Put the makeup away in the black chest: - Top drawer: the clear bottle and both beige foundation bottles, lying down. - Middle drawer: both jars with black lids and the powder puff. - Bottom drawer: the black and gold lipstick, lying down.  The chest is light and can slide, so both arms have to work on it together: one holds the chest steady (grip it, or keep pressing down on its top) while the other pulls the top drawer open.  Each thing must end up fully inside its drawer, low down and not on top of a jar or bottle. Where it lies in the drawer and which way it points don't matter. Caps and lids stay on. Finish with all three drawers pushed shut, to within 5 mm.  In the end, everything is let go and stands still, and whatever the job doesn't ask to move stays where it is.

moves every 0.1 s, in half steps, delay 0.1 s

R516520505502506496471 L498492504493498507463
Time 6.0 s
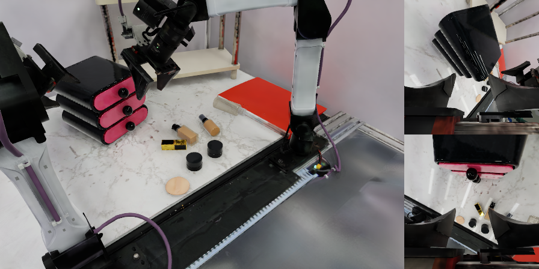C539 R464595415441580510546522586086 L412593412522552583571434523086

R529542513507512491471 L497484508487498517463
R549560516509520489479 L497470516484498527474
R554554523513526491500 L500456528485502537500
R544530522514524499500 L504464524485504535500
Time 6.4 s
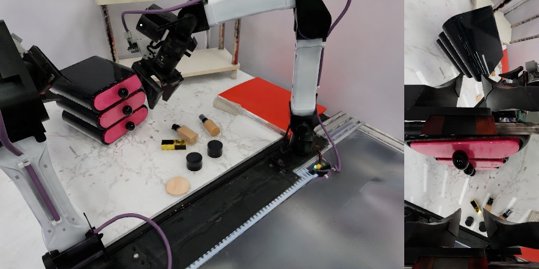C539 R471606415450586513551517584058 L411591413517558580575440528050

R538516521516524503500 L504474522483502535500
R538518521518526504500 L502482522481502535500
R536520519516524501500 L500484522483502533500
R542528520516524499500 L501476530483502539500
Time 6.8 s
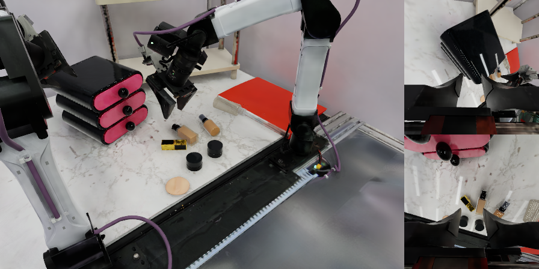C539 R480614417458588521560509580058 L412586418509565575584455529050

R542530520516524499500 L501472532482502543500
R535520517516522501500 L502472546480502548500
R521504514514516503500 L504478552482504549500
R501488512511512509500 L499490536483502537500
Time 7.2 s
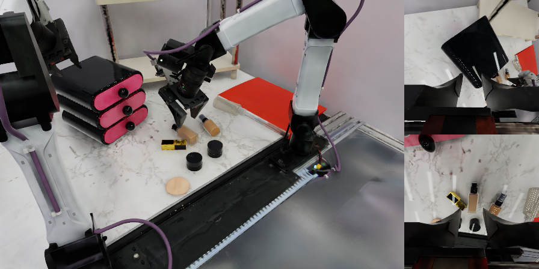C539 R488622418466590528566501575058 L414582425498571570592473530050

R495480512509508511500 L498506526483500531500
R495480510507506509500 L494510520486498527500
R495480508507506509500 L496504526490500525500
R493480507507506509500 L502500528494502524500
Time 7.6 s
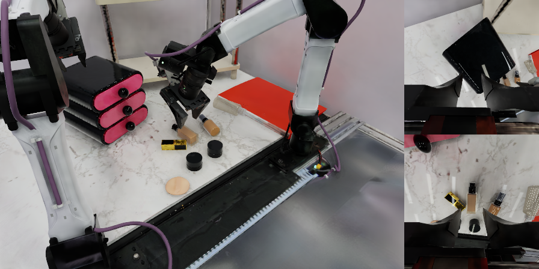C539 R489623419466589530568501573058 L414583430489576564595489530050

R493480507507506509500 L504498524496502518500
R496482506505504506500 L504498518499502514500
R498488504504502504500 L504496518499502510500
R500496502 L506496521501502508500
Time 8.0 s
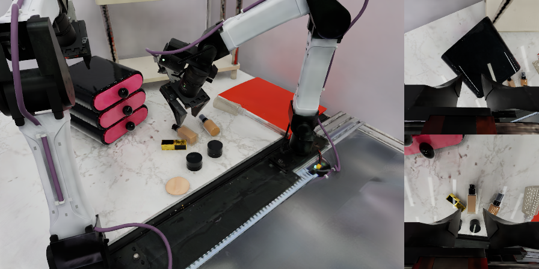C539 R488620420464587533570501572058 L415586432485577562596496529050

L508496523501504508500
L509494517501504508500
L507490515503504506500
L503486512503502506500
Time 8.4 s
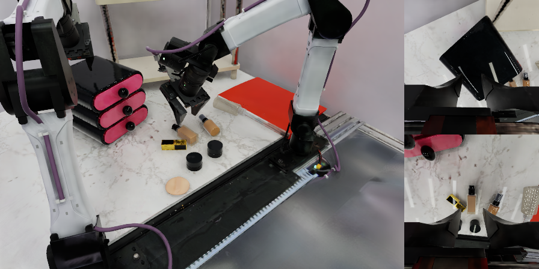C539 R488620420464587534570501572058 L416588434484578560596498528050

L503484510506500504500
L503484510506500504500
L503484510506500504500
L503484510506502504500
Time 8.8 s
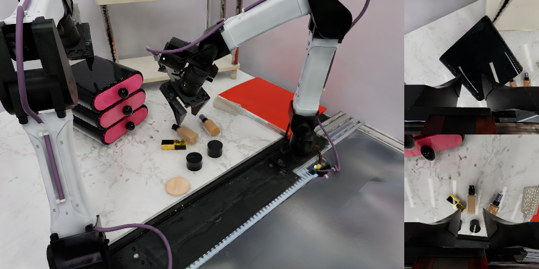C539 R488620420464587534570501572058 L416588434484578560596498528050

L501484510506502504500
L499488508
L497492506
L498496504
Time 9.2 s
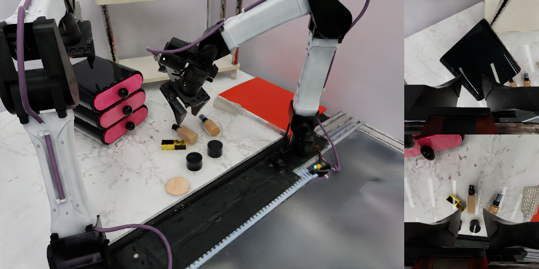C539 R488620420464587534570501572058 L416586435483577561596500527050

hold
hold
hold
hold
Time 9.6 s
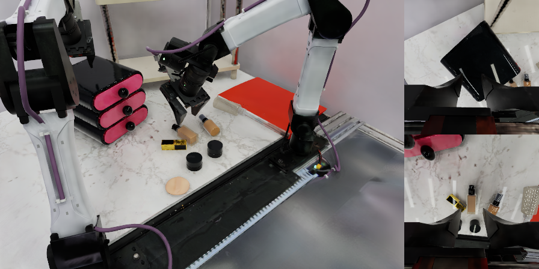C539 R488620420464587534570501572058 L416586435483576562596500527050

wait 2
R485514507500498502500
R471524516501498506500
R464548523501498506500
R463568529
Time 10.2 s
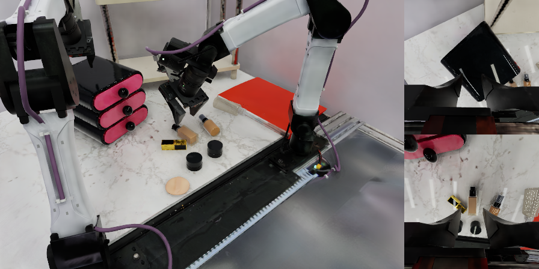C539 R486621420462586534569502572058 L416586435483576562596500527050

R476578526
R482574525498500502500
R491558515498500500500
R493544511498500498500
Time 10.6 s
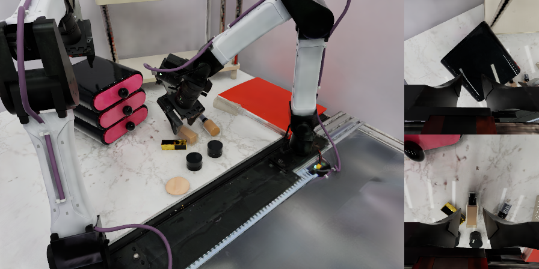C539 R484633423463587534569501572058 L416586435483576562596500527050

R493526509
R497518508
R499512508
R501510508
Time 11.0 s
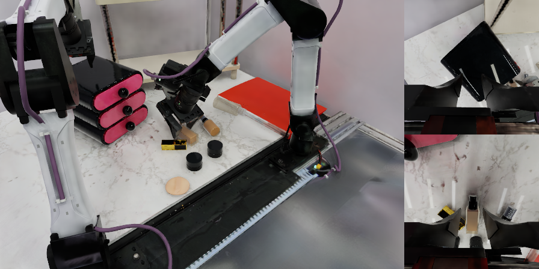C539 R484636423463587534569501572058 L416586435483576562596500527050

R501510508498500498460
R501510508498502498460
R501510506498502498460
R502508504498500498470
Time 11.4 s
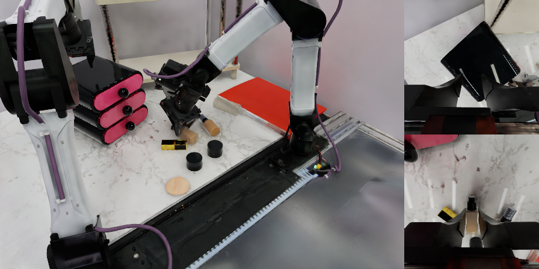C539 R483636424463586534569501572031 L416586435483576562596500527050

R504508502498500498470
R504508500498500498470
R510492499499500494490
R516476495499500490490
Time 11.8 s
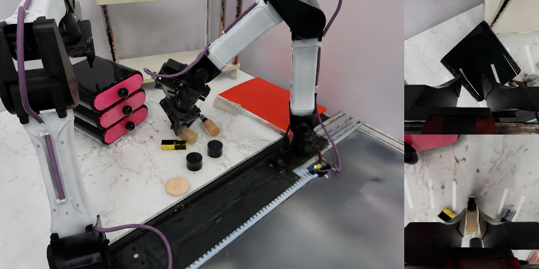C539 R483636424462586534569502572031 L416586435483576562596500527050

R512444503499498492490
R505414510499496494490
R487406539500496504490
R470406566503494512490
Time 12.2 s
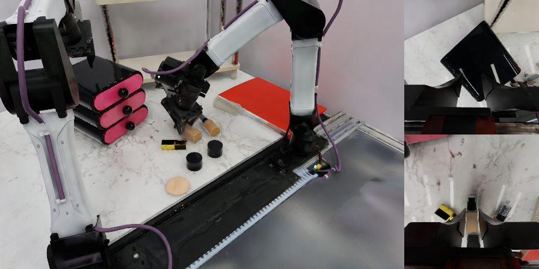C539 R485634425468589532569498572031 L416586435483576562596500527050

R470420570505494516490
R469434576505494514490
R463446575505492512490
R459454579505494512490
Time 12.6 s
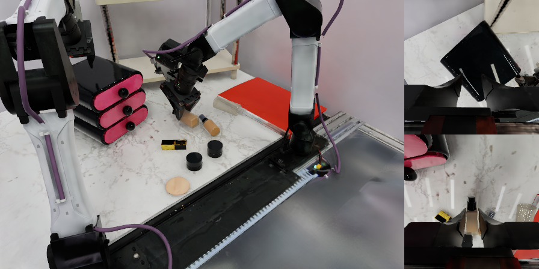C539 R483628436466588533569500572031 L416586435483576562596500527050

R465464557505494510490
R470472546505494508490
R467470539505494508490
R462466545505496510490
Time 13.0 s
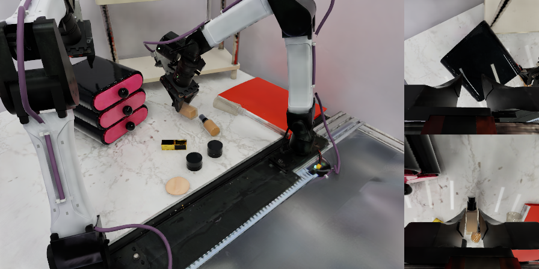C539 R482628445467589532569500572031 L416586435483576562596500527050

R464464547505498512490
R470464542505498510490
R471462530505498510490
R470464524505498510490
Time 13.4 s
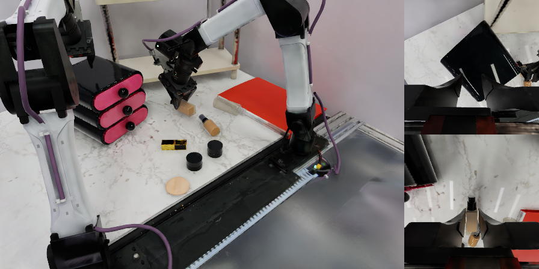C539 R481629451467589532569500572031 L416586435483576562596500527050

R474466522505498510490
R480470524505500508490
R480470526505500508490
R478470526505500510490
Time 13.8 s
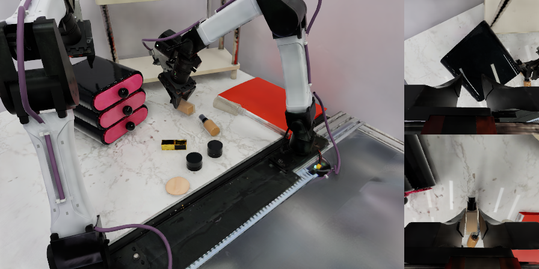C539 R480630453468589532569499572031 L416586435483576562596500527050

R474466520505500510490
R475462516505500512490
R471460512505500512490
R473458512507498513490
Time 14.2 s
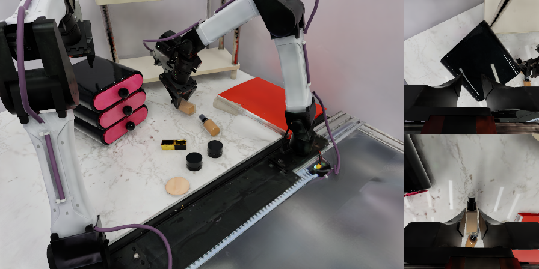C539 R481631454469590532570499572031 L416586435483576562596500527050

R473458512507500513490
R473458512507500513490
R475462510505500510490
R481470506505500508490
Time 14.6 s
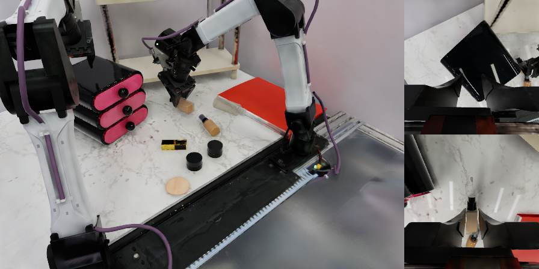C539 R479629455467588533570500572031 L416586435483576562596500527050

R490480501503500506490
R498488498
R500490500
R500490500
R500490500
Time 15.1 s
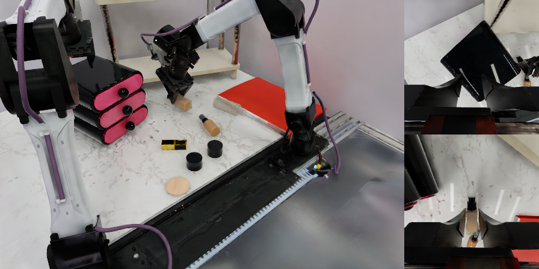C539 R478627456465587534570500572031 L416586435483576562596500527050

R500492500
hold
R504504498
R504508498
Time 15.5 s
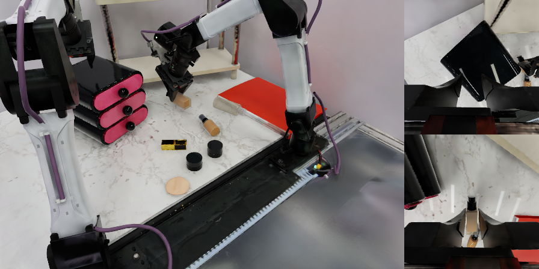C539 R477625456463586535570501572031 L416586435483576562596500527050

R504508498
R504508496
R504508496
R506508499
R504506498
R502504500
hold
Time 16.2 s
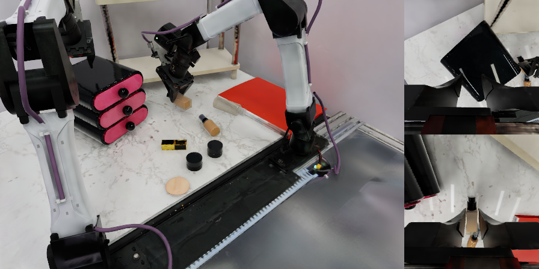C539 R477626456463587534570501572031 L416586435483576562596500527050

hold
R498516502
R494530503502500502490
R494548503
R496562504
R498562502498500498490
R500562502496500496490
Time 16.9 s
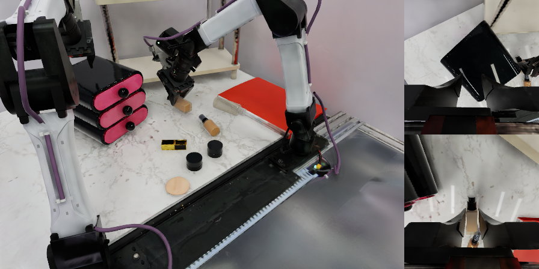C539 R477630456462586535570501572031 L416586435483576562596500527050

R500550500497500494490
R500536498
R500526498
R500524500
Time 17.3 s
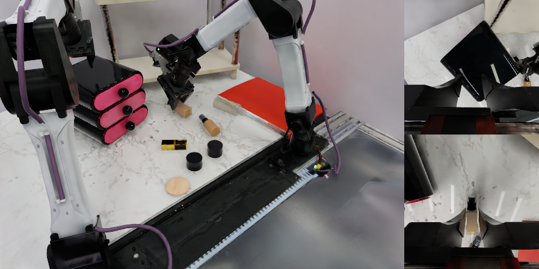C539 R477634456463586535570501572031 L416586435483576562596500527050

R502524500
R502524498
R502522498498500496514
R502516498498500498510
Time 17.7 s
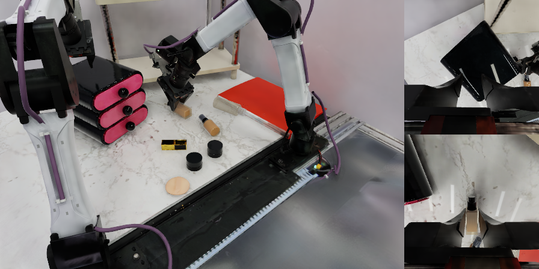C539 R477635456463586534570501572031 L416586435483576562596500527050

R500506500500500500510
R504506498
R506508497
R506506497
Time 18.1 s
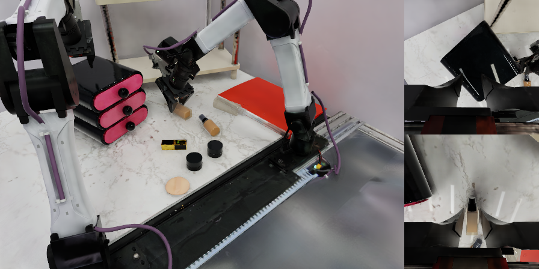C539 R477636456463586535570501572041 L416586435483576562596500527050

R510486495497500494500
R515464491495500492500
R513430493497500494500
R502394498500502500500
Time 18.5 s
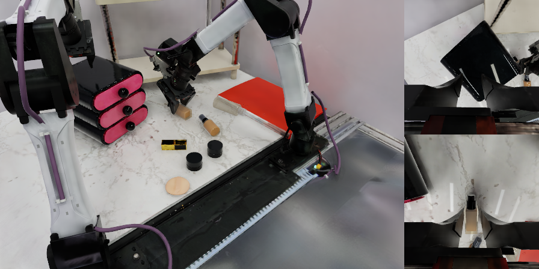C539 R479637455466588533570500572041 L416586435483576562596500527050

R485376485515500517527
R477368466525500532527
R469368435534496543520
R463378417536496547500
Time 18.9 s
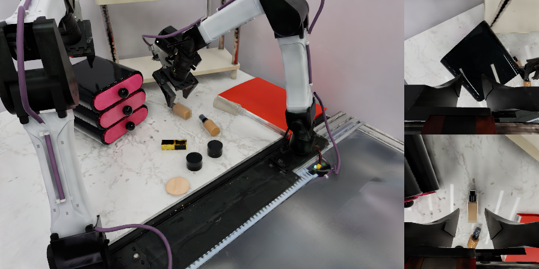C539 R478625452462585536569500572068 L416586435483576562596500527050

R445388419538496549500
R432392430538498553500
R427400444536502553500
R428406452532502551500
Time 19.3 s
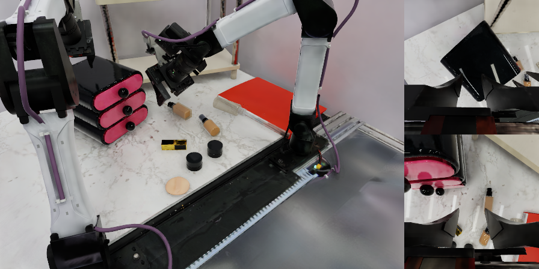C539 R472614437444570544562501578068 L416586435483576562596500527050

R439412467528504547500
R441412467526504544500
R439414461524504544500
R447422463523502538500
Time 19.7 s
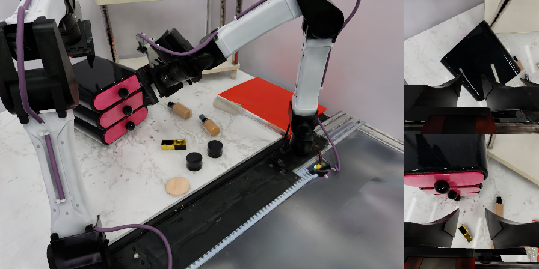C539 R462607428432554550560502580068 L416586435483576562596500527050

R447434461521500534500
R455450468520500528500
R460466474516500519500
R461476487513500513500
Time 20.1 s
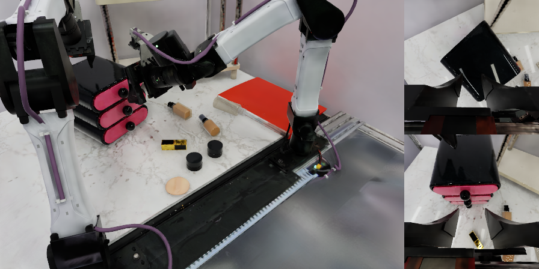C539 R455600421424539552557504582068 L416586435483576562596500527050

R462480501509500509500
R461476509507500509500
R463466507505500510500
R467460509505500512500
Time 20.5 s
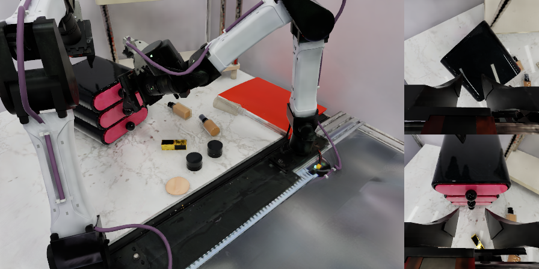C539 R451604419423538552556500583068 L416586435483576562596500527050

R471460512503500510500
R471466514503502508500
R472470518503502508500
R474474518501502506500
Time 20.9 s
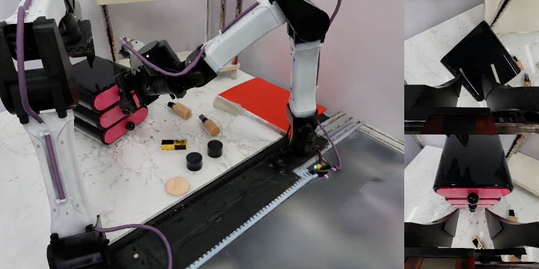C539 R449604420423537552556500583068 L416586435483576562596500527050

R479474516501502506500
R479468512501500508500
R481466506501500508500
R484466505501498508500
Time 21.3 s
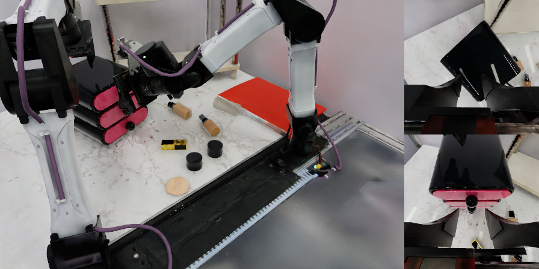C539 R448605422424538553557499582068 L416586435483576562596500527050

R484466505501498508500
R484466505501498508500
R486468505501500508500
R490478503
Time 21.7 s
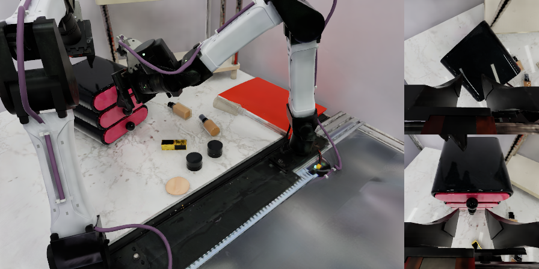C539 R447603422423536553557500582068 L416586435483576562596500527050

R496488502
R498494500
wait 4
R494494505 L502510500
R487492511 L502520502
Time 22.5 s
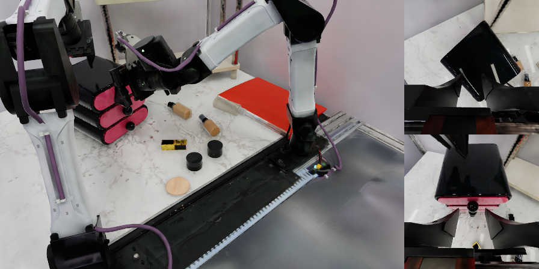C539 R446601422423535553557501582068 L416586435483576562596500527050

R484496519 L502522502498498498500
R488508521 L501512506
R495520514 L499504510
R497520506 L499508510
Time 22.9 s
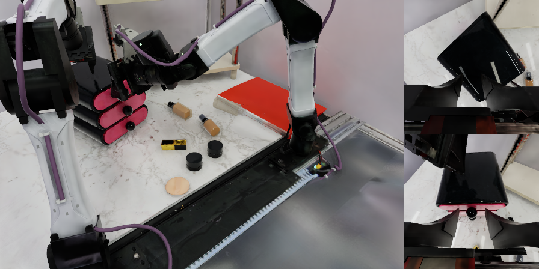C539 R443598425422533554558502582068 L416590434484579559596500527050

R498514498 L501508510504500500500
R498510496 L499502510
R500510498 L499504510
R500510498 L499510508502500500500
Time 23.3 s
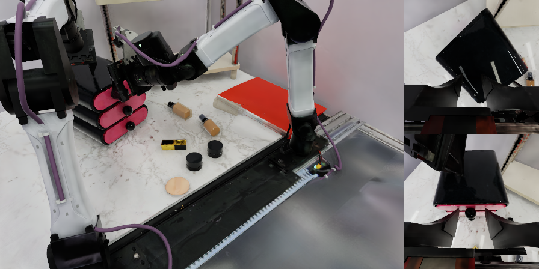C539 R443599426422534553557502582068 L417591433484579559596500527050

R500510498 L502514504
R500510498 L502522500496500498500
R500506498500500498460 L505536492490500497500
R500502498500500498460 L507550485482500494500
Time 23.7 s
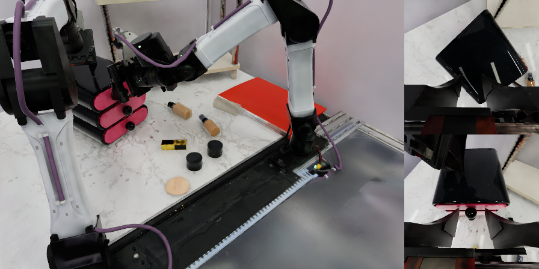C539 R443600425422534553557501582063 L417591433483578560596500527050

R502500500500500500460 L506558482480500494500
R502500502500502500470 L508566481478500494500
R504504502500502498471 L508564481478500494500
R506506503500502498471 L508564481478500494500
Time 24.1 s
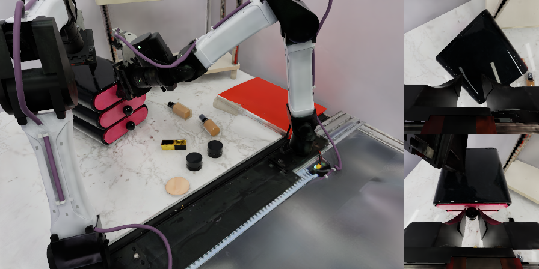C539 R443600425422535552556501583030 L417591434483578560596500527050

R523510494 L508564481478500494500
R539516487500504496490 L508564481478500494500
R563518473500504496490 L508564481478500494500
R585520463501506494490 L508564481478500494500
R598522454501506492490 L508564481478500494500
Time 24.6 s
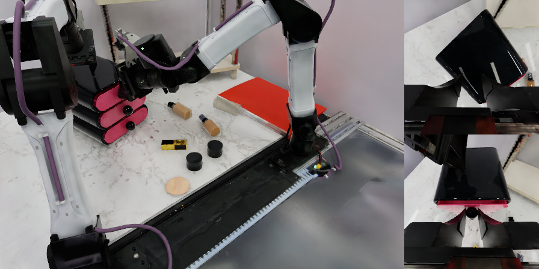C539 R446600423422533553556502583030 L417591434483578560596500527050

R600522454501508490490 L508564481478500494500
R600520454501508490490 L508564481478500494500
R602522455501508490490 L508564481478500494500
R604520455501508490490 L508562481478500494500
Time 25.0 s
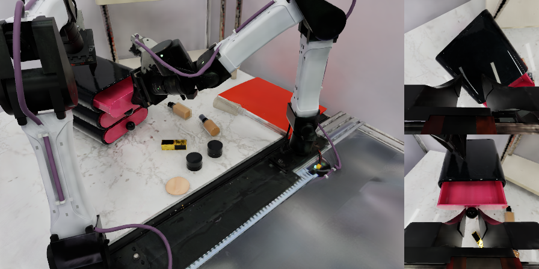C539 R457600416422533553556501583030 L417591433483578560596500527050

R602520455501508490490 L508564481478500494500
R596516456501506492490 L508564481478500494500
R590514458501506494490 L508562481478500494500
R573508464500504496490 L508564481478500494500
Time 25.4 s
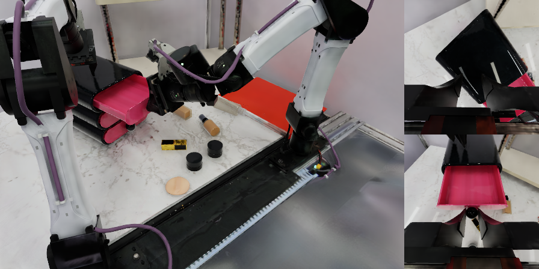C539 R468600408423534553557501582030 L417591433484578560596500527050

R555502469500502500490 L508562481478500494500
R538502481 L508564481478500494500
R527502490 L508564481478500494500
R520502496 L508562481478500494500
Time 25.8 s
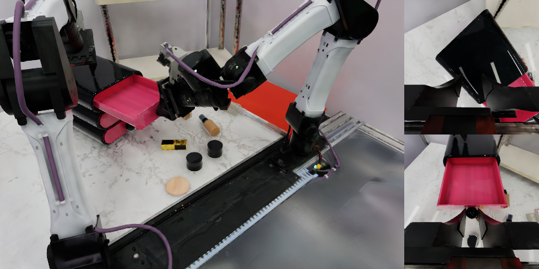C539 R474600403423535553557501582030 L417591433484578560596500527050

R518502498 L508564481478500494500
R518502498500500500517 L508562481478500494500
R518502496500500500517 L508558483478500494500
R518504498500500498516 L505532488484500495500
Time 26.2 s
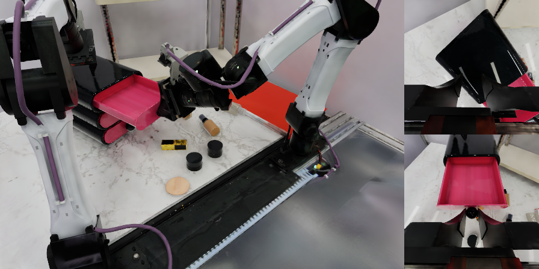C539 R475600403423535553557501582037 L417591433484578560596500527050

R516508503 L502508496490500497500
R515510507501504490500 L502478498496500500500
R518508506501504486500 L500448504506498501500
R514502505499504488500 L499446512510500503500
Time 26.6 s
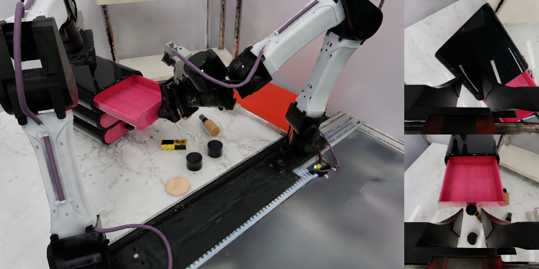C539 R477600402423536552556501583046 L417590431484580558596500527050

R512484501497502490500 L502436496508500503500
R508466497495502492500 L508430475
R504462494495502494500 L509434471
R514466495493500491520 L506432482508500503500
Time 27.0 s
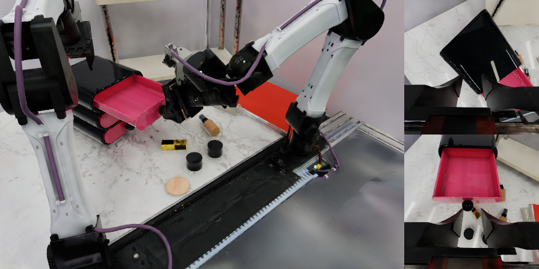C539 R480600403426541553557497582046 L418585430484580557596500527050

R526476498493500485520 L502424500514500503500
R549492508491498483515 L499432510516498503500
R567502514489496483500 L499450512514500503500
R563510515491496485500 L499476508508500503500
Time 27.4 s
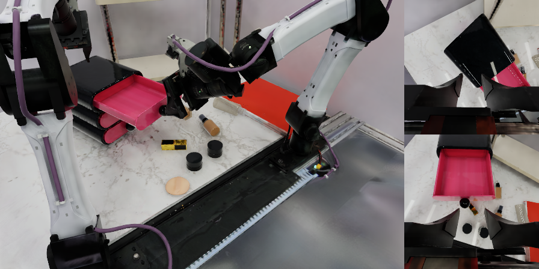C539 R484596403428545553558497582066 L418578428484579560596500527050

R574526522491494483500 L499482508506500501500
R580542527492494477500 L499482510506500501500
R580546531492494477500 L499482510508500503500
R577542537490490479500 L499482512508498503500
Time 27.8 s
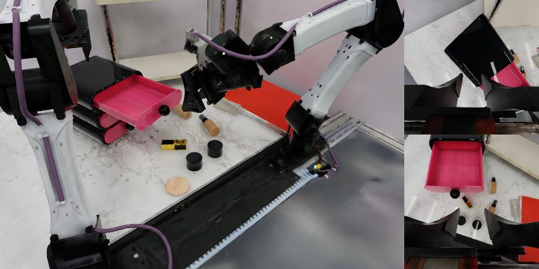C539 R495596406428549550556499583066 L418577428484579559596500527050

R573542542490488481500 L499488510506498503500
R557544535492486481500 L499488510506500501500
R549544538492484481500 L497490510
R543546542491480483500 L497494508
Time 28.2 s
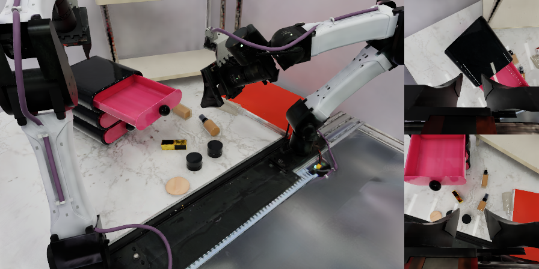C539 R506599414430553547556501583066 L419576428484578561596500526050

R533542537491482483500 L497498506
R529538541493482485500
R519534540493478489500
R512532529495480490500
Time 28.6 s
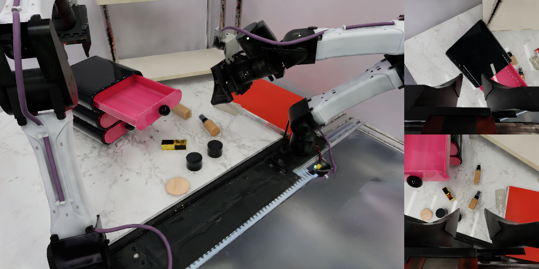C539 R513603423432557545556502583066 L418575429483577562596500526050

R513532539497482492500
R503526538496476496500
R499520536498480498500
R504524551498484498500
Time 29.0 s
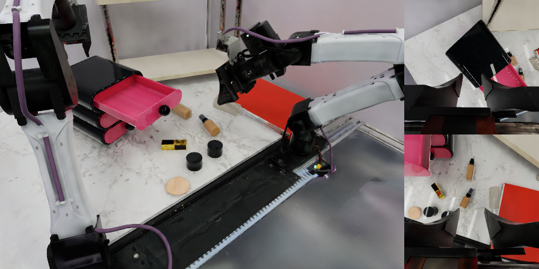C539 R518608432435562545557500582066 L418575429483577562596500527050

R498526548500480498500
R501526554500482498500 L498504500
R507528559498486498500 L498504500
R502524548500482498500 L498504500
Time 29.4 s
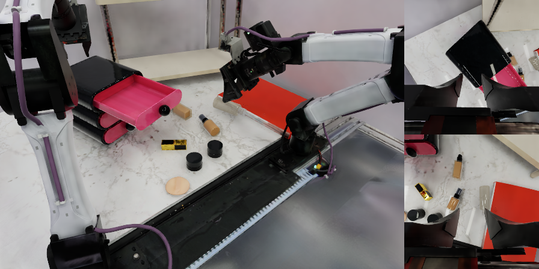C539 R522613441438565544558499582066 L418575429483577562596499527050

R500520544500484500500 L498504500
R499516538500486500500 L498504500
R495510532500486502500 L498504500
R496508526500488502500 L498504500
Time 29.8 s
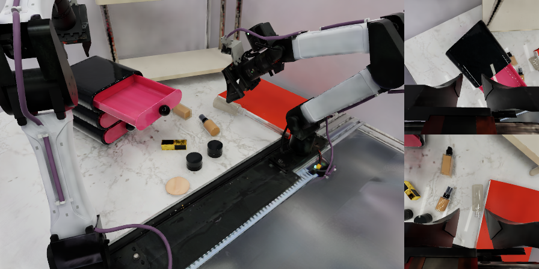C539 R526618448441569542557498582066 L418575429483577562596499527050

R496504522500492504500 L498504500
R494500520500492504500
R494502518498494504500
R495504516496494504500
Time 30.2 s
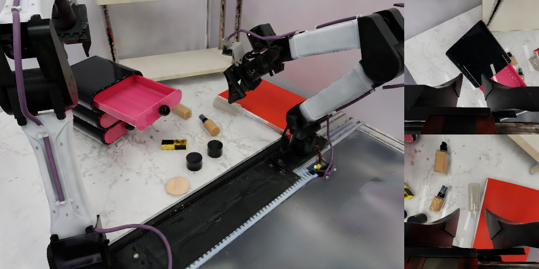C539 R527620450443571541557498582066 L418575429483577562596499527050

R494502518498496504500
R492498517497496506500
R489494515499494506500
R487492513499494506500
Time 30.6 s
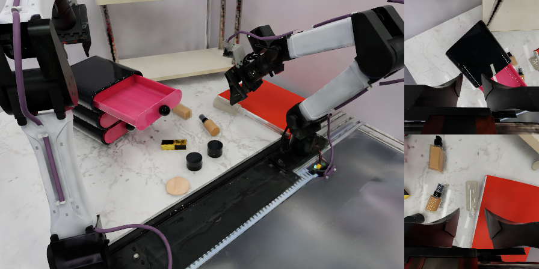C539 R529622451445573540558499581066 L418575429483577562596499527050

R485488511501492508500
R485486511501492508500
R483486511501492508500
R483486511501494508500
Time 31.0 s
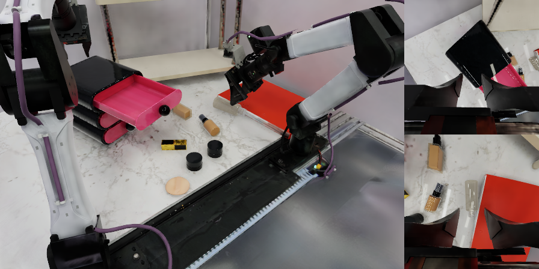C539 R529623451445573540558499582066 L418575429483577562596499527050

R485486511501494506500
R487486509503496506500
R491486509504498504500
R496494504
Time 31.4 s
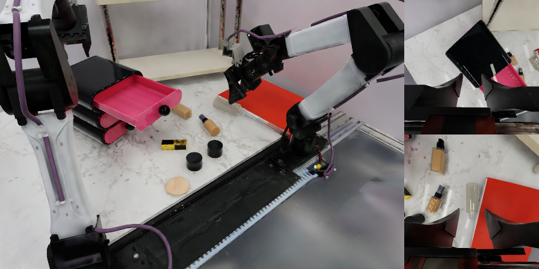C539 R528622452442572539556501583066 L418575429483577562596499527050

hold
hold
hold
hold
R495502510502502500500 L504510496500500500536
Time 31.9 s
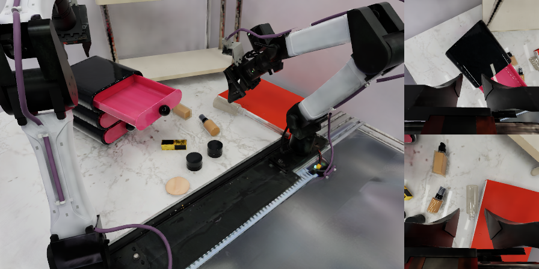C539 R527621453441571539555500583066 L418575429483577562596499527050

R486502519506502503500 L507520493502502500536
R478510528506502504500 L516524473504504500526
R471516532508502505500 L524504454510506503500
R469526531506502503500 L533464439522508506500
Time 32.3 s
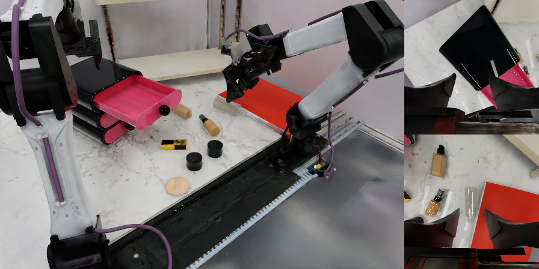C539 R526622455440570540555500583066 L419586427485581556596500527085

R468534527 L540438435532512507500
R477540516502504500500 L548442434534514507500
R487542509500504498500 L554460434532516505500
R498532502 L546474456524514504500
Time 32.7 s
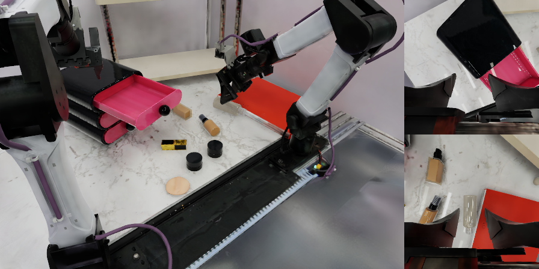C539 R521626459439569540554500584066 L423584414485577562597499525085

R505534490496504496500 L546484456522516504500
R512538483493504493500 L546490454522516504500
R514540479491504493500 L544496450518514504500
R514538477491504493500 L549494444520516502500
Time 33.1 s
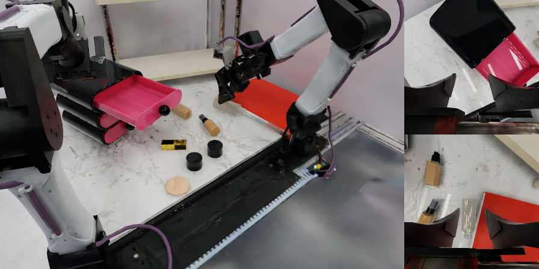C539 R520628461439568541555499584066 L429586405487573567598499520085

R514534479493506493500 L549492448524516504500
R514530481493506493500 L547504448522516502500
R510528477495506494500 L551514444520516504500
R509530471493506493500 L551516448522516504500
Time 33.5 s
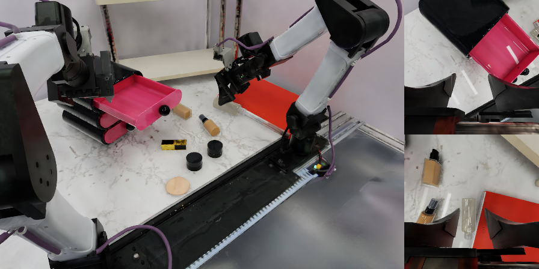C539 R520629461439568541555499584066 L435589395490568573599498516085

R507530468493506493500 L548520450520514504500
R507526468494506496500 L548526450520514504500
R505522470494506496500 L546528454522512504500
R505520470496506496500 L544534454520512504500
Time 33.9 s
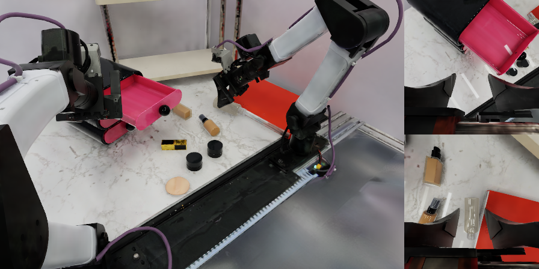C539 R519630458440570539555500584066 L442595385494563577600498509085

R502516472496506496500 L544538452520512504500
R502514472498506498500 L540536455520510502500
R504514474498506498500 L535534463518508502500
R504516474 L531518471518506502500
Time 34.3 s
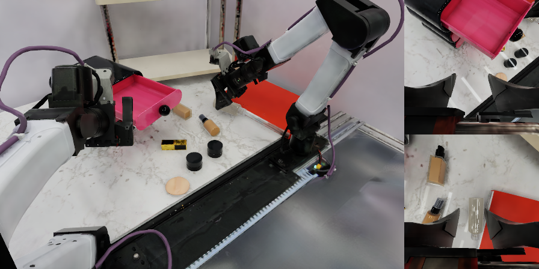C539 R517630456440570539555500584066 L449603376500557582600499501085

R502518476500504498500 L528504478518506502500
R504528478 L519494490514502499500
R506534480 L508494497510498499500
R512540479494504496500 L500496502504496498500
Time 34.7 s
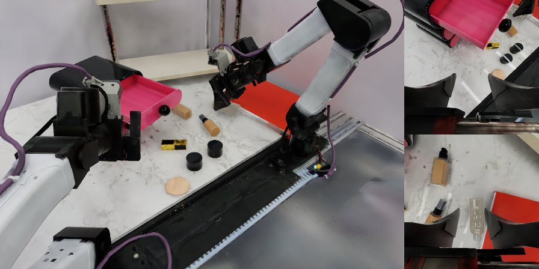C539 R516630455439568541555499584066 L454604373503551586600500496085

R516546477493504493500
R516544475491504493500
R516538475491504493500
R514530479493504493500
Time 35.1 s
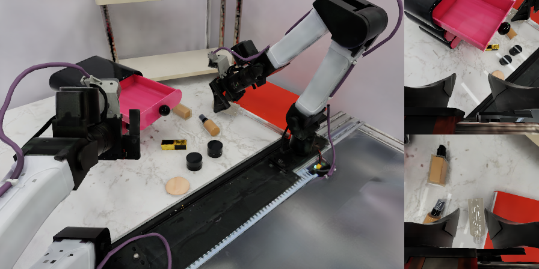C539 R516633455439568541555499583066 L453604373503549587600500497085

R514528479492502495500
R514526479495502494460
R514526479495502494460
R514526479493502493460
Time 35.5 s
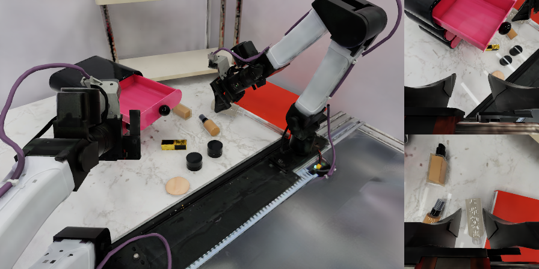C539 R516633455439568541555499583049 L453604373502549587600499498085

R514524481493502493460
R514524481493502493460
R516524481493502493460
R520516476487502491490
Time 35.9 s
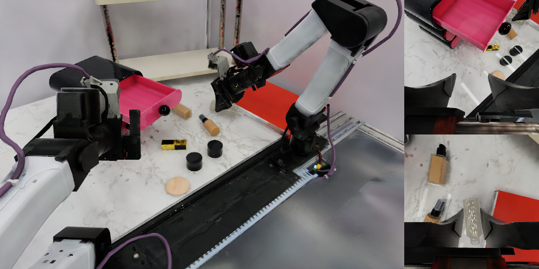C539 R516633455439567542555499583042 L453604373502549587600499498085

R527508470483502487490
R527482470481504484490
R526458472483504485490
R508430481489506489490
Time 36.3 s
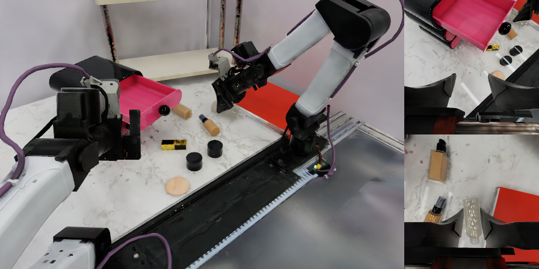C539 R518633452442571539556501583042 L453604373502549587600499498085

R487404493498506496490
R474398502504506500490
R464400499506508503490
R460404495506508503490
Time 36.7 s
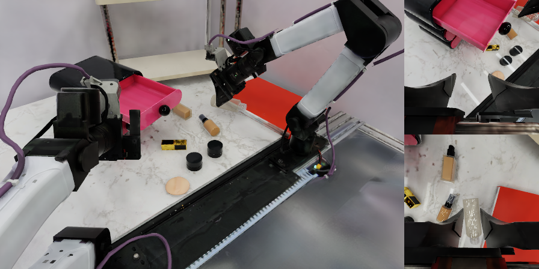C539 R515623449444575536556502583042 L453604373502549587600499498085

R455404490506510504490
R464416499508510505490
R464414501508510505490
R462414497506510504490
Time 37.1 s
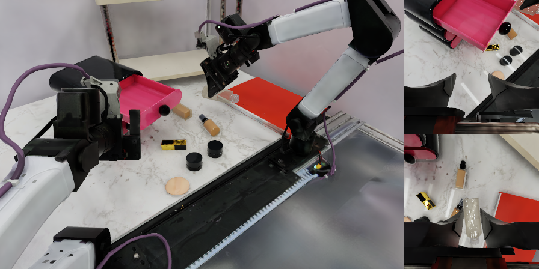C539 R508613446444574537556502583042 L453604373502549587600499498085

R453404492506508504490
R460420497506506504490
R464422497506508504490
R466422495504510502490
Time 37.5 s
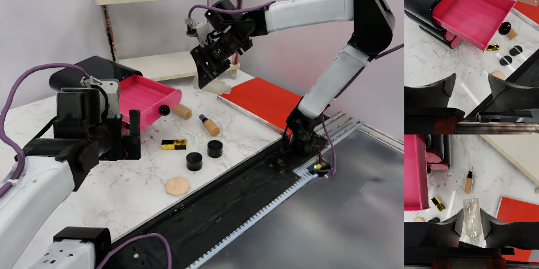C539 R501603443443573537556502583042 L453604373502549587600499498085

R455410490506508503490
R462420497506506504490
R464422495506508504490
R466426495506510503490
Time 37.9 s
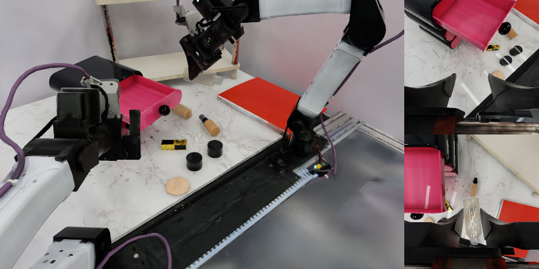C539 R494594440442573537556502583042 L453604373502549587600499498085

R451414488506508504490
R460426493507508507490
R459432490505510506490
R457438488506510504490
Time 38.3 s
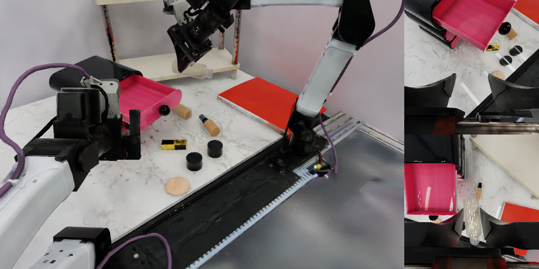C539 R487586437442572537556502583042 L453604373502549587600499498085

R439430481505510506490
R453438488507508507490
R453448486505510508490
R451456484505510506490
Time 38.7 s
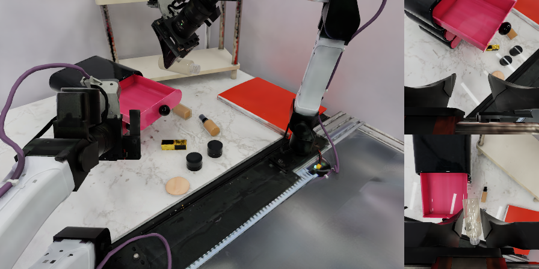C539 R478581432442572537556502583042 L453604373502549587600499498085

R432456476505510508490
R445460483505508508490
R447470481505508508490
R449474482507510509490
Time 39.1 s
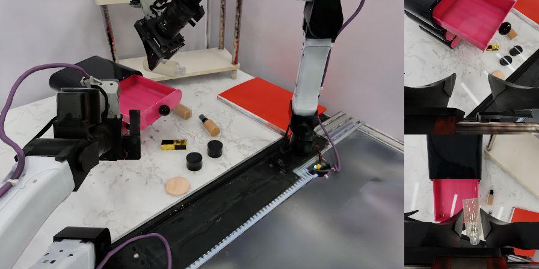C539 R469580426442573537556503583042 L453604373502549587600499498085

R432474474507510509490
R444476479507508509490
R449484484505508508490
R463486491505510506490
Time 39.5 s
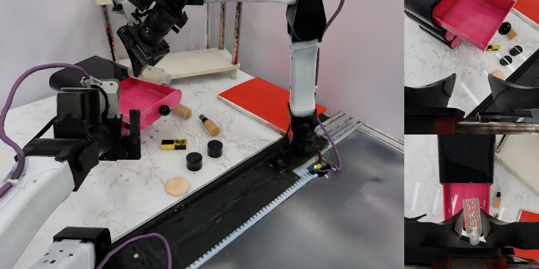C539 R460582420442573536556502583042 L453604373502549587600499498085

R459480490507508509490
R459480488507506511490
R467480491507506509490
R476472504507508511490
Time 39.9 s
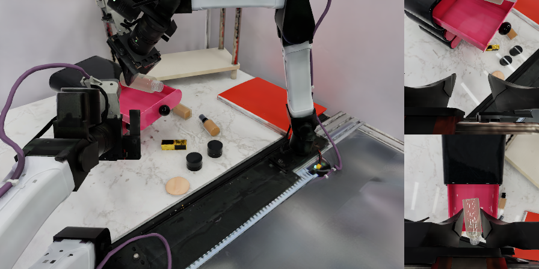C539 R455586415443574537556502583042 L453604373502549587600499498085

R475466508507508511490
R481468508507508511490
R481470506507506511490
R484476503507504509490
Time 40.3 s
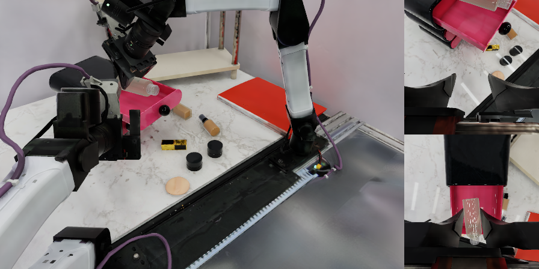C539 R452587414444574537556502583042 L453604373502549587600499498085

R482476502505504506490
R480478504505504506490
R479474506507506509490
R487472509507506509490
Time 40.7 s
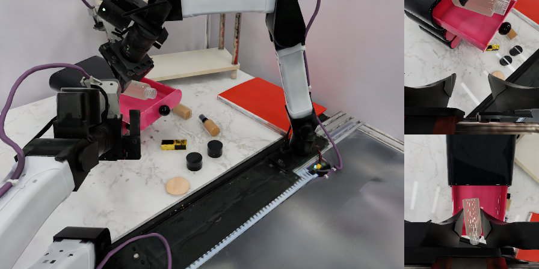C539 R451589413444575536556501583042 L453604373502549587600499498085

R491464509507506509490
R493462511507506511490
R493462513507506511490
R493464513507506509490
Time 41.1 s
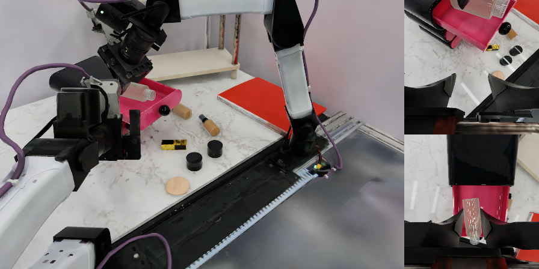C539 R450590412444575537556501583042 L453604373502549587600499498085

R493464513505504508490
R495470510503504508490
R501488506
R504500502
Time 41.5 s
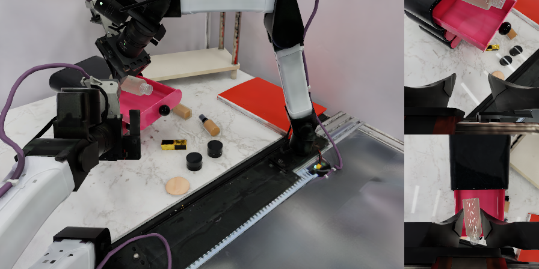C539 R449585414442571540557501582042 L453604373502549587600499498085

R504502500
R504502500
R504502500
R504502500
R504502500
R504502500
hold
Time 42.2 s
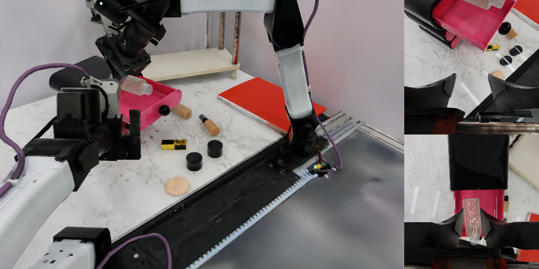C539 R449585414442571540558501582042 L453604373502549587600499498085

hold
R500494500
R500494500
R500492500
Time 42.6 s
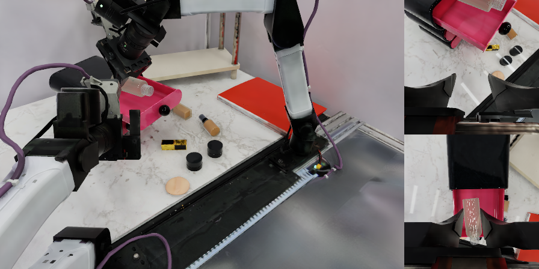C539 R449586414443572540558500582042 L453604373502549587600499498085

R500492500
R500492498
R498494498
hold
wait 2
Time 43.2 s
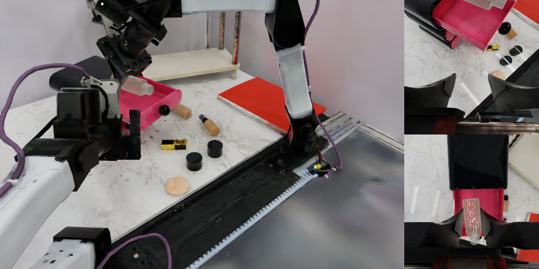C539 R449585414442571540558501581042 L453604373502549587600499498085

R490514501500498502490
R480526502500498504490
R475548506
R471564506500496504490
R477570506
R481568508500496500490
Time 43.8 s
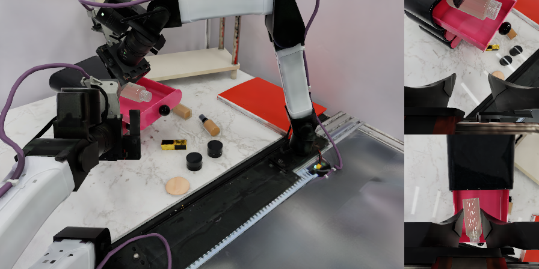C539 R448592414441571540558502582042 L453604373502549587600499498085

R487552509
R489538507502496498490
R492530505
R494522503
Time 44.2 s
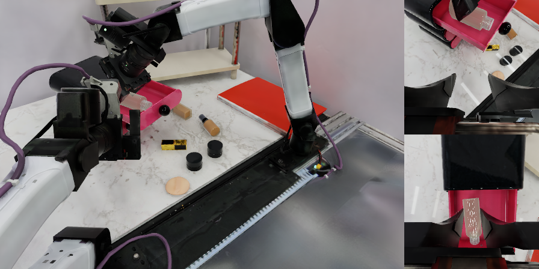C539 R447598414441571539558502582042 L453604373502549587600499498085

R494520503
R496522504
R498522504503498494490
R498522504501498494490
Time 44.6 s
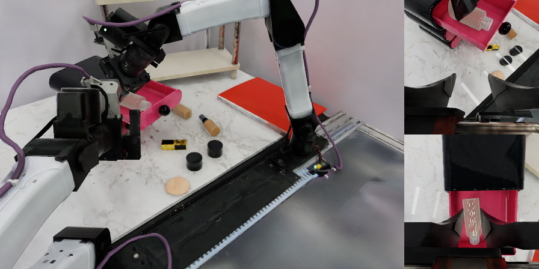C539 R446598414440570539557503582042 L453604373502549587600499498085

R498522504501498494514
R500522504501498494510
R500522502501498494510
R500522500
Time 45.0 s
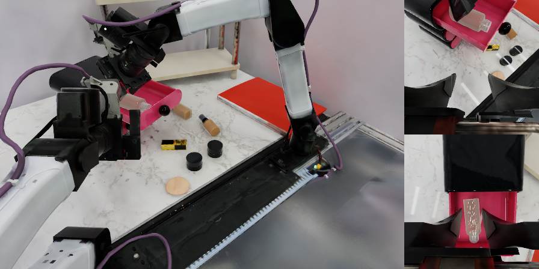C539 R446598415440569540557502582052 L453604373502549587600499498085

R504522498499500494500
R504518498
R512484499499500494500
R516454499501500492500
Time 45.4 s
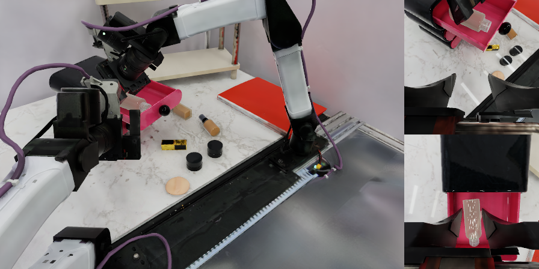C539 R446600415441571539556501583052 L453604373502549587600499498085

R516424499501500494500
R510396499
R521418518500500500518
R533452537500500498518
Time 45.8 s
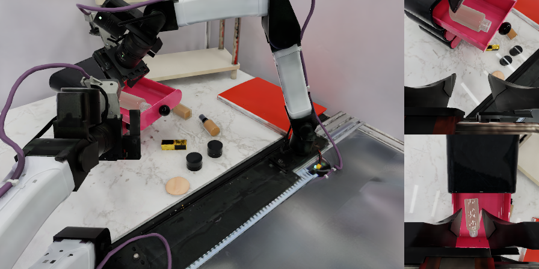C539 R446590415441571539556501583054 L453604373502549587600499498085

R553490559501500494513
R566494574
R564478570
R554456567501498512500
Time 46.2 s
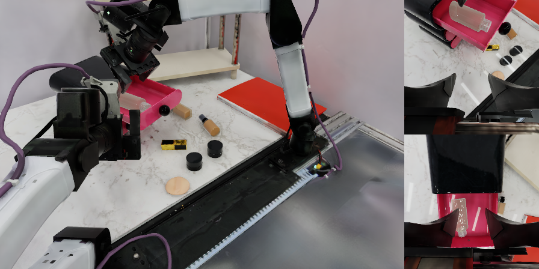C539 R452594424446575539558498582070 L453604373502549587600499498085

R551460565501498512500
R549464564503498512500
R551466567503498512500
R548464568503498512500
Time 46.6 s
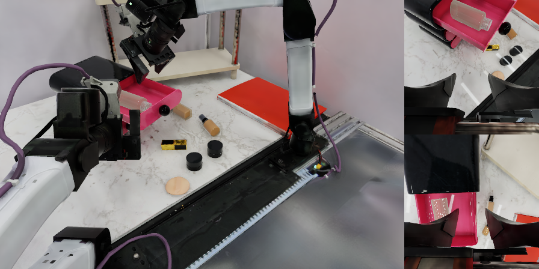C539 R462594436447575540560499580070 L453604373502549587600499498085

R546464568503498514500
R547472566505500514500
R549482562505500512500
R547488558507500513500
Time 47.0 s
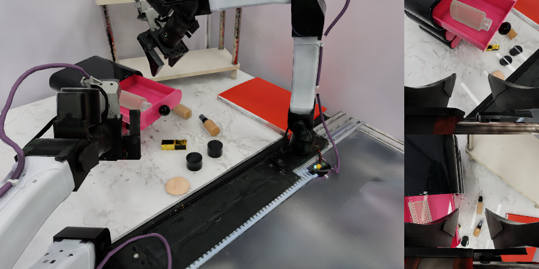C539 R470595449448575542562500578070 L453604373502549587600499498085

R529478541507498515500
R528492528507500515500
R528504520509502515500
R538524521509506515500
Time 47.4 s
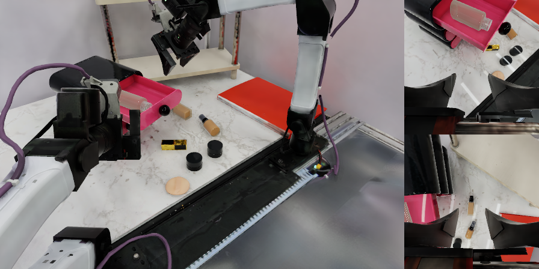C539 R478599457449574543564499577070 L453604373502549587600499498085

R527506518509506515500
R515508507509508517500
R503510490510506519500
R508524479509508517500
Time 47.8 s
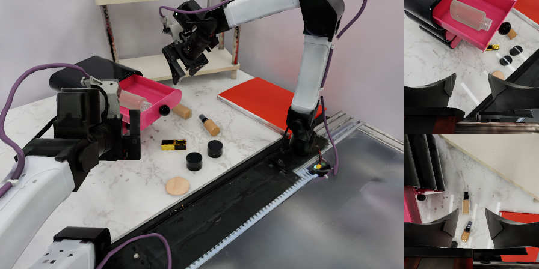C539 R485609458450574545567499575070 L453604373502549587600499498085

R506524472507510515500
R492512471509508517500
R486500475509508517500
R486492481509508517500
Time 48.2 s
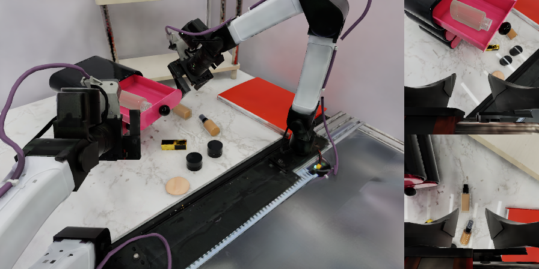C539 R488619453451575545568500574070 L453604373502549587600499498085

R487486487509508515500
R489478493509508515500
R491478491507506513500
R491478491507506511500
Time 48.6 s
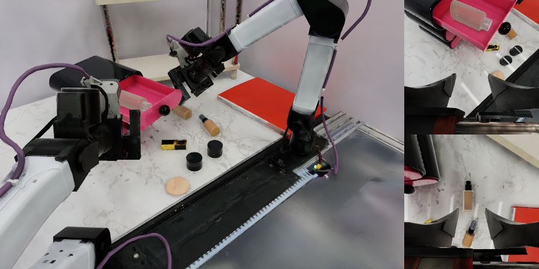C539 R488622450451574546568500573070 L453604373502549587600499498085

R491480489505504508500
R493482487505504508500
R493484487503504506500
R495486488503504506500
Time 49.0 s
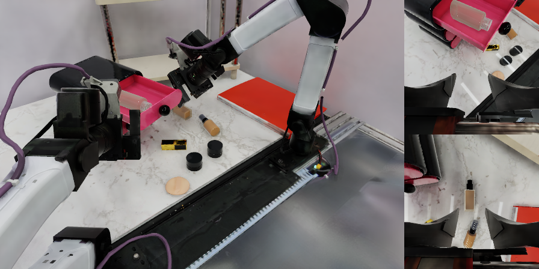C539 R488623448450573546568500573070 L453604373502549587600499498085

R495482492503504506500
R497482494503504506500
R496480498503504506500
R496478498505504506500
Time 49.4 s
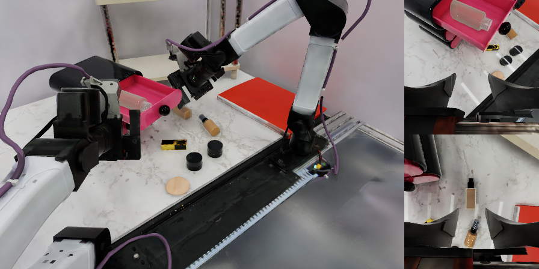C539 R488624447450574546568500573070 L453604373502549587600499498085

R494478497505504506500
R494478497505504506500
R494478499503502506500
R496482502503502506500
R498490504
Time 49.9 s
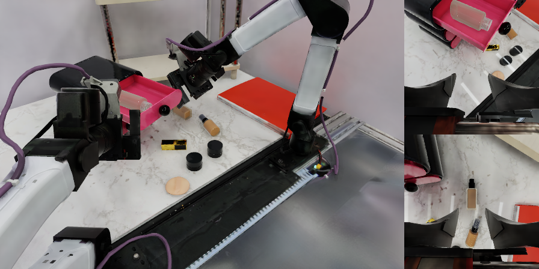C539 R487622447450572548569500573070 L453604373502549587600499498085

hold
hold
R502504498
hold
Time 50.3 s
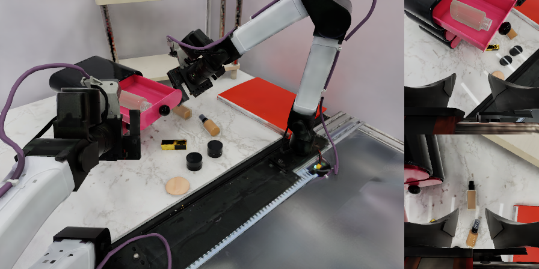C539 R487621447449571549569501572070 L453604373502549587600499498085

hold
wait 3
R485506511500500502500
R470512522502500504500
R461532531
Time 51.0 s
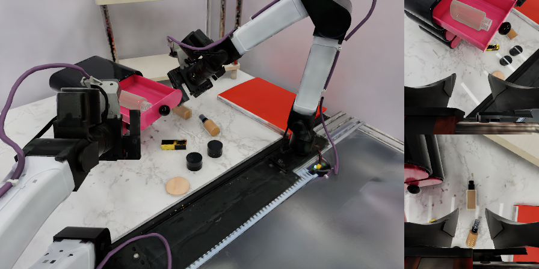C539 R487621447449570549569501572070 L453604373502549587600499498085

R455552538
R459558535
R463552533
R470538526501498506500
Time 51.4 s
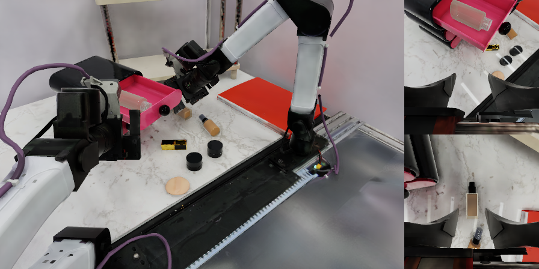C539 R484631450451572549570500571070 L453604373502549587600499498085

R478532518500496504500
R489524513
R493518509
R496512506
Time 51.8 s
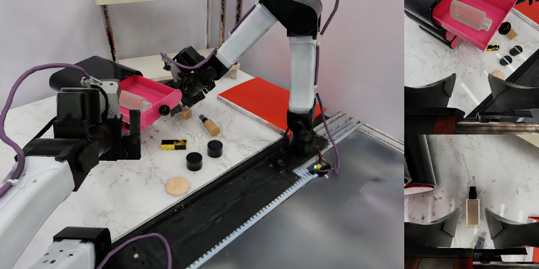C539 R481634452449570549570501571070 L453604373502549587600499498085

R498512504
R500514504498496498460
R500514504498496496460
R500514502498498496460
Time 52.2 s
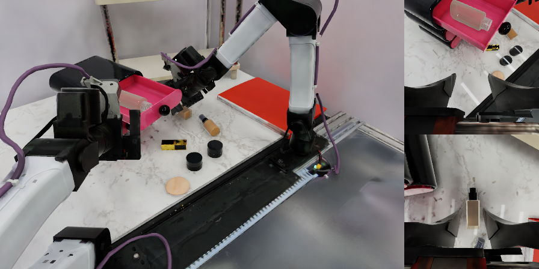C539 R481634452448570549570501571045 L453604373502549587600499498085

R500510502498498498469
R502510500496498496470
R504510498496500496470
R504510498
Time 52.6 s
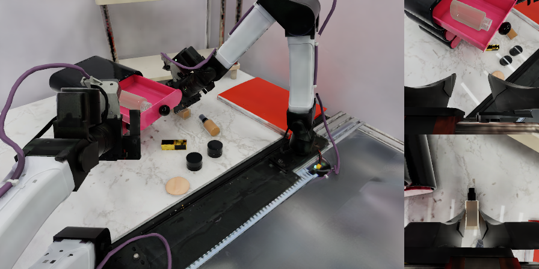C539 R480635453447569549569501572031 L453604373502549587600499498085

R511496493497500492490
R517480491495500490490
R523450486495500490490
R530418482495500490490
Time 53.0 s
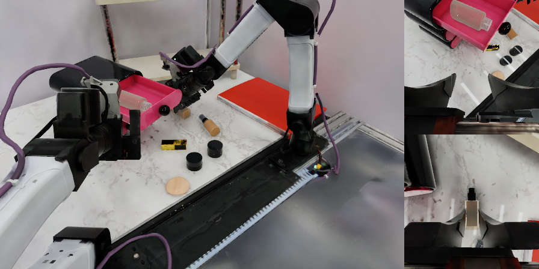C539 R480635453449571548569500572031 L453604373502549587600499498085

R547386470497498494490
R551354466
R553338462503496508490
R556340459505494510490
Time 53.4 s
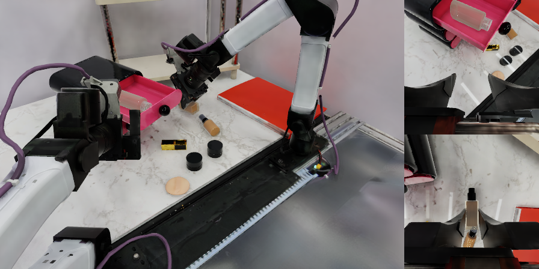C539 R488624449454577545568499573031 L453604373502549587600499498085

R560352457503494508490
R564366453504494504490
R559366449504494504490
R551364446505494506490
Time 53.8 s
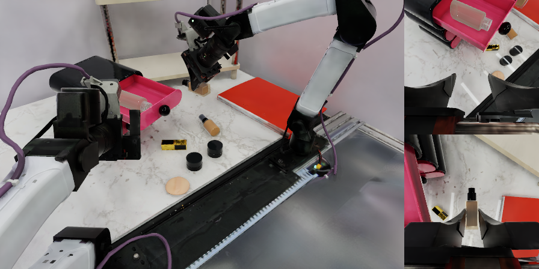C539 R497605444451575545567500574031 L453604373502549587600499498085

R515362437505492508490
R488362433507492511490
R455396442505494512490
R437432457505500510490
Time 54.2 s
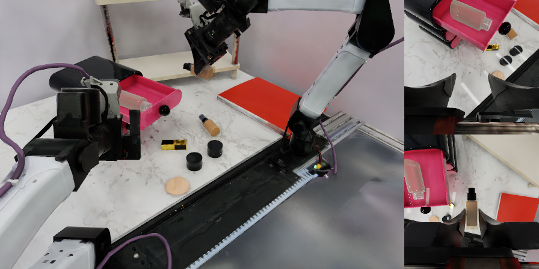C539 R497586434445573541561501579031 L453604373502549587600499498085

R430466470503504506490
R443476483503506506490
R435470486505506512490
R429464488507506517490
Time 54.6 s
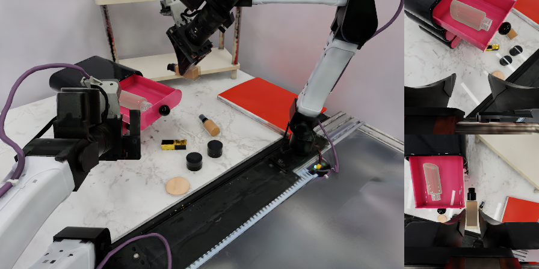C539 R487585428446575538558501582031 L453604373502549587600499498085

R413462487509504517490
R427464488507504517490
R432464492506506519490
R440460495506506521490
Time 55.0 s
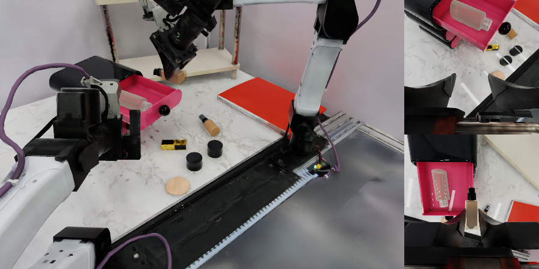C539 R478587425447576537556500583031 L453604373502549587600499498085

R436454495508506521490
R437458491508504521490
R444460493506504519490
R458456496506506519490
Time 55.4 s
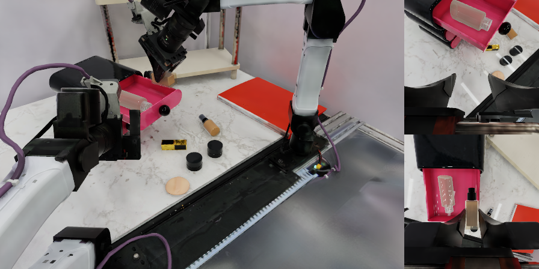C539 R471588423446576536555499583031 L453604373502549587600499498085

R464454499506506519490
R468456497506506519490
R468460495507506517490
R466464495507506517490
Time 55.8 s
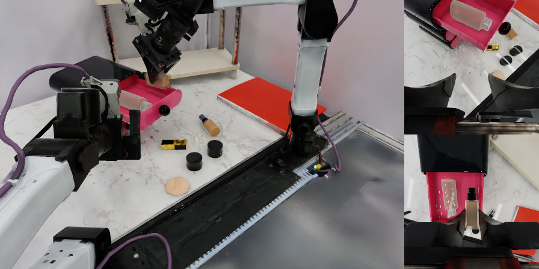C539 R468589423446576536555500583031 L453604373502549587600499498085

R466464495507504517490
R470462497507504517490
R474456500506506519490
R476452500506506519490
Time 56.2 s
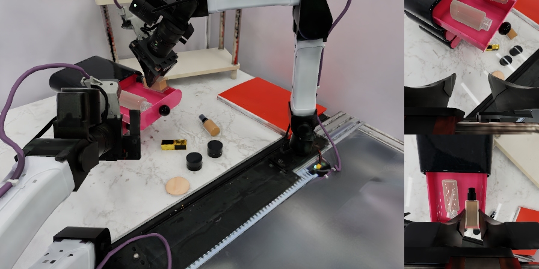C539 R466591422447577536555499584031 L453604373502549587600499498085

R478450500506506519490
R480450498506506519490
R482454498506506519490
R486460499507504517490
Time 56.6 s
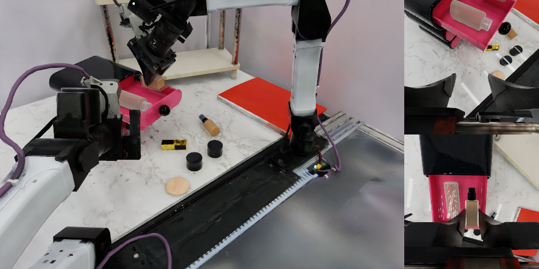C539 R465589422446576537555499583031 L453604373502549587600499498085

R490468503505504512490
R496472506503504510490
R500476504501502508490
R502482500
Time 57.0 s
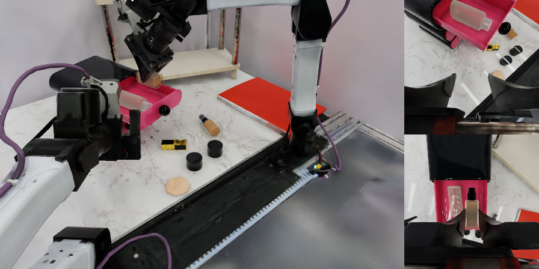C539 R463587422443572539557500582031 L453604373502549587600499498085

R504488498
R504492498
hold
R502506498
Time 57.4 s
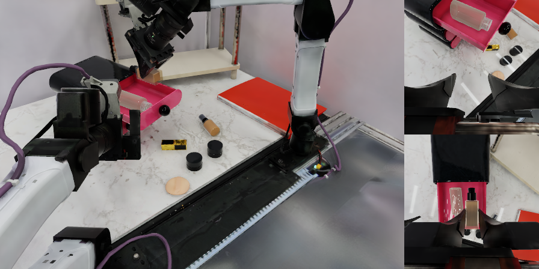C539 R463584422441570540557501582031 L453604373502549587600499498085

R502508498
R502508500
R502508498
R502508500
R502508498
R502508500
R502508498
R502508498
R502508500
R502508498
R502508500
R500506500
hold
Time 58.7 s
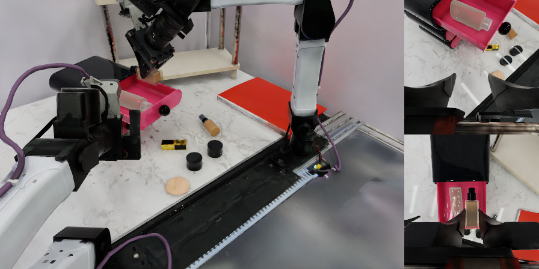C539 R463584422442571540557501582031 L453604373502549587600499498085

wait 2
R498518498
R498536496500500502490
R503556494
R507562493
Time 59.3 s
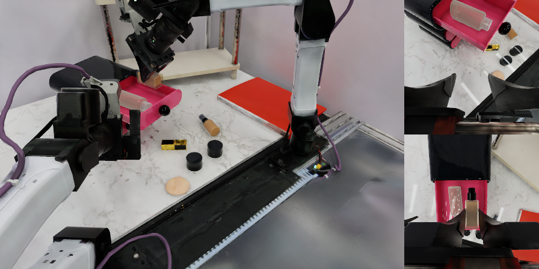C539 R463589422443572539557501582031 L453604373502549587600499498085

R503544492501500508490
R497528492501500512490
R483506492503500514490
R474496494501500512490
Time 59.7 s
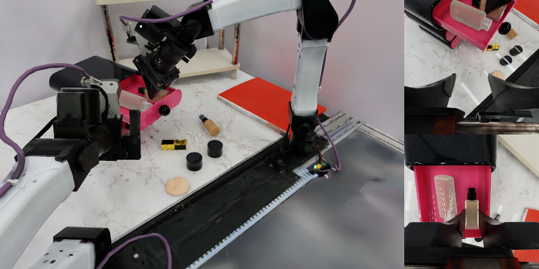C539 R466601421445574539557499582031 L453604373502549587600499498085

R460486493501500510490
R452488494501500506490
R438490493
R426492492
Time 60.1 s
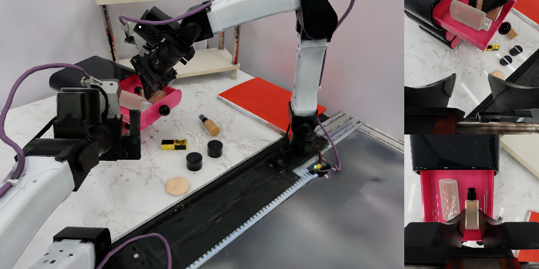C539 R463600421442571539556501583031 L453604373502549587600499498085

R428498492
R434502492
R449510492
R460514493500502496490
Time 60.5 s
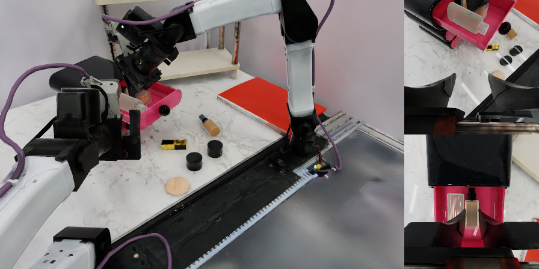C539 R452600420440570538555502583031 L453604373502549587600499498085

R476512494
R484506497
R492502497
R494502496
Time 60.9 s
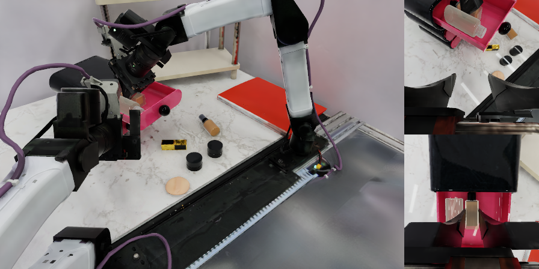C539 R449601420440571538555502583031 L453604373502549587600499498085

R494502497
R494502497
R494502497502504498514
R496502500502504498510
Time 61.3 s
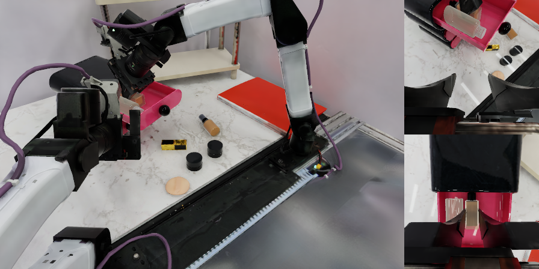C539 R449601419441571538555502583031 L453604373502549587600499498085

R500502502502504498510
R504504500
R508510503
R506510503
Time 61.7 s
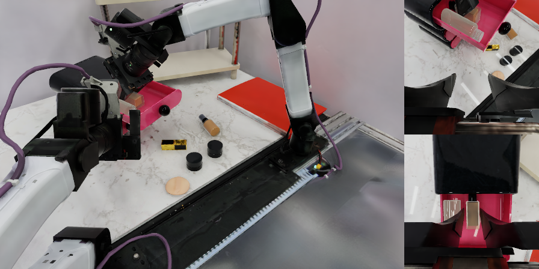C539 R448600419441570539557502582041 L453604373502549587600499498085

R510488501501500494500
R514462501499498492500
R514432501499500494500
R516414501
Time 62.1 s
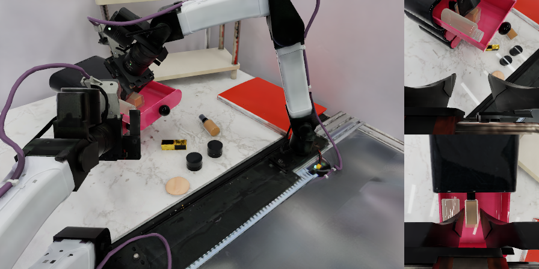C539 R449598419443572540557500582041 L453604373502549587600499498085

R540440501499504494534
R564474501497508488534
R592504502495512486525
R608502503495514490500
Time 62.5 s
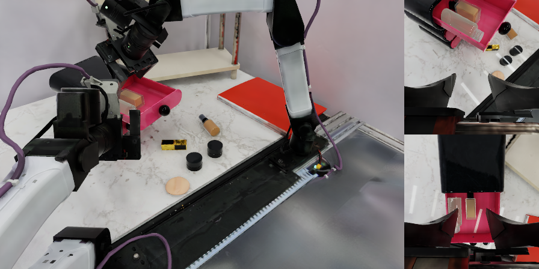C539 R451590419445573540559500581074 L453604373502549587600499498085

R614496504496516496500
R610482505496516500500
R608484507498516502500
R608490507496516498500
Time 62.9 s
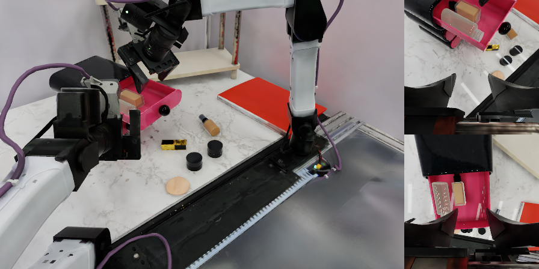C539 R466591419451576542564498577075 L453604373502549587600499498085

R612498508496518498500
R612502510496518496500
R610506507496518496500
R610514509496520496500
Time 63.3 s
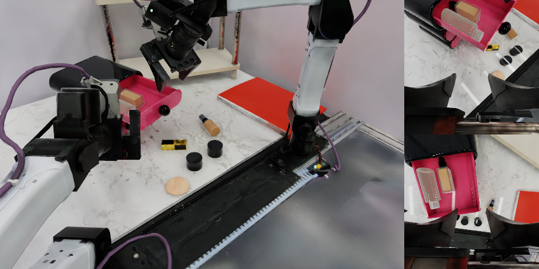C539 R480590419454578544568499573075 L453604373502549587600499498085

R607524511496522498500
R601530513496522498500
R595544516496522498500
R585554517494524499500
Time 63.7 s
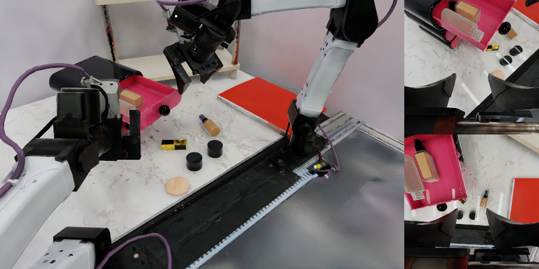C539 R494593419459579546574500567075 L453604373502549587600499498085

R573558516496522500500
R553568517496524504500
R537572517497522508500
R527572518497522510500
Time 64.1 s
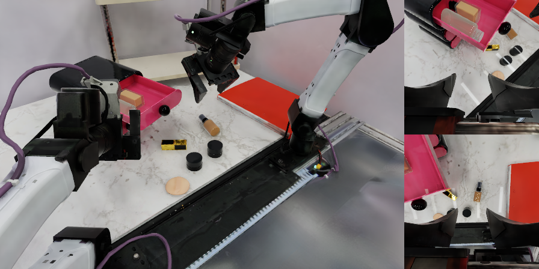C539 R505602420465581547580499560075 L453604373502549587600499498085

R517566517497518508500
R505552516499516510500
R501544516499514510500
R503540514499512506500
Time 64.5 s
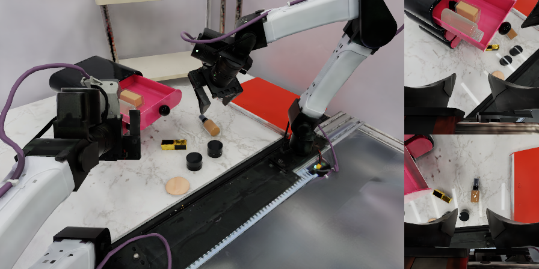C539 R508612421468582548584501554075 L453604373502549587600499498085

R505538514500510504500
R505532512500508502500
R511532511500508500500
R513530509500506496500
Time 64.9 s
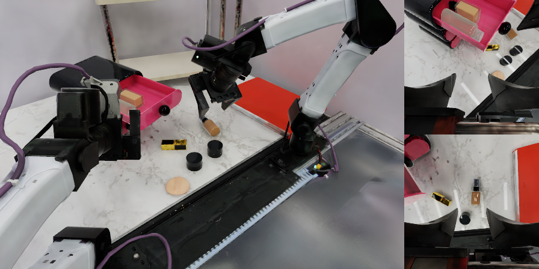C539 R507615422468581548586503551075 L453604373502549587600499498085

R517532510501506494500
R519534510501506492500
R521532510501506492500
R519526510501506494500
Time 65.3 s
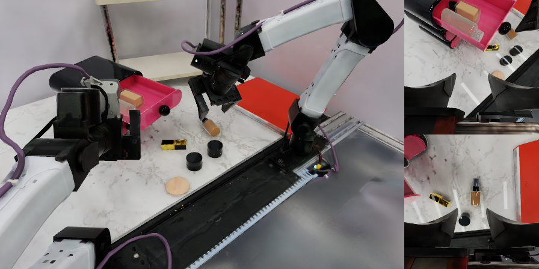C539 R508618422470582548586502550075 L453604373502549587600499498085

R517520510500506496500
R515518509
R515516509
R517518510
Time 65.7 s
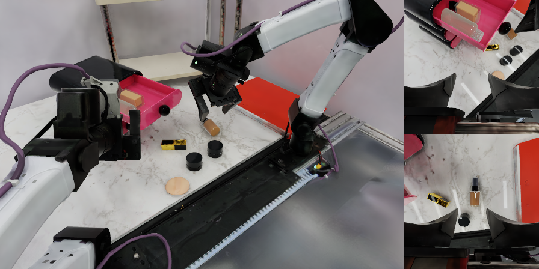C539 R508619422470582549587502549075 L453604373502549587600499498085

R517516510
R515514507
R508506505
hold
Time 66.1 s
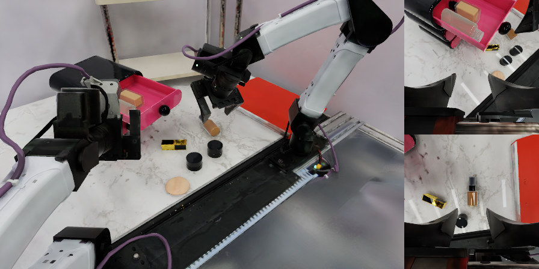C539 R510621423473583549588500548075 L453604373502549587600499498085

hold
hold
hold
hold
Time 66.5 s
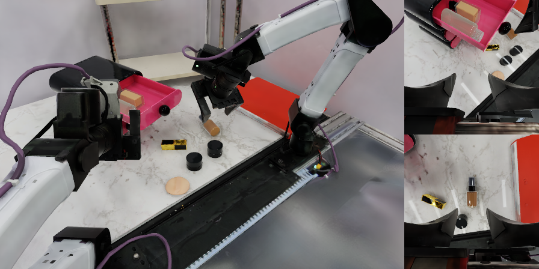C539 R510621424473583549588500548075 L453604373502549587600499498085

R490504505500498504500
R481512512501496506500
R474524522501496508500
R470536526501494506500
R470552526500494504500
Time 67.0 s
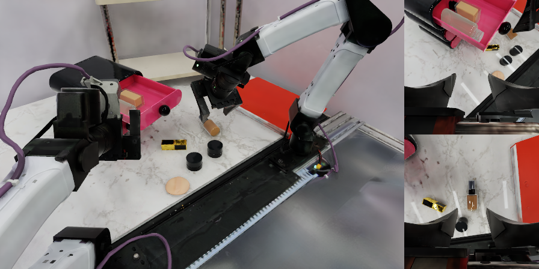C539 R509623426471581551589502546075 L453604373502549587600499498085

R472560520498494502500
R477558510498494502500
R480554502496492502500
R486542495494492501500
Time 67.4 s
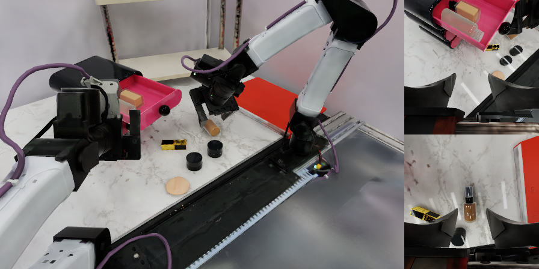C539 R508632431473581552589500545075 L453604373502549587600499498085

R491534493494494499500
R491520491494494499500
R491512491494494499500
R493510489494494499500
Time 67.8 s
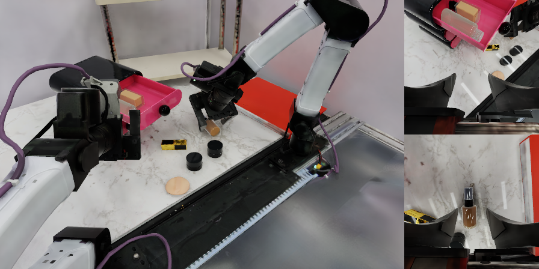C539 R508636431474581552589500545075 L453604373502549587600499498085

R493508489494494499500
R495508490494494499460
R495510490494494499460
R495508490494494499460
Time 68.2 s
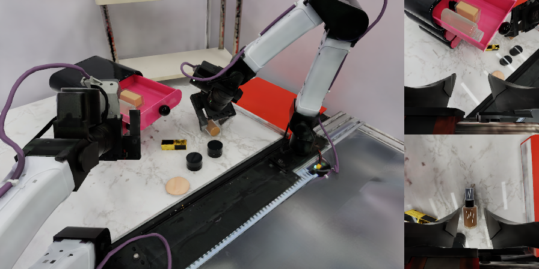C539 R507636431473581552589500546051 L453604373502549587600499498085

R499508492494496497463
R501508492494496497464
R501508492496498498465
R503506494496498498465
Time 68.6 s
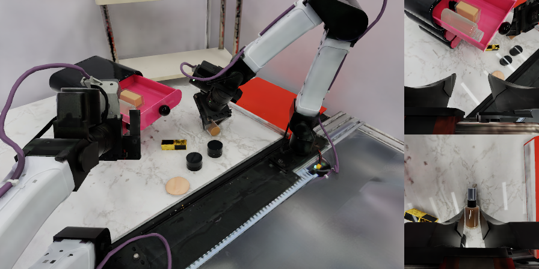C539 R507636431472581551588501547036 L453604373502549587600499498085

R511492493495500494490
R517478491495500490490
R517448491495498488490
R515416493495498490490
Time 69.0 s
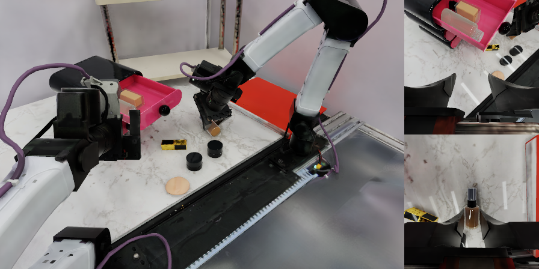C539 R507636430473583549588500548036 L453604373502549587600499498085

R492374505500494498490
R468342517503492506490
R460332527505488508490
R463338529506486504490
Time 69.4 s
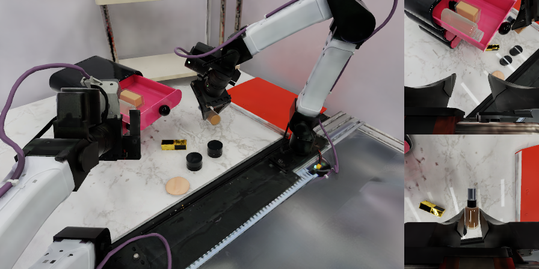C539 R505621430473585546586499551036 L453604373502549587600499498085

R472348528504486500490
R474352526504486498490
R468364521504486498490
R465372515504486498490
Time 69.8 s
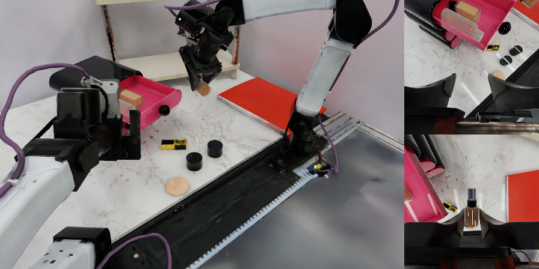C539 R496599435467583545583502556036 L453604373502549587600499498085

R450388498504484498490
R435400484504484500490
R429434466504484500490
R430460450504484502490
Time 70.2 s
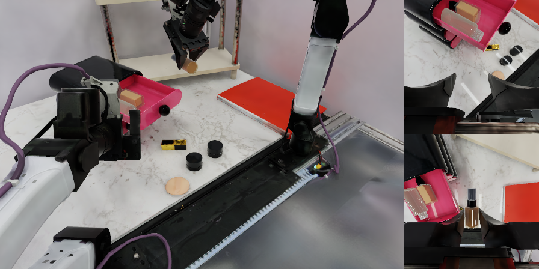C539 R486584436463582544579502561036 L453604373502549587600499498085

R435478444504486502490
R459474464504494504490
R460474471505498508490
R466476475505502510490
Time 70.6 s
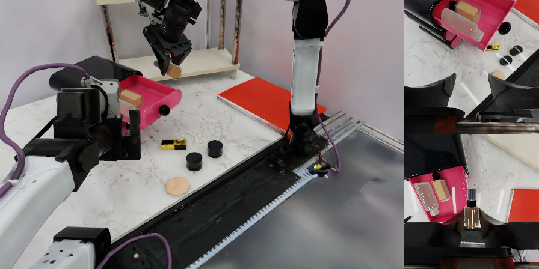C539 R476586428463584539572500569036 L453604373502549587600499498085

R464478471505500510490
R462478473505500510490
R467474481507502511490
R473468490507504513490
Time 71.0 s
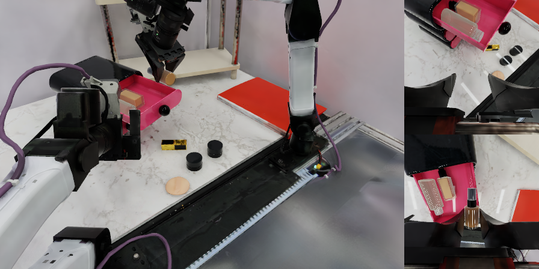C539 R472588423463585537570500571036 L453604373502549587600499498085

R479466492509504513490
R481466492509504513490
R481468492509504513490
R478470494509504513490
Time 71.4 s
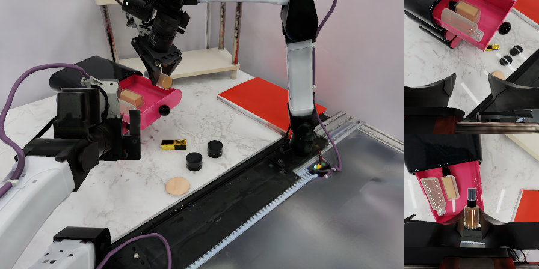C539 R471590421463586536569500572036 L453604373502549587600499498085

R476470494509504513490
R478468498509504513490
R480466500509504513490
R482460504509506515490
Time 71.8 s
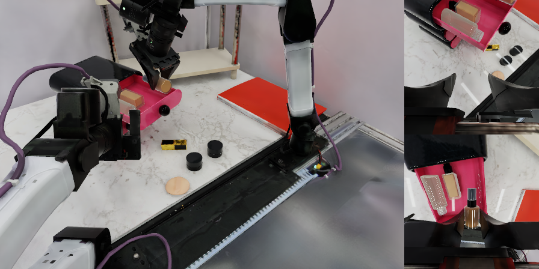C539 R470591419464586535568499573036 L453604373502549587600499498085

R481458506509506515490
R484456505509506515490
R483458507509506515490
R490464505509506513490
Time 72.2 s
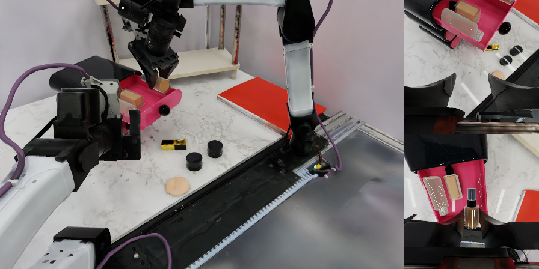C539 R469590419462585536569500573036 L453604373502549587600499498085

R496476504505504508490
R498484504503502506490
R500486504
R500486502
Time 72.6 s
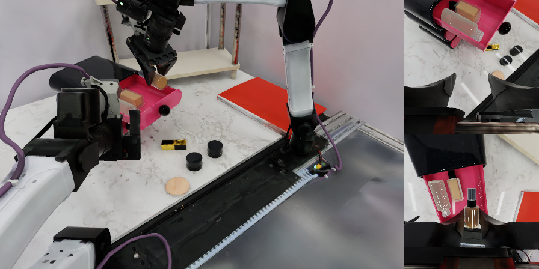C539 R468588419461583539570500571036 L453604373502549587600499498085

R500488500
R502488500
R502490500
R502492500
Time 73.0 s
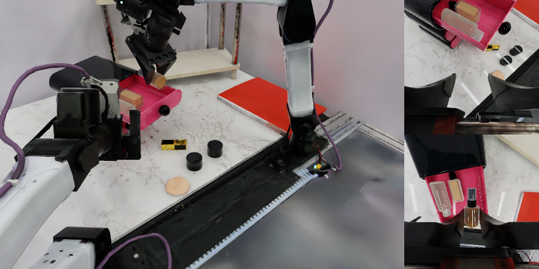C539 R467587419460583539570500571036 L453604373502549587600499498085

R502496500
hold
R502504500
R500504500
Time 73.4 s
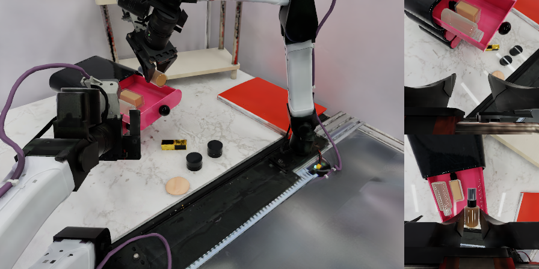C539 R467586419458582539570501571036 L453604373502549587600499498085

R500506500
R500504500
R500504500
R500504498
R500504498
R500504498
R500504500
R496520502
R490538503500500502490
R490560503
R494578503
R496568504
R494554503
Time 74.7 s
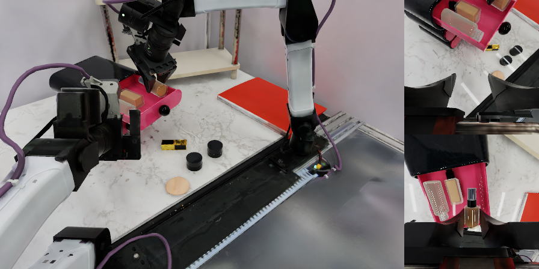C539 R467595419460583539570500572036 L453604373502549587600499498085

R498536504499500506490
R502524504500500504490
R504512504
R504506504
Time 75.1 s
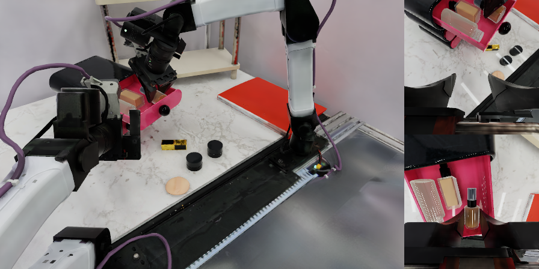C539 R466602419459583539570500572036 L453604373502549587600499498085

R506504503
R508504503
R510504503
R510504503
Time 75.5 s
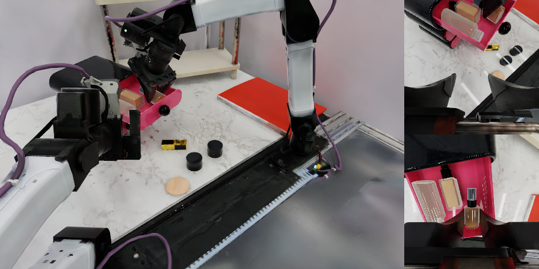C539 R466602420458582539570501572036 L453604373502549587600499498085

R510504503498500498514
R506502501498500498511
R502502498498500498511
R502504498
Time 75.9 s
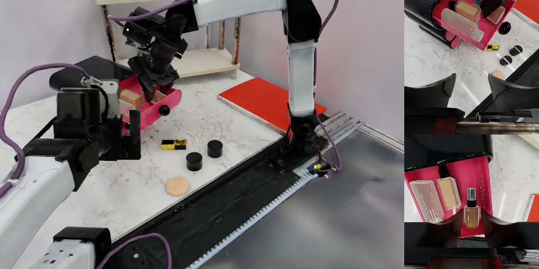C539 R467601420458582539570501571047 L453604373502549587600499498085

R502506498
R502506498
R508484497
R514462497501500492500
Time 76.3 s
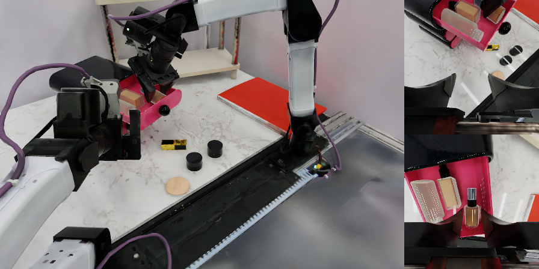C539 R467601420458582539570501572047 L453604373502549587600499498085

R514430499501502494500
R506404503
R505424488506500504522
R510456473512500505522
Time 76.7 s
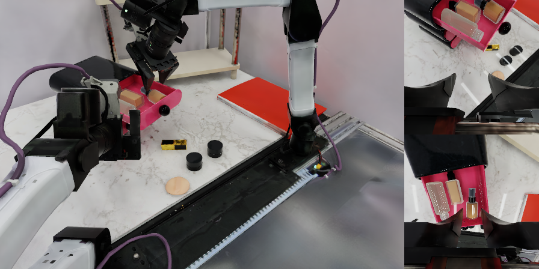C539 R467590420456581539570503572050 L453604373502549587600499498085

R523494446517496508516
R527500424523494516500
R522496430522496522500
R513488437523496532500
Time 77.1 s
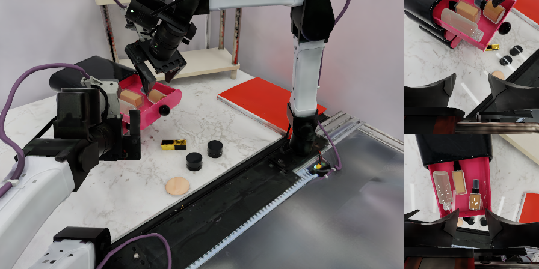C539 R471589411453578541565500576069 L453604373502549587600499498085

R511488443525496538500
R508496458521498532500
R511504467518496530500
R510510483516498529500
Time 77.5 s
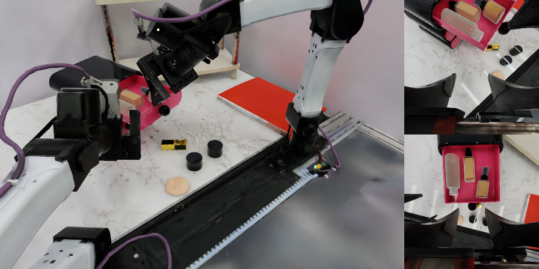C539 R476590400440568542558500581069 L453604373502549587600499498085

R508514495514502521500
R504512494512500521500
R492508495510498523500
R492524505509498517500
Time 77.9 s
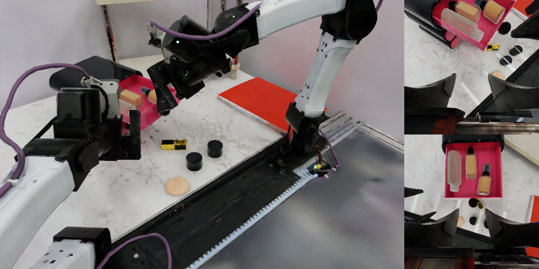C539 R479593399434561544557503582069 L453604373502549587600499498085

R485524507509500511500
R475516506507500511500
R475516508505502508500
R483520509506502503500
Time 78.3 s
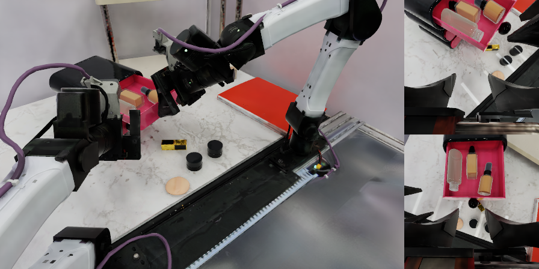C539 R479596399430557543555504584069 L453604373502549587600499498085

R487522509506504499500
R489526511506504497500
R493534513506506495500
R495538516507506493500
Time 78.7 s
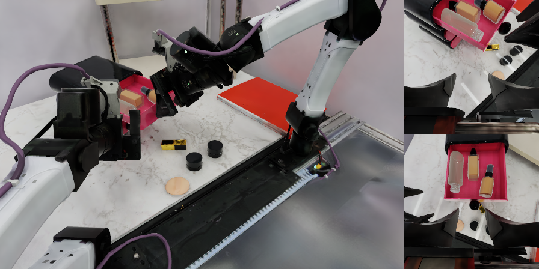C539 R478597399429555543554505584069 L453604373502549587600499498085

R495534514507504493500
R495526512504504494500
R495522508504504496500
R496520506504504496500
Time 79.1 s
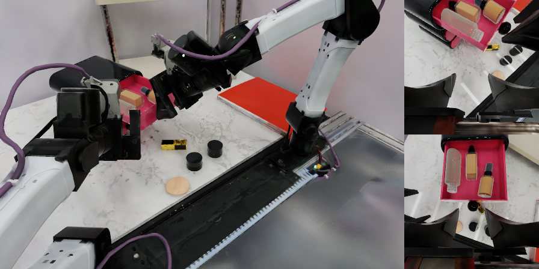C539 R477599400430556544555504583069 L453604373502549587600499498085

R496522506504502496500
R497522506504502496500
R497520506504502496500
R499510506
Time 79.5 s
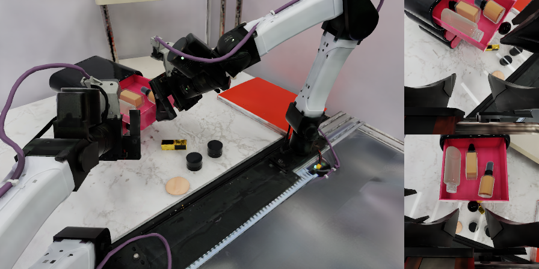C539 R477601400430557544555503583069 L453604373502549587600499498085

R497500506
R500496504
R500496504
hold
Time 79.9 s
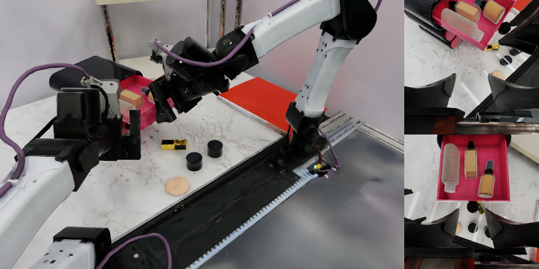C539 R477602401431557545556501583069 L453604373502549587600499498085

hold
hold
R486492505502500504488 L500504498498492500500
R471488510501498508488 L501510494496482500500
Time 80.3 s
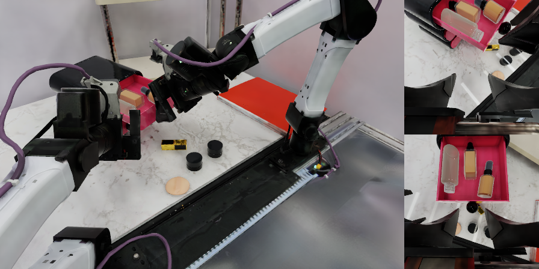C539 R477601401431556546556501583067 L454604373502549587600499498085

R450484520503498512491 L515518491494476497500
R437480527505498516500 L523526488490468495500
R423476534506496521500 L535536485487464493500
R411468536506496525500 L540542481483460492500
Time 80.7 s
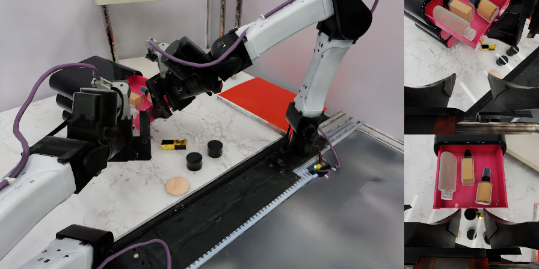C539 R472602406431553549557500582057 L460605372500551586600498501085

R422464525504494522500 L519530486488462495500
R418460525504494522500 L523522490490462495500
R414456525504492524500 L531512493495462494500
R420456519502492522500 L532504497497468494500
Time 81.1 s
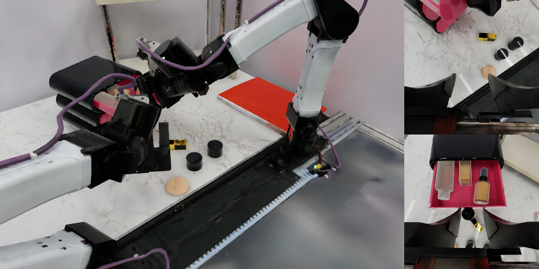C539 R464603413429548552559498581057 L468613369493560580600498510085

R420458525502492522500 L543512492493468493500
R420460525502492522500 L539522489490466495500
R428462520502492520500 L535512491494470496500
R432468520502494520500 L541518489492472497500
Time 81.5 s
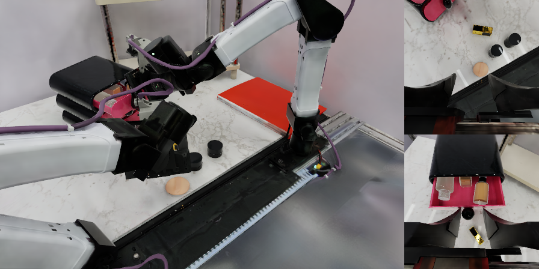C539 R456603419428543554559498581057 L478618367489566574598498517085

R438472519501494516500 L541522487490470499500
R447470508499492514500 L529516492494476501500
R449472506499492512500 L521516492496482504500
R455474504497492510500 L507514493497484506500
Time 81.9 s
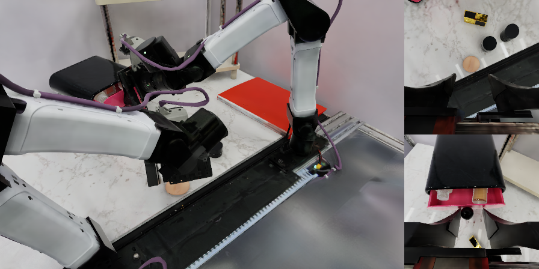C539 R451603423427540556560498580057 L487622365485571568597498524085

R451474504497492510500 L500504496499488506500
R449474508497492510500 L496500500501490506500
R453478508497492510500 L486494503503490506500
R455480506495492508500 L486490505505492506500
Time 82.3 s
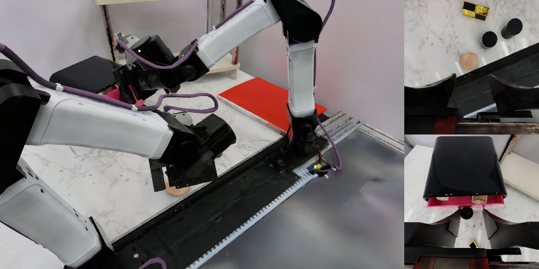C539 R447603426428540556561497580057 L489625364483573566596498527085

R464480501495492508500 L484490503505494508500
R468476495495490508500 L484490505505494508500
R475476490497490508500 L486492503503494508500
R477478488497490508500 L492494503504496504500
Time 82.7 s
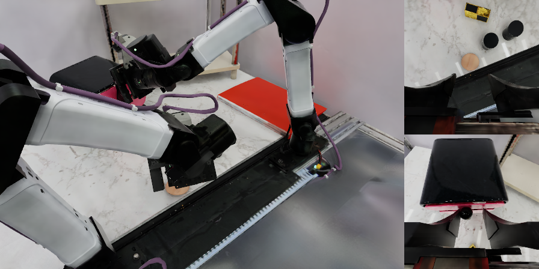C539 R445604428428540556561497579057 L488624364481572567596499529085

R477476488497492508500 L494496501
R477476488495492508500 L496502500
R479478488495492508500
R485484491497494506500
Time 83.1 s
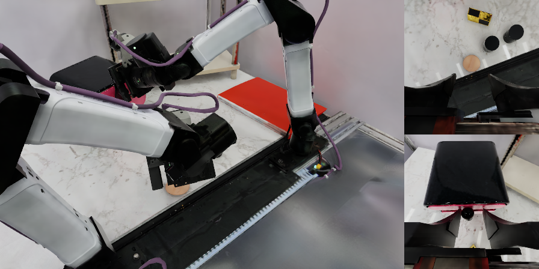C539 R443602427426539555559499581057 L487623364479571568595500530085

R496498496
R502504498498500500500
R523508490500502498500
R544514480500504496500
R559506469
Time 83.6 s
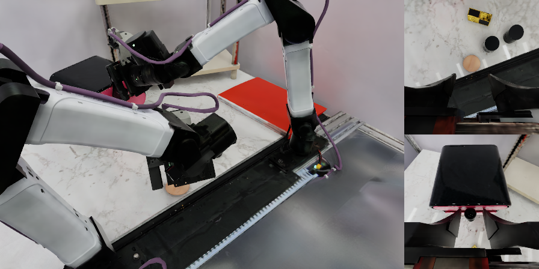C539 R443601426425539553558500582057 L487623365479570568595500530085

R569494464
R563470463
R557466471
R552482484500508498500
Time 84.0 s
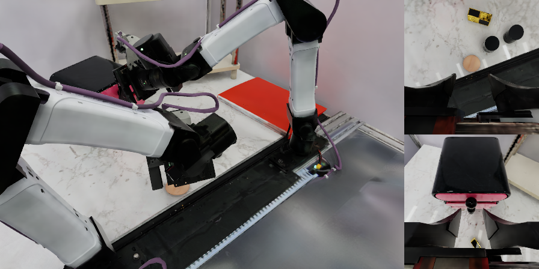C539 R448600422424539552556500583057 L487623365479570568595500530085

R545496490500506496500
R539502491501506494500
R537500489501504494500
R535492487
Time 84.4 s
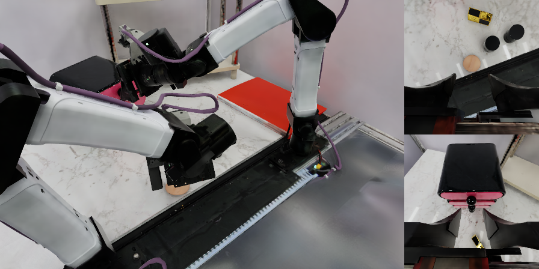C539 R450597420424538552557501582057 L487623364479570568595500530085

R533486487500504498500
R533484489
R531486491500504500500
R529490494
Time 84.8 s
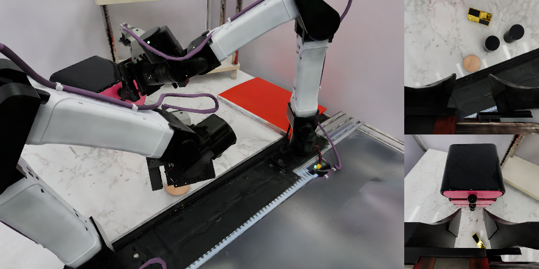C539 R451596419423538551556501583057 L487623364479570568595500530085

R526496496
R526500496
R524500496500506498500
R526500496500506498500
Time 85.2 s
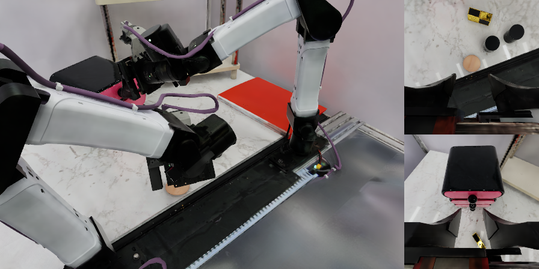C539 R452595418423538551556502583057 L487623364479570568595500530085

R524502496
R518506500
R510508503
R504510502
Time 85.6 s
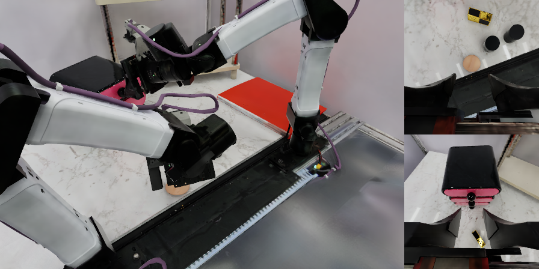C539 R454594418424537553558502582057 L487623364479570568595500530085

R500508500
R500506500
R498504500
R498504500
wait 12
L503504510502502498500
L508510521502502496500
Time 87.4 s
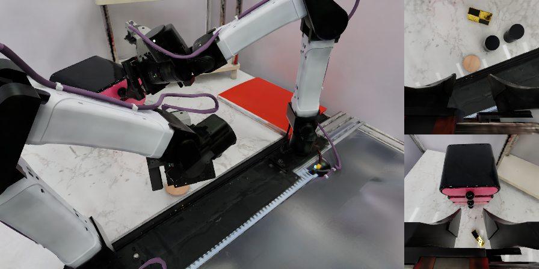C539 R455594418425538554558501581057 L487624364479571568595500530085

R496500500 L505522535504502494500
R496498500500498502500 L504530547504502494500
R492508499501498506512 L496546546
R486518499501498510512 L498554542
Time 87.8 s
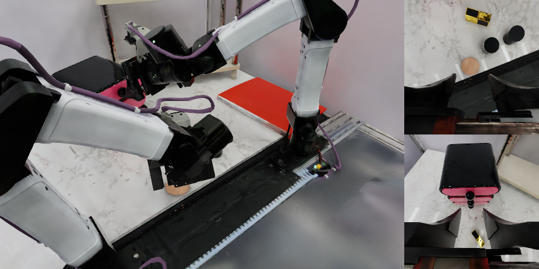C539 R455595418425538554558501581058 L487627368480570568595498530085

R482542500503498512508 L501554532504502498500
R478556502503498512500 L502550526502500498500
R476564502503496510500 L502538518502500498500
R474560502503496510500 L497528514500498500500
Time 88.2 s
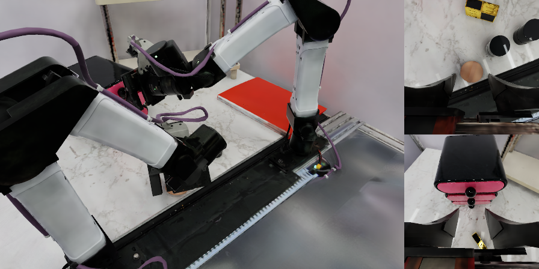C539 R454604418424536554558502582068 L486636370479571567596500529085

R461542513503496510500 L497516510
R450530520503496508500 L496512506
R449516530502498504500 L494512503
R453504538502500502500 L494512501
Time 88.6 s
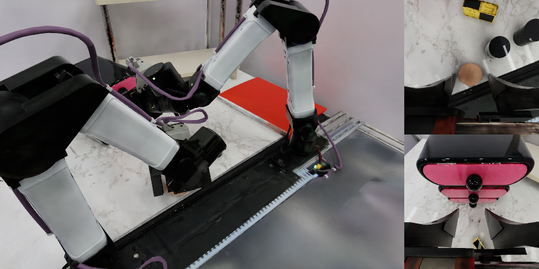C539 R451617419423537552556500583068 L486638372480570568596500528085

R457478528501500508500 L494512501498498500460
R466466517501500510500 L494512501498498500460
R475468506501498510500 L494512499496498500460
R480470504501498508500 L494512496496498502460
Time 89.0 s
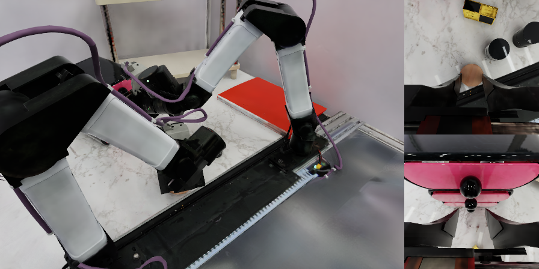C539 R448620422424537553557499582068 L486637373480569569596499529053

R480470504501498508500 L495512494494498501460
R482472504499498506500 L495512492494500501460
R483474507499500506500 L489500485490500505490
R490482505 L484486479485500509490
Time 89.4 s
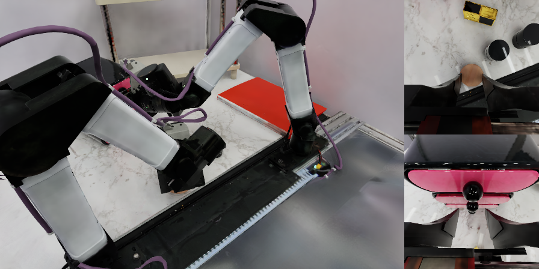C539 R446617422423536553556500583068 L486637373479569570596499529053

R498494504 L476460474483502511490
L470434471485502511490
L451424468489504507490
L440420475496506502490
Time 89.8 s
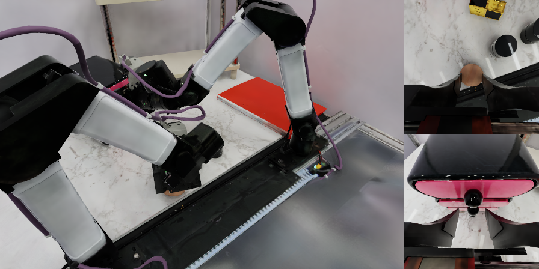C539 R445616423422534553556501583068 L482635369477573564596505529053

R502502500 L438434477498506502490
L434452474498506504490
L438470473496508506490
L444476475497506506490
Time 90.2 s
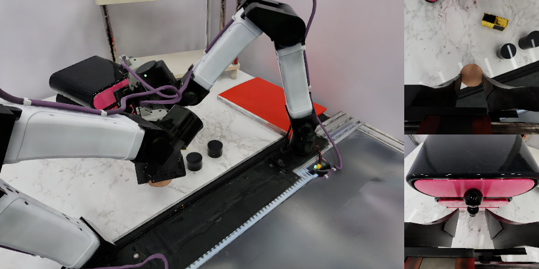C539 R445616423422535553556501583068 L474625367478573565596502529053

L453476482500506504490
L467476487500506502490
L475478492502504502490
L478480496
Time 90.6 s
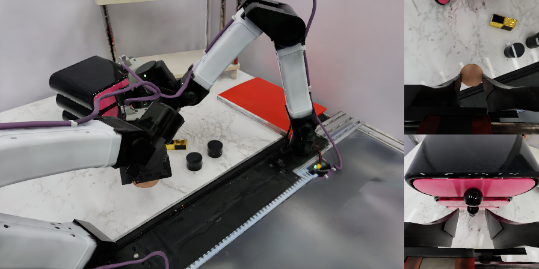C539 R445616423423535553556501583068 L467622365479573565596502529053

L482480498504502500490
L482478498506500499490
L484478501506500499490
L486476501508500499490
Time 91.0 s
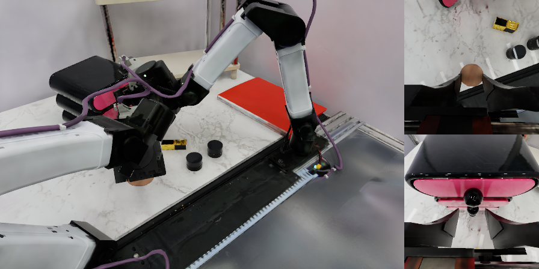C539 R445616423423535553556501583068 L464621365479573565595501530053

L490482501
L494486499
L496488500
L498490500
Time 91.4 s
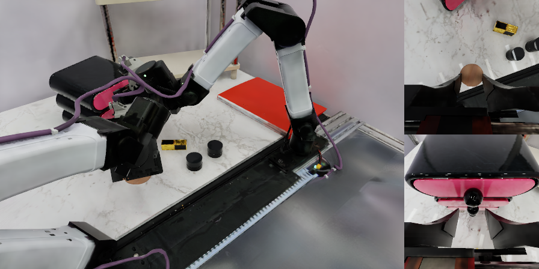C539 R445616423423535553556501583068 L463619365479572567595500530053

L498488500
L498488500
L498490500
L498492500
L498494502
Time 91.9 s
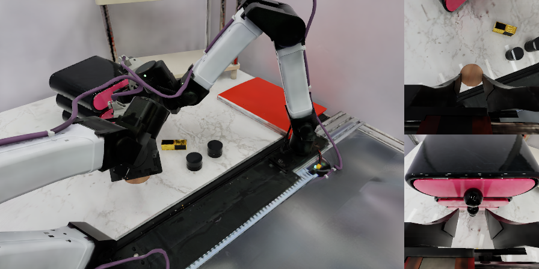C539 R445616423423535553556501583068 L463618365479571567596500529053

L500496502
L500498502
hold
L500496502
hold
L500498502
L500498502
L500496502
L500496502
L500496502
L500498502
L500498502
L500496502
L500498502
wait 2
R495498508
R491498513500502500500
R491498513500502500460
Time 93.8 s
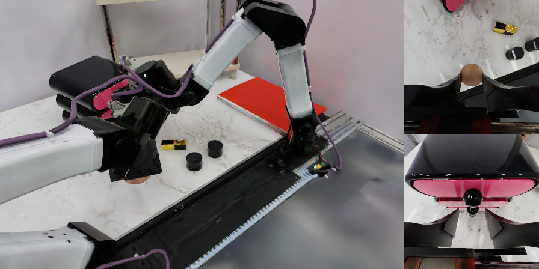C539 R445615423423535553557501582068 L463618365479571567596500529053

R494504505500500500460
R500516498500498496460
R502520496501498494470
R502520496501498494471
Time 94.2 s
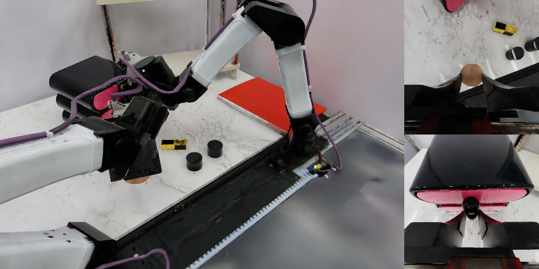C539 R443613425422533554558502582030 L463618365479571567596500529053

R502520496501498494471
R502520496
R521526490501500494490
R538532483501502492490
R561534469501502492490
R584536459501504490490
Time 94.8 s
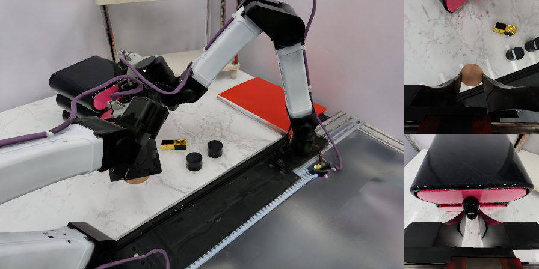C539 R444613425422532554558502582030 L463618365479571567596500529053

R601538450499504486490
R605538447497504486490
R605538449499504484490
R605538449499506484490
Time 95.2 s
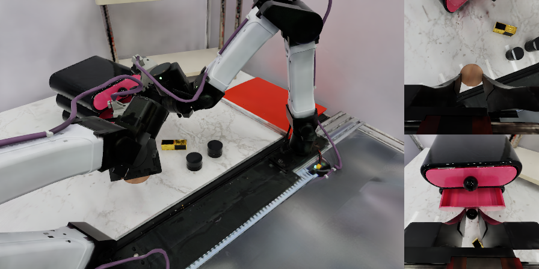C539 R454613418422531554558503582030 L463618365479571567596500529053

R603538449499506484490
R605536449499506484490
R601534450499504486490
R594532454499502486490
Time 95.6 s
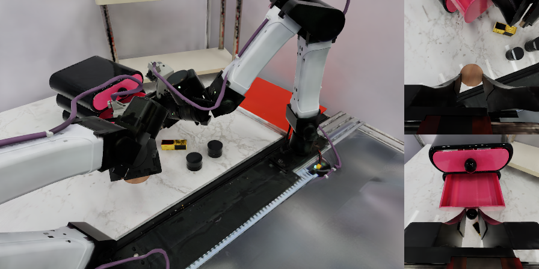C539 R465613409422531555558502581030 L463618365479571568596500529053

R576528460499500488490
R559522465499498490490
R542522478499498490490
R533522485499498492490
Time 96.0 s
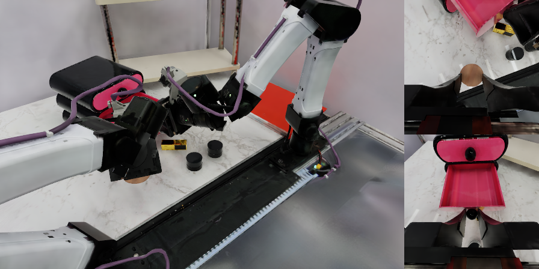C539 R472613404423532555559502581030 L463618365479571568596500529053

R527522490499498492490
R525522492499498492490
R525522492499498492527
R525522492499498492527
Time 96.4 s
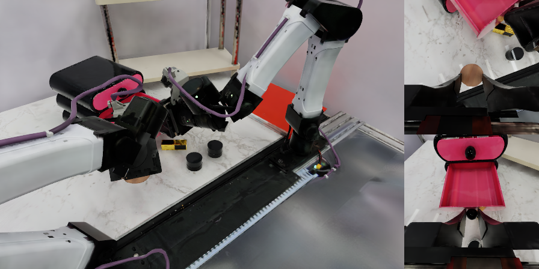C539 R473613403423532555559502581030 L463618365479571568596500529053

R523522494499498492526
R512508499
R500492502
R494486501
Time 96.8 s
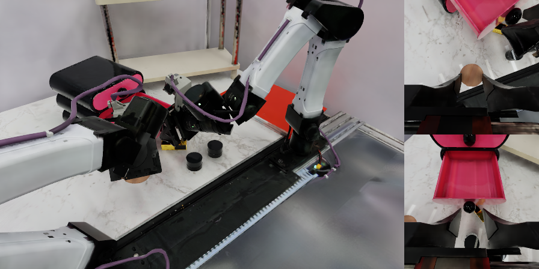C539 R477617402424536554558499582056 L463618365479571568596500529053

R494490501
R502494500500500496500
R508494501499500490500
R514484497497500486500
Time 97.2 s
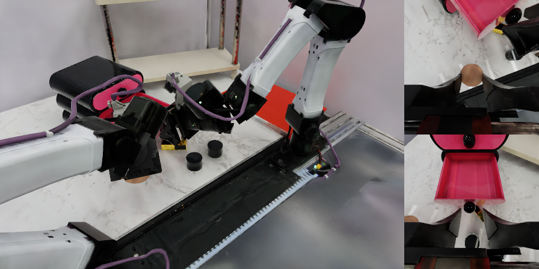C539 R477617402424537554558499582056 L463618365479571568596500529053

R512472495495500486500
R517468489493498485526 L500496500
R525472488492496481526 L500494500
R551498488490488473519 L495472510500492500490
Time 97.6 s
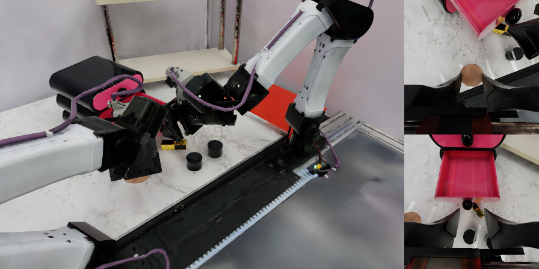C539 R480614402426542553558498582072 L463618365479570568596500529053

R569516486487480467500 L493454515498486500490
R565522488489480469500 L489454515496486500490
R573534492491480469500 L485450517496480502490
R579548497491480465500 L479452514494476501490
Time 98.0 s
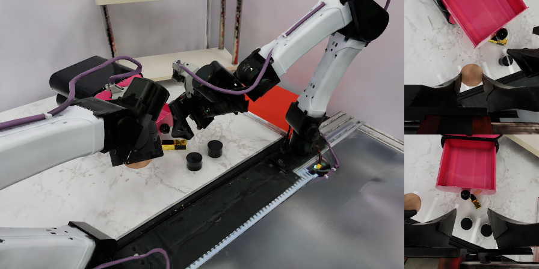C539 R488611400427552544551499586082 L463609370478569569594497533053

R587554497491478463500 L478442522492472501490
R566540502494482471500 L481458514494478501490
R564534501494482471500 L480464520494476501490
R568534502494480471500 L480470526492474501490
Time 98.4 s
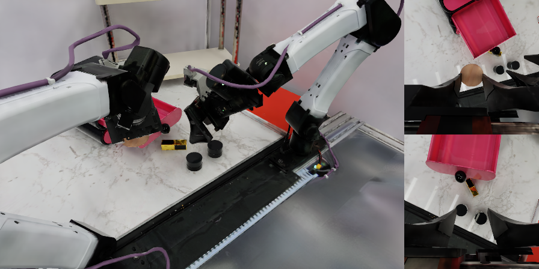C539 R498616399430563534543499590082 L462599376471568567590496543053

R578538503493478467500 L478460542494468499490
R562532503496484474500 L481472531496474500490
R558528501496484476500 L481484533496472500490
R556530501496482476500 L480494540494470501490
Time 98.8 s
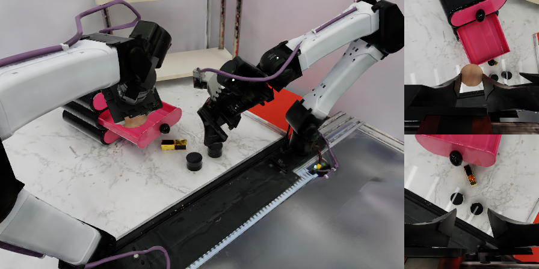C539 R507618398433570526536500593082 L461592384464568564584495553053

R564530503494482475500 L479490562494464499490
R550522504498486480500 L482498545496472500490
R534516503499488486500 L480510542496474500490
R520514504501490490500 L480520542496472500490
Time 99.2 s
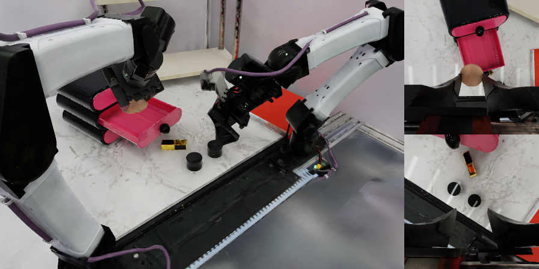C539 R514619399436575519530502595082 L459590394456568558576494564053

R515510507501494492500 L480522567496468500490
R509506509501496494500 L484524549494474501490
R507506507503496494500 L485532537492478501490
R506510504503496494500 L484530525494480501490
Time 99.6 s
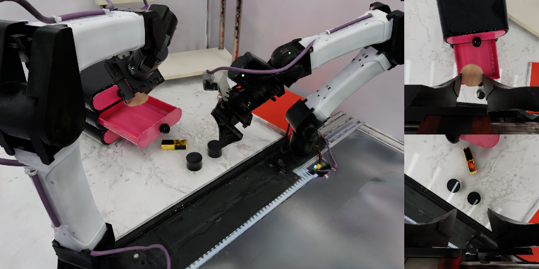C539 R515619399437576517529503596082 L458593405450569552568494573053

R504508504503496494500 L483528531494480501490
R504508504503498494500 L484532527494482503490
R504510504504498494500 L486532519492484503490
R504508504504498494500 L487528507492488503490
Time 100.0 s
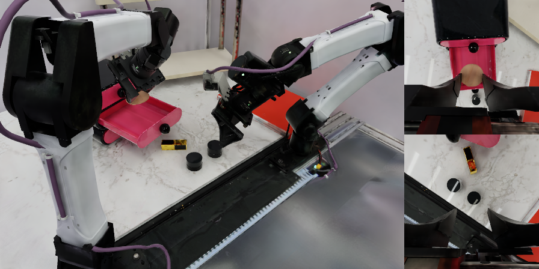C539 R516619399437576516528503596082 L457596412447569548563495578053

R502508504 L488524501492490503490
R502506502 L486522497492490503490
L486524495490492503490
L488524495490492503490
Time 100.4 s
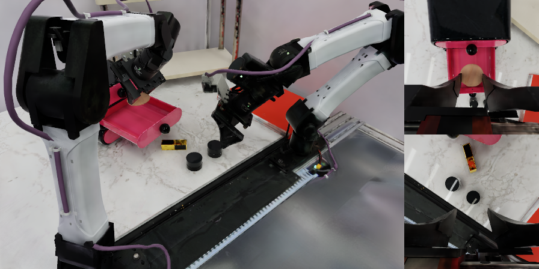C539 R516620399438577516527501596082 L457599415445570546560495580053

L488526495490492503490
L489522491490492503490
L489516489492494503490
L489512485492496503490
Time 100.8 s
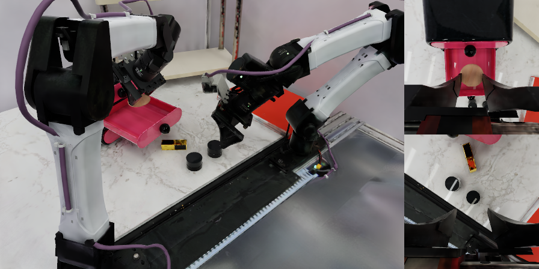C539 R516621399439577516527501596082 L456601416444571544559497581053

L489508483494496503490
L491508483494496503490
L491508483494496503490
L491508485494496503490
L493508487494498503490
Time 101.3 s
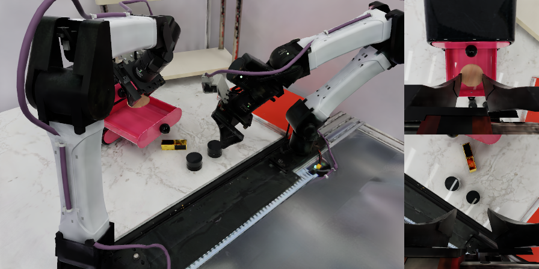C539 R516621399439577517527501596082 L456602416443571542558498581053

L495506492
L496506496
L498506498
L500504500
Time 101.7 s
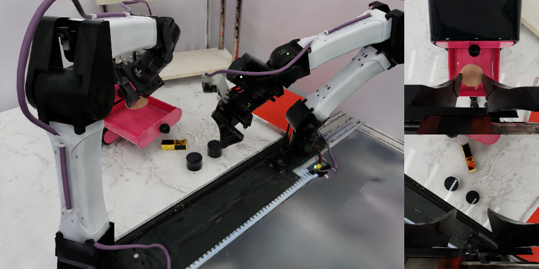C539 R516621399439577517527500596082 L455602415442571541557500582053

L502504500
hold
hold
hold
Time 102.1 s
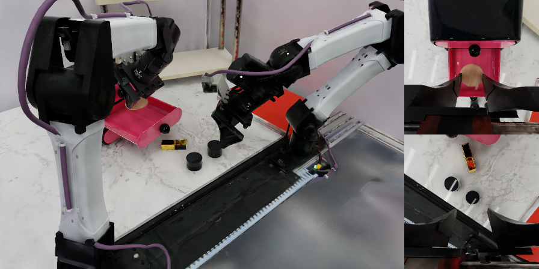C539 R516621399439577517527500596082 L455602415442571540557501582053

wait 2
R486502501498500504500 L497510508502500498490
R472506502497498510500 L493520513504502498490
R457518504497498512500 L486534521506502499490
R445524507497496514500 L480546524504504498490
R445534505497494512500 L478548528504504498490
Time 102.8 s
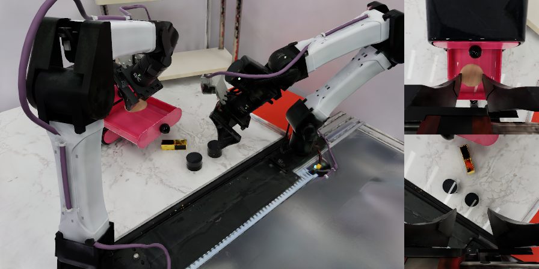C539 R514623401438576519529501596082 L453605415442571540556500583053

R450542502497494510500 L480548528504506498490
R462542497497494510500 L486550525504506496490
R468534495497494510500 L492550519502508496490
R474522496495494508500 L499540516500508496490
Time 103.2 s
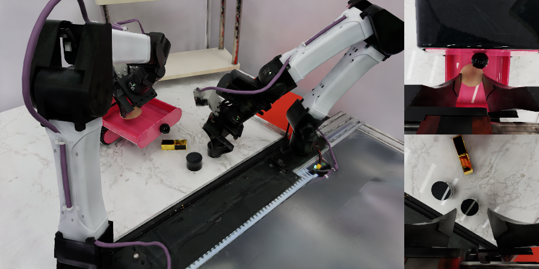C539 R512633403440578520530499595082 L448613417440570539555501583053

R480516496496494504500 L503534512500506496490
R482504494496494506500 L507522511500506496490
R485498491496494506500 L509516509501506494490
R487496491496494506500 L509510507501506494490
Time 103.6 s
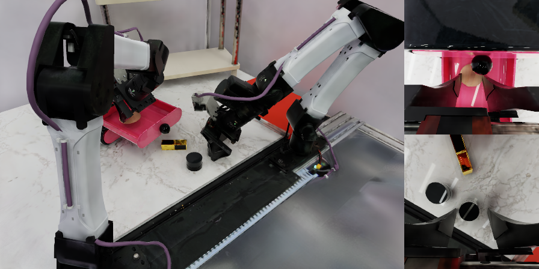C539 R511637403440578519530499595082 L447617418440569539556501583053

R489494491498494504500 L510508505501506494490
R489496491498494504460 L508508505498506496490
R491496491498494504460 L508508505498506496490
R491496491498494504460 L508508503498506496490
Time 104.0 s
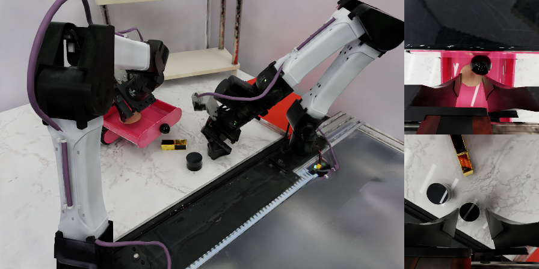C539 R510636403439577519529499596059 L447617418440569540556500583053

R495498494498496502460 L506506503498504496490
R496498496498498502460 L504506500
R498498498498498500460
L502500502500500500517
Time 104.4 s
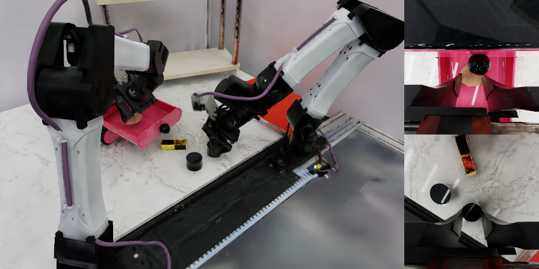C539 R509636402439577517527501596046 L448618418442571541558500582053

L500500500500500500517
L500498500502500500516
R498498504
R498498504
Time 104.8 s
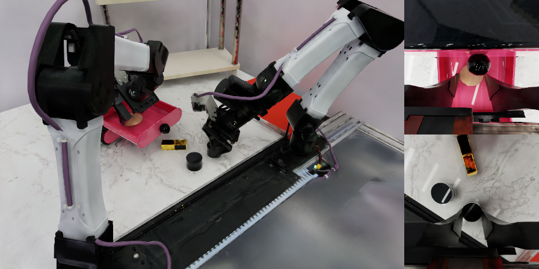C539 R509636402438577516526501596046 L448618419443571541558500582069

hold
L500496500
L503476488496500502500
L504456478492498501500
L515430469492498501500
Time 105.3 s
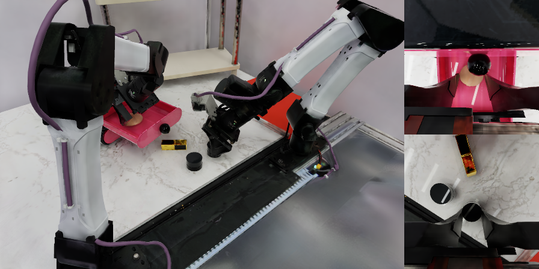C539 R509636402439577516527501596046 L448619418442571540558501582069

L525404468
L528412472
R500498500 L538420457504512500512
R504500500500502498490 L539430443506522501512
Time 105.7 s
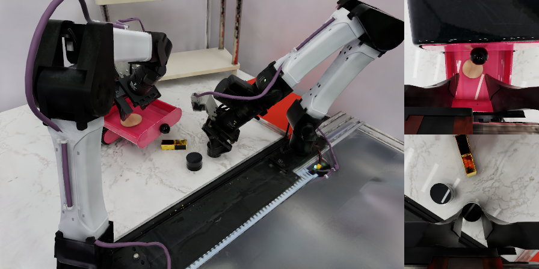C539 R509636402439577516527501596046 L451611415443573537559505581070

R508490501500502496490 L539442423506532501509
R512480501501500492490 L541452415506542501500
R512478501501500492490 L535464439506536499500
R506454501 L535474443506538499500
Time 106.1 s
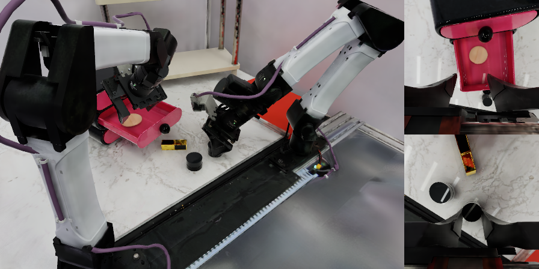C539 R510636402441579516527500596046 L456605403448573545569505572080

R506436501500502498490 L535482441504540496500
R506436503 L531492440502538498500
R496428504500506502490 L529490442504538496500
R492430505500508500490 L528492452508536497500
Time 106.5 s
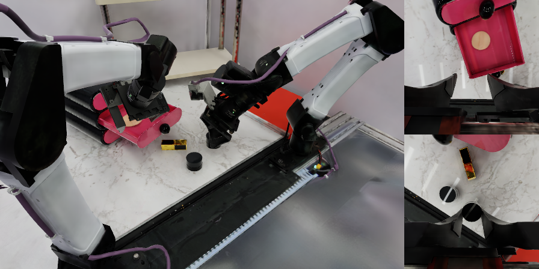C539 R508626402439578516527501596046 L459604392457573553581505559080

R484424505500510498490 L527506446506536497500
R485436507502512500490 L524504460504530496500
R483442509502514498490 L523502470504530496500
R483446511502516496490 L520502476504532496500
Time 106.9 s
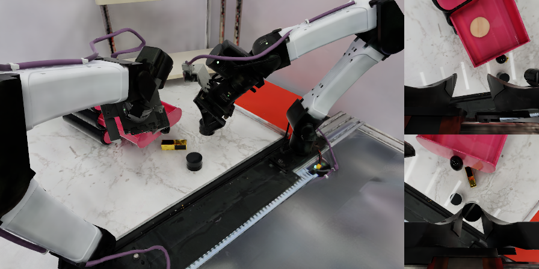C539 R503614402438576517528502596046 L460606383466573559588504547080

R471434512502518496490 L521510468504536496500
R475440510502516500490 L520504474504532496500
R471442512502518500490 L520506472506532495500
R473446512502518500490 L521512470504534496500
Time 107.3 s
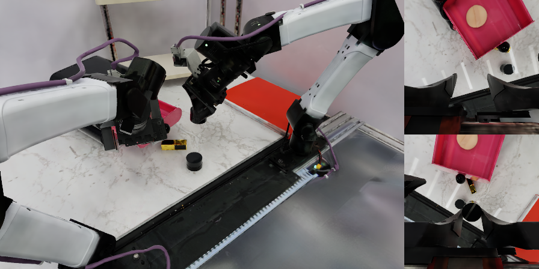C539 R497605403438576520533502594046 L461609377474573563594503535080

R461436513502520500490 L518524457502538496500
R469448511502516500490 L517514471502532496500
R463458513502518502490 L518510475504530496500
R453468512502520500490 L516512477504528496500
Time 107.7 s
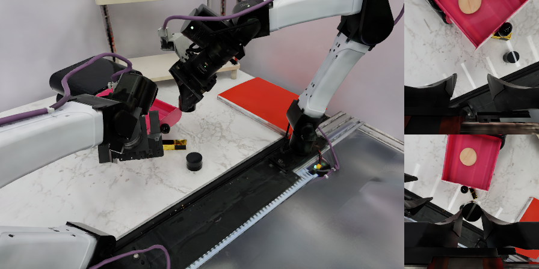C539 R490596403438575523538503592046 L461612371484574566598503521080

R437466515502522500490 L511520467504530496500
R447470513502520502490 L510512475504524496500
R444482515502520504490 L509500487506520495500
R442494517502522502490 L508494497508514495500
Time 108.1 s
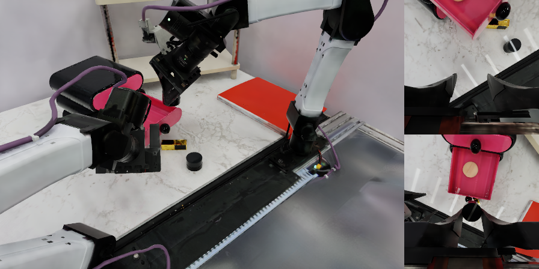C539 R480592404440576526543504590046 L462616365492573568600502509080

R424498518502524502490 L504496494508510495500
R442502515502520502490 L506494497506508497500
R453508514502518502490 L508490503506506497500
R461508515504518502490 L508492505
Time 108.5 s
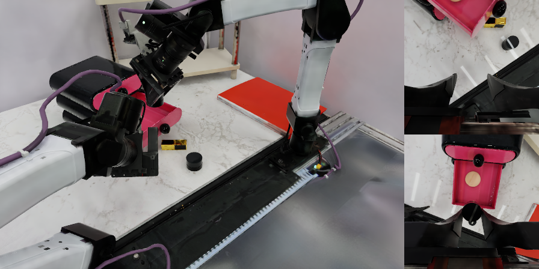C539 R469594404442576529549504587046 L462616364496571570600501505080

R452504516504518504490 L508494505
R457508514504516502490 L506496504
R467508513504514502490 L506496504
R479496512504512504490 L506496504
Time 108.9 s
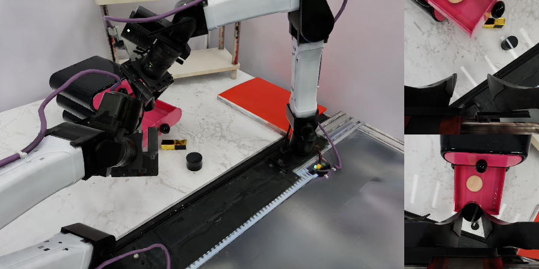C539 R463597405445577531552503585046 L462615364496571570600501504080

R483494513503512506490 L506496504
R487496513504510504490 L504496504
R487500513504510502490 L502496504
R485504511504510502490 L500498502
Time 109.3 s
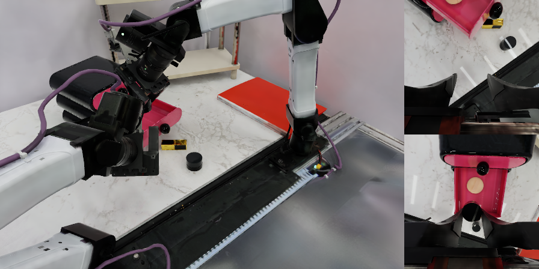C539 R461599405446578532554503584046 L462615364498571571600500504080

R485504511504510502490
R487504511504510502490
R489498511506508504490
R491492511506508504490
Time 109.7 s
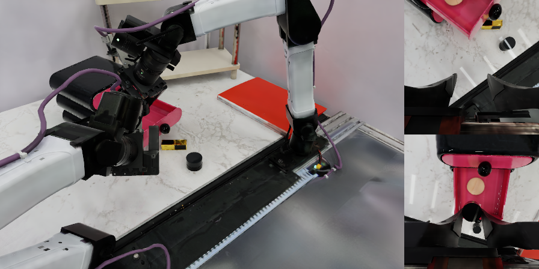C539 R459602405448579532554501584046 L462615364498570571600499503080

R493488509505508506490
R495486510503508506490
R495488510503508506490
R495488510503508506490
R495488508504506504490
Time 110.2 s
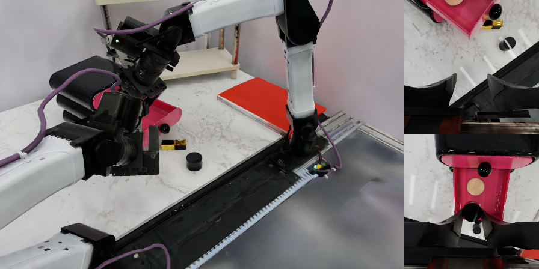C539 R459602406448579533555501583046 L462615364498570571600499504080

R496490506504506504490
R498492504
hold
hold
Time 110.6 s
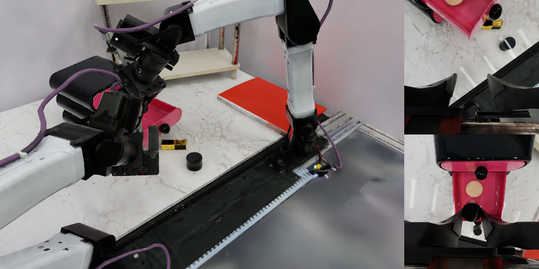C539 R458600407447577537558501582046 L462615364498570571600499504080

hold
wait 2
R496516496500498502490
R492532495
R492554495498500502490
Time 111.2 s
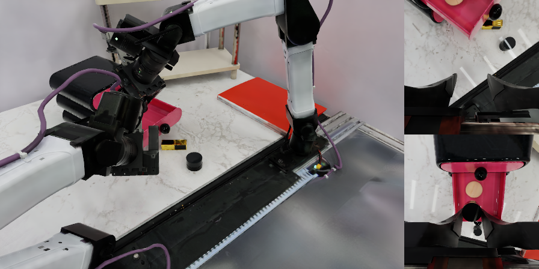C539 R457600407447576537558502581046 L462615364498570571600499504080

R500576496
R504584496
R504584496
R504570496500498496490
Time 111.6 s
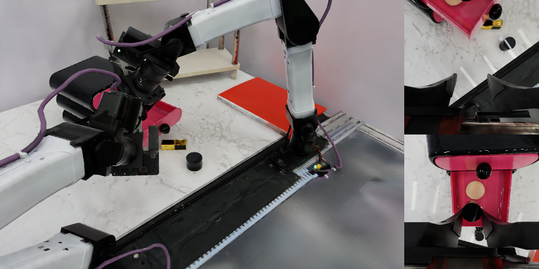C539 R457608407446576537559502581046 L462615364498570571600499504080

R506558497501498494490
R506540497
R508530497
R510528497501498494490
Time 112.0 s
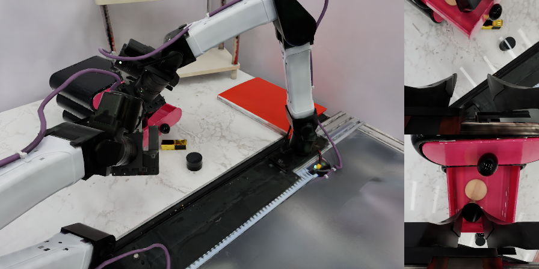C539 R457613407446576537559503581046 L462615364498570571600499504080

R512528497501498492490
R514530497501498492490
R514530497501498492490
R514528497501498492514
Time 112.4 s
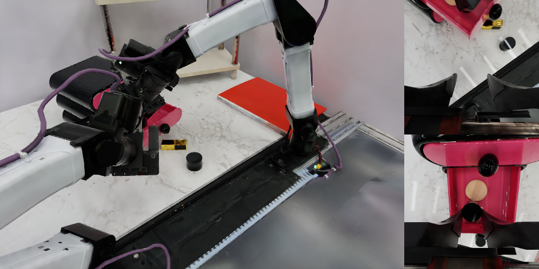C539 R457613407446576537559503581046 L462615364498570571600499504080

R508518497501498494510
R502506498500498498510
hold
hold
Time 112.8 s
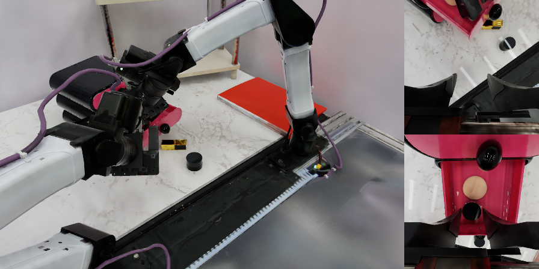C539 R458616407448577537559501581056 L462615364498570571600499504080

hold
R508480499500500496500
R514460499501500492500
R512430499501498494500 L500496504502498498500
R504400498 L499492508504496498500
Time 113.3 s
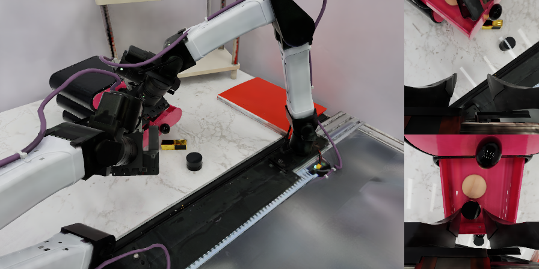C539 R459616407450578537559499581056 L462615364498570571600499504080

R507404513501494506513 L520488526508494497500
R518420528503492510513 L541484542510492495500
R536446547505490512510 L561482555513492493500
R543462560505488516500 L577480565513492491500
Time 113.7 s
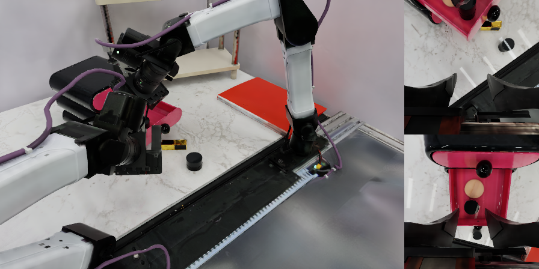C539 R459607408448577537556499583068 L465616366498571571600500503080

R538472568504488520500 L584466573519490488500
R516470546502490518500 L563458562521488488500
R510466543502488522500 L565460560521488488500
R512464547504486524500 L569468558517490489500
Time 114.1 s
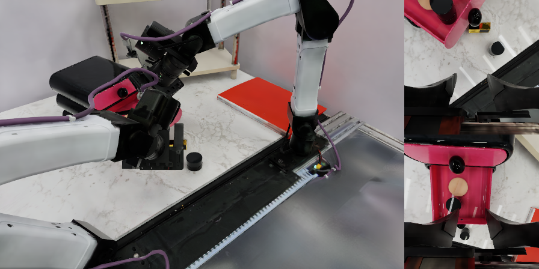C539 R467607417445574538555498584068 L475618372498571570600500503080

R531470559504484524500 L583476561511492491500
R538462575506486527500 L589484560509494493500
R532456575507484531500 L587486558509494493500
R525460564509482531500 L578486551508494495500
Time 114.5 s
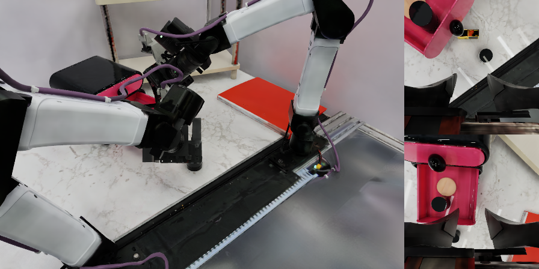C539 R474607427439570538552499585068 L486620378498572569600500502080

R527470561511480531500 L563492540506494497500
R527476559513480533500 L548496530506494499500
R517474542512482529500 L532494521506494499500
R513476533512484529500 L523488518506494499500
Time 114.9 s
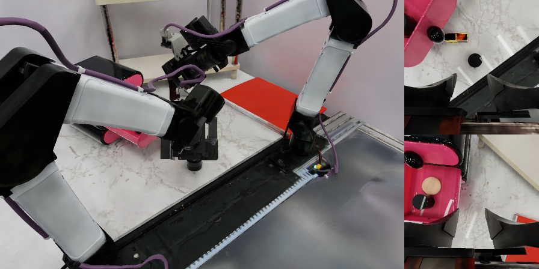C539 R483609438433563538549500587068 L494623382498573568600501502080

R504476522512484529500 L517478517508494497500
R510486521510486527500 L515474517510494495500
R504480518508490523500 L513476515510496497500
R495476510508492521500 L513478513508496497500
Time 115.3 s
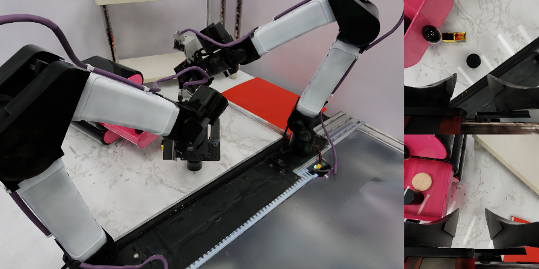C539 R488612442428558538547500588068 L495624382497573568600502502080

R490476499508492521500 L513478513508496497500
R494484496506494519500 L509484511506496497500
R496486496505494516500 L502494504
R492480497505494516500
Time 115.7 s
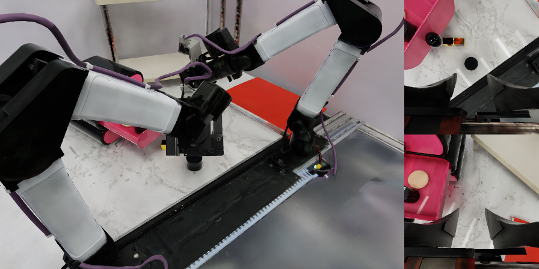C539 R489614442426555539546499589068 L497621384497571571600500504080

R490476497503494514500 L498504498
R490478495503494512500 L498504498
R493482493501494510500 L500504498
R493484491501494510500 L500504498
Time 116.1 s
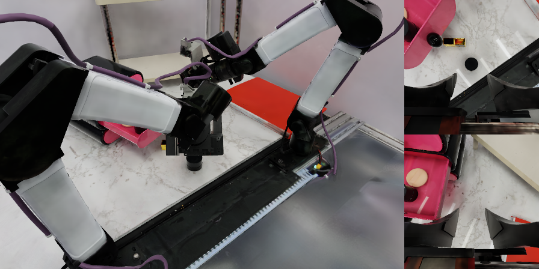C539 R489616442425554539546499589068 L497620384497570571600500505080

R492482495501494510500 L500504498
R490476497501494510500 L498504498
R488474497501494512500 L500504498
R488474497501494512500 L500504498
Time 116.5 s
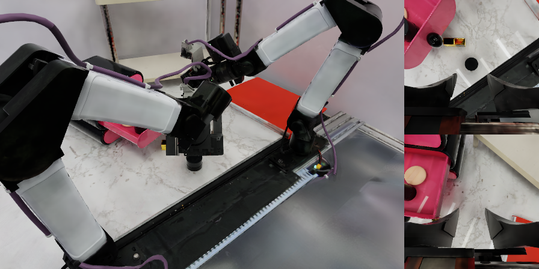C539 R490617442426554539546499589068 L497620384497570571600500505080

R488474497501494510500 L500504498
R490476497501496510500
R494484497501496506500
R496490500
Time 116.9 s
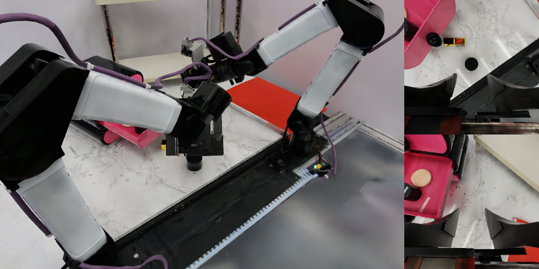C539 R489614441423551537544500590068 L497621384497570571600500505080

hold
hold
hold
hold
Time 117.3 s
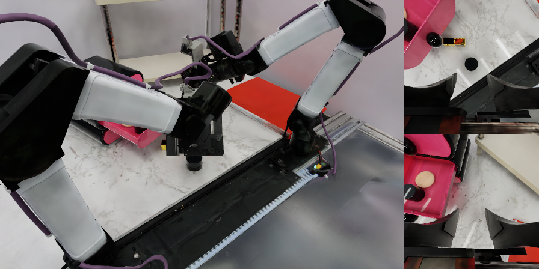C539 R488613441421550536542501591068 L497621384497570571600500505080

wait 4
L505506514502502498500
L509512531504504494500
L508532543504504494500
L502548550504502496500
L496560542
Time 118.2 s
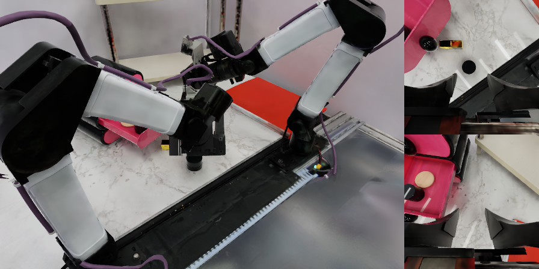C539 R488613441422550537543501590068 L498624387498570572600498504080

L495562530500502498500
L496550518500502500500
L495536512498502500500
L495518510
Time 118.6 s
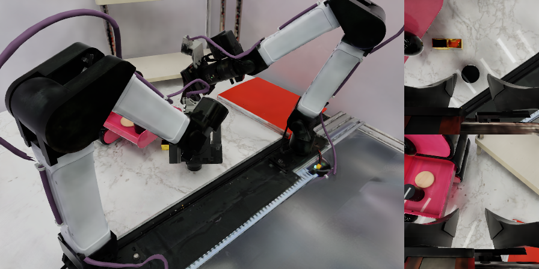C539 R488613441422550537543501590068 L497634390497571571600500504080

L495508508
L496502506
L496502504
L494502503498502500460
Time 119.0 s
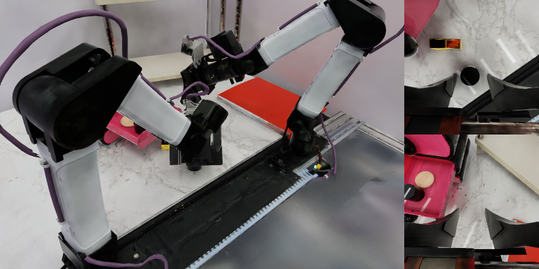C539 R488613441422550537543501590068 L497635391497570571600500504080

L494504501498502500460
L494504501498500500460
L498502500498500500460
L498502498498500500460
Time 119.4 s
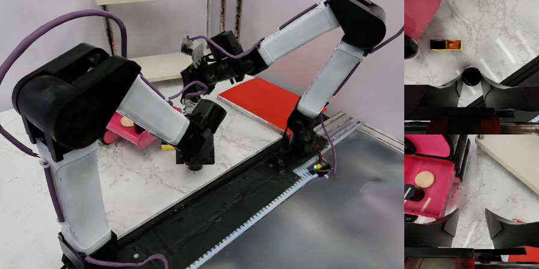C539 R488613441422550537543501590068 L497636392498571571600499504045

L498502498498500500460
L495490494496500504490
L491476487492500505490
L491446487491502507490
L493414487489506507490
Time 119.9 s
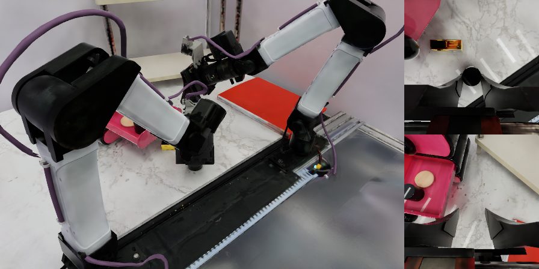C539 R489614441422550537543501590068 L496635391497572570600500504045

L496374504496518502490
L500344520502530496490
L493332530504538496490
L492336527504544498490
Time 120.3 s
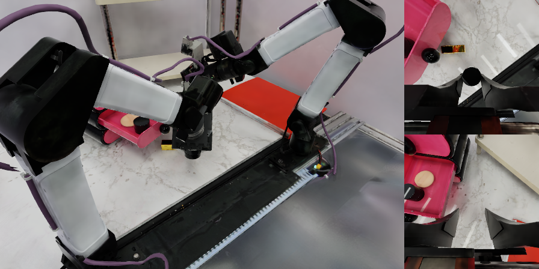C539 R489614441422550537543501590068 L495621392502574567600501496045

L483350535504550498490
L475362538504556498490
L462394545506556499490
L460416549508556499490
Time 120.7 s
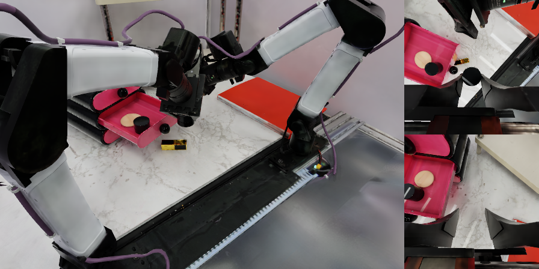C539 R489614441422550536543501590068 L490601401516572567598499478045

L473444540508550499490
L472468542508548501490
L470484548506546501490
L465488553508544501490
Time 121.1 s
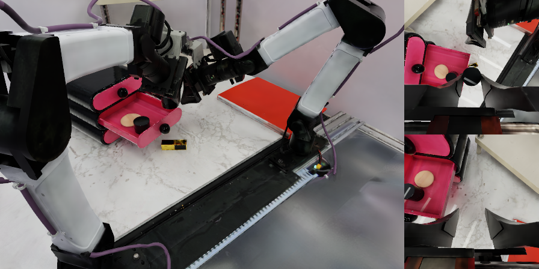C539 R489614441422550536543501590068 L481595408528571564592499461045

L461488555508536499490
L470488548508532499490
L481486538508528497490
L489486531508524497490
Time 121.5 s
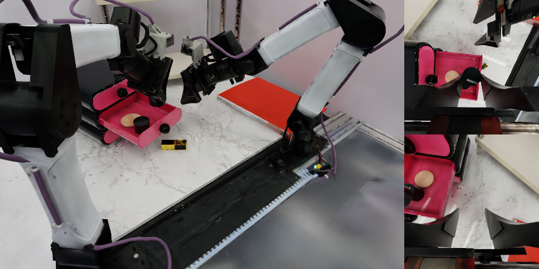C539 R489614441422550536543501590068 L471599416535572560587500450045

L494482526508520497490
L498482520506514497490
L498480520506510497490
L498480518504508496490
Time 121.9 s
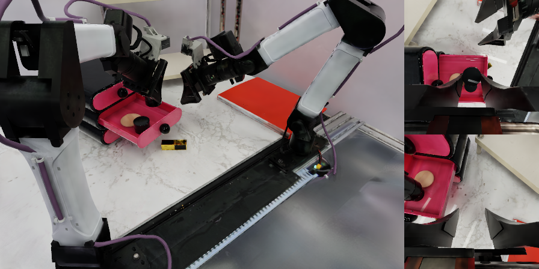C539 R489614441422550536543501590068 L468601419539572558583500444045

L499482516504506496490
L499482516504506496490
L499482514504504496490
L501480514504504496490
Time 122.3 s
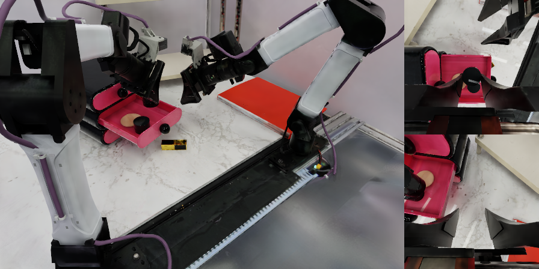C539 R489614441422550536543501590068 L466603420539573557583500444045

L505476512504504496490
L507474511506504497490
L509472509506506497490
L509472509506504497490
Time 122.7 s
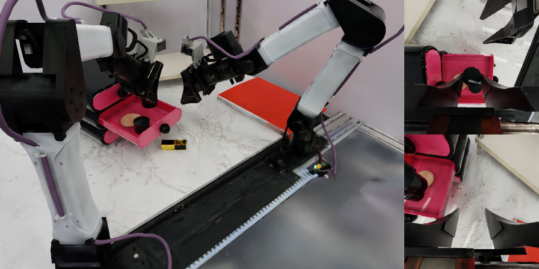C539 R489614441422550536543501590068 L465603421539573556583500444045

L509472509506504497490
L509472509506504497490
L509474509504504496490
L508482505
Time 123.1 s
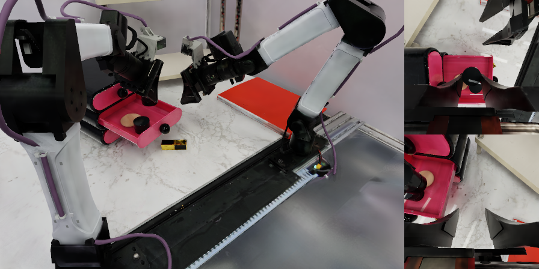C539 R489614441422550536543501590068 L466602422540572557582500443045

L506492501
L502502496
L500506496
L500504498
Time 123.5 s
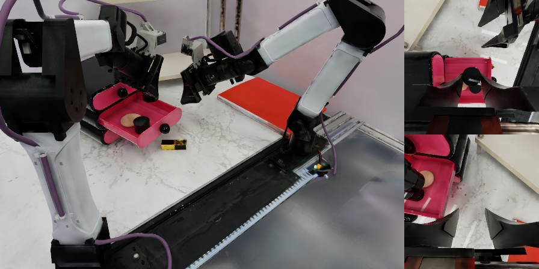C539 R489614441422550536543501590068 L467599422541571557581500442045

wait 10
L498518504504500500490
L497534508
L497556510506500501490
L499568510506502501490
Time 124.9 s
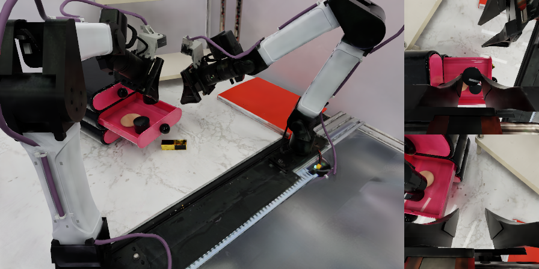C539 R488614441422550537543501590068 L467602422541571557581499442045

L499568510506502501490
L499562510506502501490
L499546510506502501490
L499534506506500501490
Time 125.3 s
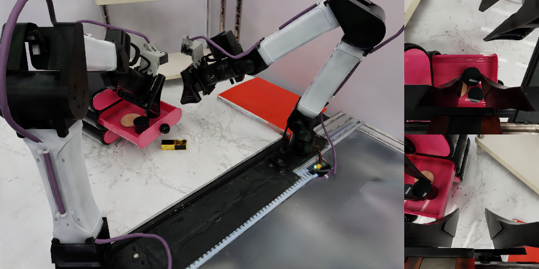C539 R488614441422550537543501590068 L467614421541572556581499442045

L499518506
L499508506
L499502506
L500502504
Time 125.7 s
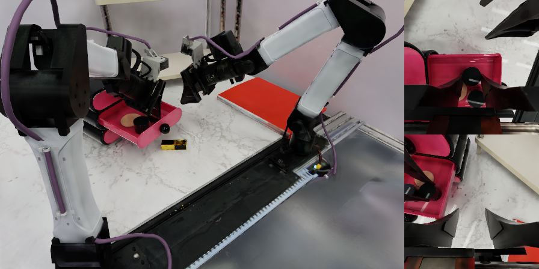C539 R488614441422550537543501590068 L467616422541572556581499442045

L500504502
L500506500
L498506500500500500514
L498504500500500500510
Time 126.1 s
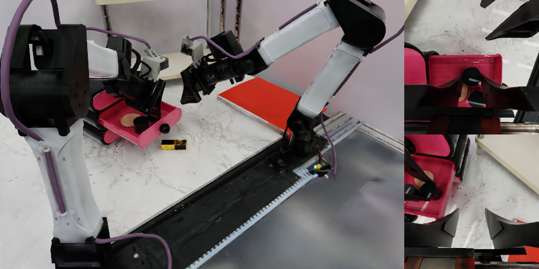C539 R488614441422550537543501590068 L467617422541571557581500442045

L500500502500500500510
hold
hold
hold
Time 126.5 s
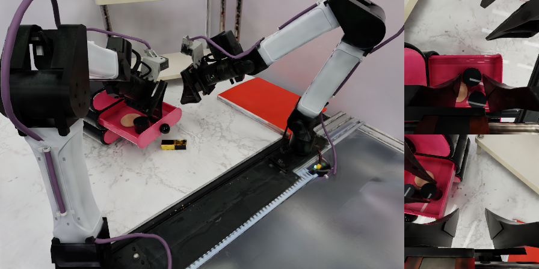C539 R488614441422550537543501590068 L467617422541571557581500442055

L499480492496500500500
L499456486492500499500
R504504500498502498500 L500428482490502499500
R508510499 L499396484494502499500
R508512499498502496500 L500406482
R529516488497506492500 L492422451496504498505
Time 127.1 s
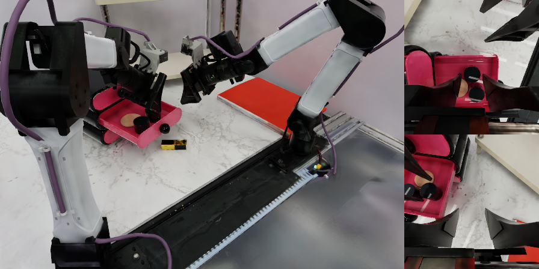C539 R489614441422550536543501590068 L466610422541573555581498442055

R550520476495510488500 L482432424496504498505
R552520474495512488500 L480440426
R560512461495516490500 L475444418500506498500
R559512447495518490500 L475456412500508498500
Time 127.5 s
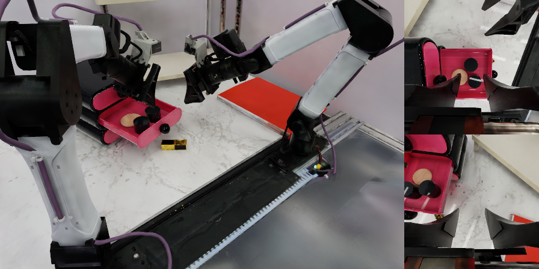C539 R492612440424552539546500589068 L463602416541573555581498442060

R563516439493520487500 L472466403498508498500
R548506436495522492500 L458480410502508498500
R532502436494524496500 L449492421506508499500
R521504442496524496500 L448506433508510499500
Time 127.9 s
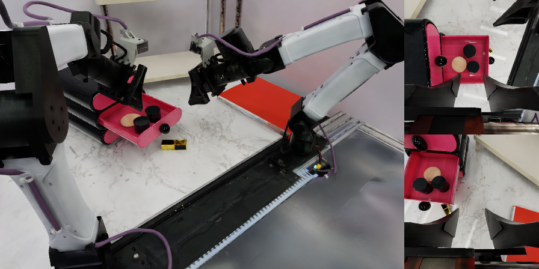C539 R496608430425552542549500587068 L456598405541572555581498442060

R501498444496522498500 L450522450506510501500
R482484448498522502500 L455530464506510501500
R465476445497522506500 L454534474508510501500
R471486459498520504500 L467524481510508501500
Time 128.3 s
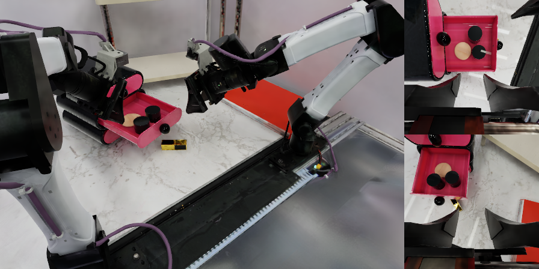C539 R493607419427553544552502585068 L445604398541572556581499442060

R475496460498520500500 L465528489510508501500
R472500457498518498500 L466534493508508501500
R461498444498514496500 L460544495506506499500
R474502456498512496500 L470538493
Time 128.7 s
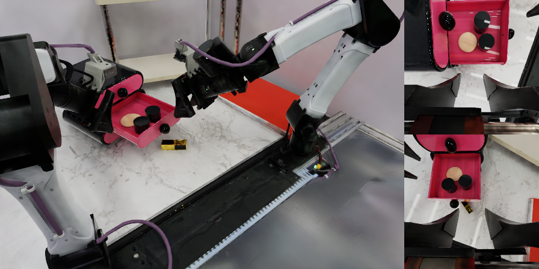C539 R486605410429553545555503583068 L438609396540571558581502441060

R475508462500512498500 L479536492498504496500
R473514460500512498500 L485528493498504496500
R475514464500508498500 L493520493498504496500
R472532478502506500500 L499514492
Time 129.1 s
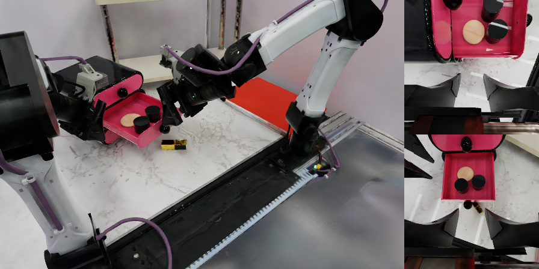C539 R479606401430555545556504583068 L432615395539572558582502442060

R476544500502504502500 L507504493
R462544519505504506500 L513500493501504494500
R453542532507502507500 L513500493501504494500
R446528548509502507500 L513502493499502494500
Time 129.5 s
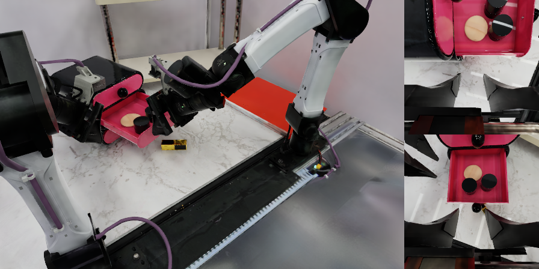C539 R473611399429555545556505582068 L431616395539572558582502442060

R439514555509500509500 L511500493
R448504542507498509500 L508500495
R438492541507496511500 L506498497
R428480542509496513500 L504500496
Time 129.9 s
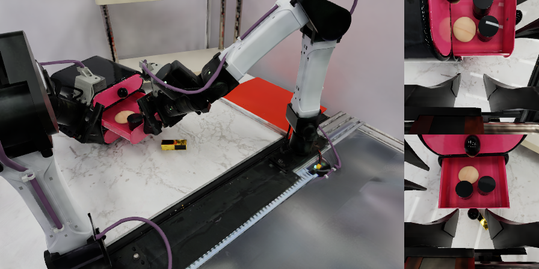C539 R466615407430552548558503581068 L432616395541571557581500442060

R437480535507496513500 L502498496
R432482540507498513500 L500498496
R432484542507496513500
R443486535507498511500
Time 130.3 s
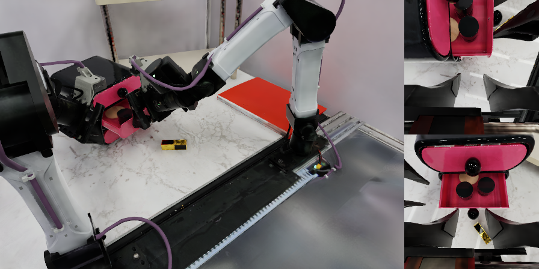C539 R457615413428549550558502582068 L432616395542571557581500441060

R443492537507498511500
R447496538507498509500
R449498536505498506500
R459502533504498502500
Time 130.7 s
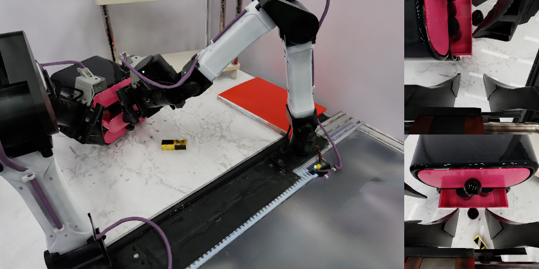C539 R449615420427545551558502581068 L432617394542571556581499441060

R468500523
R470496518
R472500518
R476504520
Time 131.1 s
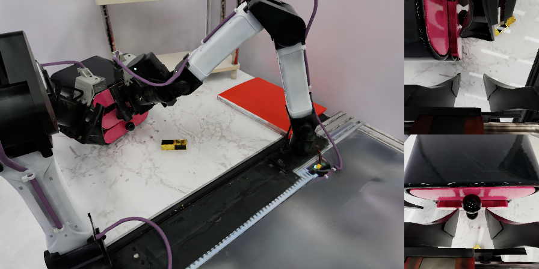C539 R444615424427544552558501581068 L432617394542571556581499441060

R487506513
R493504507
R496502502
R496498502
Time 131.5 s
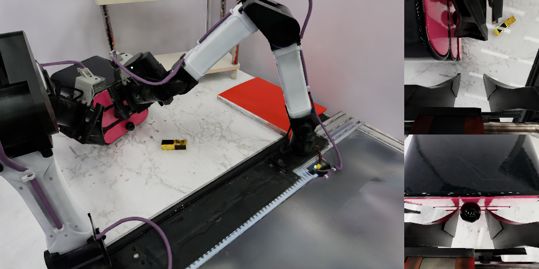C539 R442616426427545552558501581068 L432617394542571556581499441060

R496500502
R496500500
R496498502
R496498502
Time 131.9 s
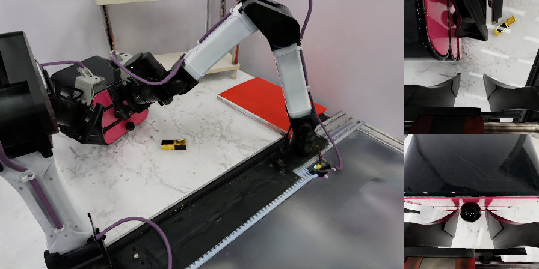C539 R442616426427545551558500582068 L432616394542571557581499441060

R498502502500502502500
R502506504
R523508490500504500500 L500500500
R542510478 L502500498500502500500
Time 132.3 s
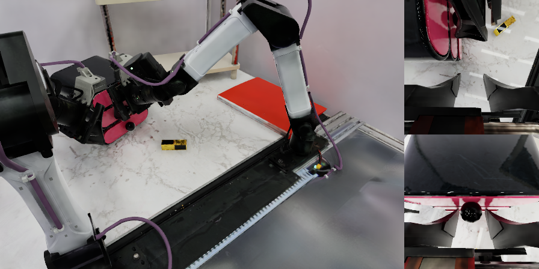C539 R442617426427545551557500582068 L432616394542571557581499441060

R572512476498500500500 L517494491498510500500
R600508480 L533490487496518502500
R578484483 L531490487498518502500
R562468503499498510500 L551482492500528502500
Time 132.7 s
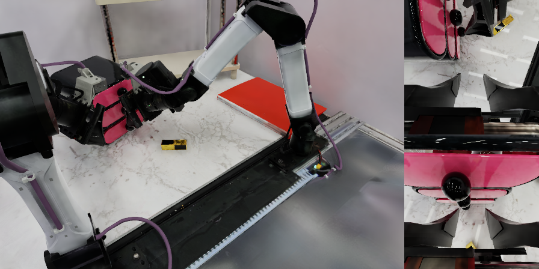C539 R452623425429548551557498582068 L434616393543572555580497440060

R556474525499496512500 L562478497502536504500
R564498532500494504500 L562480499502536504500
R562498551 L568484504502540504500
R549486560502494502500 L568488506502540504500
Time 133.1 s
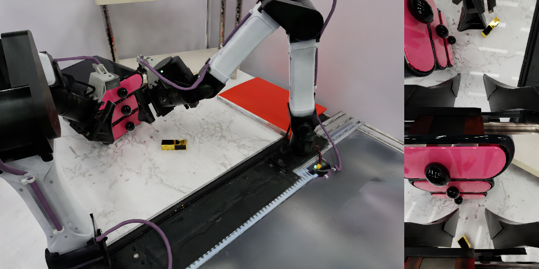C539 R459621429426545550557501582068 L441613393549573548571499430060

R543484558502492502500 L568490508502540502500
R539482564502494502500 L567500512500540502500
R529480563502494500500 L561512513496540502500
R522482566500492498500 L561520513494540501500
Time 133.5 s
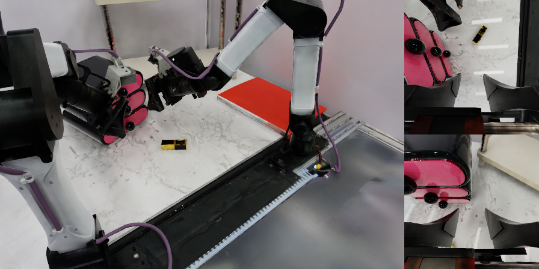C539 R464619442426544551557501582068 L450610395554573542558503419060

R517484540500492498500 L545520508494530499500
R508478543500494500500 L545520510496532500500
R502476546 L549520514496536502500
R501476554500496500500 L556522521496538502500
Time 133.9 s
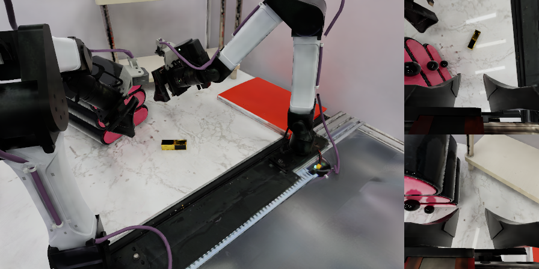C539 R467618453426543551557501582068 L456610397558574533546504411060

R509488561498502496500 L570532526494546501500
R514508545497502492500 L572536526494548501500
R511522517495500490500 L556534521494540501500
R510522499495498490500 L551536516492536501500
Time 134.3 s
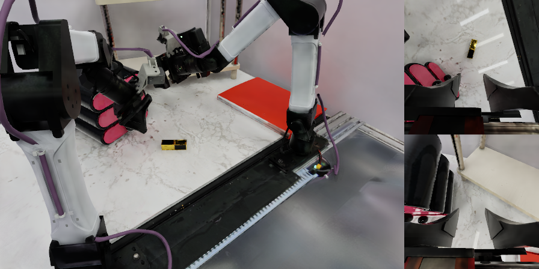C539 R467613464426539554559501581068 L465612403562576522528505404060

R507518489495496492500 L543536508492530501500
R505512486495496492500 L541534512492528499500
R505512488495498494500 L540536507492526499500
R505512490495498494500 L532534503492522499500
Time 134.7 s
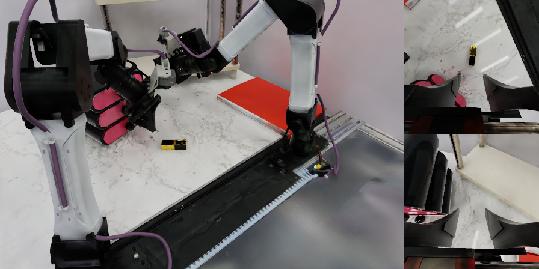C539 R467614464426541553559501581068 L471615407563576513516504401060

R505510492497500494500 L526532498492518499500
R503506492 L524530496492514499500
R501500494 L524532496490514499500
L524534498490512499500
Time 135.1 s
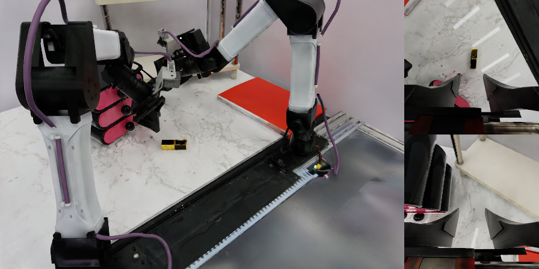C539 R468616464427544552558500581068 L473617409564577510510504401060

R500496500 L522536498490512499500
R498494502 L521534494490512499500
R498492500 L517528493492510499500
R498492500 L515524491492508499500
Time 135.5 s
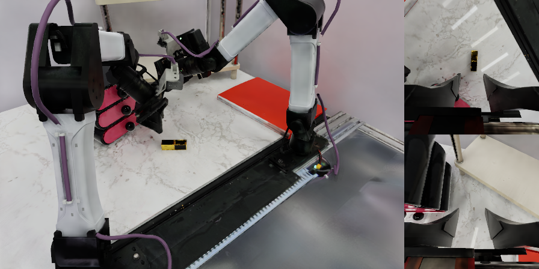C539 R468616464427545552558500581068 L475619410564577507507503400060

R498494500 L513522491494508499500
R498494500 L511522491494508499500
R498494500 L511522491494508499500
R498494500 L511522491492506499500
R498494500 L511520491492506499500
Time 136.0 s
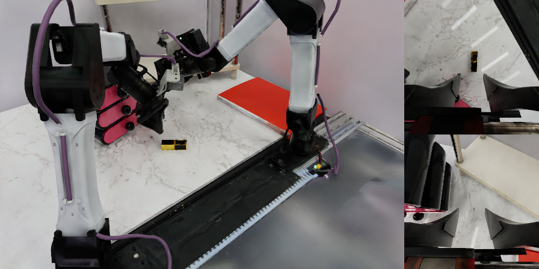C539 R468616464427545552558500581068 L476619410564577506506503400060

R498494500 L507514493494504499500
R498494500 L502504496
R500494502
R500494502 L500496502
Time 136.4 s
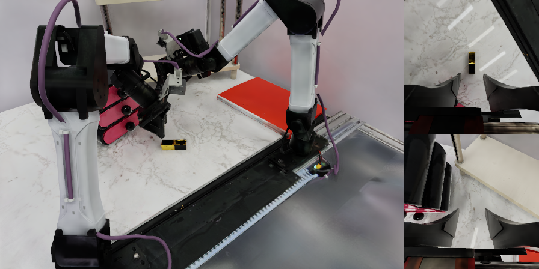C539 R468616463427545552558500581068 L477622408564577502503500400060

R500494502
R500494502
R500494502
R500494502
R500496502
R500496502
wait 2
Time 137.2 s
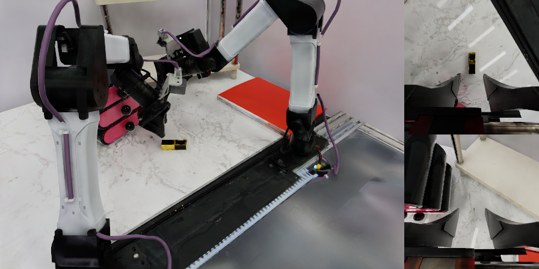C539 R468616464427544552558500581068 L477622409564577502503500400060

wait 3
L509510507504498498500
L519524512506498499500
L531542511506498499500
L542562506
L540572499
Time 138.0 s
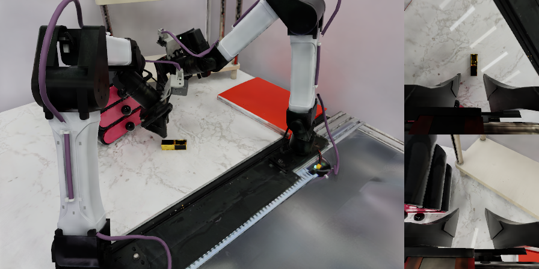C539 R468616464427544552558500581068 L479624410564576504503502400060

L530578501
L518572496496498500500
L511562493494498501500
L507540493
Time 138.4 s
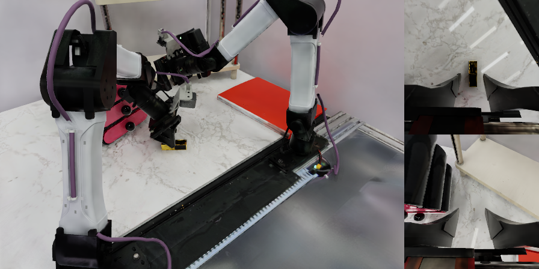C539 R468615464427544552558500581068 L483633409565576503502502400060

L505528490
L503520490
L503518490
L503520488496498502460
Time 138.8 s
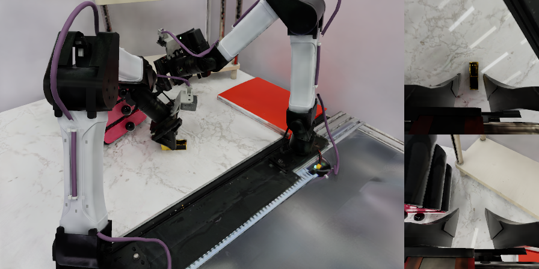C539 R468615464427544552558500581068 L484635410565576503502502400060

L503520488494498501460
L501516488496498502460
L501510494498498502477
L499510494498500502478
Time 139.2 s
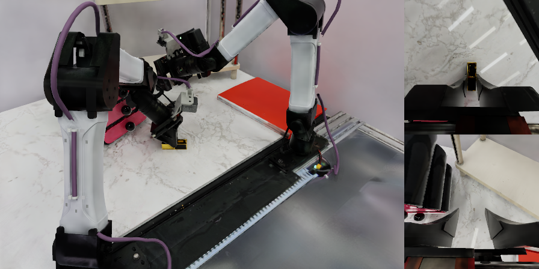C539 R468615464427544552558500581068 L484636409565576503503501400022

L499510494498500502478
L499510494
L497488486494500503490
L496466478492500503490
R502502500 L482442470492498503490
R504502502500502502500 L469418465494494503490
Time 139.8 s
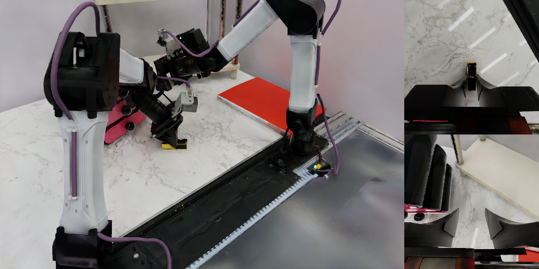C539 R468615464427544552558500581068 L484636409565576502504500400021

R505504486502504504500 L443418463498488502490
R507506470502504504500 L419422467506482503490
R511510463502506504500 L410440468508480503490
R509518439502506504500 L407456464506478503490
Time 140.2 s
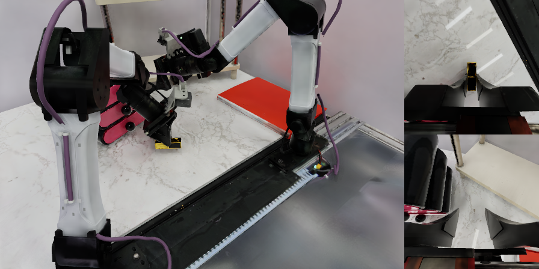C539 R468614463427542554559501581068 L478629403565576503509496401021

R506520424503506506500 L413462464506482503490
R505522416505508508500 L415460465506484503490
R497520415505508510500 L414456469510484503490
R489516421505510510500 L410454468510482503490
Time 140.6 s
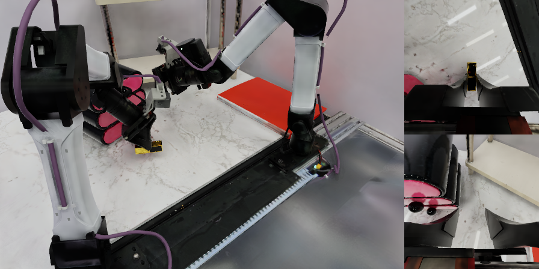C539 R467616450425538554559501581068 L466627397564576509521494402021

R484516424503510512500 L411456462508482503490
R476528428503508508500 L417458465508484503490
R474548432502508504500 L423460467508486503490
R469566435500508498500 L426462468508488503490
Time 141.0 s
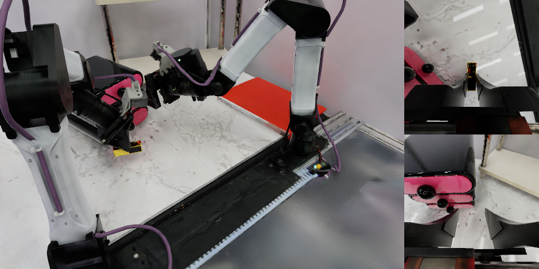C539 R461613437421529554558504581068 L452624393562576518533495406021

R480558454500508496500 L446466473508492503490
R470546457502506500500 L458468478508494503490
R461536461502506502500 L467468483508496503490
R454542454 L469468487508496503490
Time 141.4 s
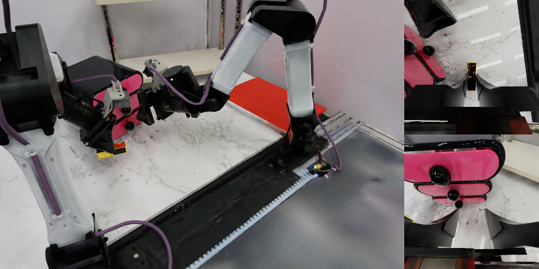C539 R456620428422530555558504581068 L444623390560576523539496408021

R465546459502502498500 L473470490508496505490
R472548476503502494500 L479470492508496503490
R474544494503502494500 L489470493506500503490
R472542500503502492500 L491472493506500503490
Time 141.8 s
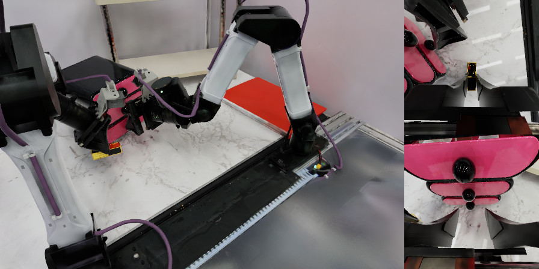C539 R449623421420528554557504582068 L441622389560576525542497409021

R476544498503502492500 L493474493506502503490
R488544499503500490500 L492474495506502503490
R496544504503500488500 L494476496506502503490
R499544506503502488500 L494482497
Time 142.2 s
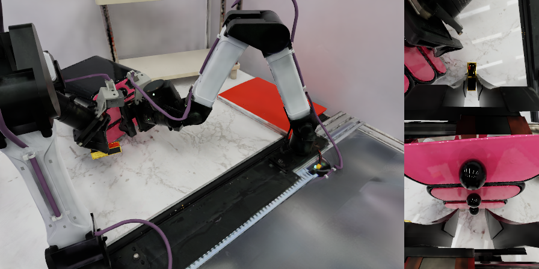C539 R445625421420527554557505582068 L441621388559576525541498409021

R497542510501502488500 L496490502
R497546514501502488500 L498496504
R499548516501502486500 L497498506
R503550514501500486500 L497498506
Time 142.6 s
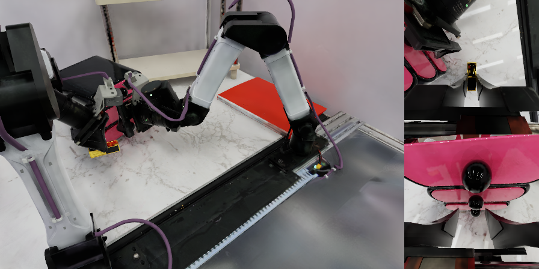C539 R443625422420527554557505582068 L440619387559576526540499409021

R505548512501500486500 L497498508
R507546507501500486500 L497498506
R508544503501498486500 L498500504
R508542503501498486500
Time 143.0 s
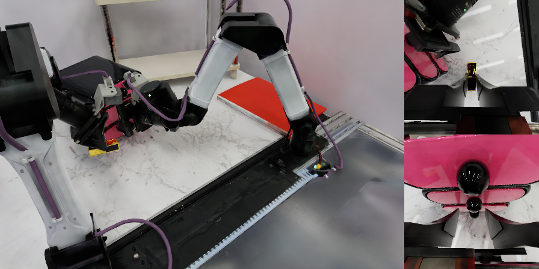C539 R443626423421527555558505581068 L440618388559576526540500409021

R508544503501498486500
R508540503501498486500
R508528503501498490500
R504512500503500494500
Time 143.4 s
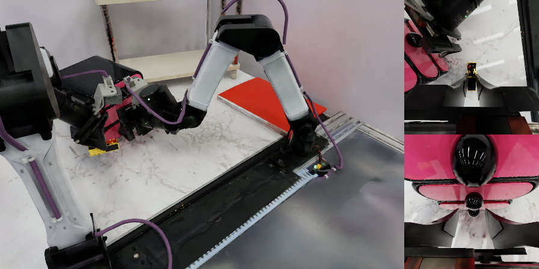C539 R443630423422531554558502582068 L440618388559576526540500409021

hold
hold
hold
hold
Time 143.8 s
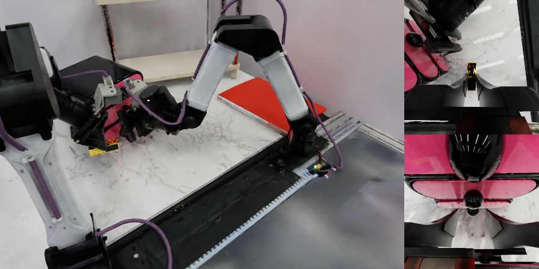C539 R444631423422532554558501582068 L440618388559576526540500409021

hold
hold
hold
hold
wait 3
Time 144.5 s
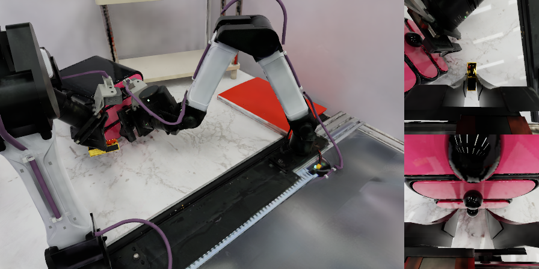C539 R444631423422531555558501582068 L440619388559576526540500409021

hold
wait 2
R498500504
R495498508
R496498506500498500460
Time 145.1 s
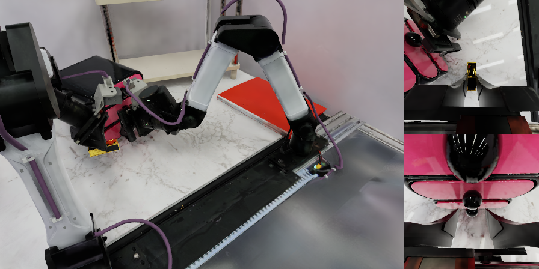C539 R444631424423531555558501581068 L440619388559576526540500409021

R496498502498498500460
R498500502498498500460
R498500500498496500470
R498500500498496500471
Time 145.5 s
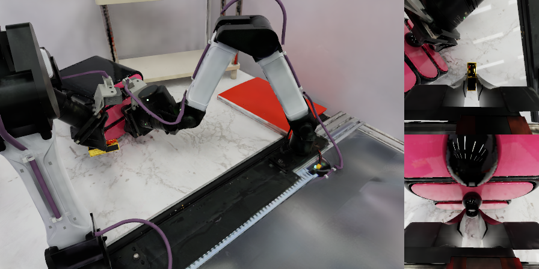C539 R443631424423531556559500581030 L440619388559576526540500409022

R498500500498496500471
R498500500498496500471
R515504493
R531508487498500500490
R552510474
R574512462
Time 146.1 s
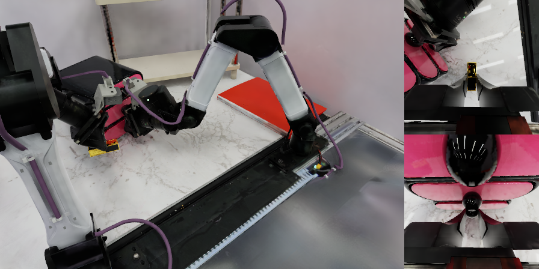C539 R444631424422530555558501581030 L440619388559576526540500409022

R588514453498504496490
R593514450497506494490
R593516450497506492490
R595516448497506490490 L500502502500498500490
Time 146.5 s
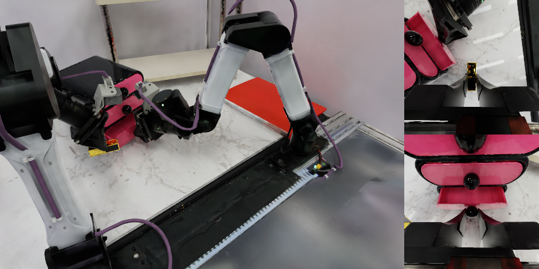C539 R453631418422530554557501582030 L440619388559576526540500409022

R595516448497506490490 L515496507500496500490
R593516448497506490490 L529490515
R584514453497506490490 L552480527502494500490
R576512456497504492490 L571470536504494500490
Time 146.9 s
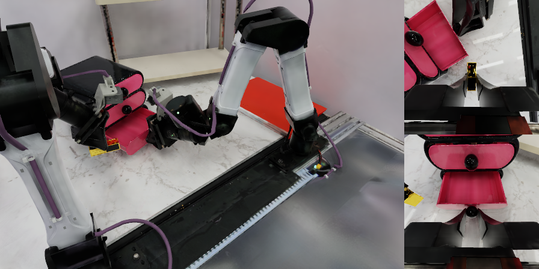C539 R463631411423532554558501582030 L441619389559576526542499409021

R563512467497504492490 L567466536504494502490
R551508472498502496490 L560464545508494503490
R540506475 L552464555508494503490
R534504477498500498490 L547466562510494505490
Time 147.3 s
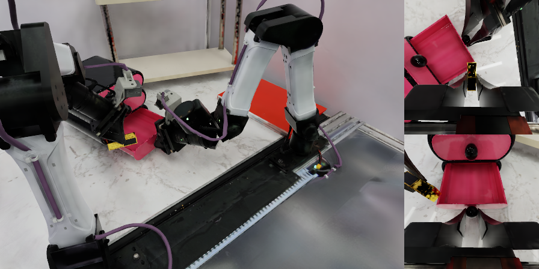C539 R469631406423534555558500581030 L452617394560576525541498409021

R530502480 L534476549508494505490
R525502486 L522496544502494504490
R523504488 L513512537498496504490
R521504488 L511514541
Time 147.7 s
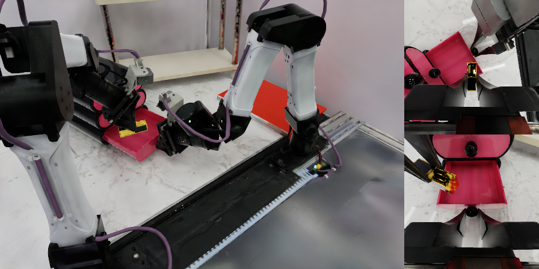C539 R471631405424534555558500581030 L458612401560575528541501409021

R521504488 L513512537
R521504490 L511506531
R519502492 L508502527
R512502495 L506506523502498504490
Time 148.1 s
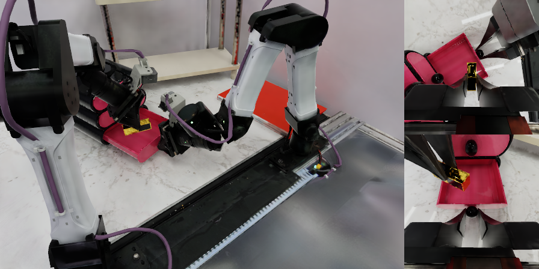C539 R472631404424534555558500581030 L459614405560575527541500409021

R506502499 L506512521500500504490
L506516519
L507516517498500504490
R500502502500500500527 L505510512
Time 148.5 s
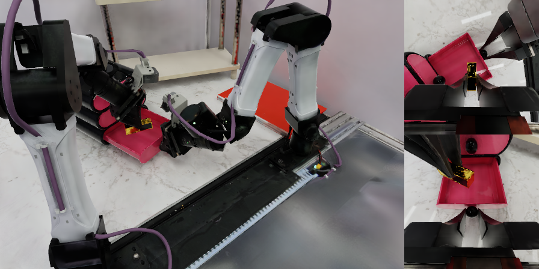C539 R473631403424535554558500581030 L460616407560575526541499409021

R500502502500500500527 L505504512
R500502502500500500526 L505500508
L505500506
R496498502 L503500506
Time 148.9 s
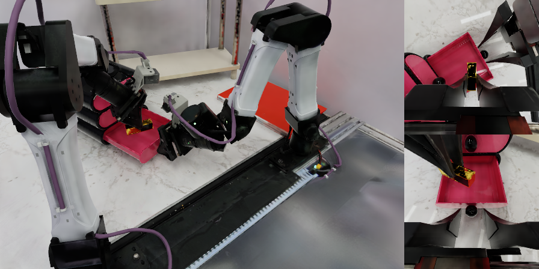C539 R474631403424536554558501582056 L460617408560575526541498409021

R496498502 L503500506
R496498502 L501500506
R496498502 L501500506
R496498502 L497498506
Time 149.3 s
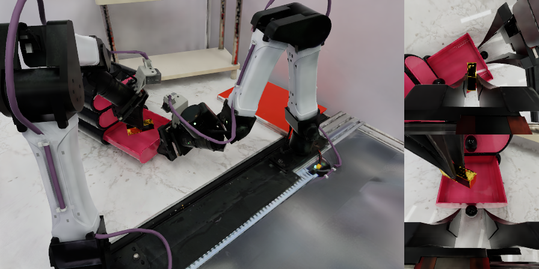C539 R474631403424536554558501582056 L461617408560576525541499409022

R496498502 L498498504
R496498502
R496498500
R498498500
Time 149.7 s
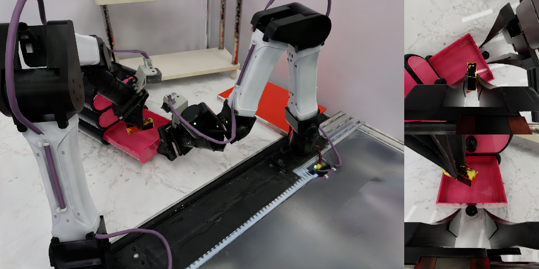C539 R474631403424535554558501582056 L460617409559577526541500409022

hold
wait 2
L511494487500498500490
L522488474498496500490
L520486482500484500490
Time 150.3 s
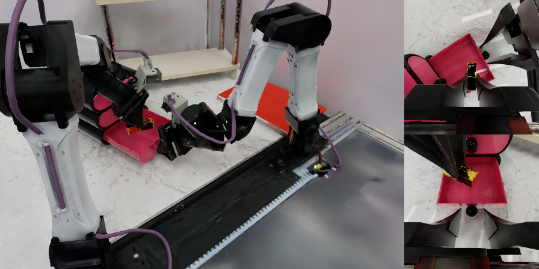C539 R473631403423535554558501582056 L461617409559577526542499409022

L515480491504472500490
L499480512508458501490
L488486527510450501490
L483496531508450501490
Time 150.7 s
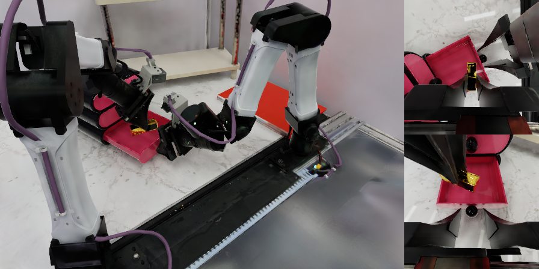C539 R473631403423535554558501582056 L463616408555577532552499414022

L485504531508452499490
L488526525508466499490
L492546519510480501490
L495556512508490501490
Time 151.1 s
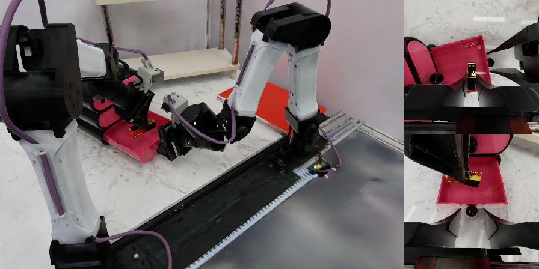C539 R473631403423535554558501582056 L461620411548577543568499426022

L497562508506496501490
L498564502500498500490
L499564494496498500490
L499544494
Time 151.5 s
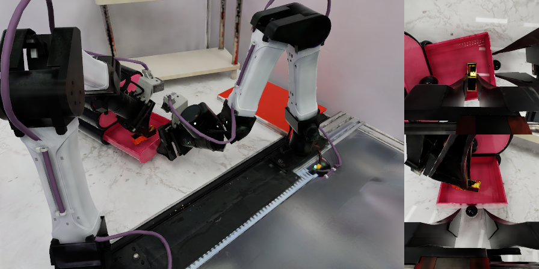C539 R473631403423535554558501582056 L461628412547576545569500428022

L499526494
L498514496
L498512496
L499512492
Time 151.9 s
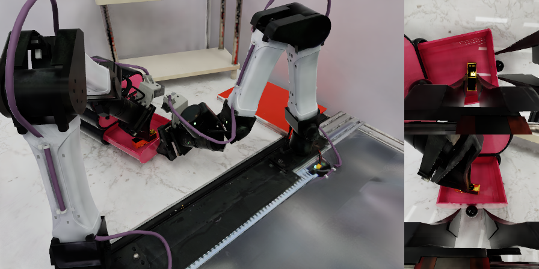C539 R473631403423535554558501582056 L461631412547576545570500428022

L499514492
L499512492498500502514
L498506496500500502510
L498502498500500502510
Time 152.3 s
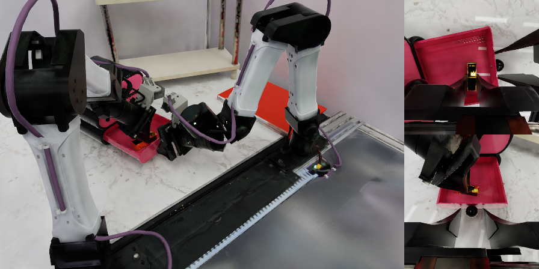C539 R473631403423535554558501582056 L461632411546577545570499428027

L498504498
L500502498
hold
L501480492496500500500
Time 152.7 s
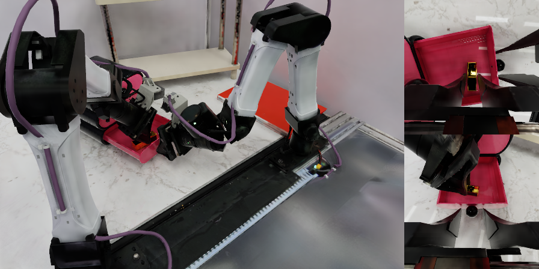C539 R473631403423535554558501582056 L461632411546577545570500428032

L501462484492500499500
L504432482492502499500
L503400488
L502398498
R496498500 L488410479506504499500
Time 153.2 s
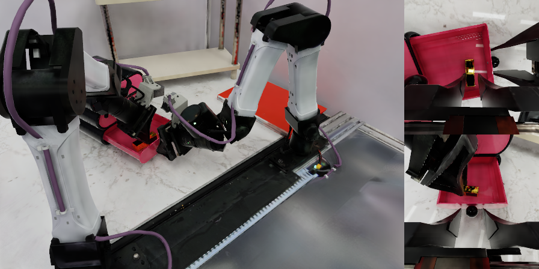C539 R473631403423535554558501582056 L461628409546579540570496429032

R494496497500498502500 L476434456504506498500
R482494502 L457456434
R473494508500496504500 L445470421500506498500
R465492511500496504500 L447480417500508496500
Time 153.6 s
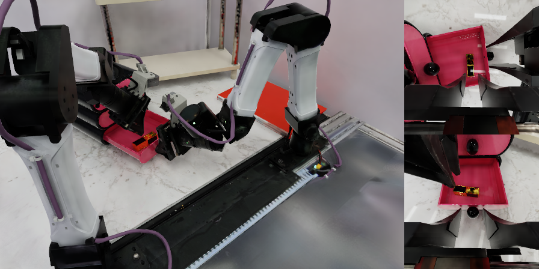C539 R472631403423534554558501582056 L457620405545579542570498429032

R452490522500494504500 L451482419502508496500
R441488529499494506500 L452480424504510494500
R441488527499492506500 L459476434504508494500
R433488532499492506500 L466472453506506495500
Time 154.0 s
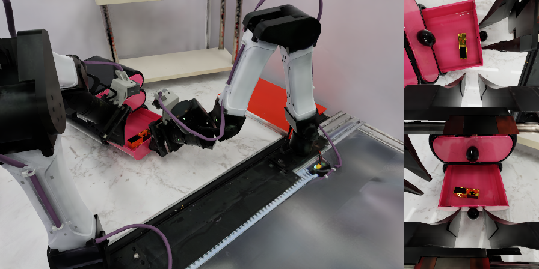C539 R466630407424534555559501581056 L446620394544579542571498430032

R429488536499492506500 L473474466508506495500
R437488529499492506500 L488478475506506495500
R435490533499492506500 L500480482506506495500
R435492537502492504500 L507482487504506494500
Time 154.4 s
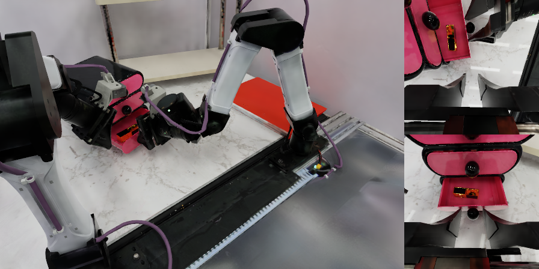C539 R457630414424533556559501581056 L440618390543579544571500430032

R434494541502494504500 L511482489505506492500
R440496539500494502500 L511482489505504492500
R455498528500492502500 L513482489503504492500
R464498521500492500500 L511484491503504494500
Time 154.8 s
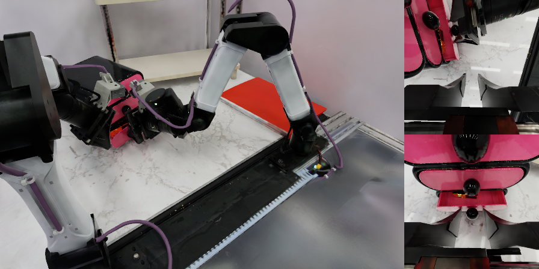C539 R449630421424531557560501580056 L440617389544578544571501429032

R469500515500492500500 L506490495
R471502514500492498500 L502496498
R473504514498494498500
R477506516498494498500
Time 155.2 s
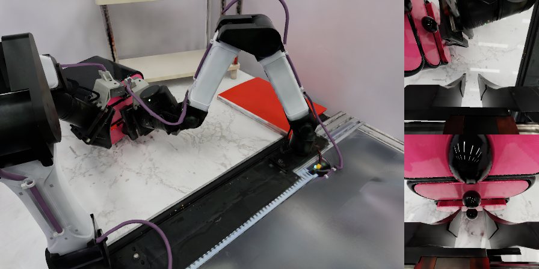C539 R444630424423530557560501580056 L442616388546577544569499428032

R483506511498494498500
R492504505498494498500 L498500504
R496504500498494498500 L498500504
R496502500498494498500 L498500504
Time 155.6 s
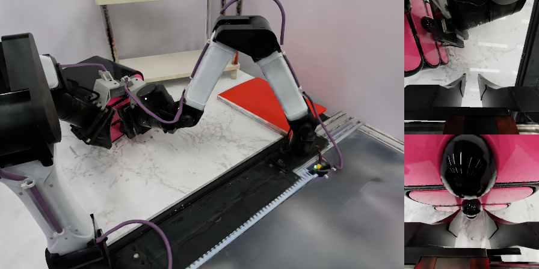C539 R442630425424531557560501580056 L442616388547577544569499428032

R494502499498494498500 L498500504
R494502499500494498500 L498500504
R496500498 L498500504
R496498500
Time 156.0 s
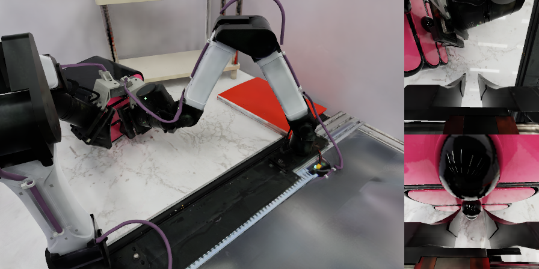C539 R442631425423532556559501581056 L442616388547577544569499428032

R500500500
R504504500
R529508490500502498500 L498500504
R552512480498504496500 L498500502
R567500468 L496500502
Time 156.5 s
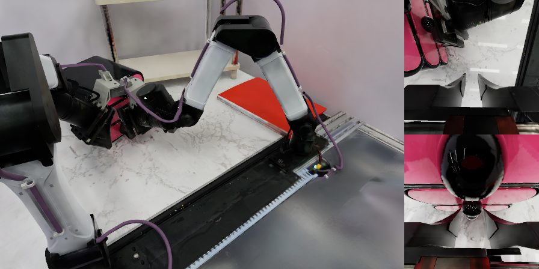C539 R443632425423533555558500581056 L442616388547577544569499428032

R570478462500504498500
R554444458499504506500
R543438464499504508500
R536450475499504506500
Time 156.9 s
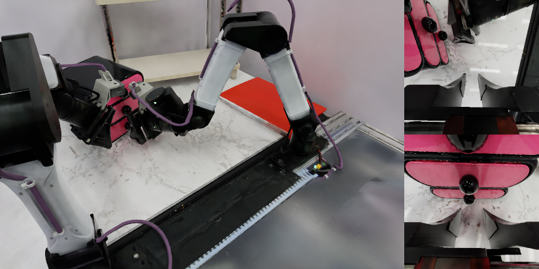C539 R450631421424535554557498582056 L442616388547577544569499428032

R531468485500506504500
R527478488
R525478486500504502500
R523474486
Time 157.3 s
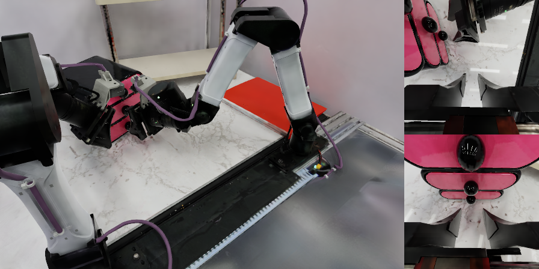C539 R452627419423534554557499582056 L441616388547577544569499428032

R521470486499504506500
R521470486499504506500
R521476488499504506500
R521482490
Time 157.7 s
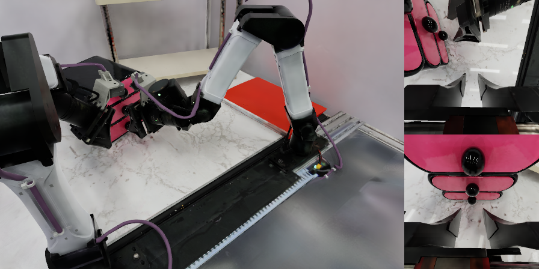C539 R452624418422532554557500582056 L441616388546577544569499428032

R523488492
R523490492
R523490492
R521488492
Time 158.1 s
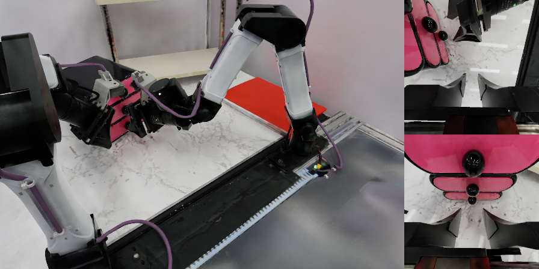C539 R452623418422532554557500582056 L441616388546577544569499428032

R515486493
R508490497
R506498503
R504506502
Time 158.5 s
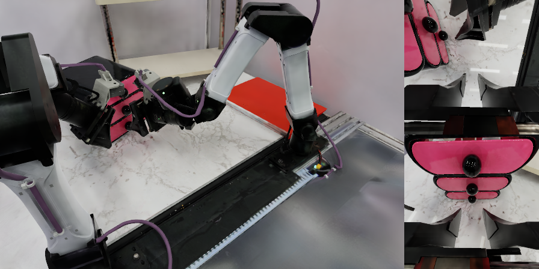C539 R454621417422530555558501581056 L441616388546577544569500428032

R502506500
R500504500
R500504500
R500504500
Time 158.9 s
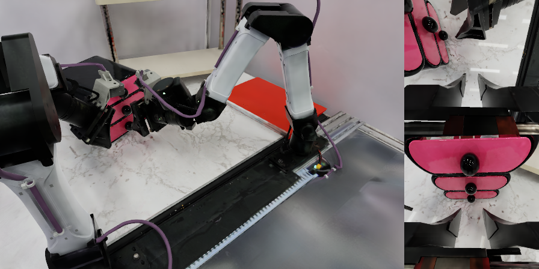C539 R454621417423531555558501581056 L441616388546577544569500428032

hold
hold
hold
hold
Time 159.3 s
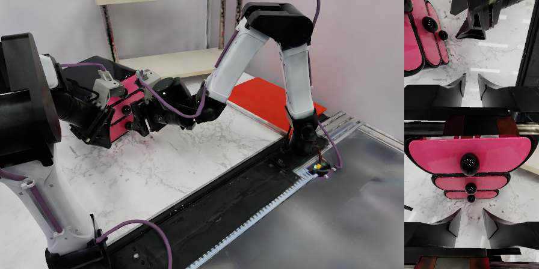C539 R454621417423531555558501581056 L441616388546577544570500428032

hold
hold
hold
hold
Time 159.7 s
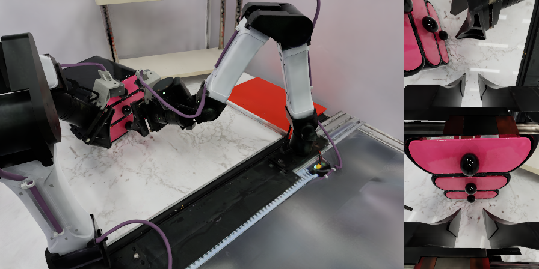C539 R454621417423531555558501581056 L441616388546577544570500428032

hold
hold
hold
hold
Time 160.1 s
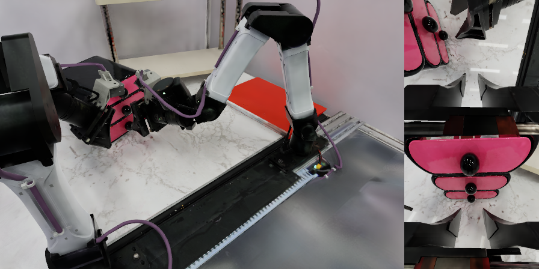C539 R454621417423531555558501581056 L441616388546577544570500428032

done
